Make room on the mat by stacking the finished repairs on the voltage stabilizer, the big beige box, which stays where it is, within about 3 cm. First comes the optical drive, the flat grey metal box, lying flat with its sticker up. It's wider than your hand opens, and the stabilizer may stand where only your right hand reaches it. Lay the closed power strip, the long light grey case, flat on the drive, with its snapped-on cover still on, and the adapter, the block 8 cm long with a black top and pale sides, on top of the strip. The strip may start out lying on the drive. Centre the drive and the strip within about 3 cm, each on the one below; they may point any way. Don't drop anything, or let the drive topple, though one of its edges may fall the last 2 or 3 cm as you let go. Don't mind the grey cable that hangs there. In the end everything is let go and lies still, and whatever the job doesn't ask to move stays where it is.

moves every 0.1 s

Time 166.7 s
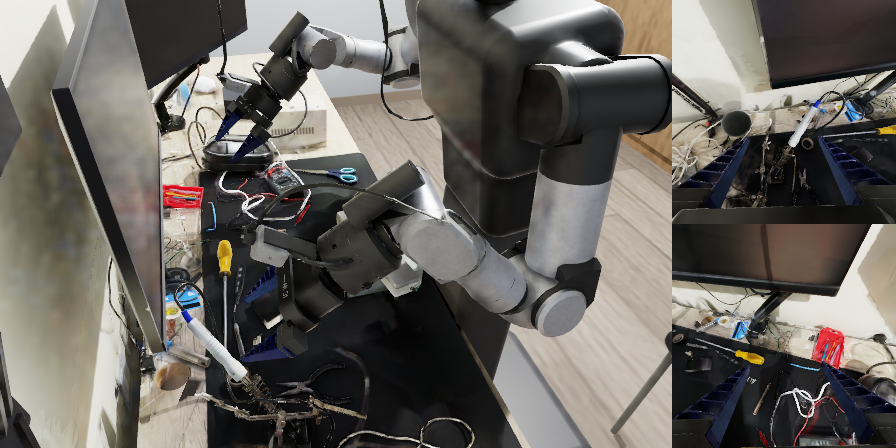C537 R439643502433562460449501586103e540610559 L470638371419558490488500599104e574635388

R511498498504501493500 L510502510499503493500
R521496495507502486500 L519504519499506486500
R531489489511501480500 L529502531498510478500e468487467
R541489488515501474500 L539504540497513471500e463447396
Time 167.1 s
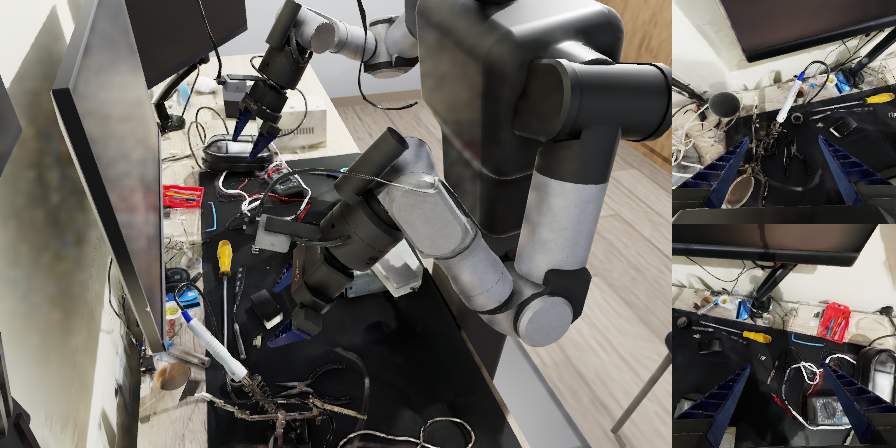C537 R451642500451582471454504588103e527603559 L480641382435576498499501600104e565629377

R542486487516501474500 L541503541496515470500
R542487488516501473500 L552510539493516464500e441394408
R537489490514501475500e448457480 L552511530492513465500e440410454
R531490491512502479500e460447487 L541506523493510471500e449439490
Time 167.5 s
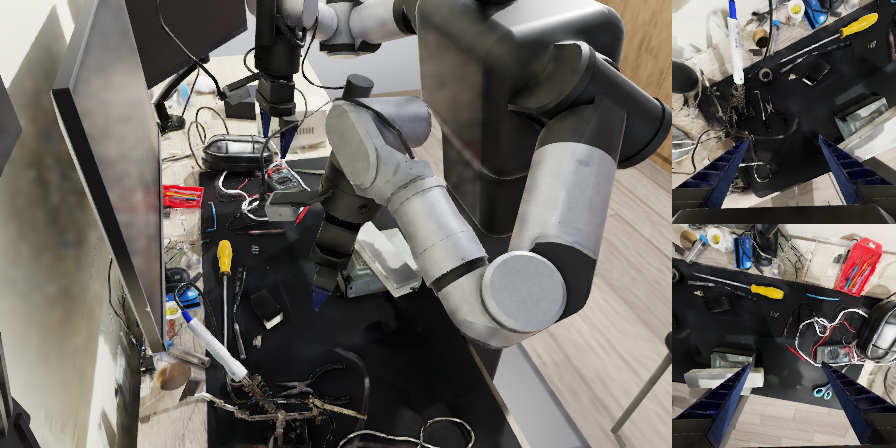C537 R469637495487599491457503590103e504589552 L498644399475597504520501598104e547599348

R522493498510502485500 L522503518496508482500
R514495498507501490500 L513502514498505489500
R507498499504500495500e492485495 L508501507499502494500e490490503
Re498492500 Le497493499
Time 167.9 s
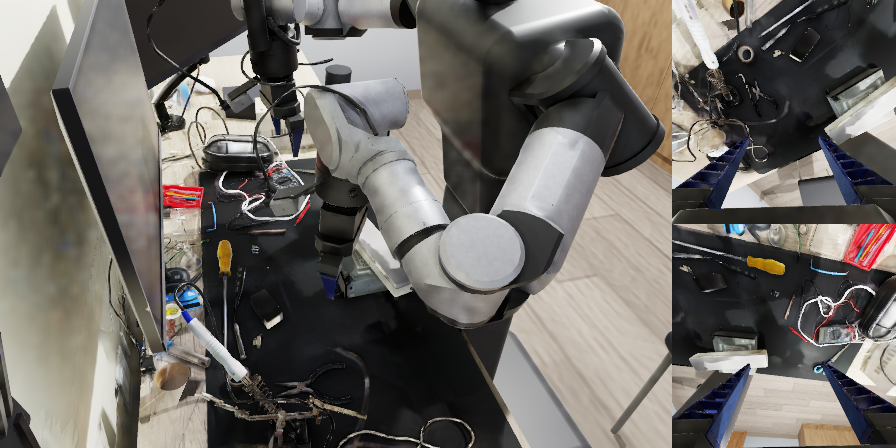C537 R475636495500600500458500591103e497579548 L503644404490599503527500596104e538592350

hold
hold
hold
R507506495500510500485
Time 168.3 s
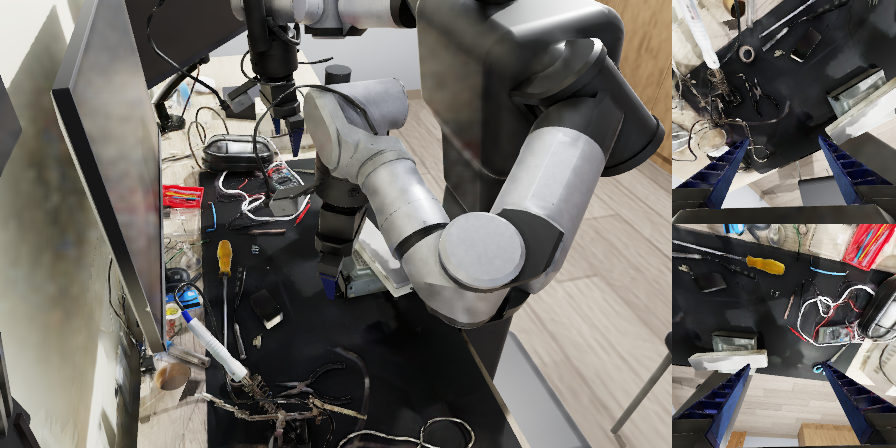C537 R475636494500600500461500592100e497579548 L503644404490599503526500596104e538592350

R514511491500519500485
R523518485499526499491e502500502
R528522482499533500500e501499502
R530523483501534500500
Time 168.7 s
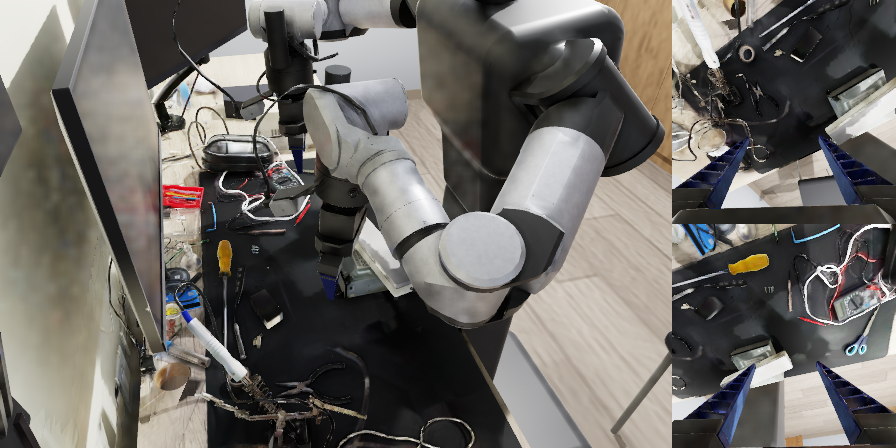C537 R484643488499600500506500600089e497581548 L503644404490599503526500596104e538592350

R531524481500534499500
R531524480500534499500
R531524481500534499500e498507494
R532524480499534499500e497506493
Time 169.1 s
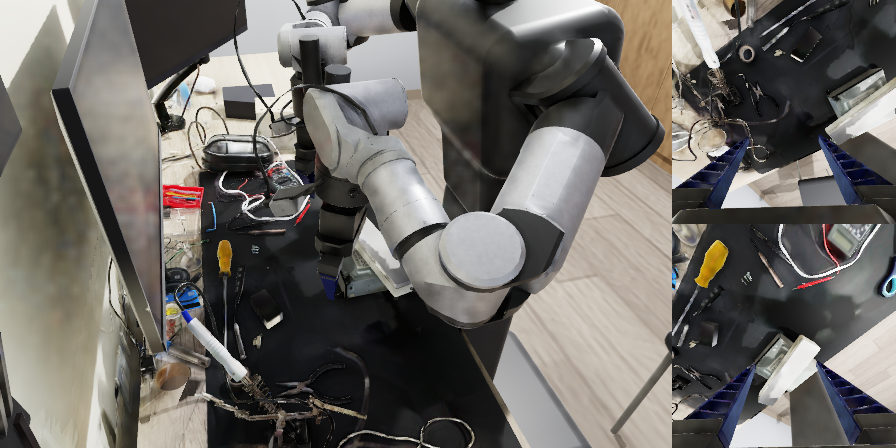C537 R496653479500600500558500581089e497588545 L503644404490599503526500596104e538592350

R532523482500534500500
R540525476500531499500
R545527473500528499500
R544523474500516499500e496525468
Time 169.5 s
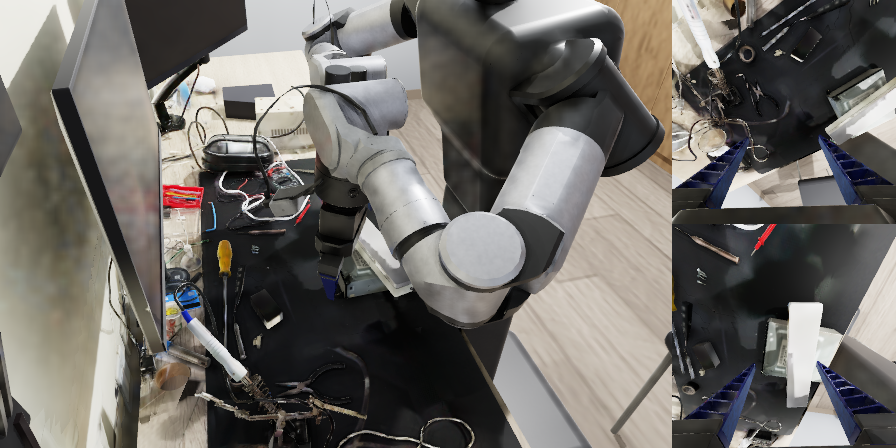C537 R512664469499600500588501547089e498599536 L503644404490599503526500596104e538592350

R541518477500506498500e493515467
R528512483
R520508489
R510504494e495499488
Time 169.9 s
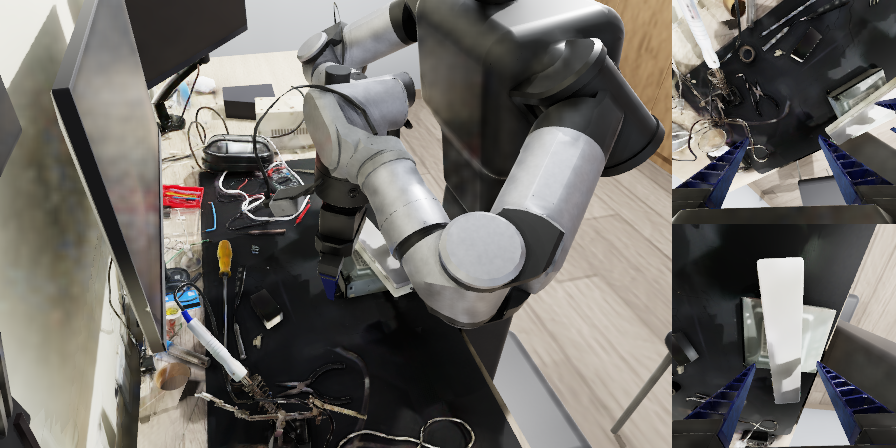C537 R523669463500600499590500543089e496604527 L503644404490599503526500596104e538592350

R503501499e494494495
hold
hold
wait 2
R499509499500498500500
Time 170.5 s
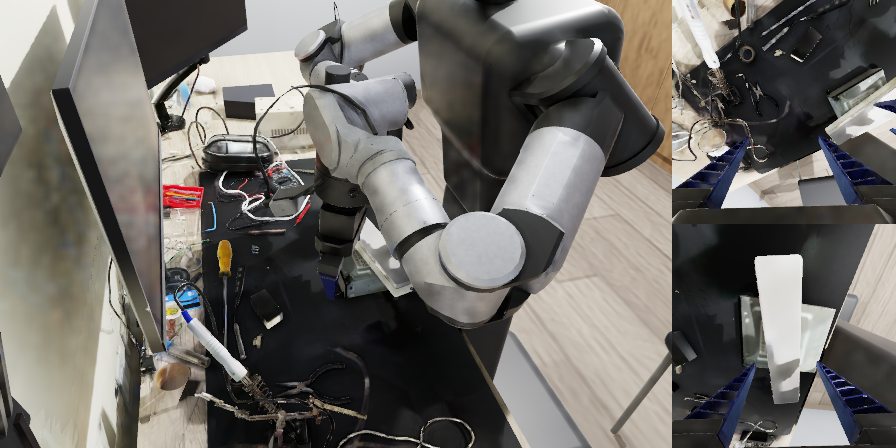C537 R523669462500600499590500544089e495603526 L503644404490599503526500596104e538592350

R499518499
R500524501
R501526501e502503500
R502521501e500501499
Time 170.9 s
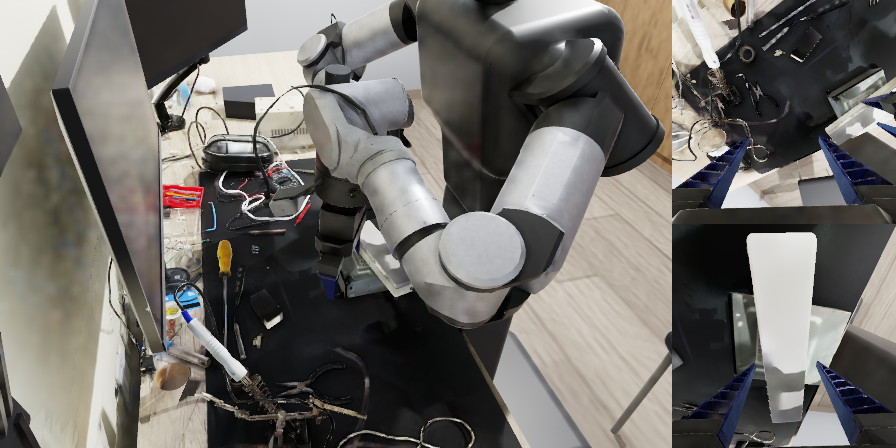C537 R523678462500600499589500545089e497604527 L503644404490599503526500596104e538592350

R500515502
R500508501
R501503500
hold
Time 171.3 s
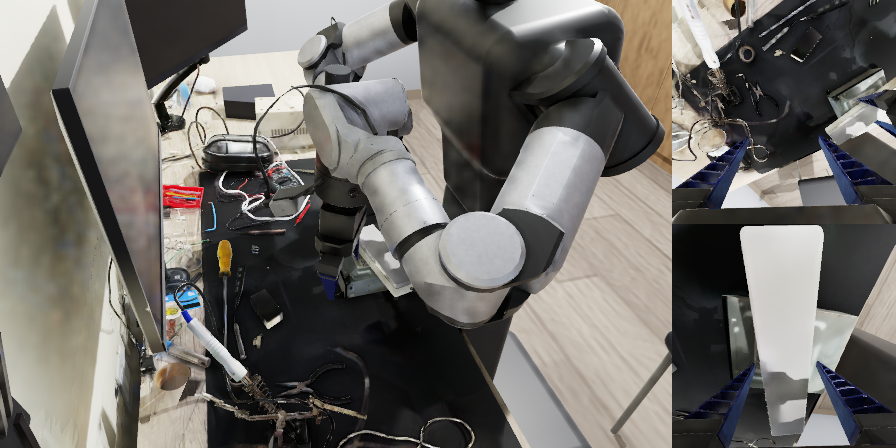C537 R522681462500600500589500545089e497605527 L503644404490599503526500596104e538592350

hold
hold
R501500500500499500460
R501500500500499500460
R501500500500500500460
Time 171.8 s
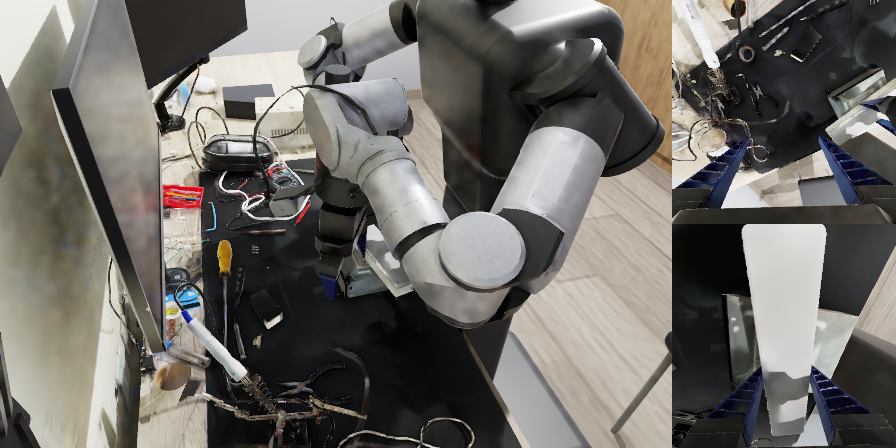C537 R523681462500600500589500546058e497605527 L503644404490599503526500596104e538592350

R500500500500500500460
R500500500500500500460
R500500500500500500460
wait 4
R500490500
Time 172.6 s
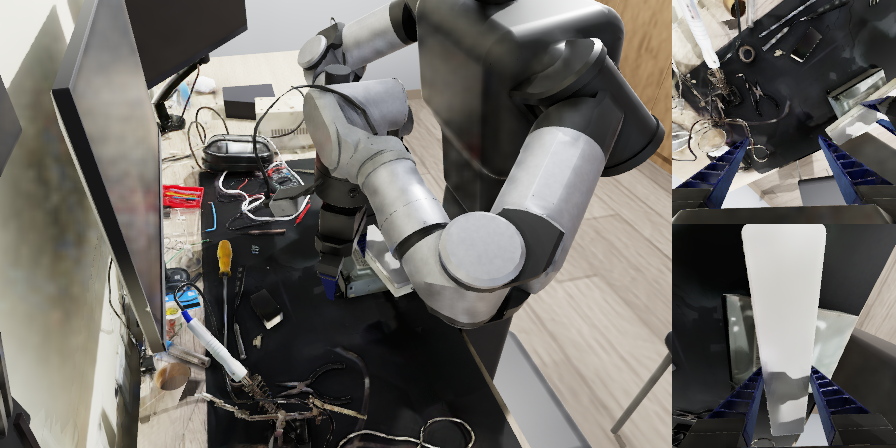C537 R523681463501600500589499546058e497605527 L503644404490599503526500596104e538592350

R500481500
R497473498
R497469499
R497481498
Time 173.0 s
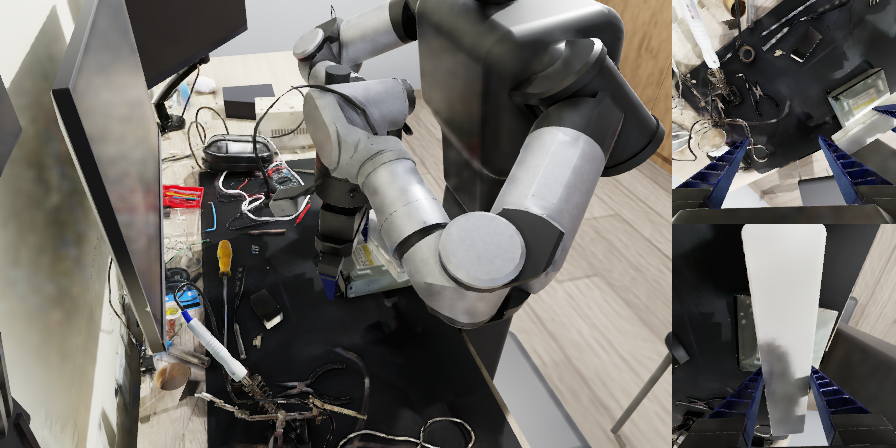C537 R523671463501600500589499546058e494601526 L503644404490599503526500596104e538592350

R497494498e495493498
R498499500e496495498
hold
hold
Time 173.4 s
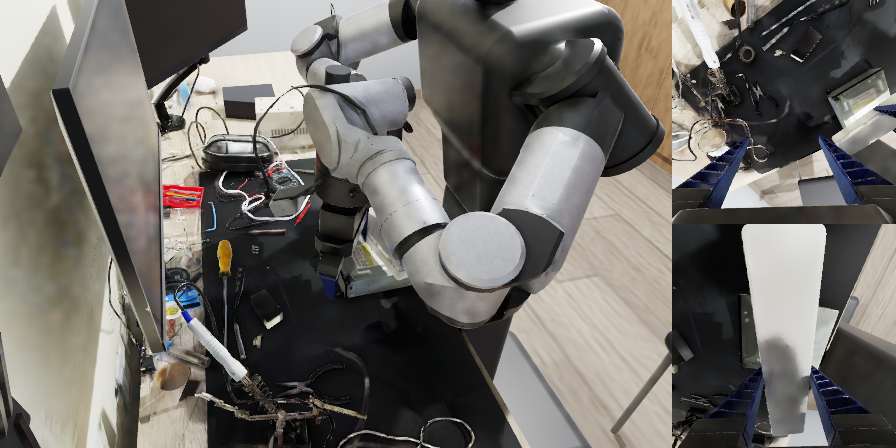C537 R523670462500600500589500546058e493600525 L503644404490599503526500596104e538592350

hold
R488499497500498500490
R477500494500497500490
R458501488500496501490
R449501486500494501490
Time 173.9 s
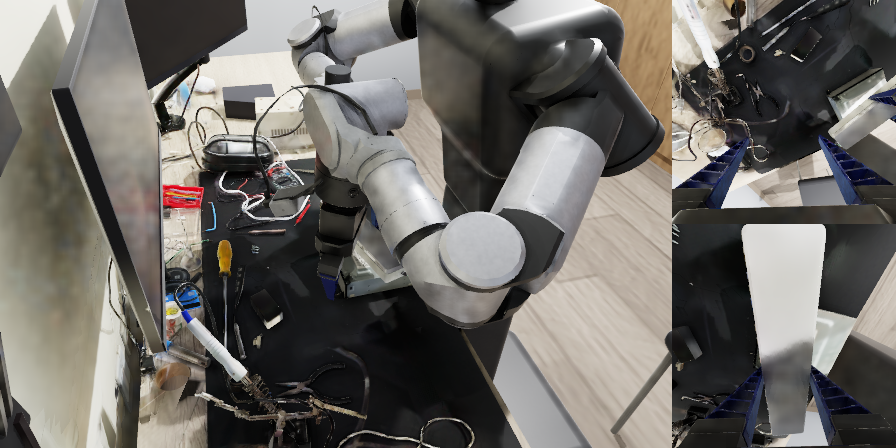C537 R512671459501600500585499553058e491596525 L503644404490599503526500596104e538592350

R442505485500495502490
R445509485500495501490
R453519487500496500490
R461526489500497500490
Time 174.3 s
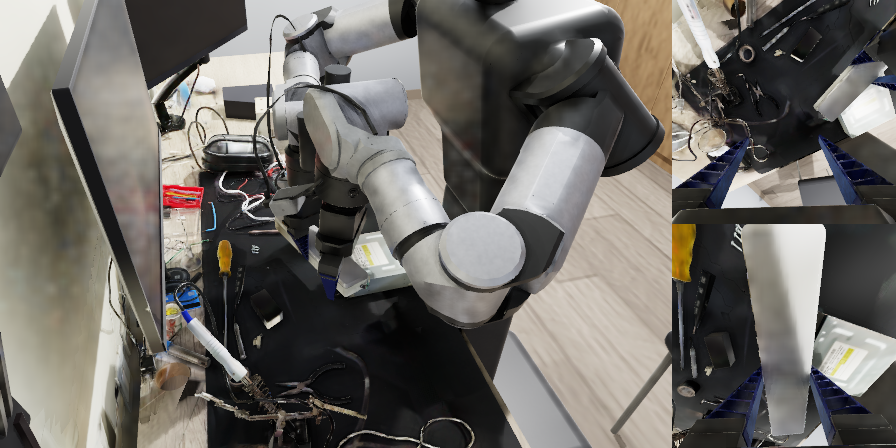C537 R491677453500600500580500560058e489594521 L503644404490599503526500596104e538592350

R475529494
R484527496500500500490e506515492
R492524499e507515495
R495520499
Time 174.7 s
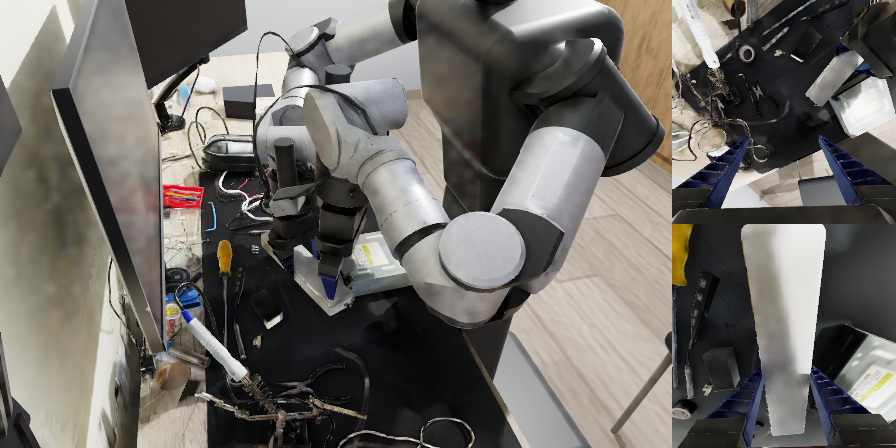C537 R485687452500600500579500561058e491599517 L503644404490599503526500596104e538592350

R497517499
R500516500
R501509500
R500503500
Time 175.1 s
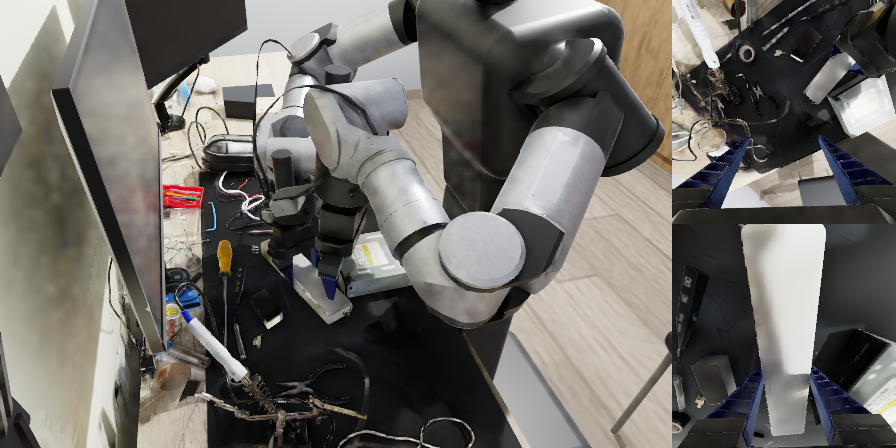C537 R485692451500600500579500561058e492601516 L503644404490599503526500596104e538592350

hold
hold
hold
hold
R500500500500499501535 L500500500500500500489
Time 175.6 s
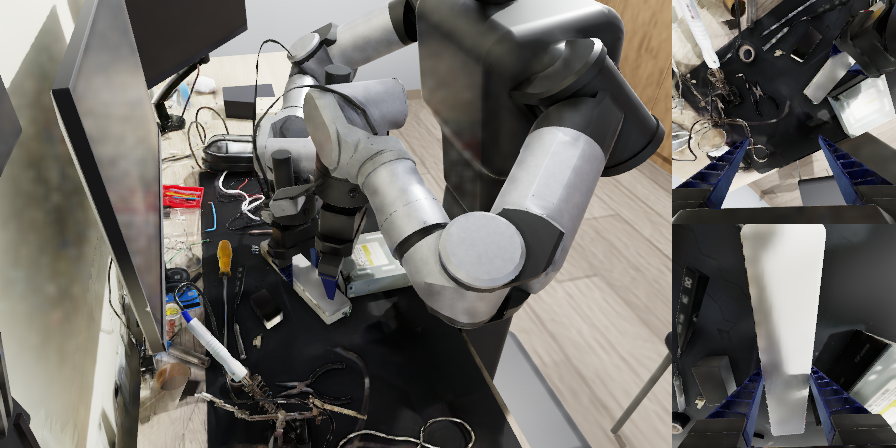C537 R484692451500600500579500561060e492601516 L503644404490599503526500596101e538592350

R500500500500499501535 L500500500500500500489
R501500500500500500529 L500500500500500500494
R500500500500500500510
hold
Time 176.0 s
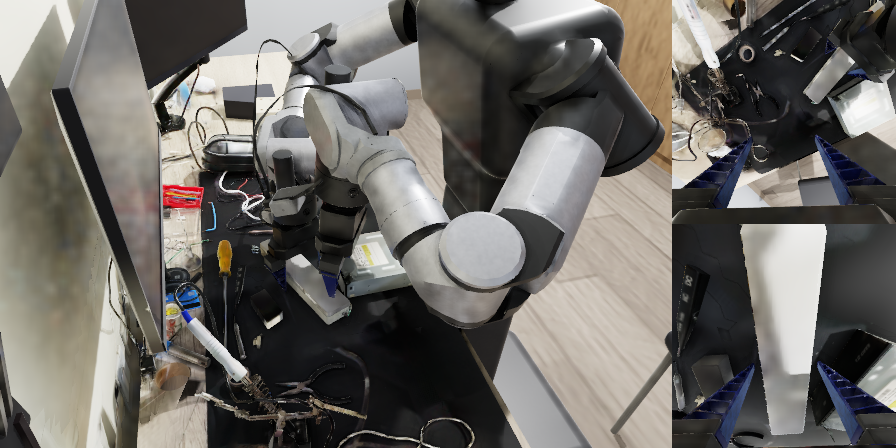C537 R485692451500600500579500561092e492601516 L503644404490599503526500596093e538592350

hold
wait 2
R500488501
R500475501
R509466505499510498500 L501505505501509500500e498488496
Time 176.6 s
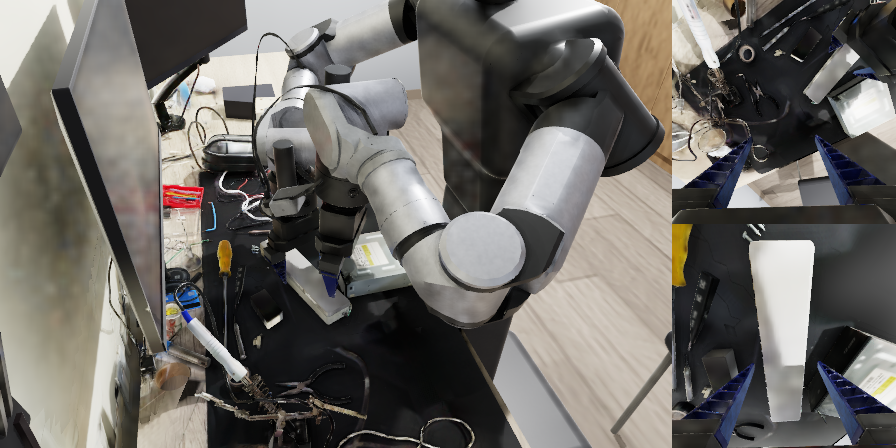C537 R485685452501600500581499558092e491599518 L503644405490599504529499596093e537592350

R520464510499520496500 L502510510501517499500e497485496
R529477516499526493500 L503515514501525498500
R535488519498531492500 L503519519502532498500
R538493523499533492500e522513537 L503521521502533498500
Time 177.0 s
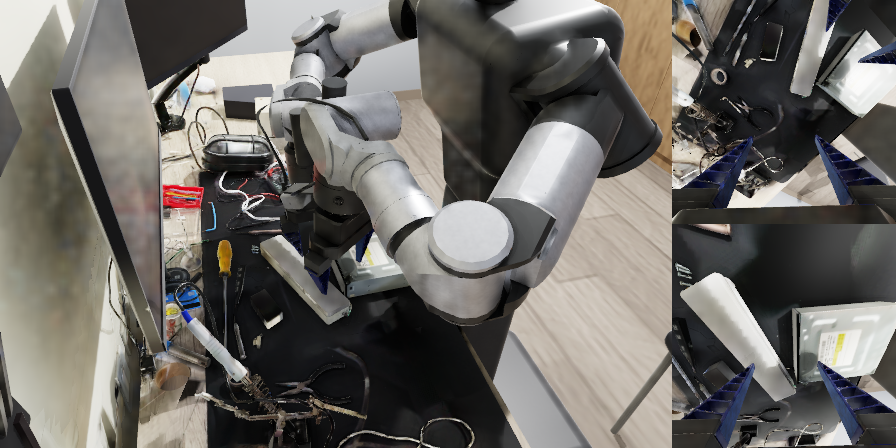C537 R497677459510599496598491519092e494598531 L504651411495599509565496576093e535590351

R537493521498532492500e526513537 L504521521502533497500e487496510
R539494521498532492500 L504520521502533497500e486494511
R539494522499533492500 L503520519501533498500
R545498525498528493500 L504521521502533498500
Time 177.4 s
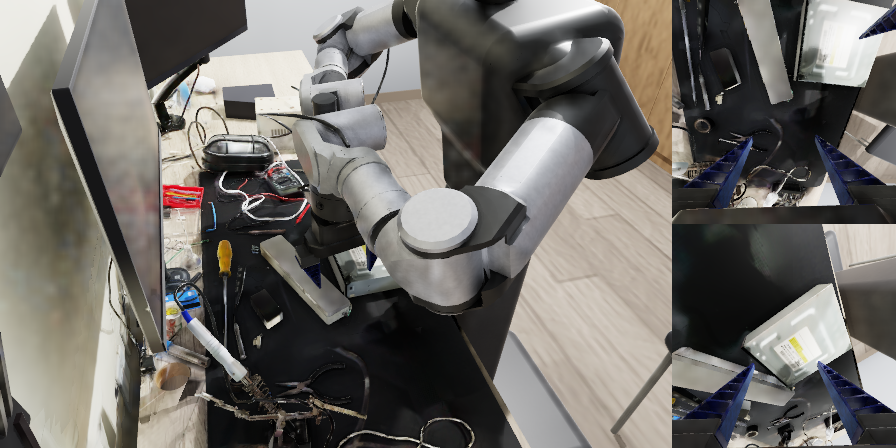C537 R513675469517598488593480470092e506600547 L506660420504599512594492534093e530590357

R548503528498524494500 L503520521502533498500
R546507525499515495500 L503521522502533498500
R539509521500506497500e536500523 L503521523502534498500
R530508516e528502515 L505524528501533497500
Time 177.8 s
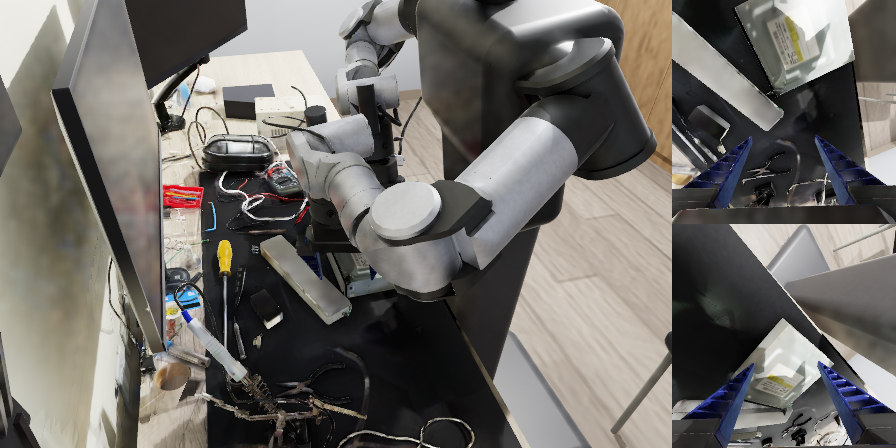C537 R530678479519597483585475454092e520599559 L507669430514598511598488482093e525594367

R521507512 L505527533501532497500
R509504506 L505525535501523498500
R505501502 L504522534501514499500
L504515526501508500500
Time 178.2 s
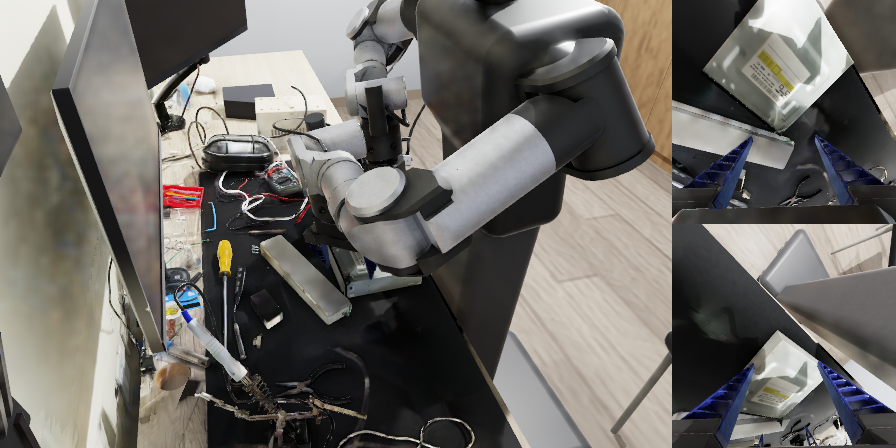C537 R533679481519597483585475453092e524599561 L509678444519598508587487453093e520599381

L503510518
L501505509
L500501503
hold
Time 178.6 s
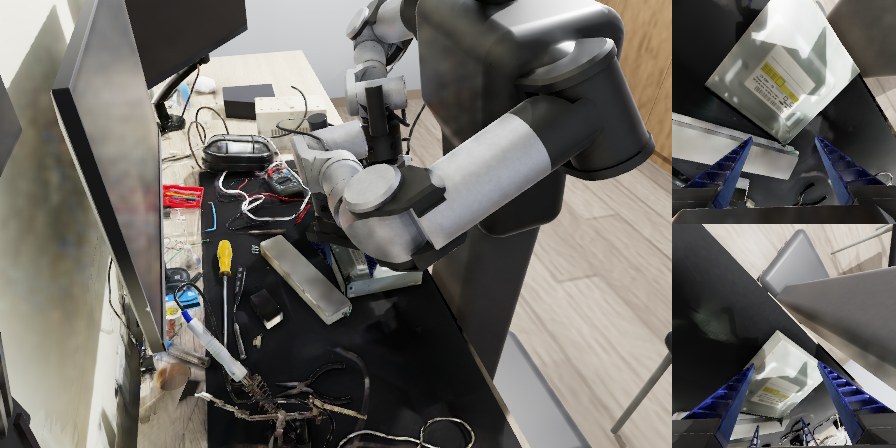C537 R533679481519597483585475453092e524600561 L510680447519598507587487452093e520600385

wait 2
R501507499 L501508500
R502515497500499500500 L501516499
R502521498 L503522499499499499500
R500523500 L502523500
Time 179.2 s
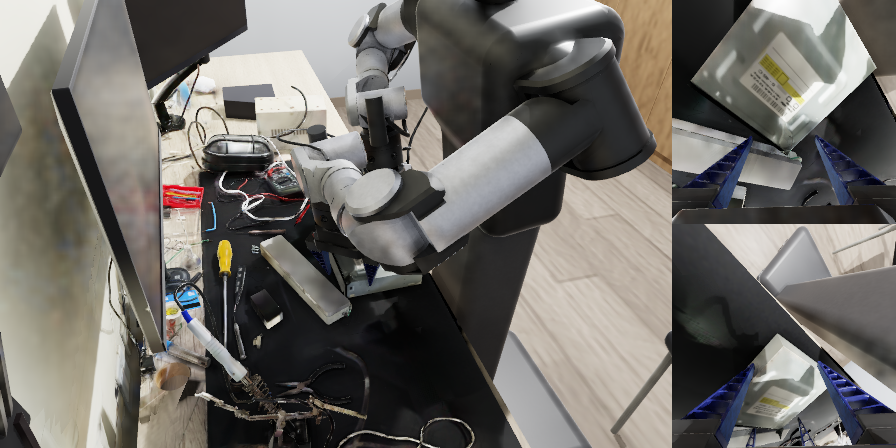C537 R534685480519597483585475455092e525603560 L509687447519598507587487453093e521603385

R500520502 L502519500
R500515501500501500500 L502515500
R500508500 L502508501
R500502500 L502503501
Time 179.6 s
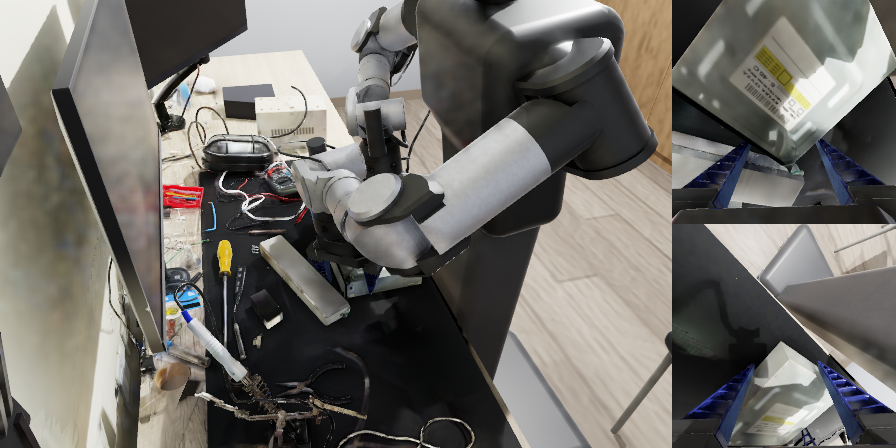C537 R534690480519597483585475454092e527604560 L510691447519598507587486454093e522605387

hold
hold
R500500500499500501460 L501500501500501500460
R500500500499500501460 L501500501500501500460
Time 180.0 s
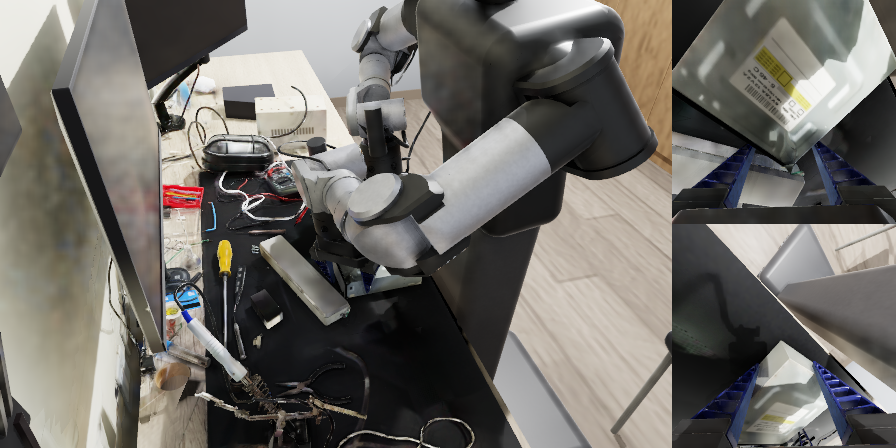C537 R534690480519597483585475454072e527604560 L510691446519598506587486453071e522605387

R500500501500500500460 L501500501500500500460
R498500498500500500472 L501500503501500500475
R498500497500500500473 L502500504501500500475
R497500496499500501473 L502500504501500500475
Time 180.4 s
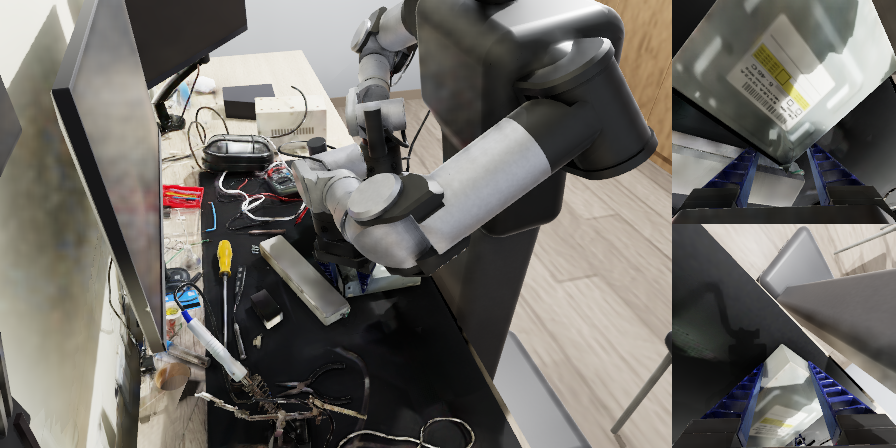C537 R534690481520597484585475454064e527604560 L510691446518598506587486453063e522604387

R496493496 L502492504e495492499
R495485496 L501485503e493489497
R493475496498499501475 L500476503501500500478
R490470494498498502480 L501472503501499499483
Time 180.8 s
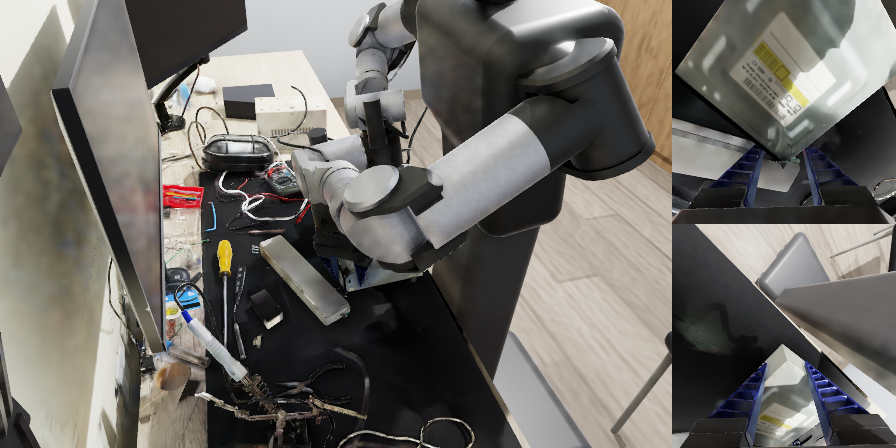C537 R535684481522596485585474454055e525602560 L509685445518598505588486455052e520601385

R490474494498499503483 L500474505502500500486
R491479494498499503483 L501479505502500500486
R493488494498499502483 L503488506502500499486
R492495494498500502490 L502494506
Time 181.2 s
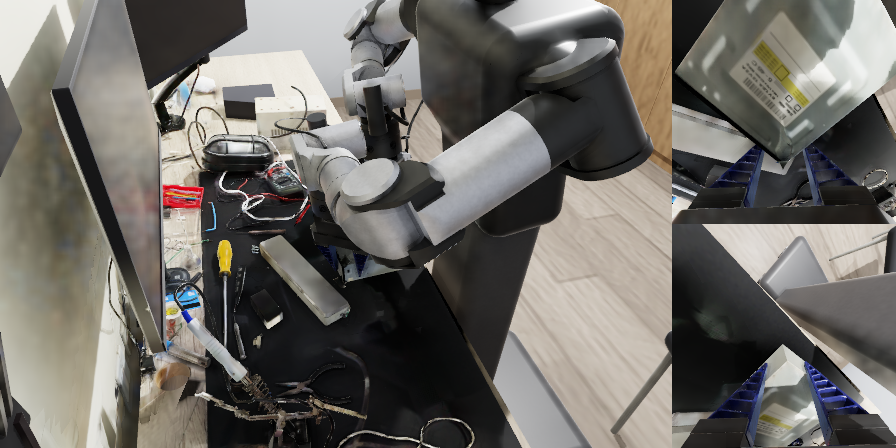C537 R534678481521597486586474455054e522600561 L509679445518598505588486455052e519598384

R493497494498500502490 L503497506
R493498494498500502490e503502500 L502497507
R493498494498500502490e504502501 L503497507
R494498494497501502490 L503497507
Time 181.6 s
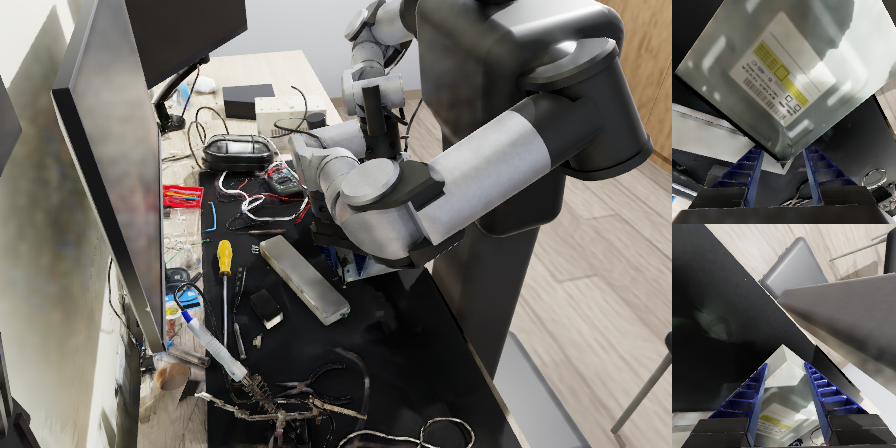C537 R533678481521597486586474456054e523600560 L508679445518598505589486456052e519598384

R494498494497501502490 L503497507
R494497494498501502490 L503497507
R494497494498500502490 L503497507
R494497494498500502490 L503497507
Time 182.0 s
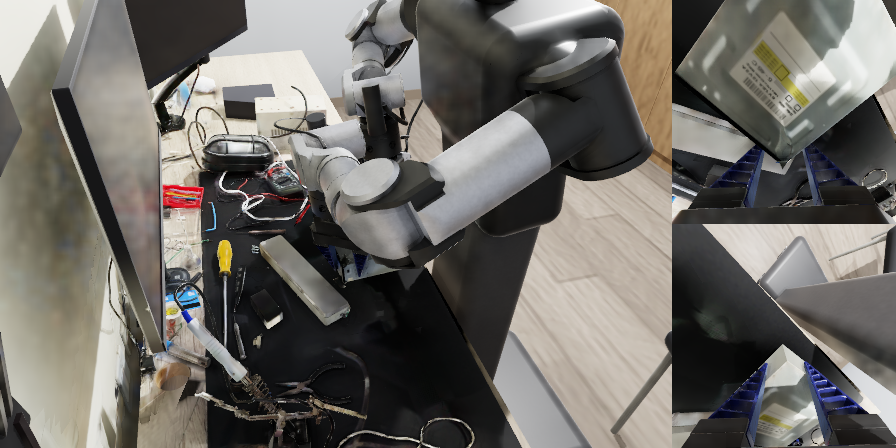C537 R534678481522597485586474455053e523600561 L508679445518598505589486456052e519598384

R494498494498500502490 L503497507
R494498494498500502490 L503497507
R494498494498500502490 L503497507
R484495496498497502490 L497494506502498499490
R474492497498494502490 L491491505502494499490
R457490498497491503490 L480489504503489500490
R448489499497488503490 L474488503504487499490
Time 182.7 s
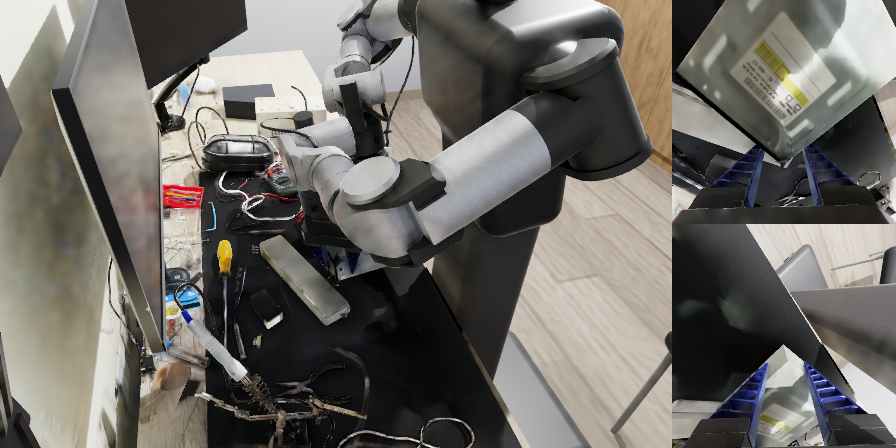C537 R524676483524596488590473467052e517596559 L503677444518598508593486466052e518597383

R441492498498488504490 L468489504504486500490
R440494498498488503490 L467492505504486500490
R441497497498489502490 L467495506504487500490
R442498497498489502490e482506481 L467496507504488500490
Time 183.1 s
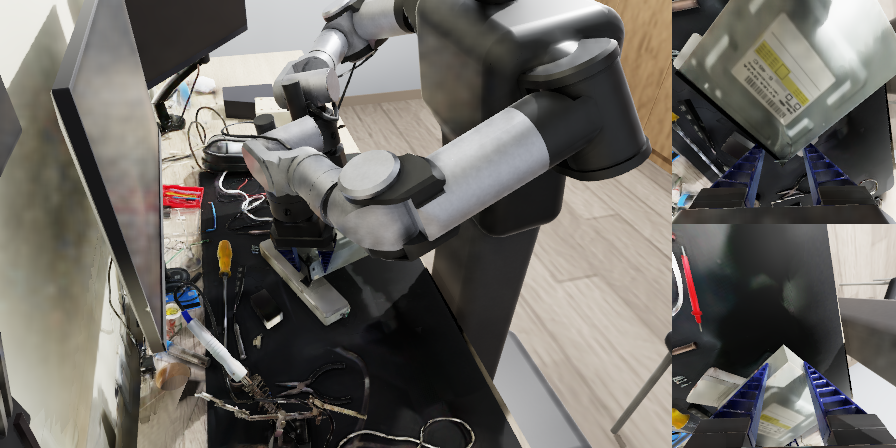C537 R502674484525596492595474486051e507593554 L489676442516598513598486485051e517595385

R447499496498491502490e484507480 L469497508504489500490
R452499495498493502490 L471497509505491500490
R459500495498495501490 L474498510505493500490
R463502495498496501490 L475499510505494500490
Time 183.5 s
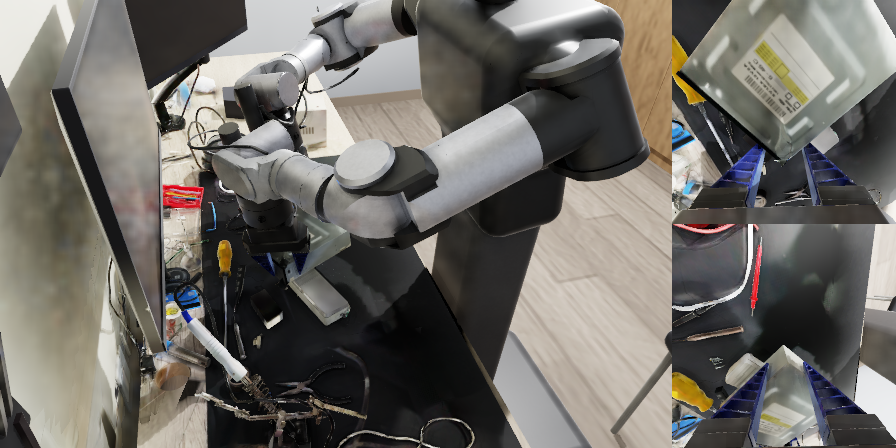C537 R484675485526596495597474498051e501595546 L477677441514597518599487497050e516594390

R475506495 L483503511504497500490
R484509494499499501490 L490505511504498500490
R492511494 L496507511503499500490
R495511494 L499508511
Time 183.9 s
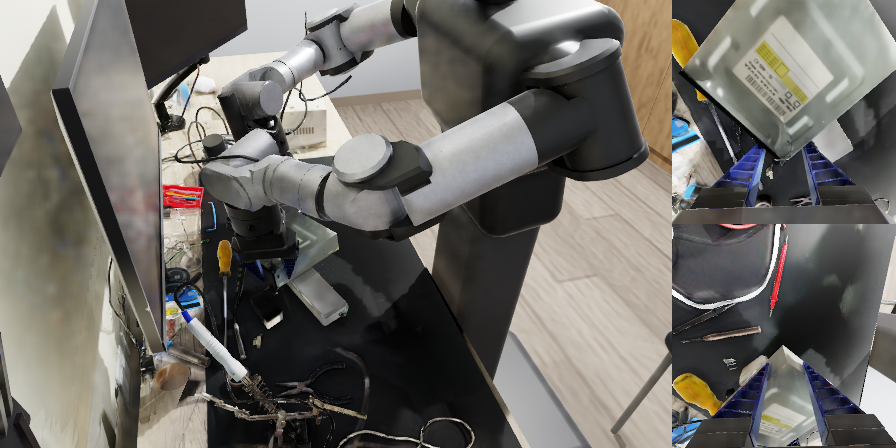C537 R478679485526597496597474499049e499596542 L472680440513597520599487501050e515595394

R498507494 L501504512
R500504493 L503501512503501499490
R501503493 L503499512503501499490
R501503493 L503498513503501500490
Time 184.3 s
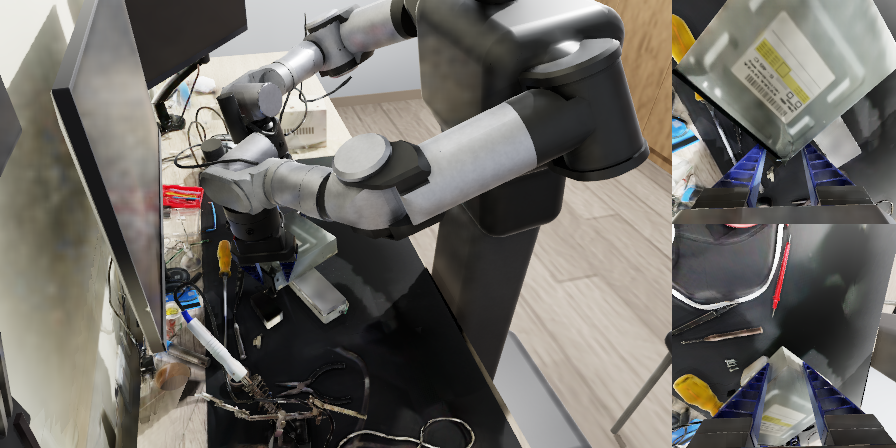C537 R478679485525597496597475499048e499597541 L472682440513597519599487501048e515595395

R501503493 L503497513503501500490
R501503493 L503497513503501500490
R501503493 L503497513503501500490
R501503493 L503497513503501499490
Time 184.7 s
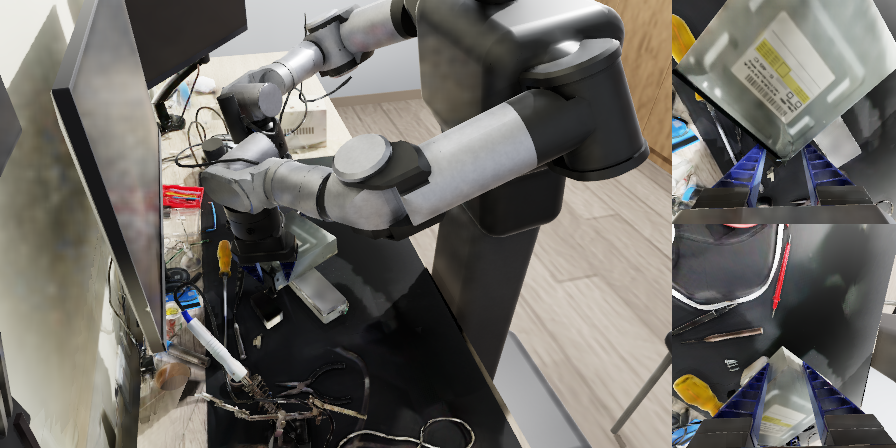C537 R478680485525597496597475499048e499597541 L472682440512597519599487501048e515595395

R501503493 L503497513503501499490
R501503493 L503497513503501500490
R501503493 L503497513503501500490
R501502493 L503497513503501500490
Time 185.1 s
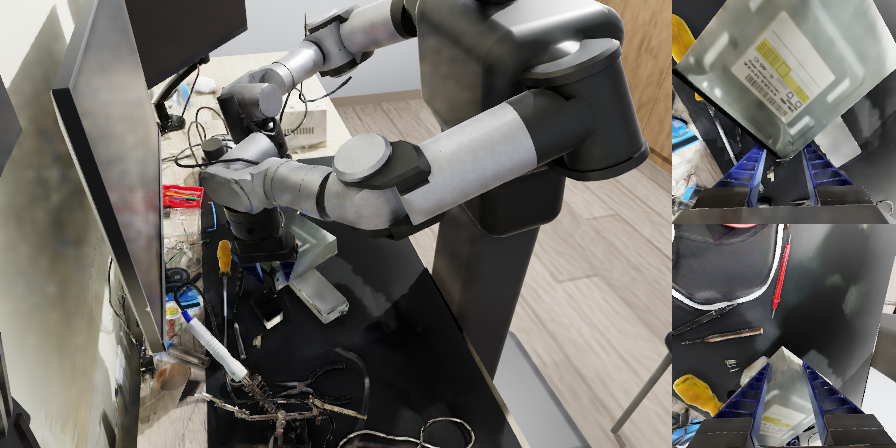C537 R478680485525597496597475499048e499597541 L472682440512597519599487501048e515595395

R501502493 L503497513503501499490
R501502493 L503497513503501499490
R501502493 L504497513503501500490
R501502493 L504497513503501500490
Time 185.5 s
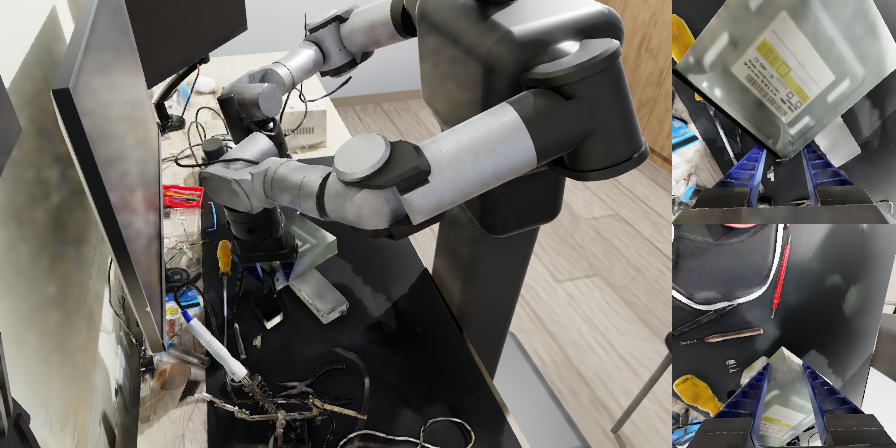C537 R478680485525597496597475499048e499597541 L472682440512597519599487501048e515595395

R501502493 L503497513504501499490
R500502493 L503497513504501499490
R500502493 L503497513503501500490
R501502493 L503497513
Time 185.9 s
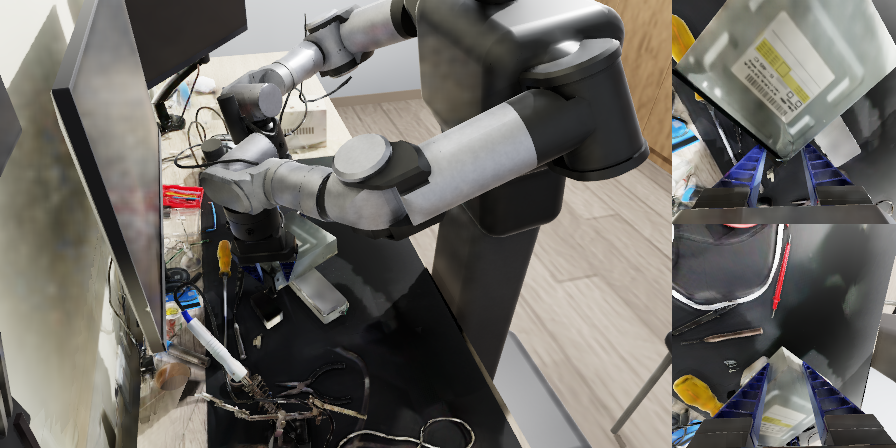C537 R478680485525597496597475499048e499597541 L472682440513597519599487501047e515595395

R501502493 L503497513503501500490
R501502493 L503497513503501499490
R500502493 L503497513503501499490
R500502493 L503497513503501500490
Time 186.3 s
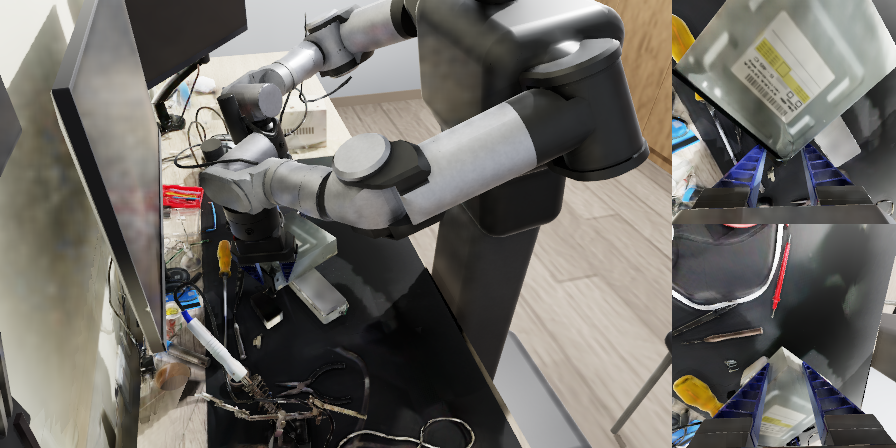C537 R478680485525597496597475499048e499597541 L472682440513597519599487500047e515595395

R501502493 L504497513503501500490
R501502493 L503497513503501500490
R501502493 L503497513503501499490
R501502493 L503497513503501499490
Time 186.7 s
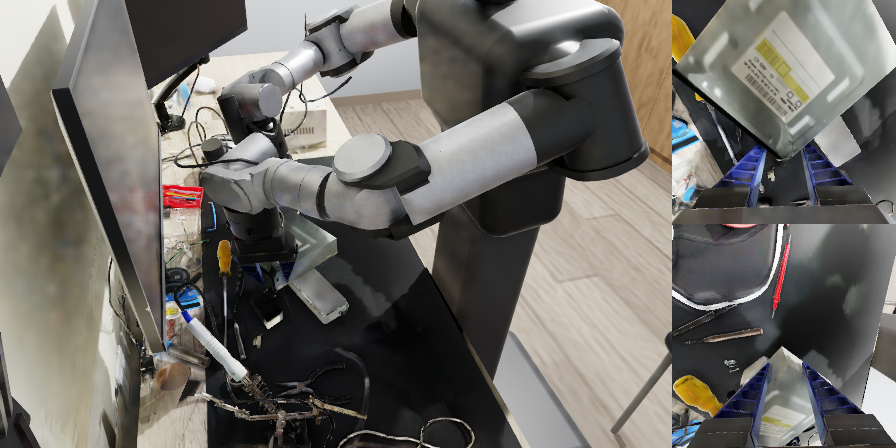C537 R478680485525597496597475499048e499597541 L472682440513597519599487500047e515595395

R500502493 L504497513503501499490
R500502493 L504497513503501500490
R501502493 L504497513503501500490
R501502493 L503497513503501499490
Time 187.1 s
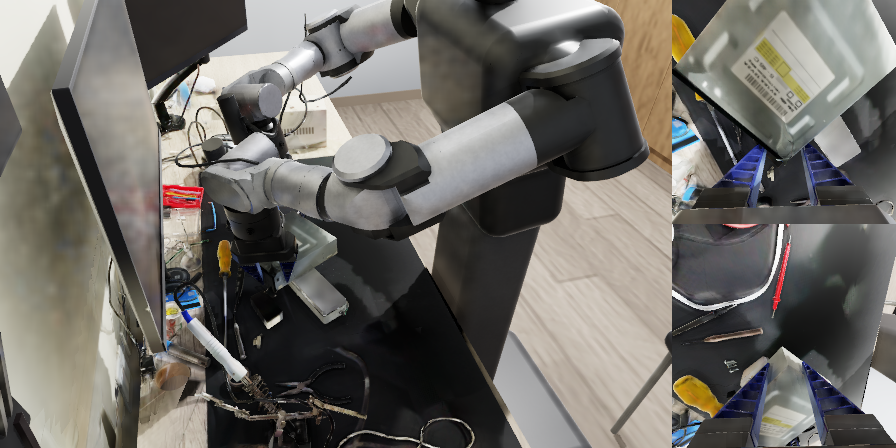C537 R478680485525597496597475499048e499597541 L472682440512597519599487500047e515595395

R501501492 L503497513503501499490
R500501493 L504497513503500499490
R500502493 L504497513503500500490
R501502493 L504497513503501500490
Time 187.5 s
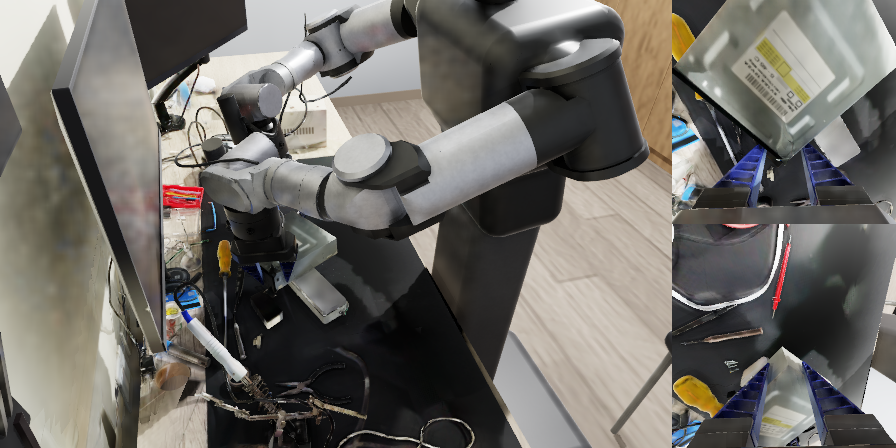C537 R478680485525597496597475499048e499597541 L472682440512597519599487501047e515595395

R501501492 L503497513504502499490
R501501492 L503497513503501499490
R500501493 L504497513
R500501493 L504497514503501500490
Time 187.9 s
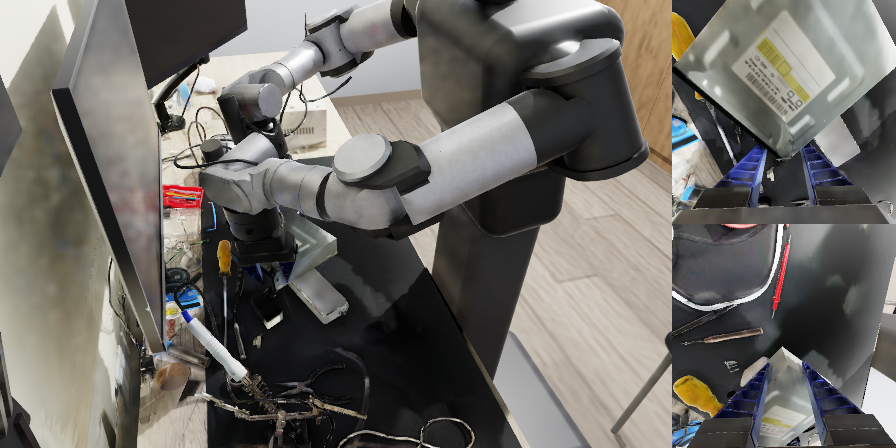C537 R478680485525597496597475499048e499597541 L472682440513597519599487501046e515595395

R501501493 L504497514503502500490
R501501492 L503497514503502500490
R501501492 L503497513503501500490
R500500496498500501539 L502498507503501499540
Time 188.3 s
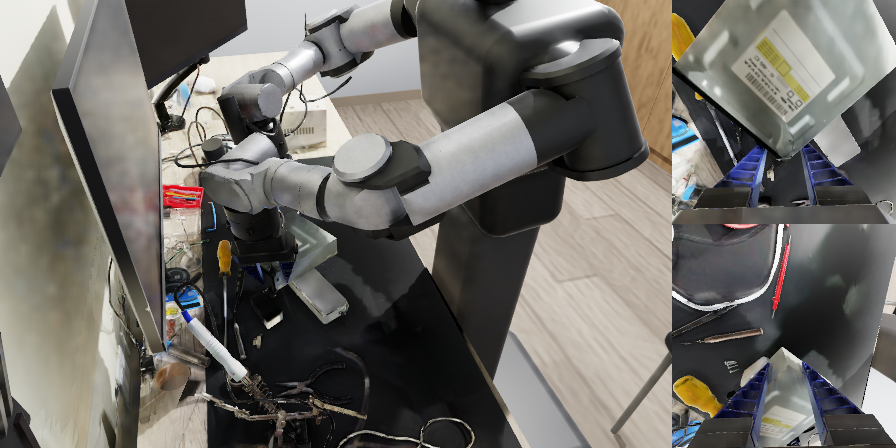C537 R478680485525597496597475499053e500596542 L472682440513597520599487500052e515595394

R500499499498500501539 L500500501503501499540
R501496513498499504527 L498488492502501500529
R504495526498498506508 L498477482500500500509
R511494520494494517500 L507470471499498501500
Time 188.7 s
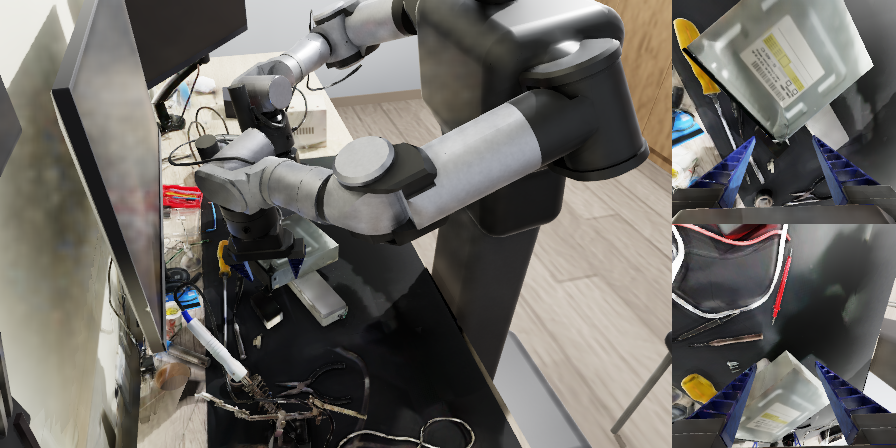C537 R478678490516598491599484503085e505593550 L472675436513597522599487501086e516593387

R515493510491490527500 L517467462499497502500
R522493500490486529500 L533477456499497503500
R521494493490486529500 L544486457499496504500
R521496490490487528500 L549491455498496503500
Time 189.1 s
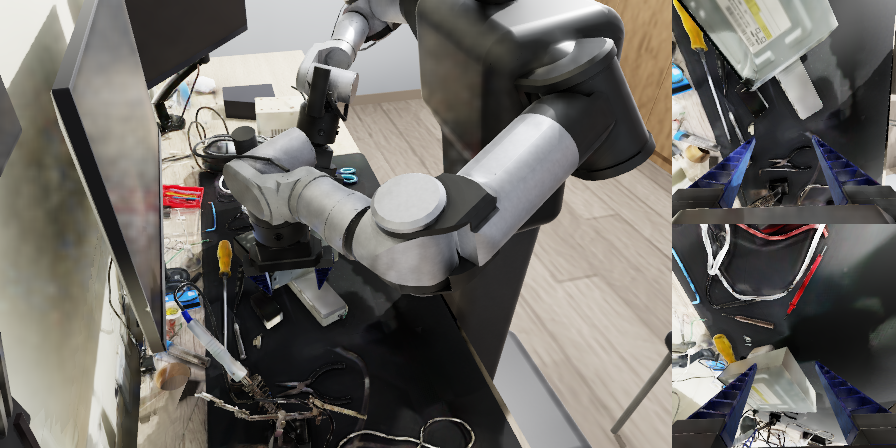C537 R483675490474594476593531519085e523585567 L486667417507598521599491509086e527589361

R520498489490488528500e557505520 L547490456498495504500
R519499489489488529500e571516514 L546490456498495504500
R519500488489487531500e585523505 L547490456498495503500
R518502490489487532500e598529491 L541491461498495503500e551486466
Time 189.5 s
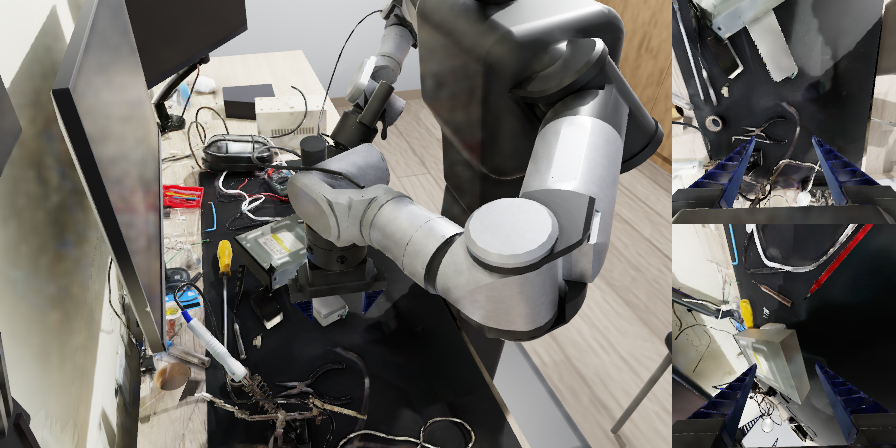C537 R487673483445570455567570526085e549592569 L505663399500598518598497518086e546583341

R517504492490487533500e611537469 L535492466499496503500e548485474
R517508496492489529500e603538450 L526494475499497502500
R513509501493493524500e578536439 L518496482499498502500
R507508502495496517500e543527452 L509498491
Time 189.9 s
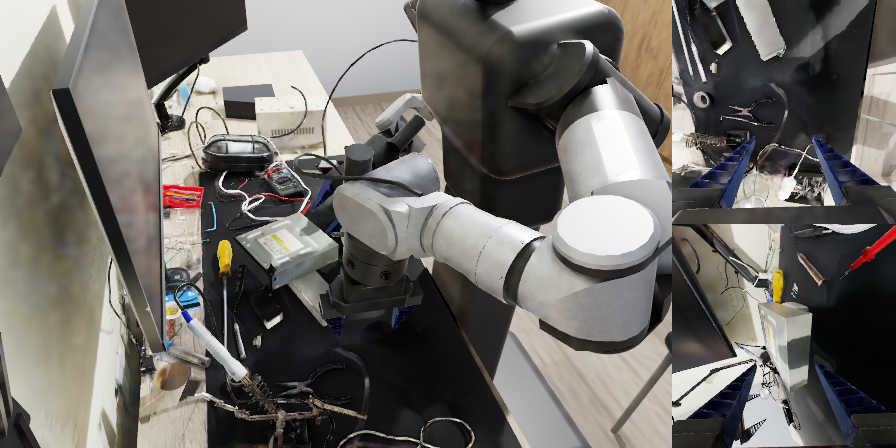C537 R492674478431537437530593522085e583606553 L515661390496598518598500522086e560578334

R504507503498497511500 L503499496
R501503502499498505500
R500502502
hold
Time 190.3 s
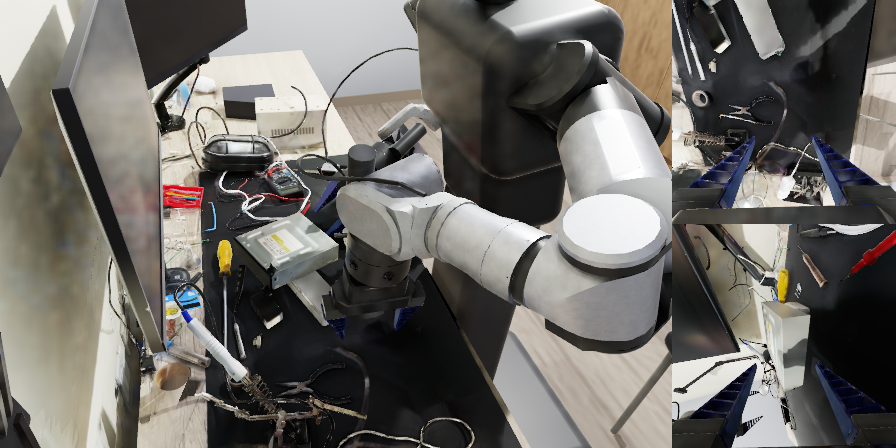C537 R492675479430531436523595520085e586610547 L515661390496598518598500522086e561577334

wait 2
R497503494501502500500
R492506487501505500500
R489506482499504500500
R487507483499502500500
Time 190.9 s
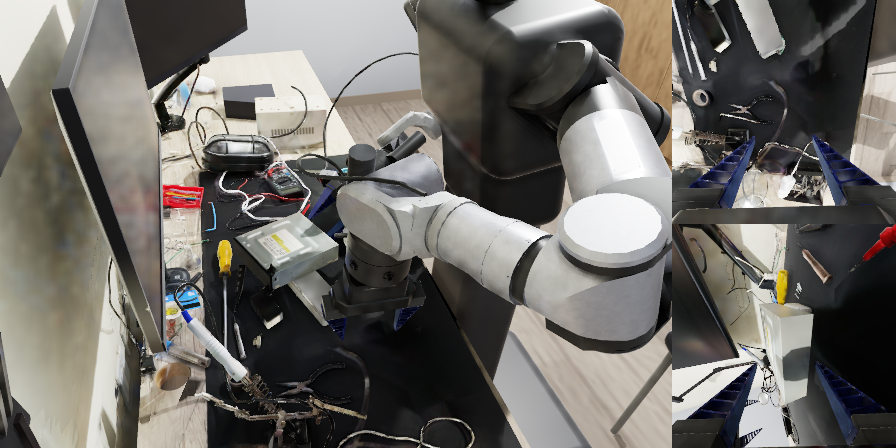C537 R488677474427531440524595519085e585614543 L515660390496598517598500522086e561577334

R486508485
R486507486
R488506488
R490505490
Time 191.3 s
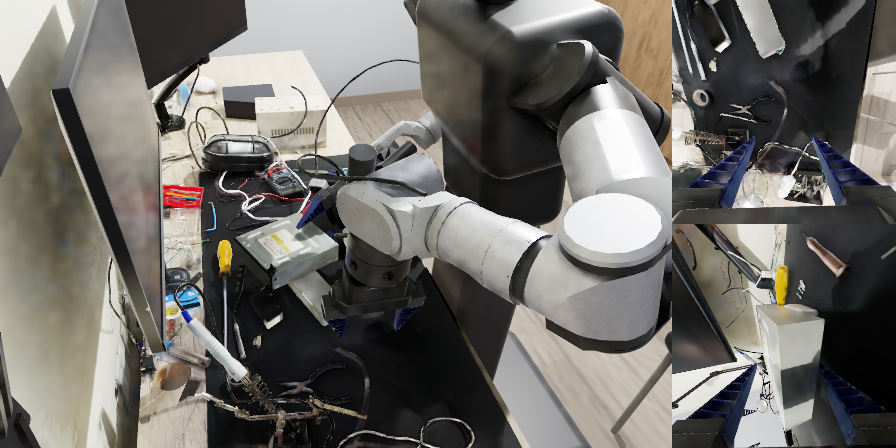C537 R482680469426531440524595519085e581619541 L515660389496598517598500522086e561577334

R495503494
R499502498
R501502500
hold
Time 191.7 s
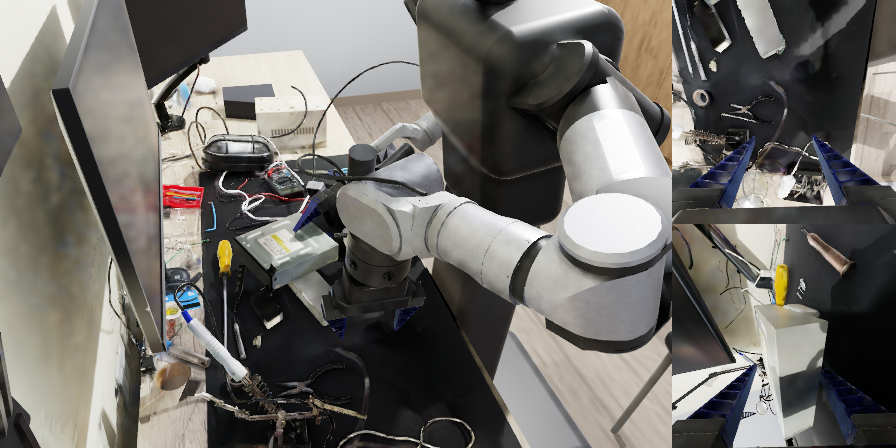C537 R481680468426531440524595519085e579620540 L515660389496598517598500522086e561577334

hold
hold
R501495499500500500460
R501489499500500500460
R501486500501500500460
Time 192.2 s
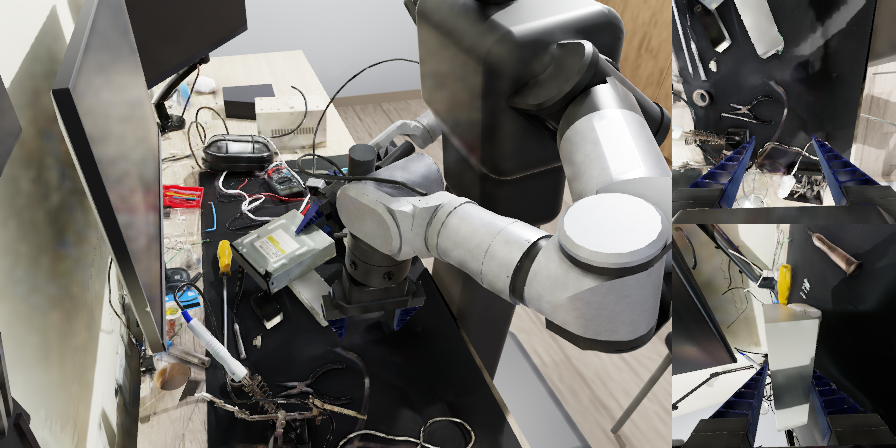C537 R481678468426531440524595519050e579619542 L515660389496598517598500522086e561577334

R500486499500500500460
R501490499500500500460
R501493500500499500460
R501490499500499500460
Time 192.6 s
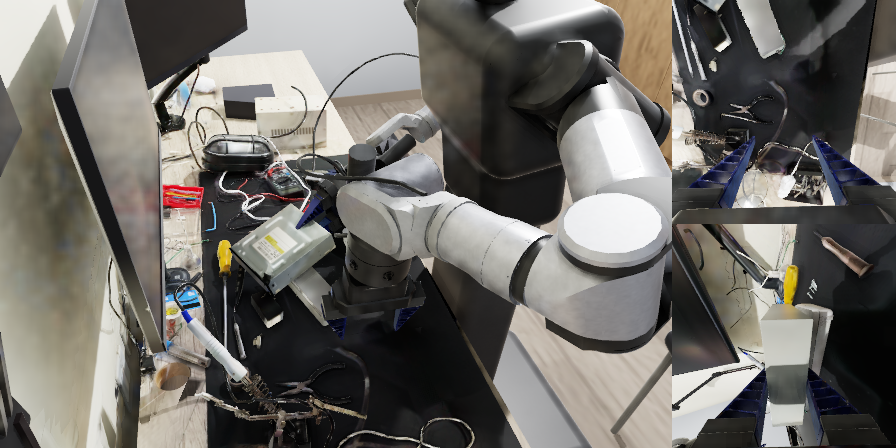C537 R481674468426532440525595520043e579616545 L515660389496598517598500522086e561577334

R500487499500500501460
R501481498499500501460
R500476498499499501460
R499474496499499501460
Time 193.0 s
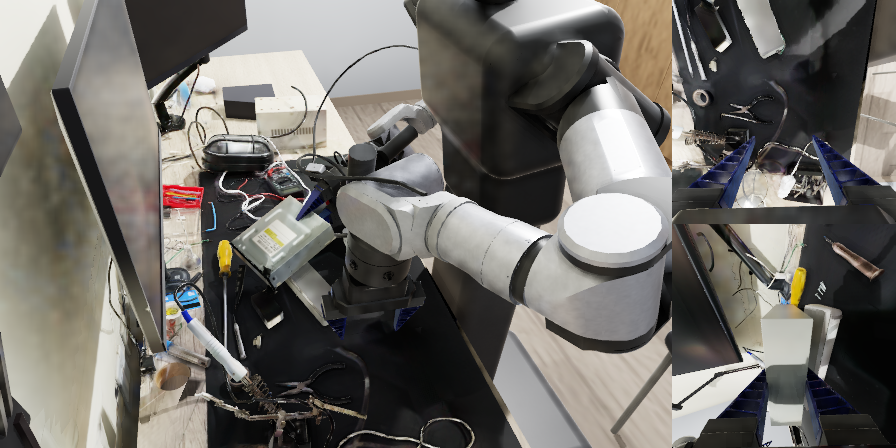C537 R482668469426532441525595520041e578614549 L515660389496598517598500522086e561577334

R500478496
R500486496
R500492497
R499495497
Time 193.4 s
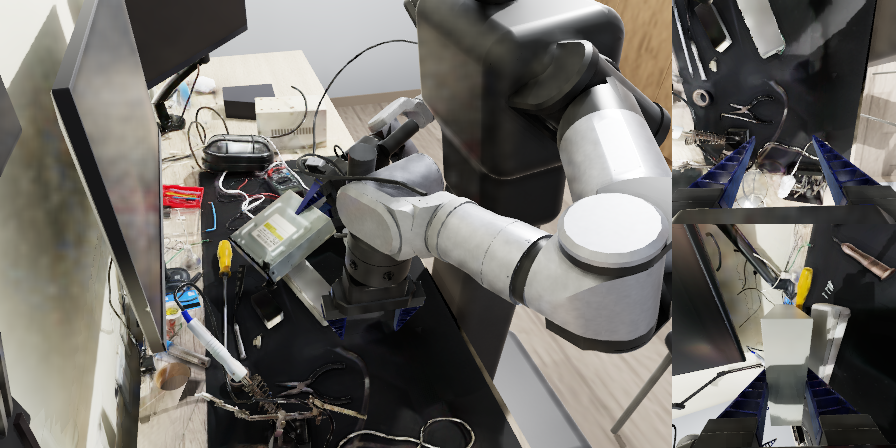C537 R482665468426532441525595520041e578612552 L515660389496598517598500522086e561577334

R499495497
R499495497
R499494497
R499495498
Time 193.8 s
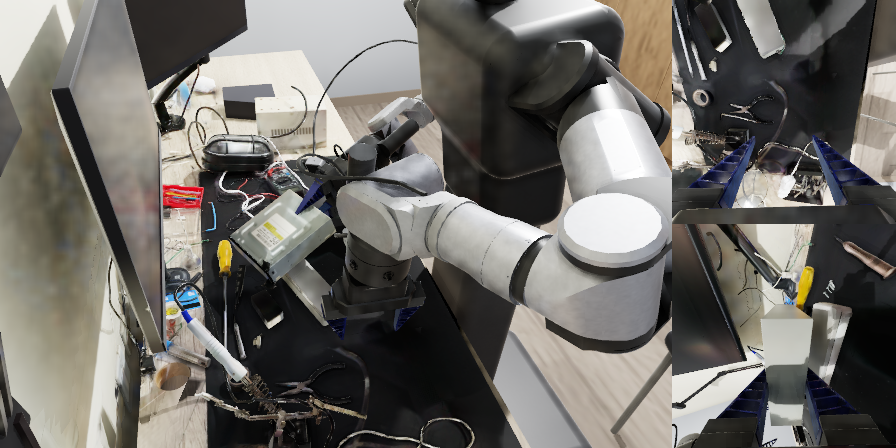C537 R482664468426532440525595520041e578612552 L515660389496598517598500522086e561577334

R499497499
hold
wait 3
R496497508499502501490
R493495517499504501490
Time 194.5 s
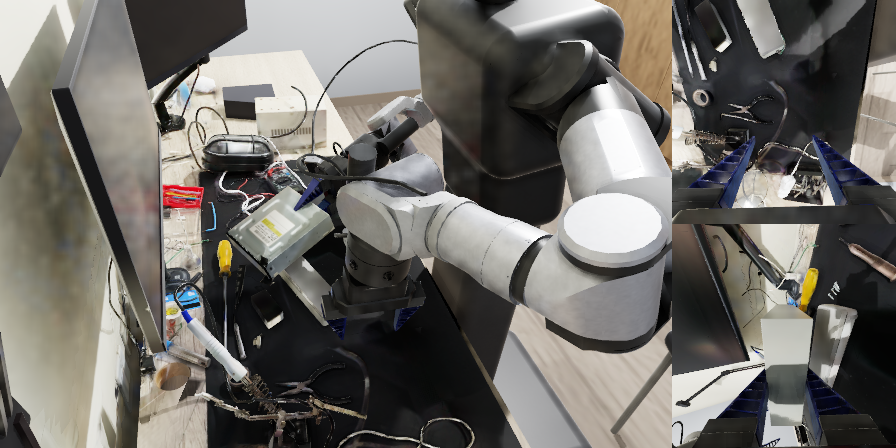C537 R480663470425530441524595518041e579611551 L515660389496598517598500522086e561577334

R488494532500508501490
R484490540499510502490
R480487549498513503490
R478487555499514503490
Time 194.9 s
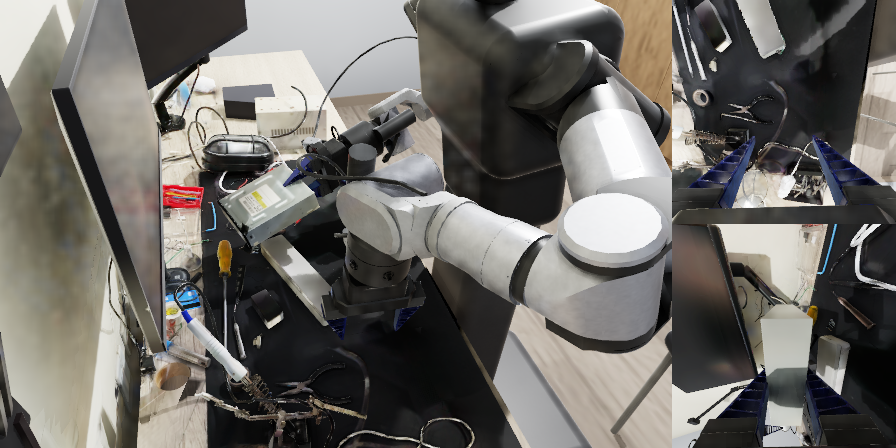C537 R473658487416526453522597512041e585610548 L515660389496598517598500522086e561577334

R478488558499515503490
R480488558499515503490
R481489559499515503490
R481490560500515503490
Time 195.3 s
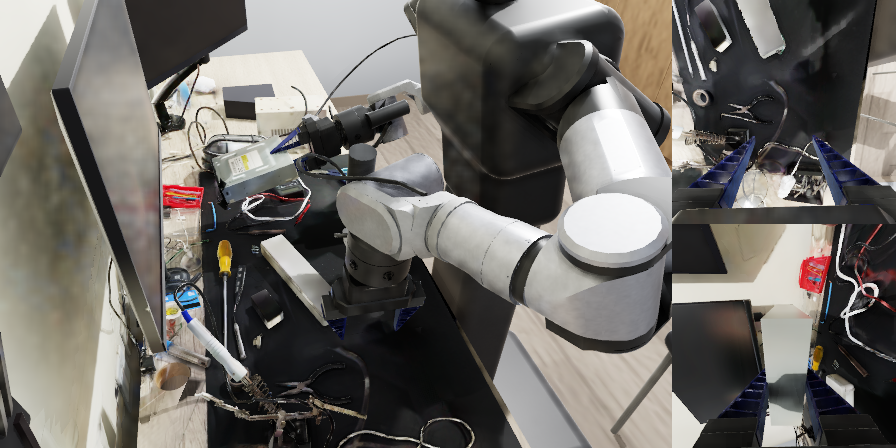C537 R464652511406520471519598506041e589610544 L515660389496598517598500522086e561577334

R483490560500516503490e501502496
R483490560500516503490e499504495
R485491560500516503490
R485490562500517503490
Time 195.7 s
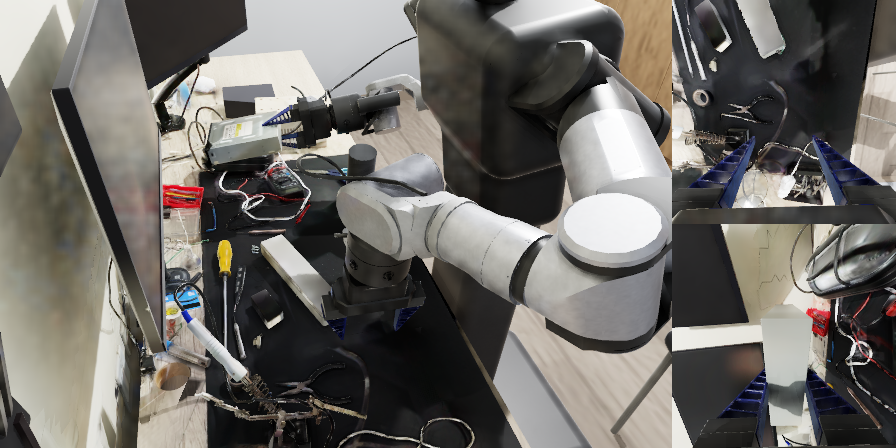C537 R456647535401515494515599501041e589613541 L515660389496598517598500522086e561577334

R487491562500518503490
R489491562500519503490
R492493563501520503490
R493493563501521504490
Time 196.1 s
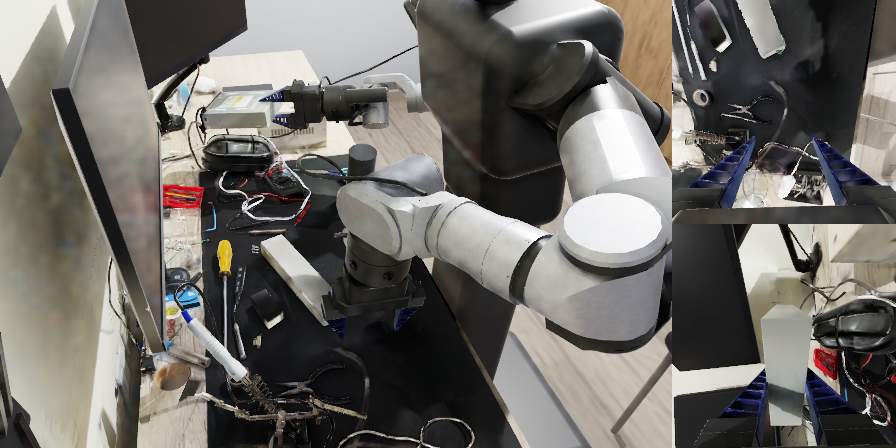C537 R452643561403510521510599498041e585620534 L515660389496598517598500522086e561577334

R496495562501523503490
R499496561501524503490
R503497554501524503490
R505499549502524503490
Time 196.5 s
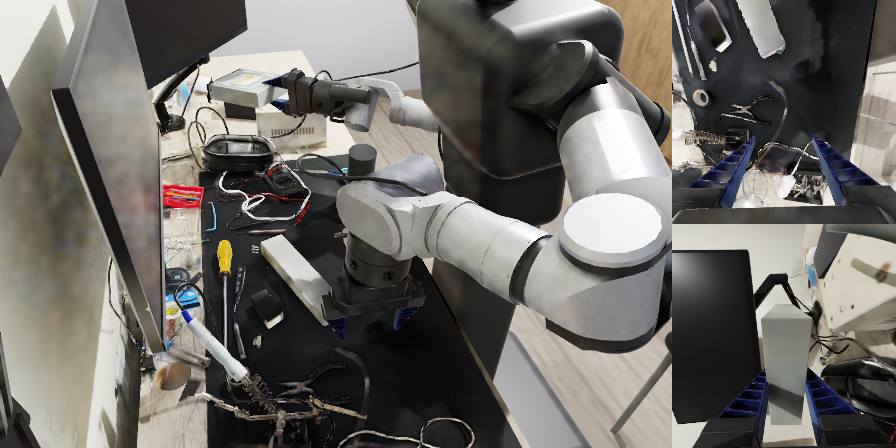C537 R451641584416505553505600498041e574629522 L515660389496598517598500522086e561577334

R508502540501524502490
R511505533501525502490
R515506526502527501490
R517506519503529502490e475505497
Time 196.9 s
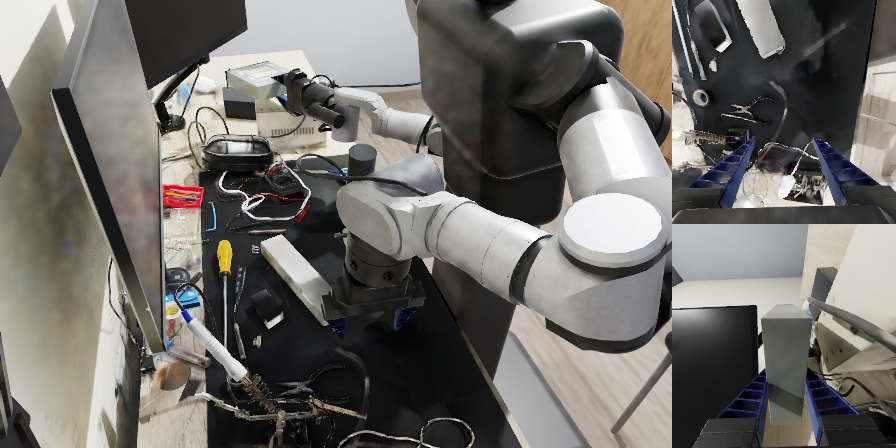C537 R457643597440503580501600498041e564634516 L515660389496598517598500522086e561577334

R514508503503524501490
R514513494501522500490
R516516486501522500490e473503494
R516516480501521499490
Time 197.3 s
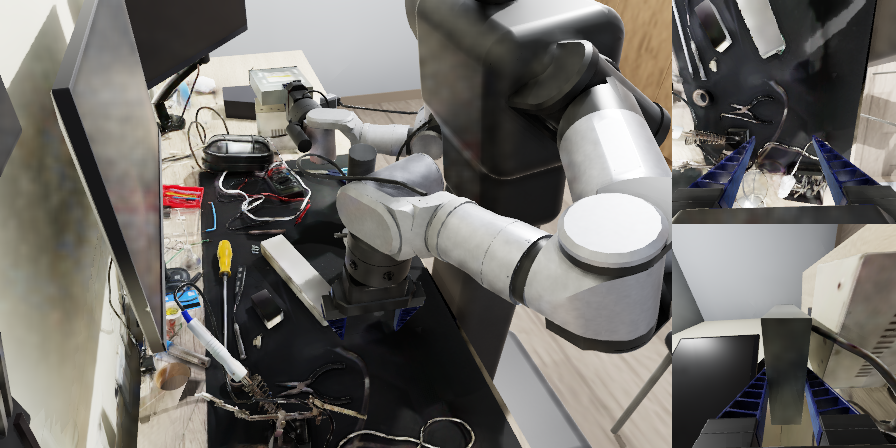C537 R465649595471501596499600499042e553635512 L515660389496598517598500522086e561577334

R510511481501515498490
R507508485501511499490
R505503493502506499490e490499505
R501500498e498499508
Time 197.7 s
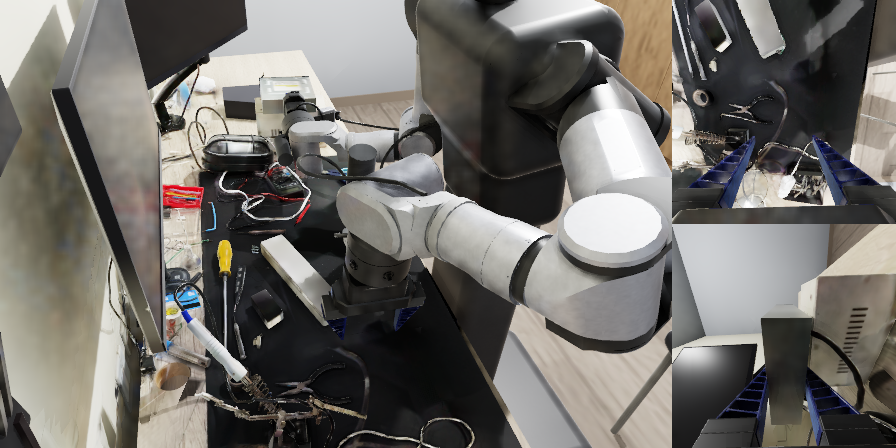C537 R467652590484502599499600498042e546635510 L515660389496598517598500522086e561577334

R501497501
R503499501
R503498501
R502498501
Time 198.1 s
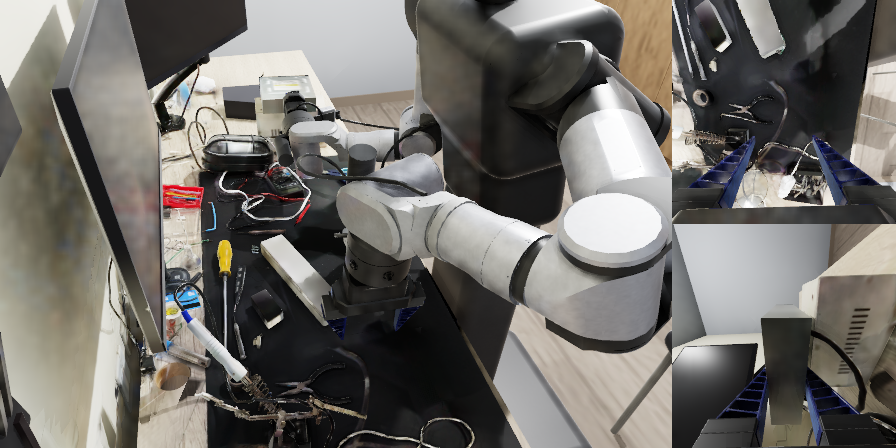C537 R467652590484501599500600499042e546635511 L515660389496598517598500522086e561577334

R501498501
hold
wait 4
R502505507500501499490
R503510515500502498490
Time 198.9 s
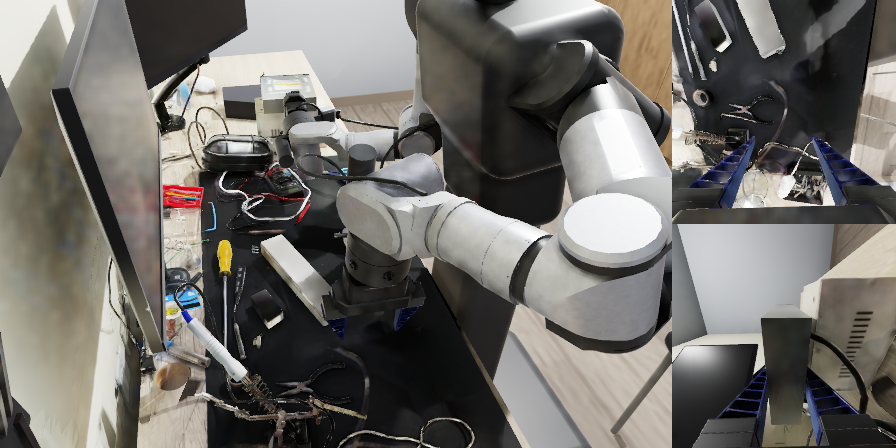C537 R468653592485500599501600500042e545635513 L515660389496598517598500522086e561577334

R502512514
R501512509499501499490e495497521
R500513504e495496522
R500510501
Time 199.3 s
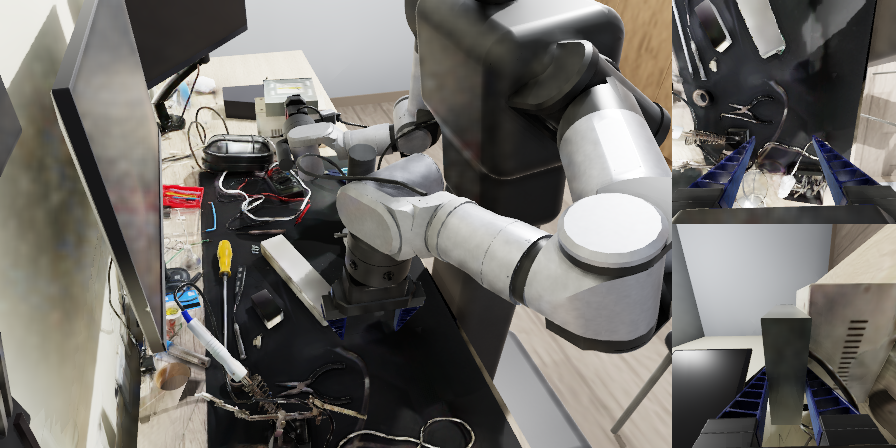C537 R468657595487500599502600500041e543634519 L515660389496598517598500522086e561577334

R500508499
R500502500
R500502500
R500502500
R500502499
R500502499
R500502500
R500502500
R500502500
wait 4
R500501500500501500540
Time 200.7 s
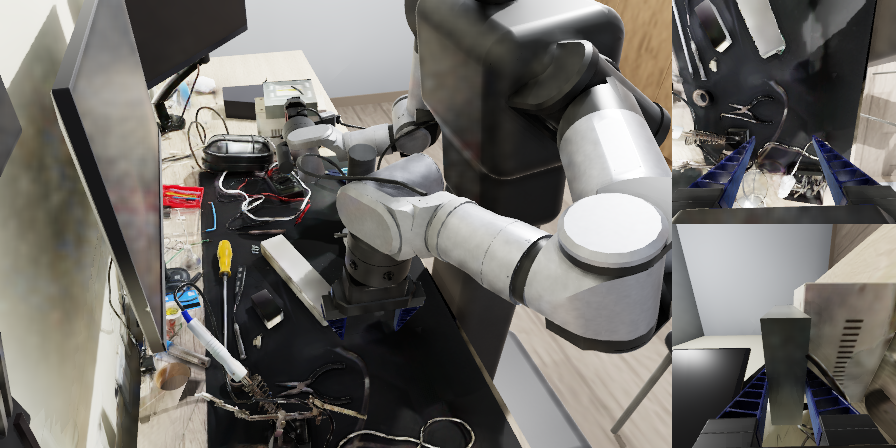C537 R468658595487500599502600500044e543634519 L515660389496598517598500522086e561577334

R500500500500501500540
R502499487500500500540
R505499473500500500522e505500502
R501502462492494498507e523501506
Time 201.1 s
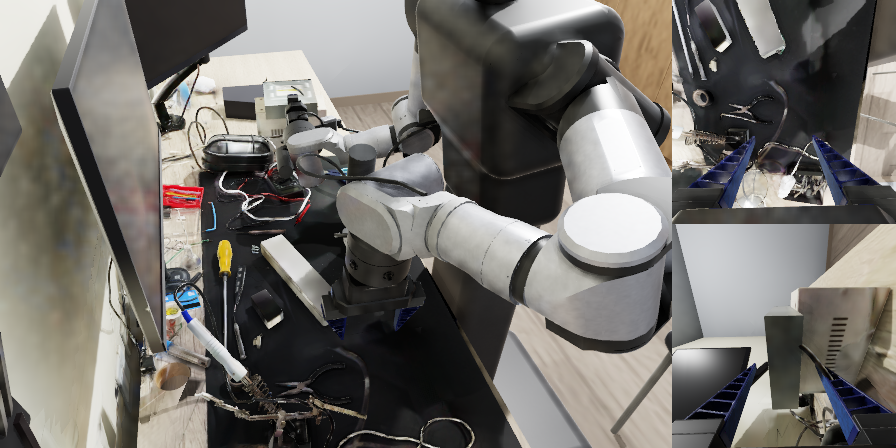C537 R469659588486504599504600497087e546634519 L515660389496598517598500522086e561577334

R496501460486487497500
R496502462480481496500
R495503466476477493500e547490526
R498500457478475490500e540484536
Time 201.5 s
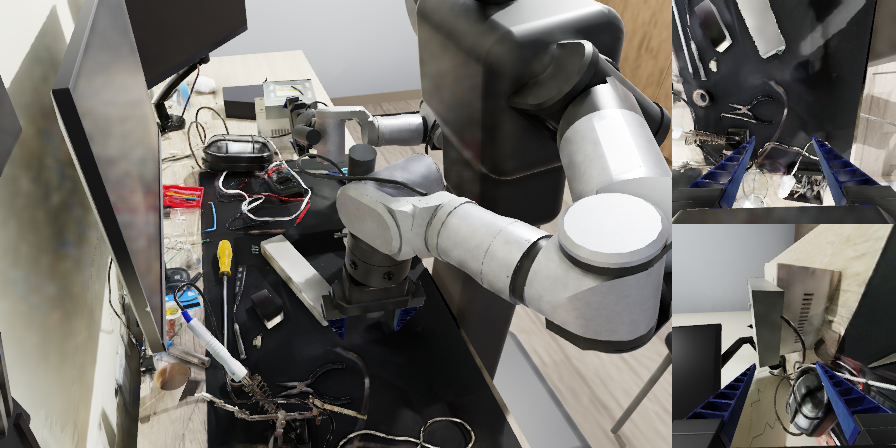C537 R467662572461536585520593469087e563632525 L515660389496598517598500522086e561577334

R498499445483472487500
R501503437486472486500
R502502436488472486500
R503504434489473485500e499489525
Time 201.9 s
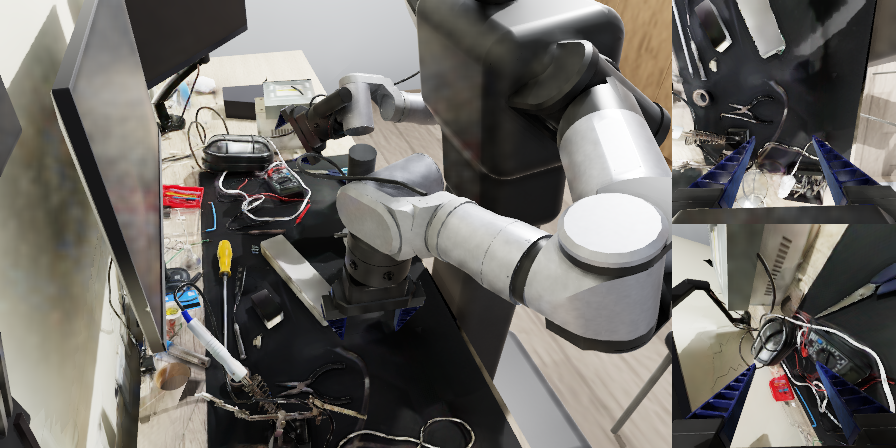C537 R468664545443563553554577466087e570626535 L515660389496598517598500522086e561577334

R503503436490473485500e488493522
R503504434490473485500
R502502436491474485500
R503503436494474484500
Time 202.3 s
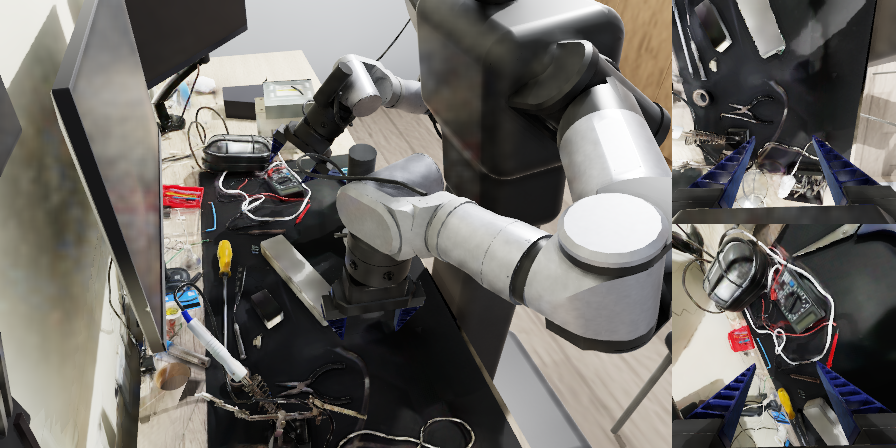C537 R471667516447583519582556485087e561625540 L515660389496598517598500522086e561577334

R503503437497475485500
R505505436500476484500e445511480
R507506437503477483500e440509471
R508506434506477483500
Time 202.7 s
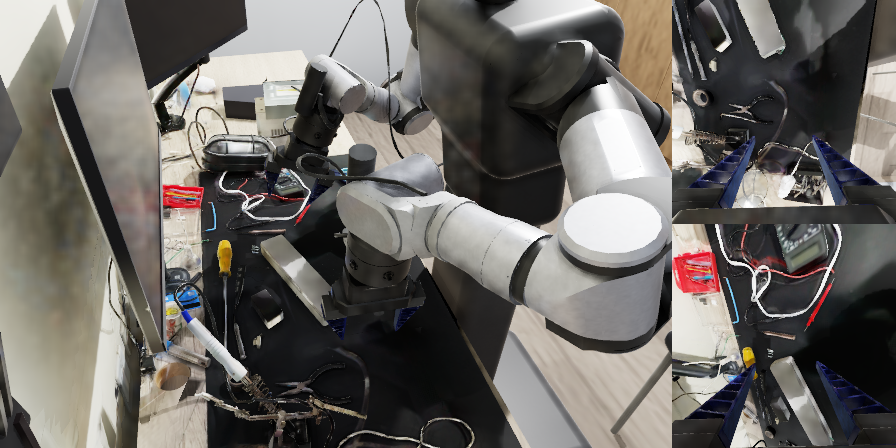C537 R475669488466594503593533516087e536627533 L515660389496598517598500522086e561577334

R509506436510477484500
R507507446514476486500e408458469
R508508442513477486500
R506512450510483490500
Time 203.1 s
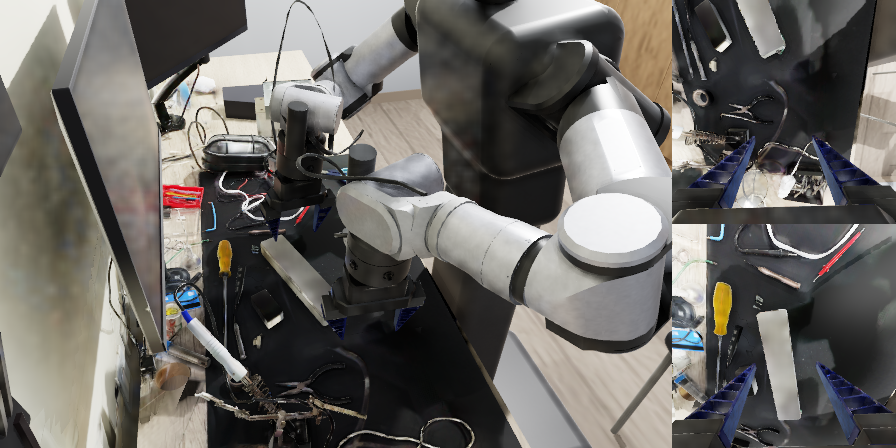C537 R480673463486598510586507550087e503614521 L515660389496598517598500522086e561577334

R506516459507489493500
R505516473504495496500e486488470
R503513483e487486484
R498507496
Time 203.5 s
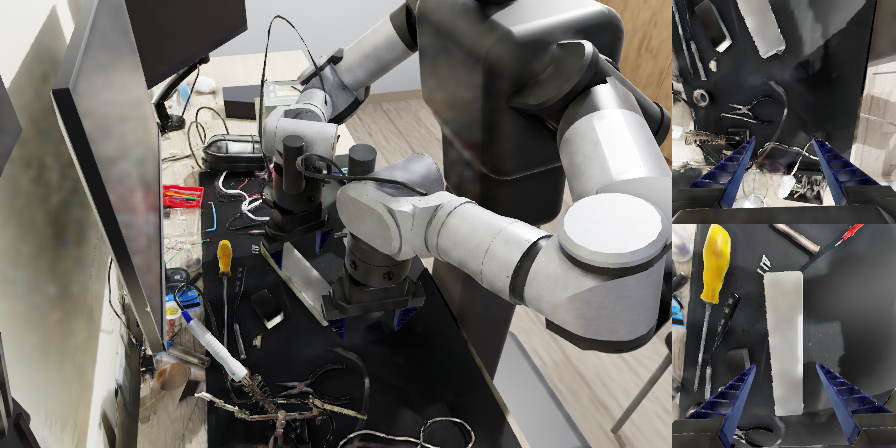C537 R483679452490599513583501556087e498610509 L515660389496598517598500522086e561577334

R499502500
hold
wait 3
R501509501500499500500
R503518502500498500500
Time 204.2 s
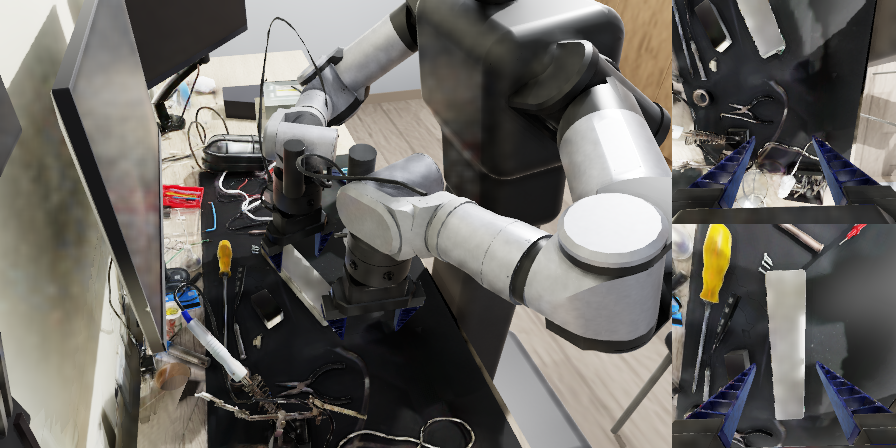C537 R482681452489599513582501557087e497610509 L515660389496598517598500522086e561577334

R504525503
R502527501e498498499
R502522501e496495498
R498515504
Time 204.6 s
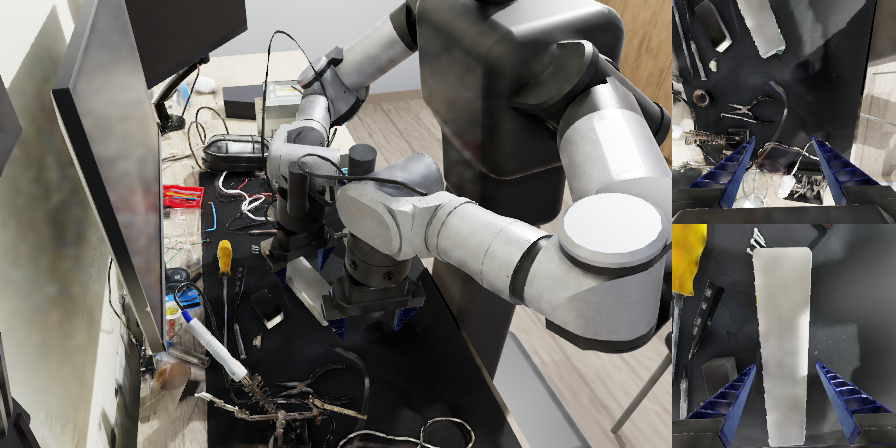C537 R483691452490599513582501558087e498611509 L515660389496598517598500522086e561577334

R499508502
R500503501
hold
hold
hold
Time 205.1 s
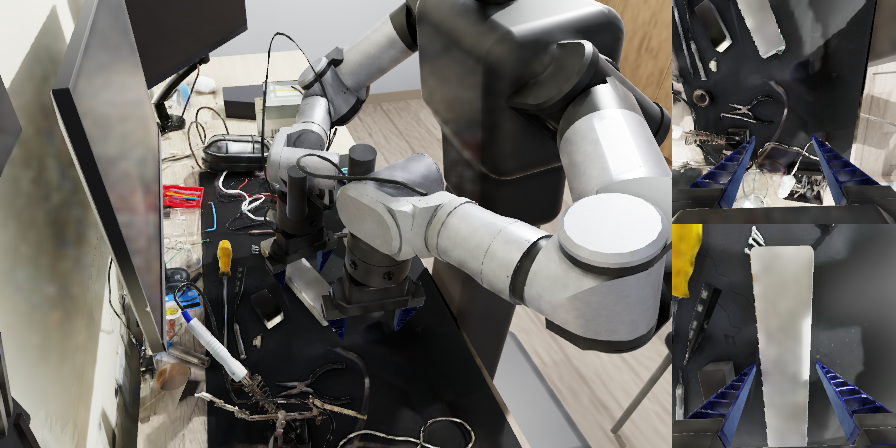C537 R483692452490599514582501558087e498611509 L515660389496598517598500522086e561577334

R501500500500500500460
R501500500500500500460
R501500500500500500460
R500500500500500499460
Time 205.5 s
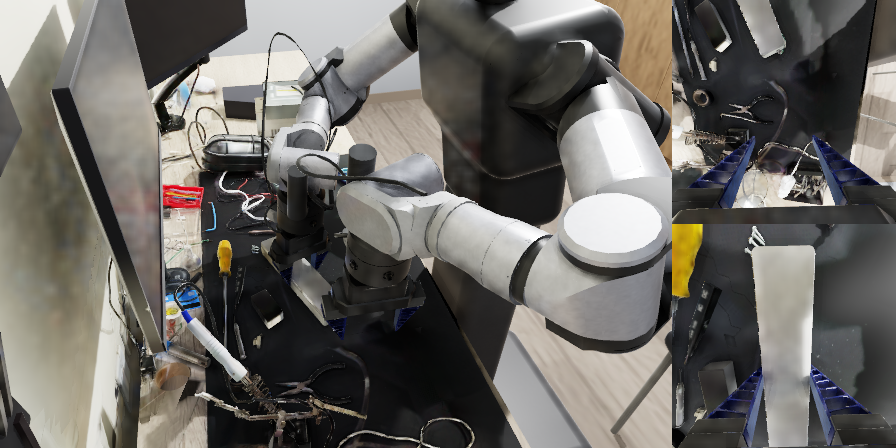C537 R483692452490599514582500558057e498611509 L515660389496598517598500522086e561577334

R500500500500500499460
R500500500500500500460
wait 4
R500491500
R500481500
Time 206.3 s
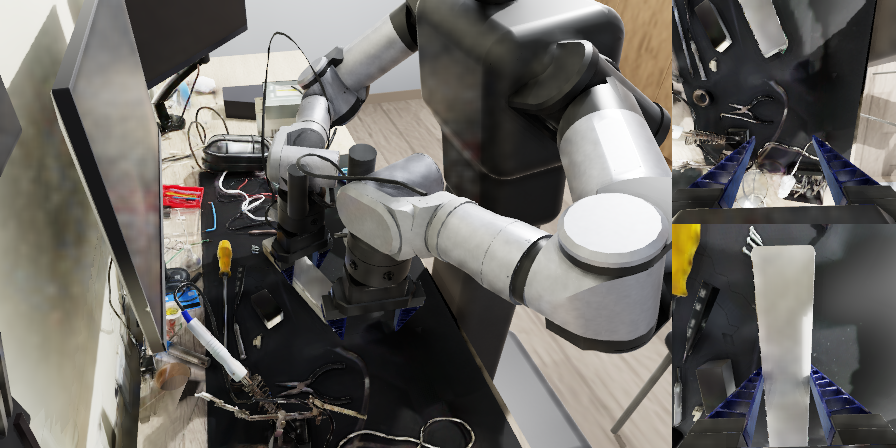C537 R484690453491599514582499558057e497610509 L515660389496598517598500522086e561577334

R497472499
R497469499
R497480499e489485501
R497493499e492489500
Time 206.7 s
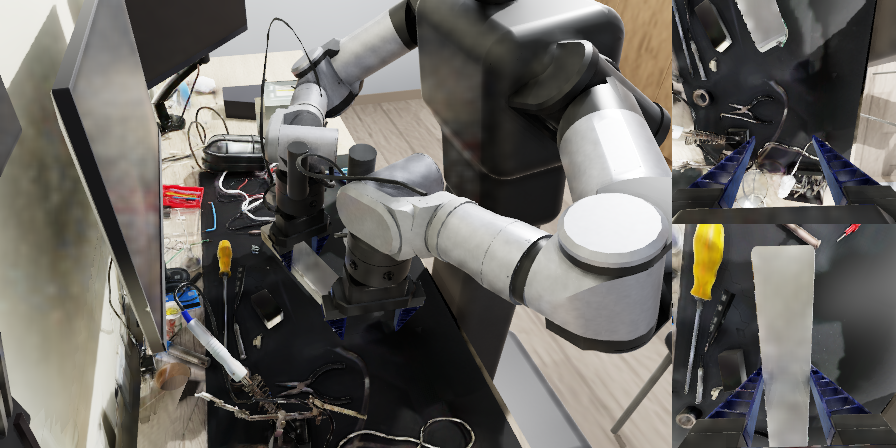C537 R484681452491599514582500558057e494606510 L515660389496598517598500522086e561577334

R497499501
hold
R498499500
R499499500
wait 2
R498493512
R497487523
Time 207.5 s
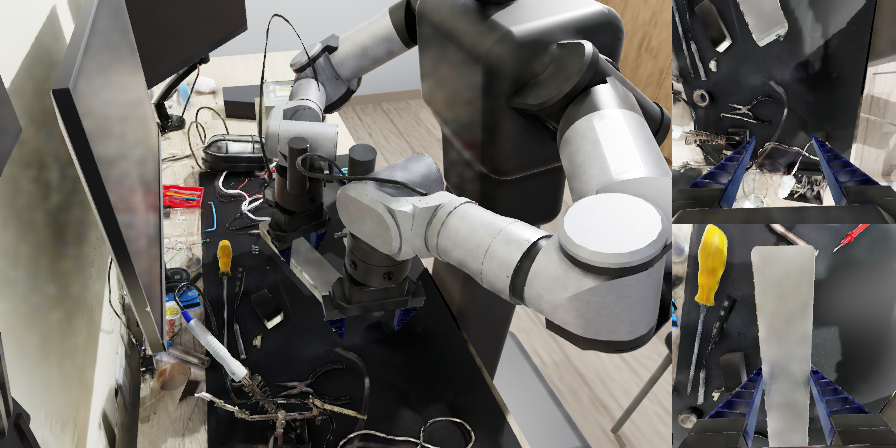C537 R483679456490599514582500558057e493604514 L515660389496598517598500522086e561577334

R496480539
R496475549e495471548
R495472554e498464552
R494471553
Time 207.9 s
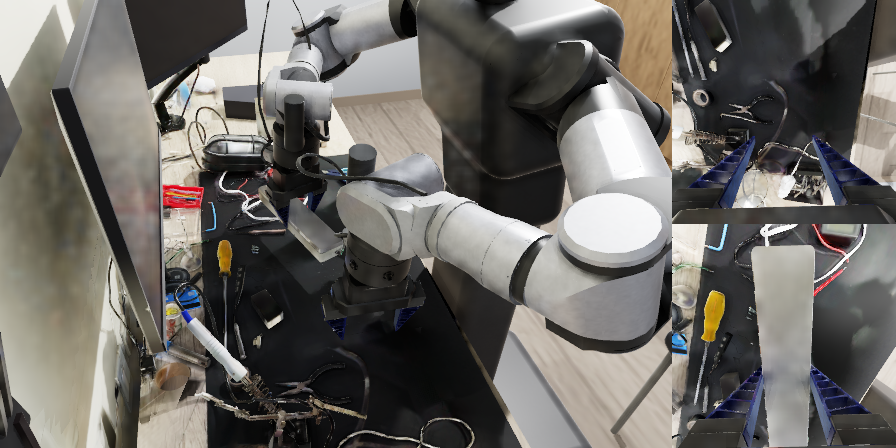C537 R480669477490599514582500558057e493593533 L515660389496598517598500522086e561577334

R495471552
R494471553
R494471553500501501490
R494472554e527454541
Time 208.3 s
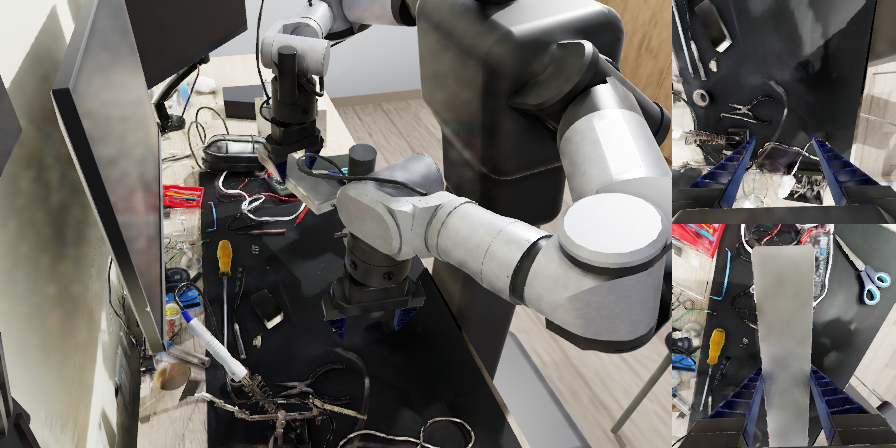C537 R478656500490599514582500558057e502577553 L515660389496598517598500522086e561577334

R495472554e532451537
R494472555
R493476556
R493480558
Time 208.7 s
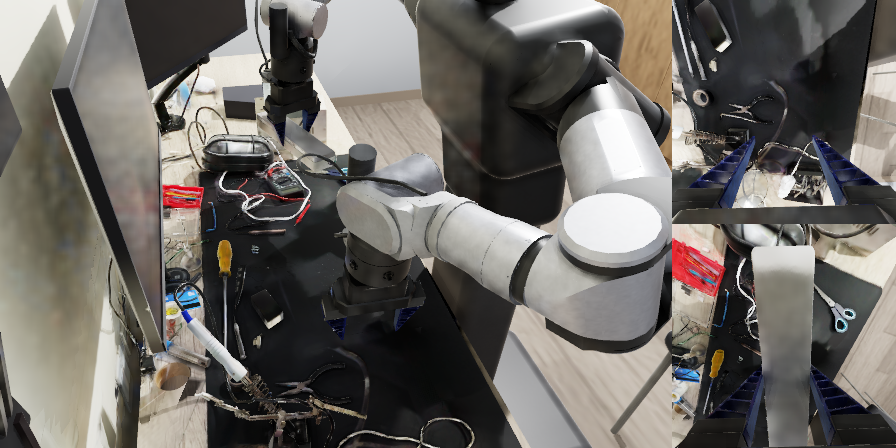C537 R476646523490599513581500558057e516556566 L515660389496598517598500522086e561577334

R493485558
R494489555
R495494556
R495498557
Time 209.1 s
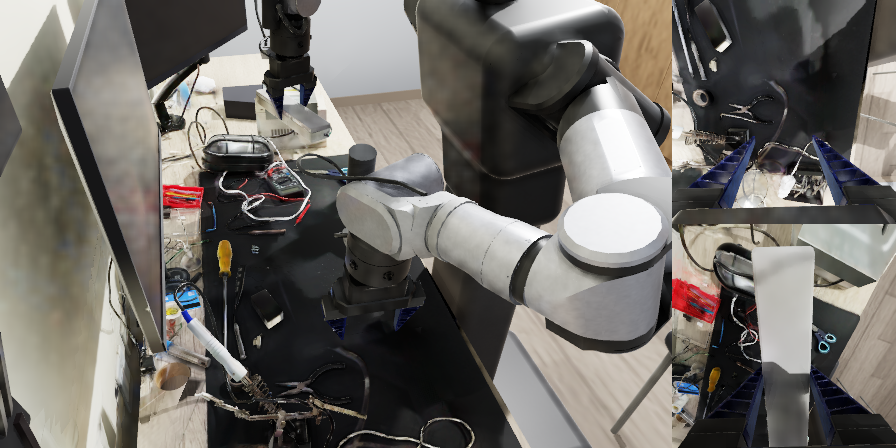C537 R473641545489599513581501559057e527540567 L515660389496598517598500522086e561577334

R495500557
R495502556
R495502557
R496502557
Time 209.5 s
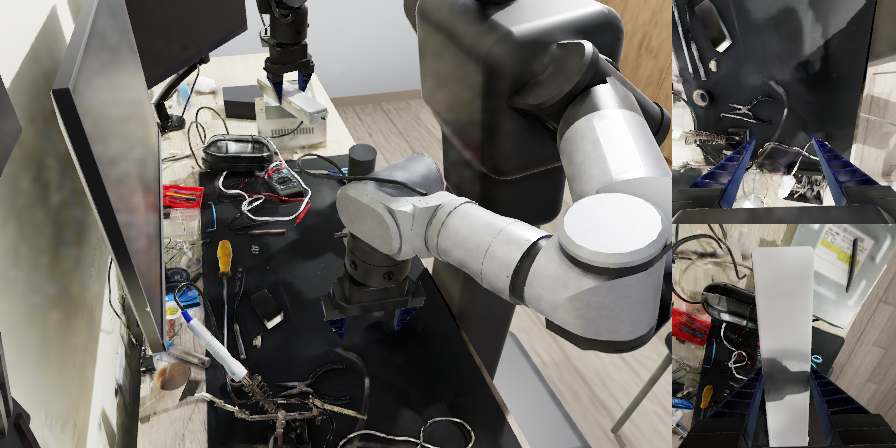C537 R470642568490599513581501559057e530537566 L515660389496598517598500522086e561577334

R495501557501503500490
R495502556
R496502556
R496502557
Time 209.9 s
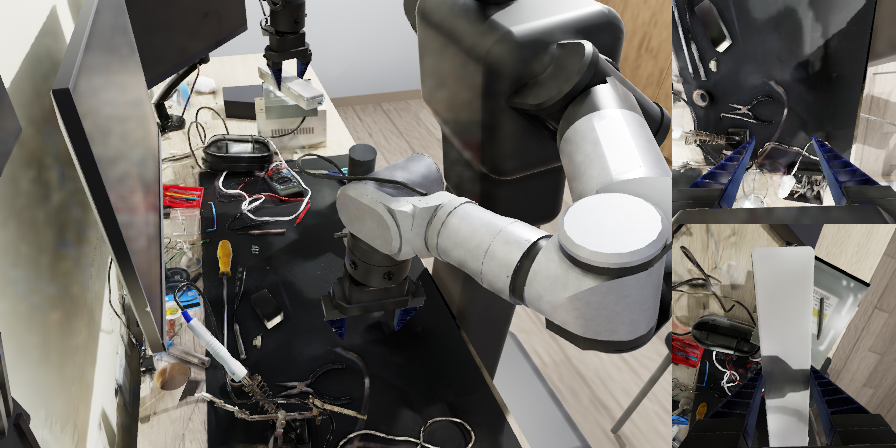C537 R468643590490599513582501558057e528542568 L515660389496598517598500522086e561577334

R496503552
R497504546
R498510532
R498514520
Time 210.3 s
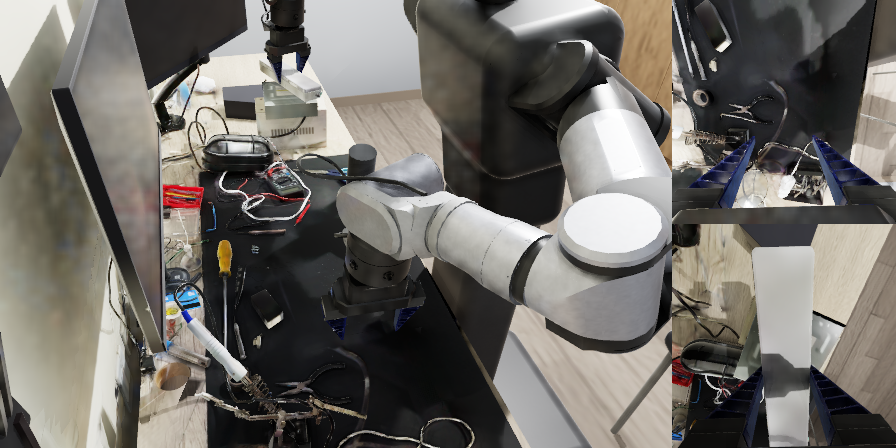C537 R466646606490598514582500557057e523551569 L515660389496598517598500522086e561577334

R500517508
R501516504
R501510502
R502503502
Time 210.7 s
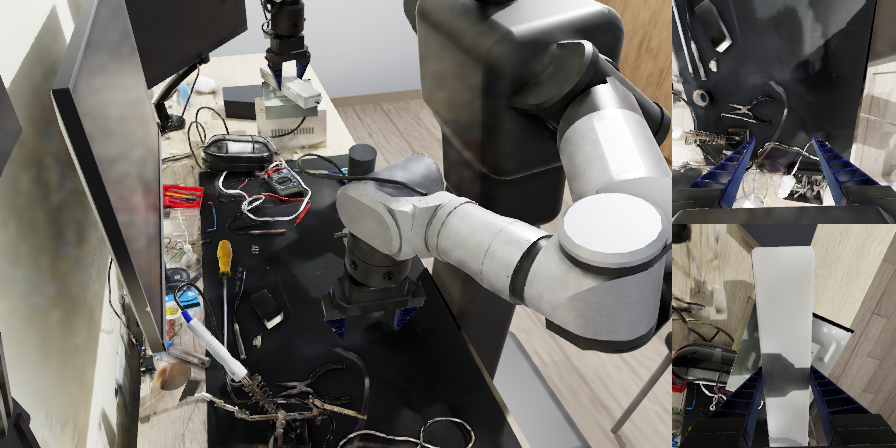C537 R466651608490598514582501557057e521556569 L515660389496598517598500522086e561577334

R501500502
hold
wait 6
R501501500500500500540
R501501500500500500540
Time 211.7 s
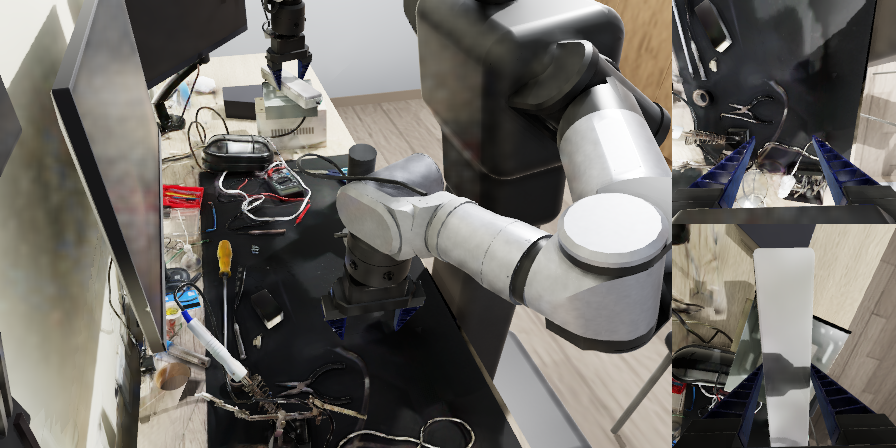C537 R466651608490598514583500556073e521556569 L515660389496598517598500522086e561577334

R500500499500500500539
R500500500500500500520
R500500500500500500506
hold
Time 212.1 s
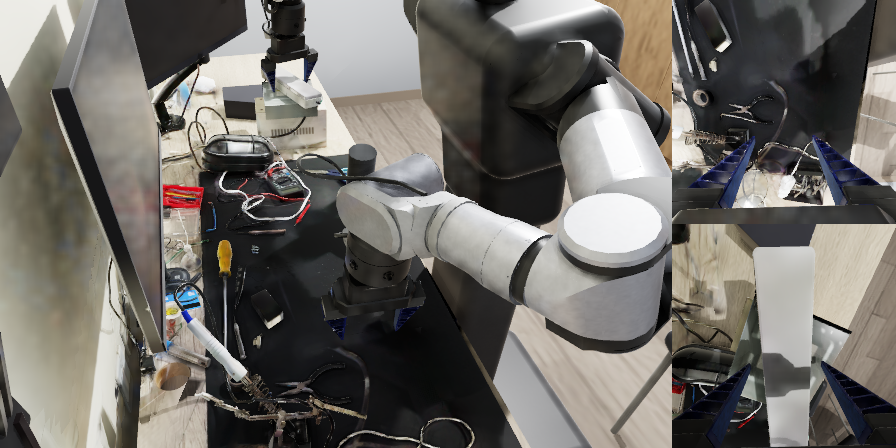C537 R466651608490598514583500556102e522555569 L515660389496598517598500522086e561577334

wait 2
R500486499
R501472498
R499465481498504501500
R499467463497508501500
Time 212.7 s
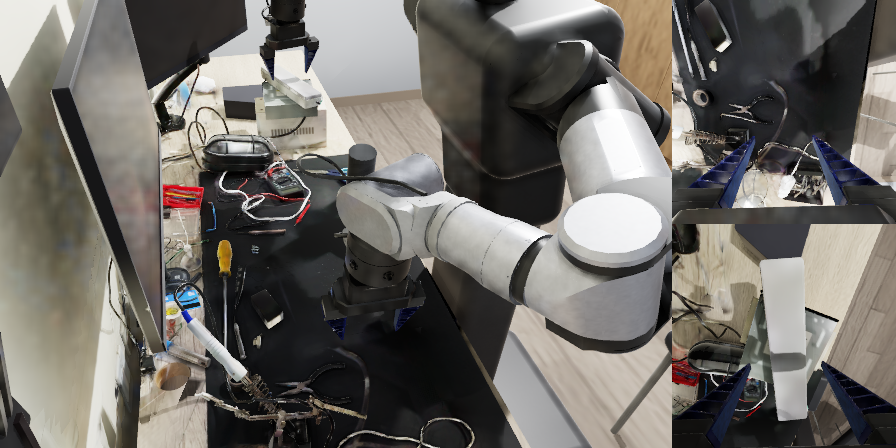C537 R467640603490599514586501551102e525548568 L515660389496598517598500522086e561577334

R499481446495511500500
R499495436494514500500
R499502433494514501500
R499501434494513501500
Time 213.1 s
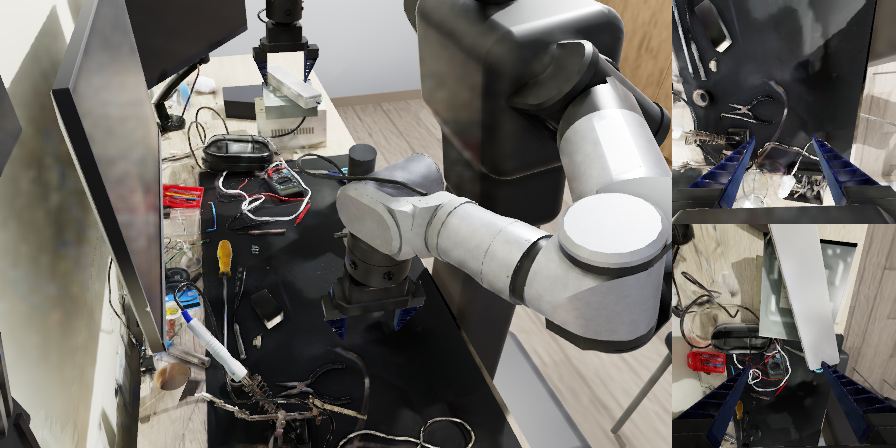C537 R467637578492599508595505529102e529539567 L515660389496598517598500522086e561577334

R499503433494513501500
R498503434494514501500
R499504434494514501500
R499506433494513501500
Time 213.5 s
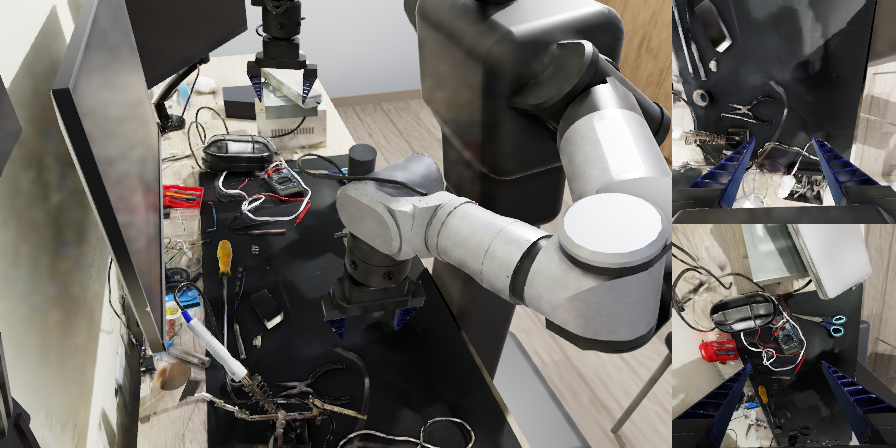C537 R467639551492600502600508504102e528539567 L515660389496598517598500522086e561577334

R500506432494513501500
R499506433494514502500
R499506433494513502500
R499505432494513501500
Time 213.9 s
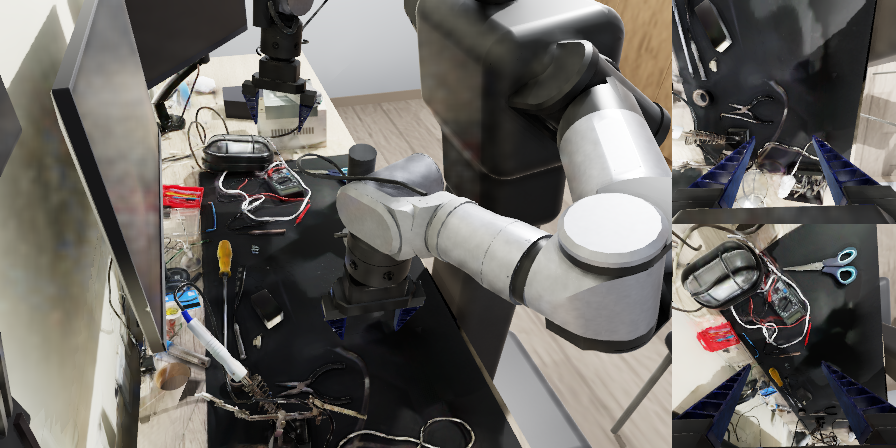C537 R467642524490599496598509480102e523547567 L515660389496598517598500522086e561577334

R499503432494514501500
R499501433494514501500
R500501434494513501500e470550488
R499501434494513502500e468552481
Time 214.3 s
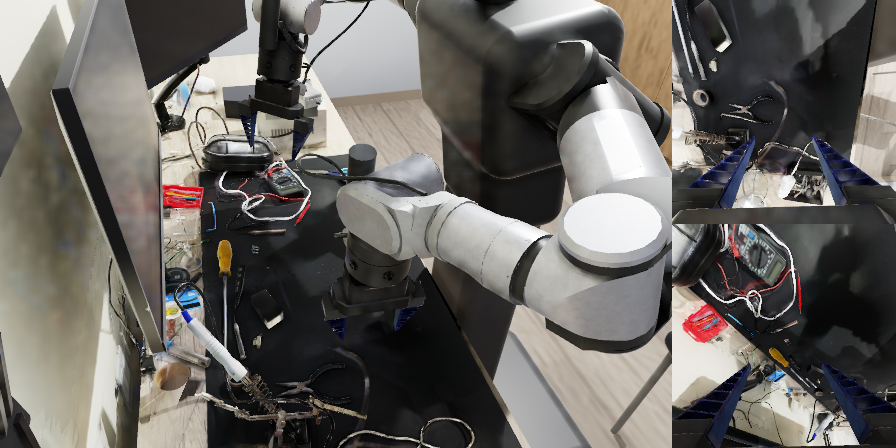C537 R466644497487599491590507456102e510564562 L515660389496598517598500522086e561577334

R500502434493515502500
R500501434493514501500
R501505435494513501500
R500507436495514501500
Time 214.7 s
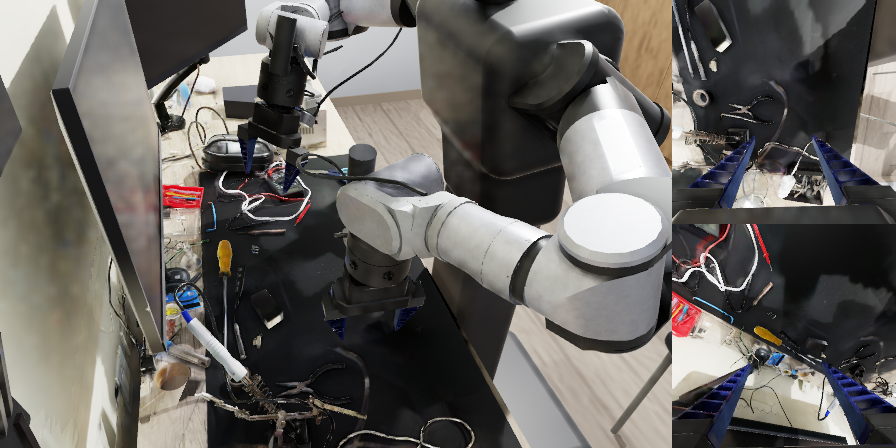C537 R466645469482597485577504436102e497581547 L515660389496598517598500522086e561577334

R501515439496512500500
R500522442496510501500e485537447
R501531451497508500500e495538453
R503536458498506499500
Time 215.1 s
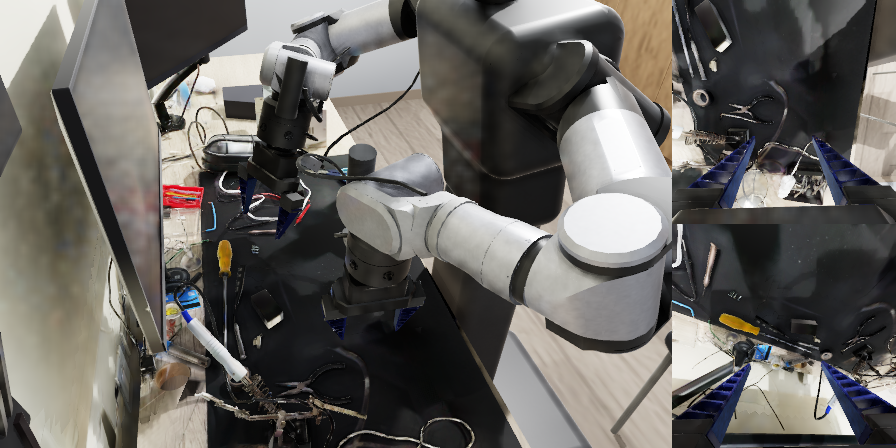C537 R466655446479596482567501425102e492596527 L515660389496598517598500522086e561577334

R502542466500505499500
R501545469
R501545476e516532473
R501542481e519531477
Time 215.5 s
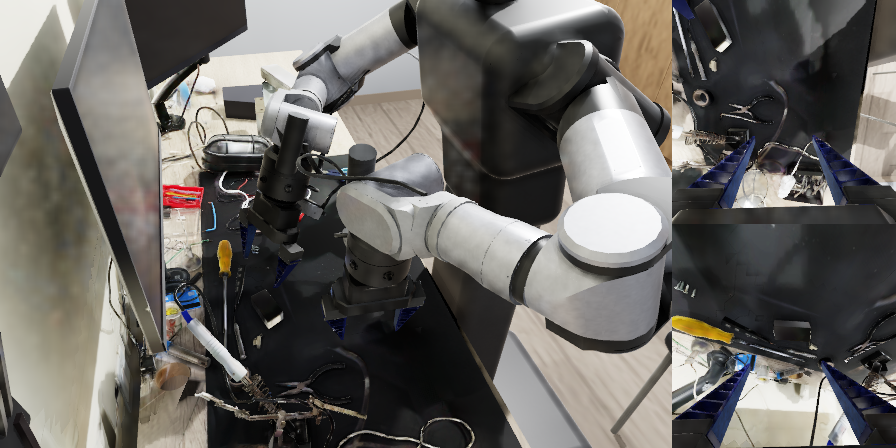C537 R466673433478596482565501424102e495606514 L515660389496598517598500522086e561577334

R502532487
R500522491
R500511496
R501504499
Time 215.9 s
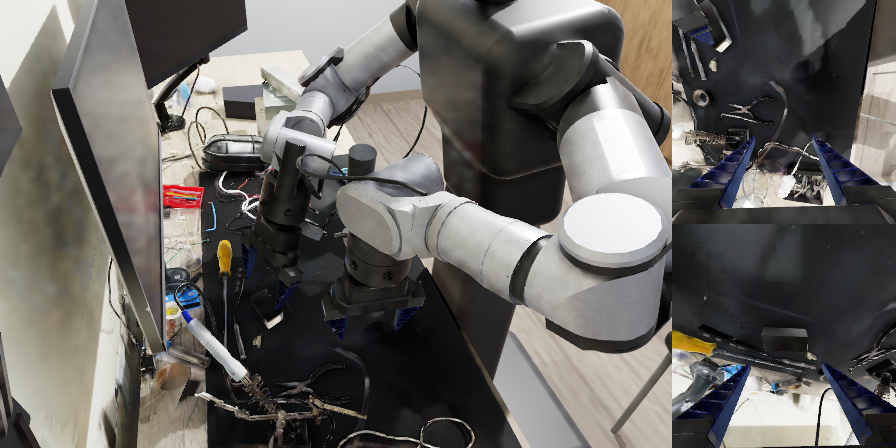C537 R467680430479596483564500423102e498611510 L515660389496598517598500522086e561577334

hold
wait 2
R502508500
R503516501
R504523502
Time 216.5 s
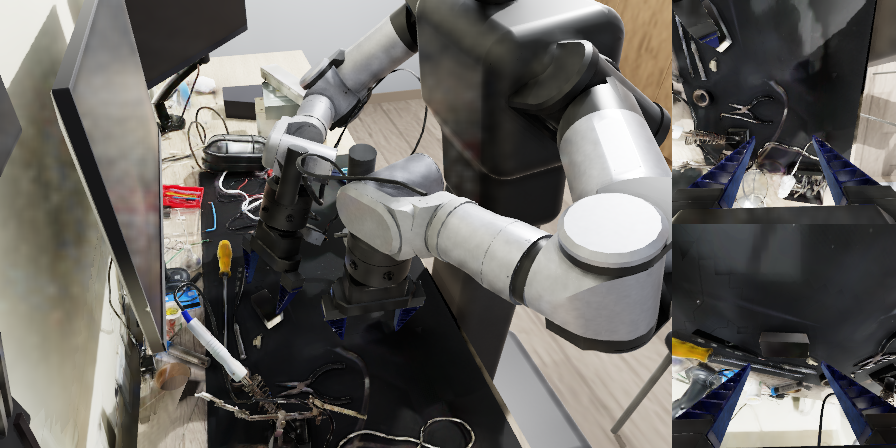C537 R467684430479596483564500423102e499612509 L515660389496598517598500522086e561577334

R502524501
R501520501e511511498
R501515501e510510499
R501507500
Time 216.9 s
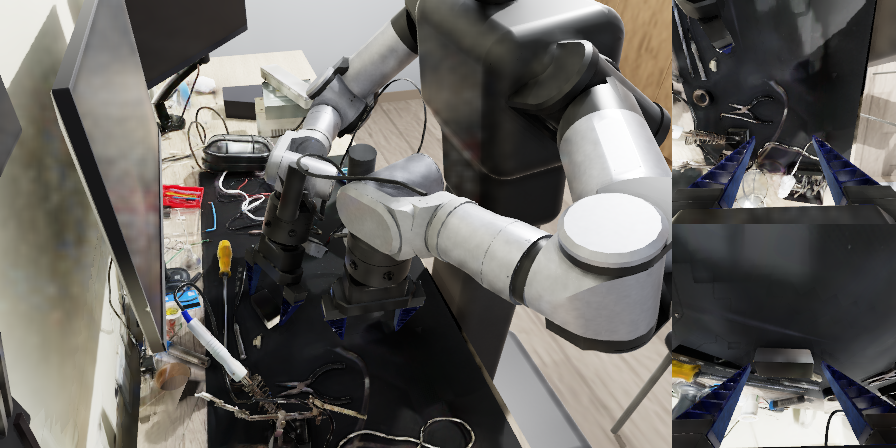C537 R468692430479596483564501423102e503616508 L515660389496598517598500522086e561577334

hold
hold
hold
R499500500499500500460
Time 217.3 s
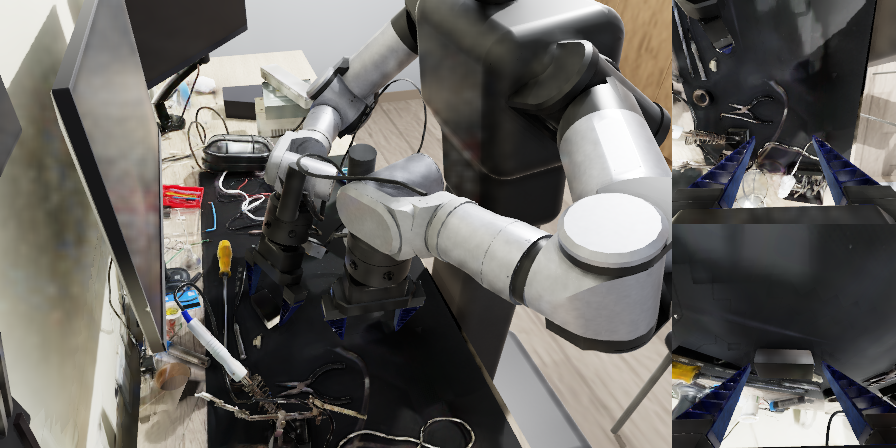C537 R468692430479596483564500423096e503616508 L515660389496598517598500522086e561577334

R499500500499500500460
R499500501500500500460
R500500500500500500460
R500500500500500500460
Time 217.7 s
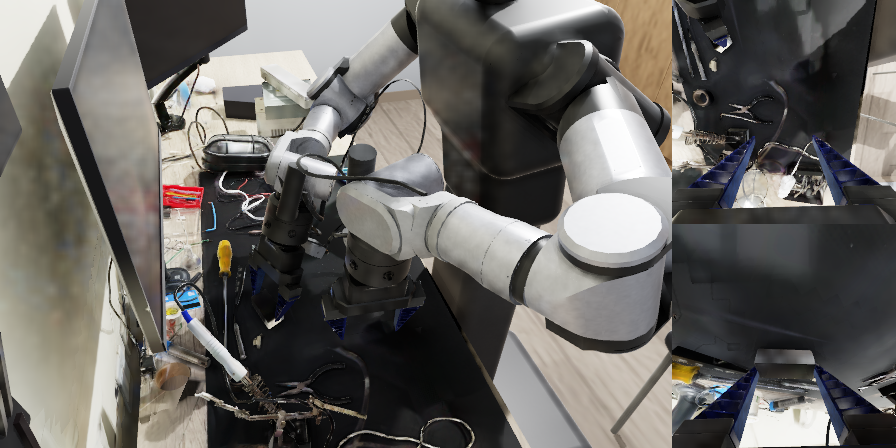C537 R467692430479596482564500423074e503616509 L515660389496598517598500522086e561577334

R500500500500500500460
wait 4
R500490500
R500481500
R498472498
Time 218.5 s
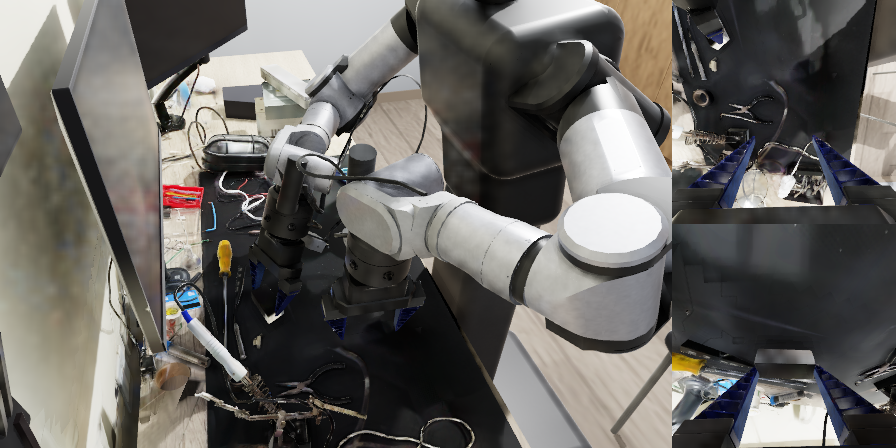C537 R468687430479596483564500423074e502615509 L515660389496598517598500522086e561577334

R499469499
R499480499
R499494499e502502500
Re503504499
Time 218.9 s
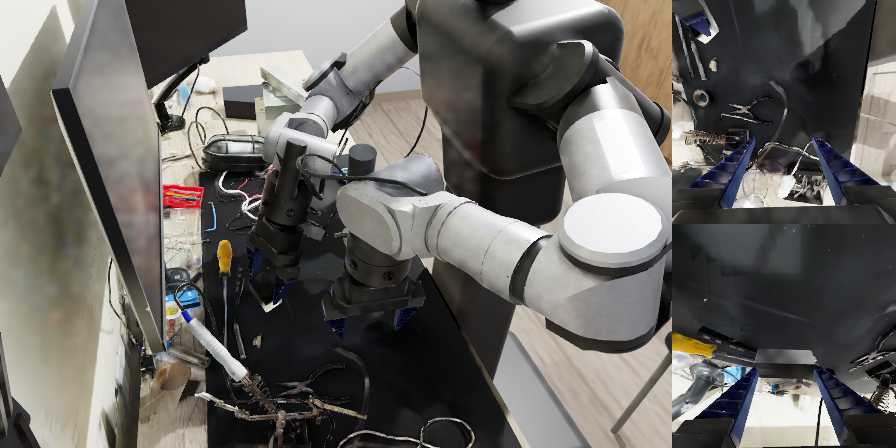C537 R467681430479596482564500423074e500613510 L515660389496598517598500522086e561577334

hold
hold
hold
R500493512500502500490
R500486525500504500490
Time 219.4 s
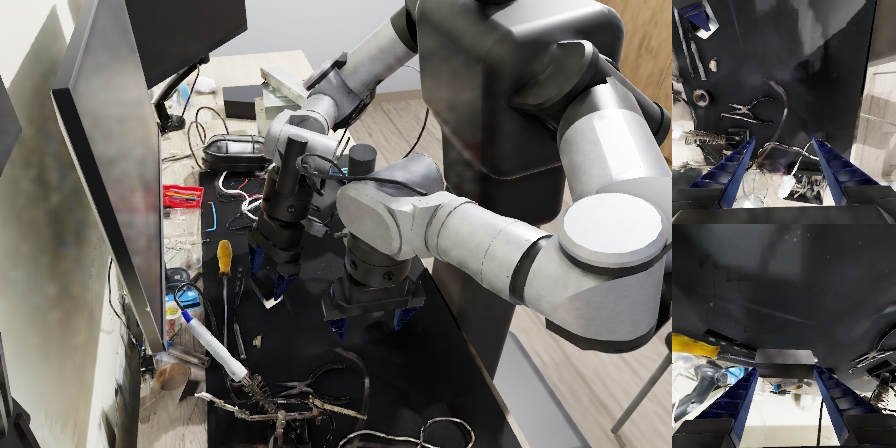C537 R467679434479596483563500422074e501613513 L515660389496598517598500522086e561577334

R499476542500507500490
R500470552500509500490
R499467555499509501490e514498544
R501467555499509501490e517497542
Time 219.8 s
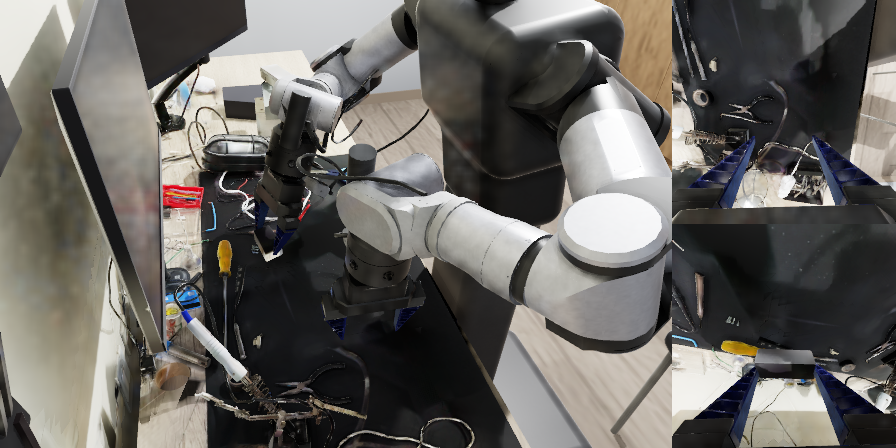C537 R467667456477596486552500415074e504611530 L515660389496598517598500522086e561577334

R501468556499510500490
R499467556500509501490
R498467557500509501490
R499467557500510501490
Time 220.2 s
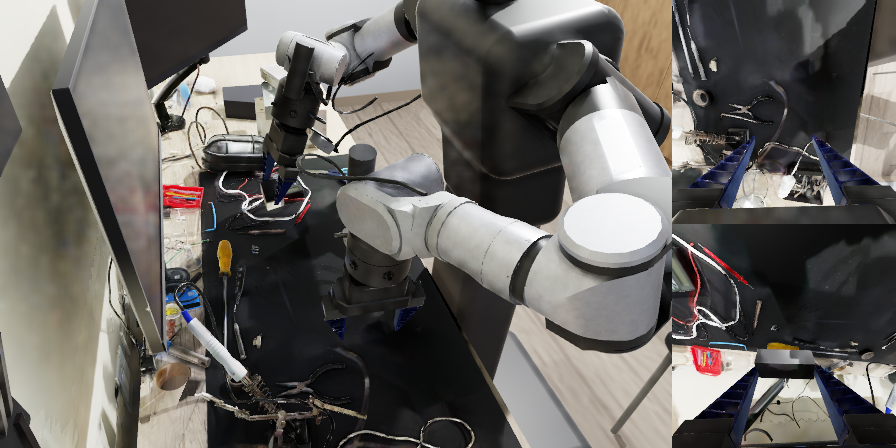C537 R467653480475596489539500408074e510603549 L515660389496598517598500522086e561577334

R498467558500510501490
R499467557500510501490
R498468558500510501490
R498470559500510501490
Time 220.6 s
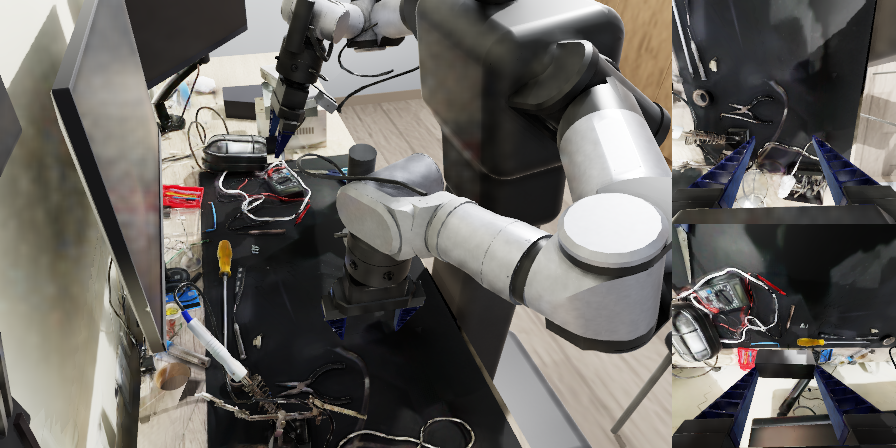C537 R467640504474596493526500403074e521590565 L515660389496598517598500522086e561577334

R498476561500510501490
R498480561500509501490e542477521
R498486561500509500490e540484515
R498491560501509500490
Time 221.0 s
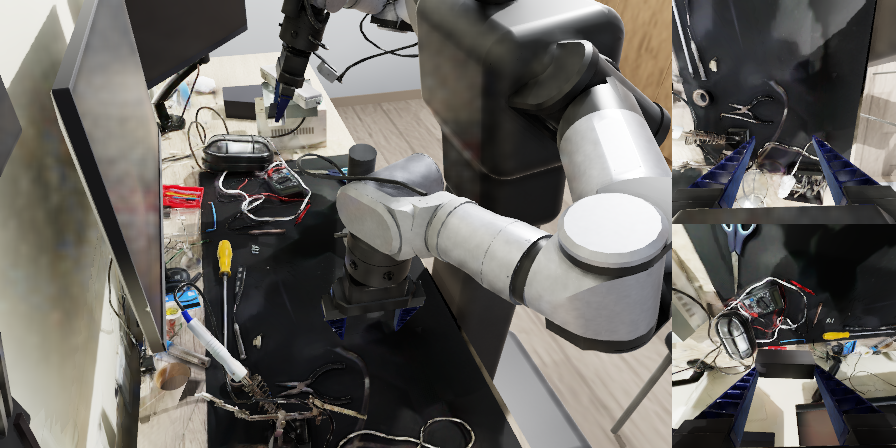C537 R466633529473596496515500401074e538582573 L515660389496598517598500522086e561577334

R500496558500509500490
R501499557500508500490
R500500558500508500490e525496503
R500501558500508500490e521493503
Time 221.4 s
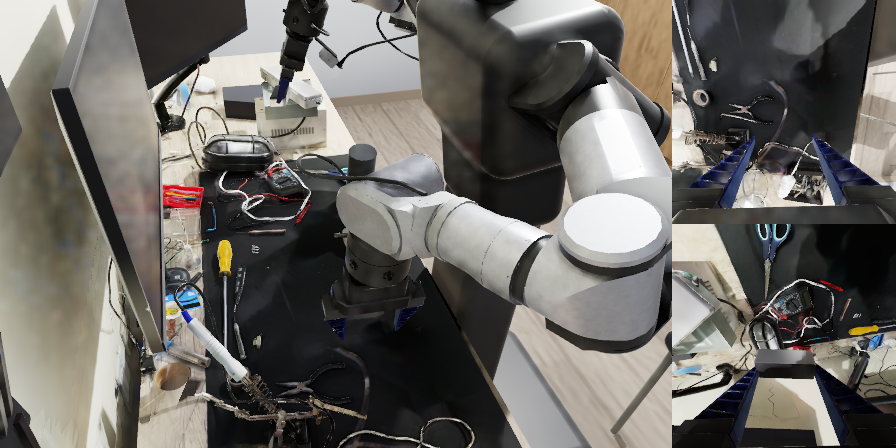C537 R466632553473596499505500400074e548584574 L515660389496598517598500522086e561577334

R500501559500508500490
R500502557499507500490
R500502557500507500490
R501501558500508500490
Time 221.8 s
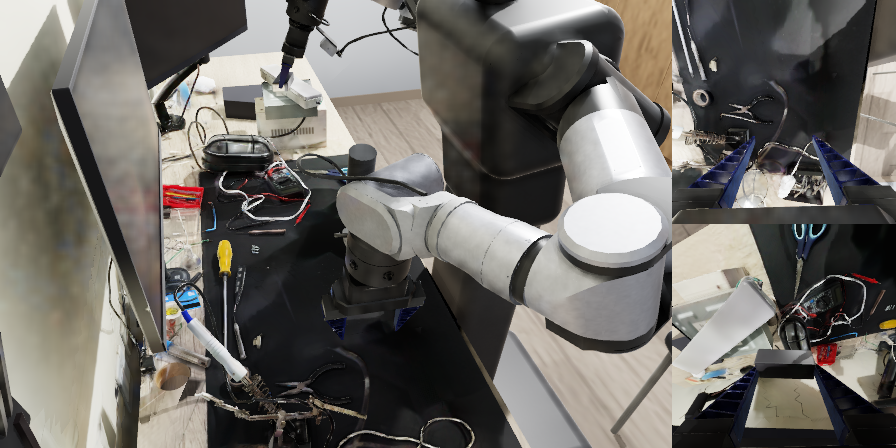C537 R466633577473596502495500400074e552583574 L515660389496598517598500522086e561577334

R500501558500508500490
R499501558500508501490
R499501553499507501490
R500502550499507500490
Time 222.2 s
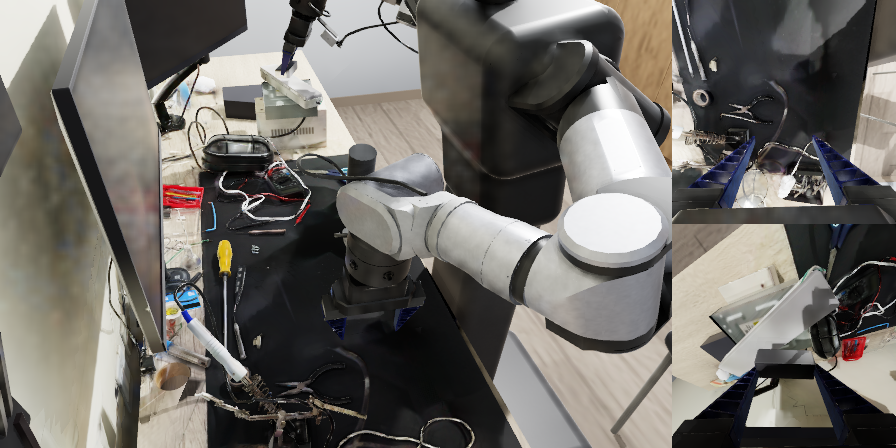C537 R466634600473596504486500401074e549581575 L515660389496598517598500522086e561577334

R500509535500505500490
R500515521500503500490
R500517509
R500518504
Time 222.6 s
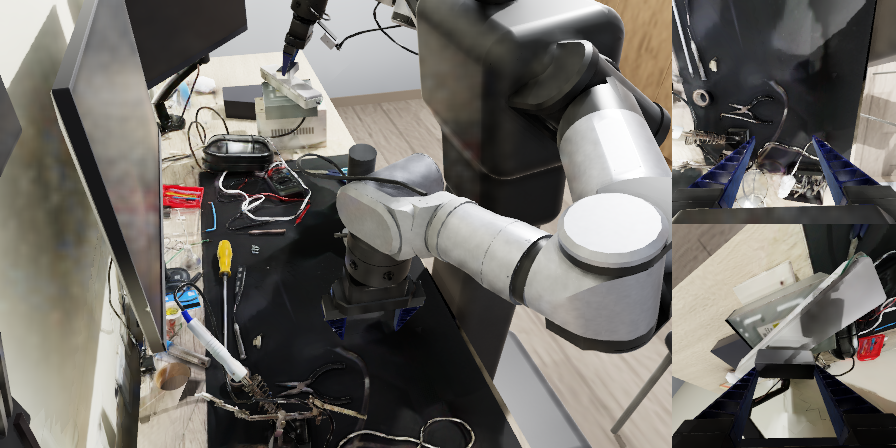C537 R466640608473596505482500402074e547581575 L515660389496598517598500522086e561577334

R500511501
R500503500
hold
hold
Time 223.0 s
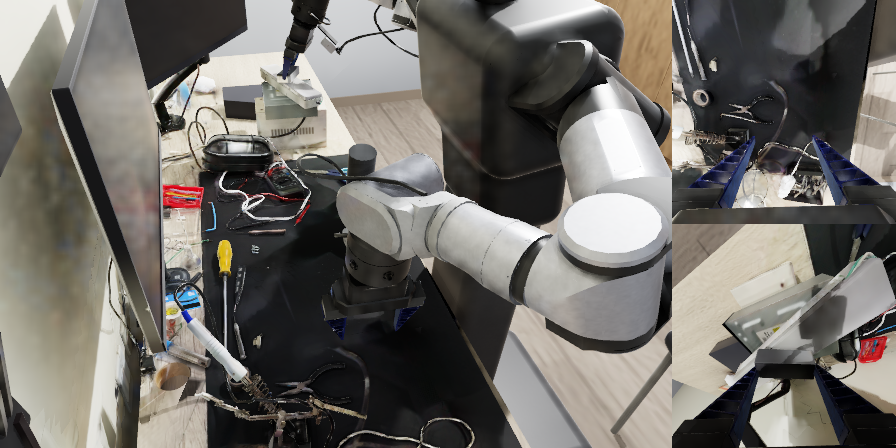C537 R466641608473596505482500402074e547582574 L515660389496598517598500522086e561577334

R499500500500500500530
R499500500500500500530
R500500501500500500524
R500500501500500500506
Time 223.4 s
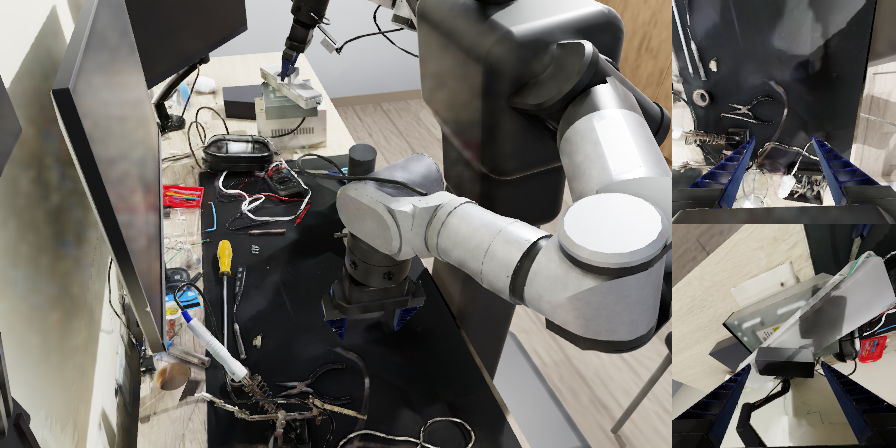C537 R466641608473596505482500402102e546581574 L515660389496598517598500522086e561577334

hold
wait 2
R502489499
R503479499
R507466497
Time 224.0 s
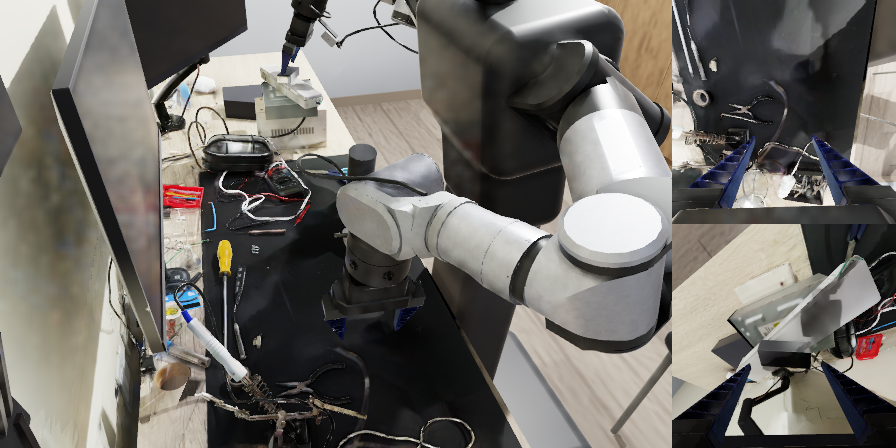C537 R467635607473596504482499402102e547579575 L515660389496598517598500522086e561577334

R513460494
R515463492
R517470490
R514479491
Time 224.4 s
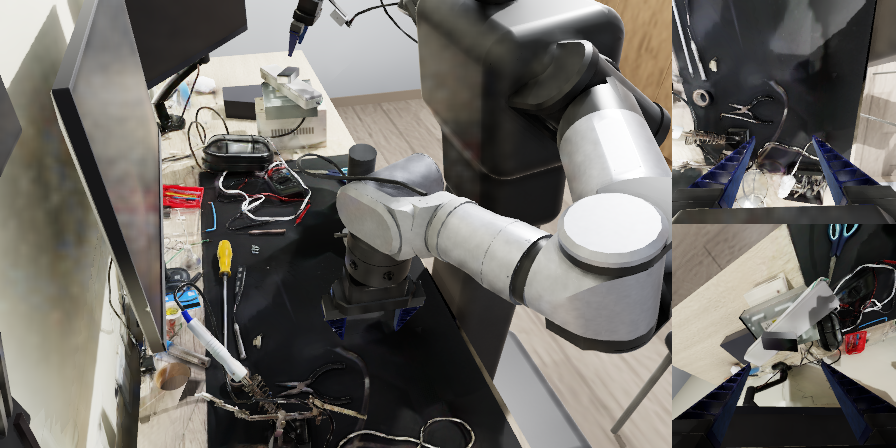C537 R473622604473596505482500402102e552576576 L515660389496598517598500522086e561577334

R510485494
R506493497e509491501
R503498500e507491501
R502500502
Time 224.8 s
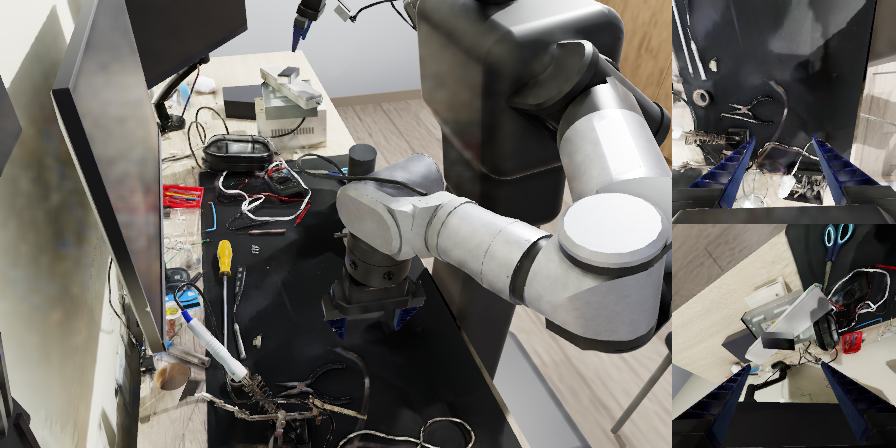C537 R475619602473596505482500402102e555573576 L515660389496598517598500522086e561577334

hold
hold
hold
hold
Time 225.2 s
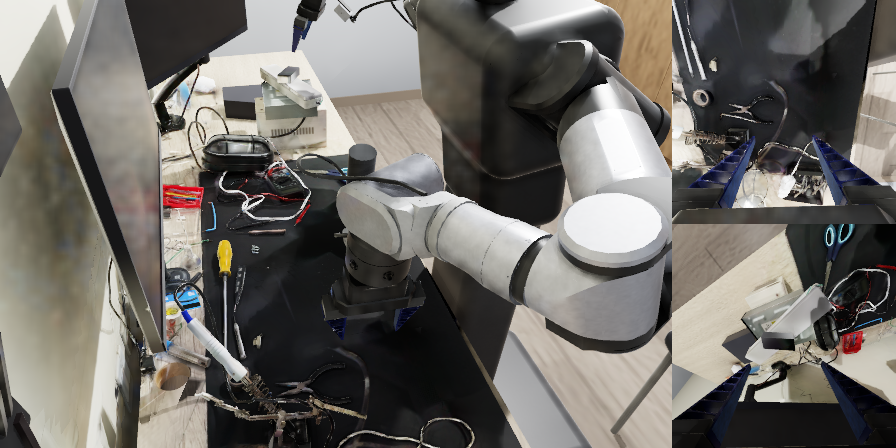C537 R475619603473596505482500402102e555573576 L515660389496598517598500522086e561577334

hold
hold
hold
hold
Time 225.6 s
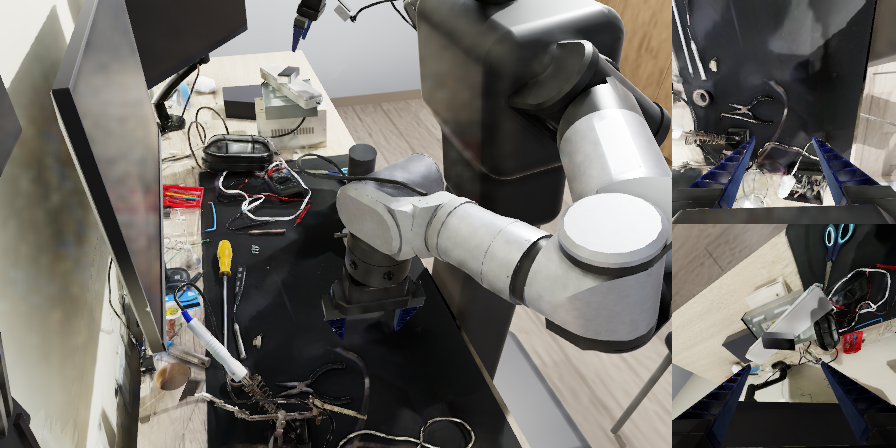C537 R475619603473596505482500402102e555573576 L515660389496598517598500522086e561577334

hold
hold
hold
hold
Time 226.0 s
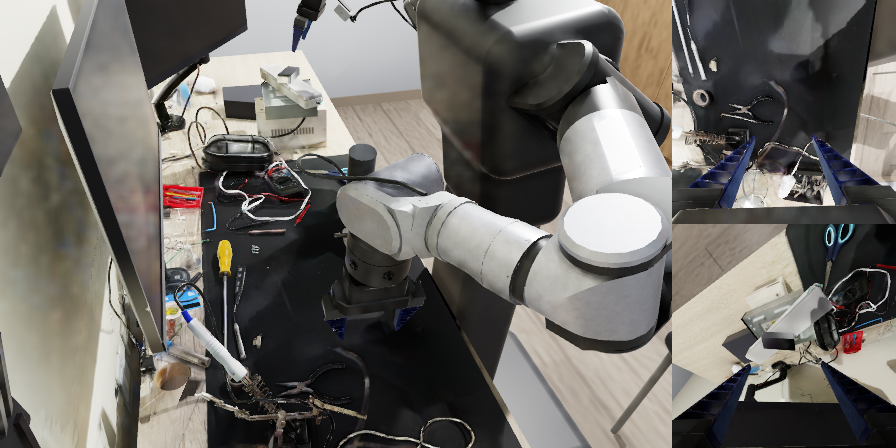C537 R475619603473596505482500402102e555573576 L515660389496598517598500522086e561577334

done
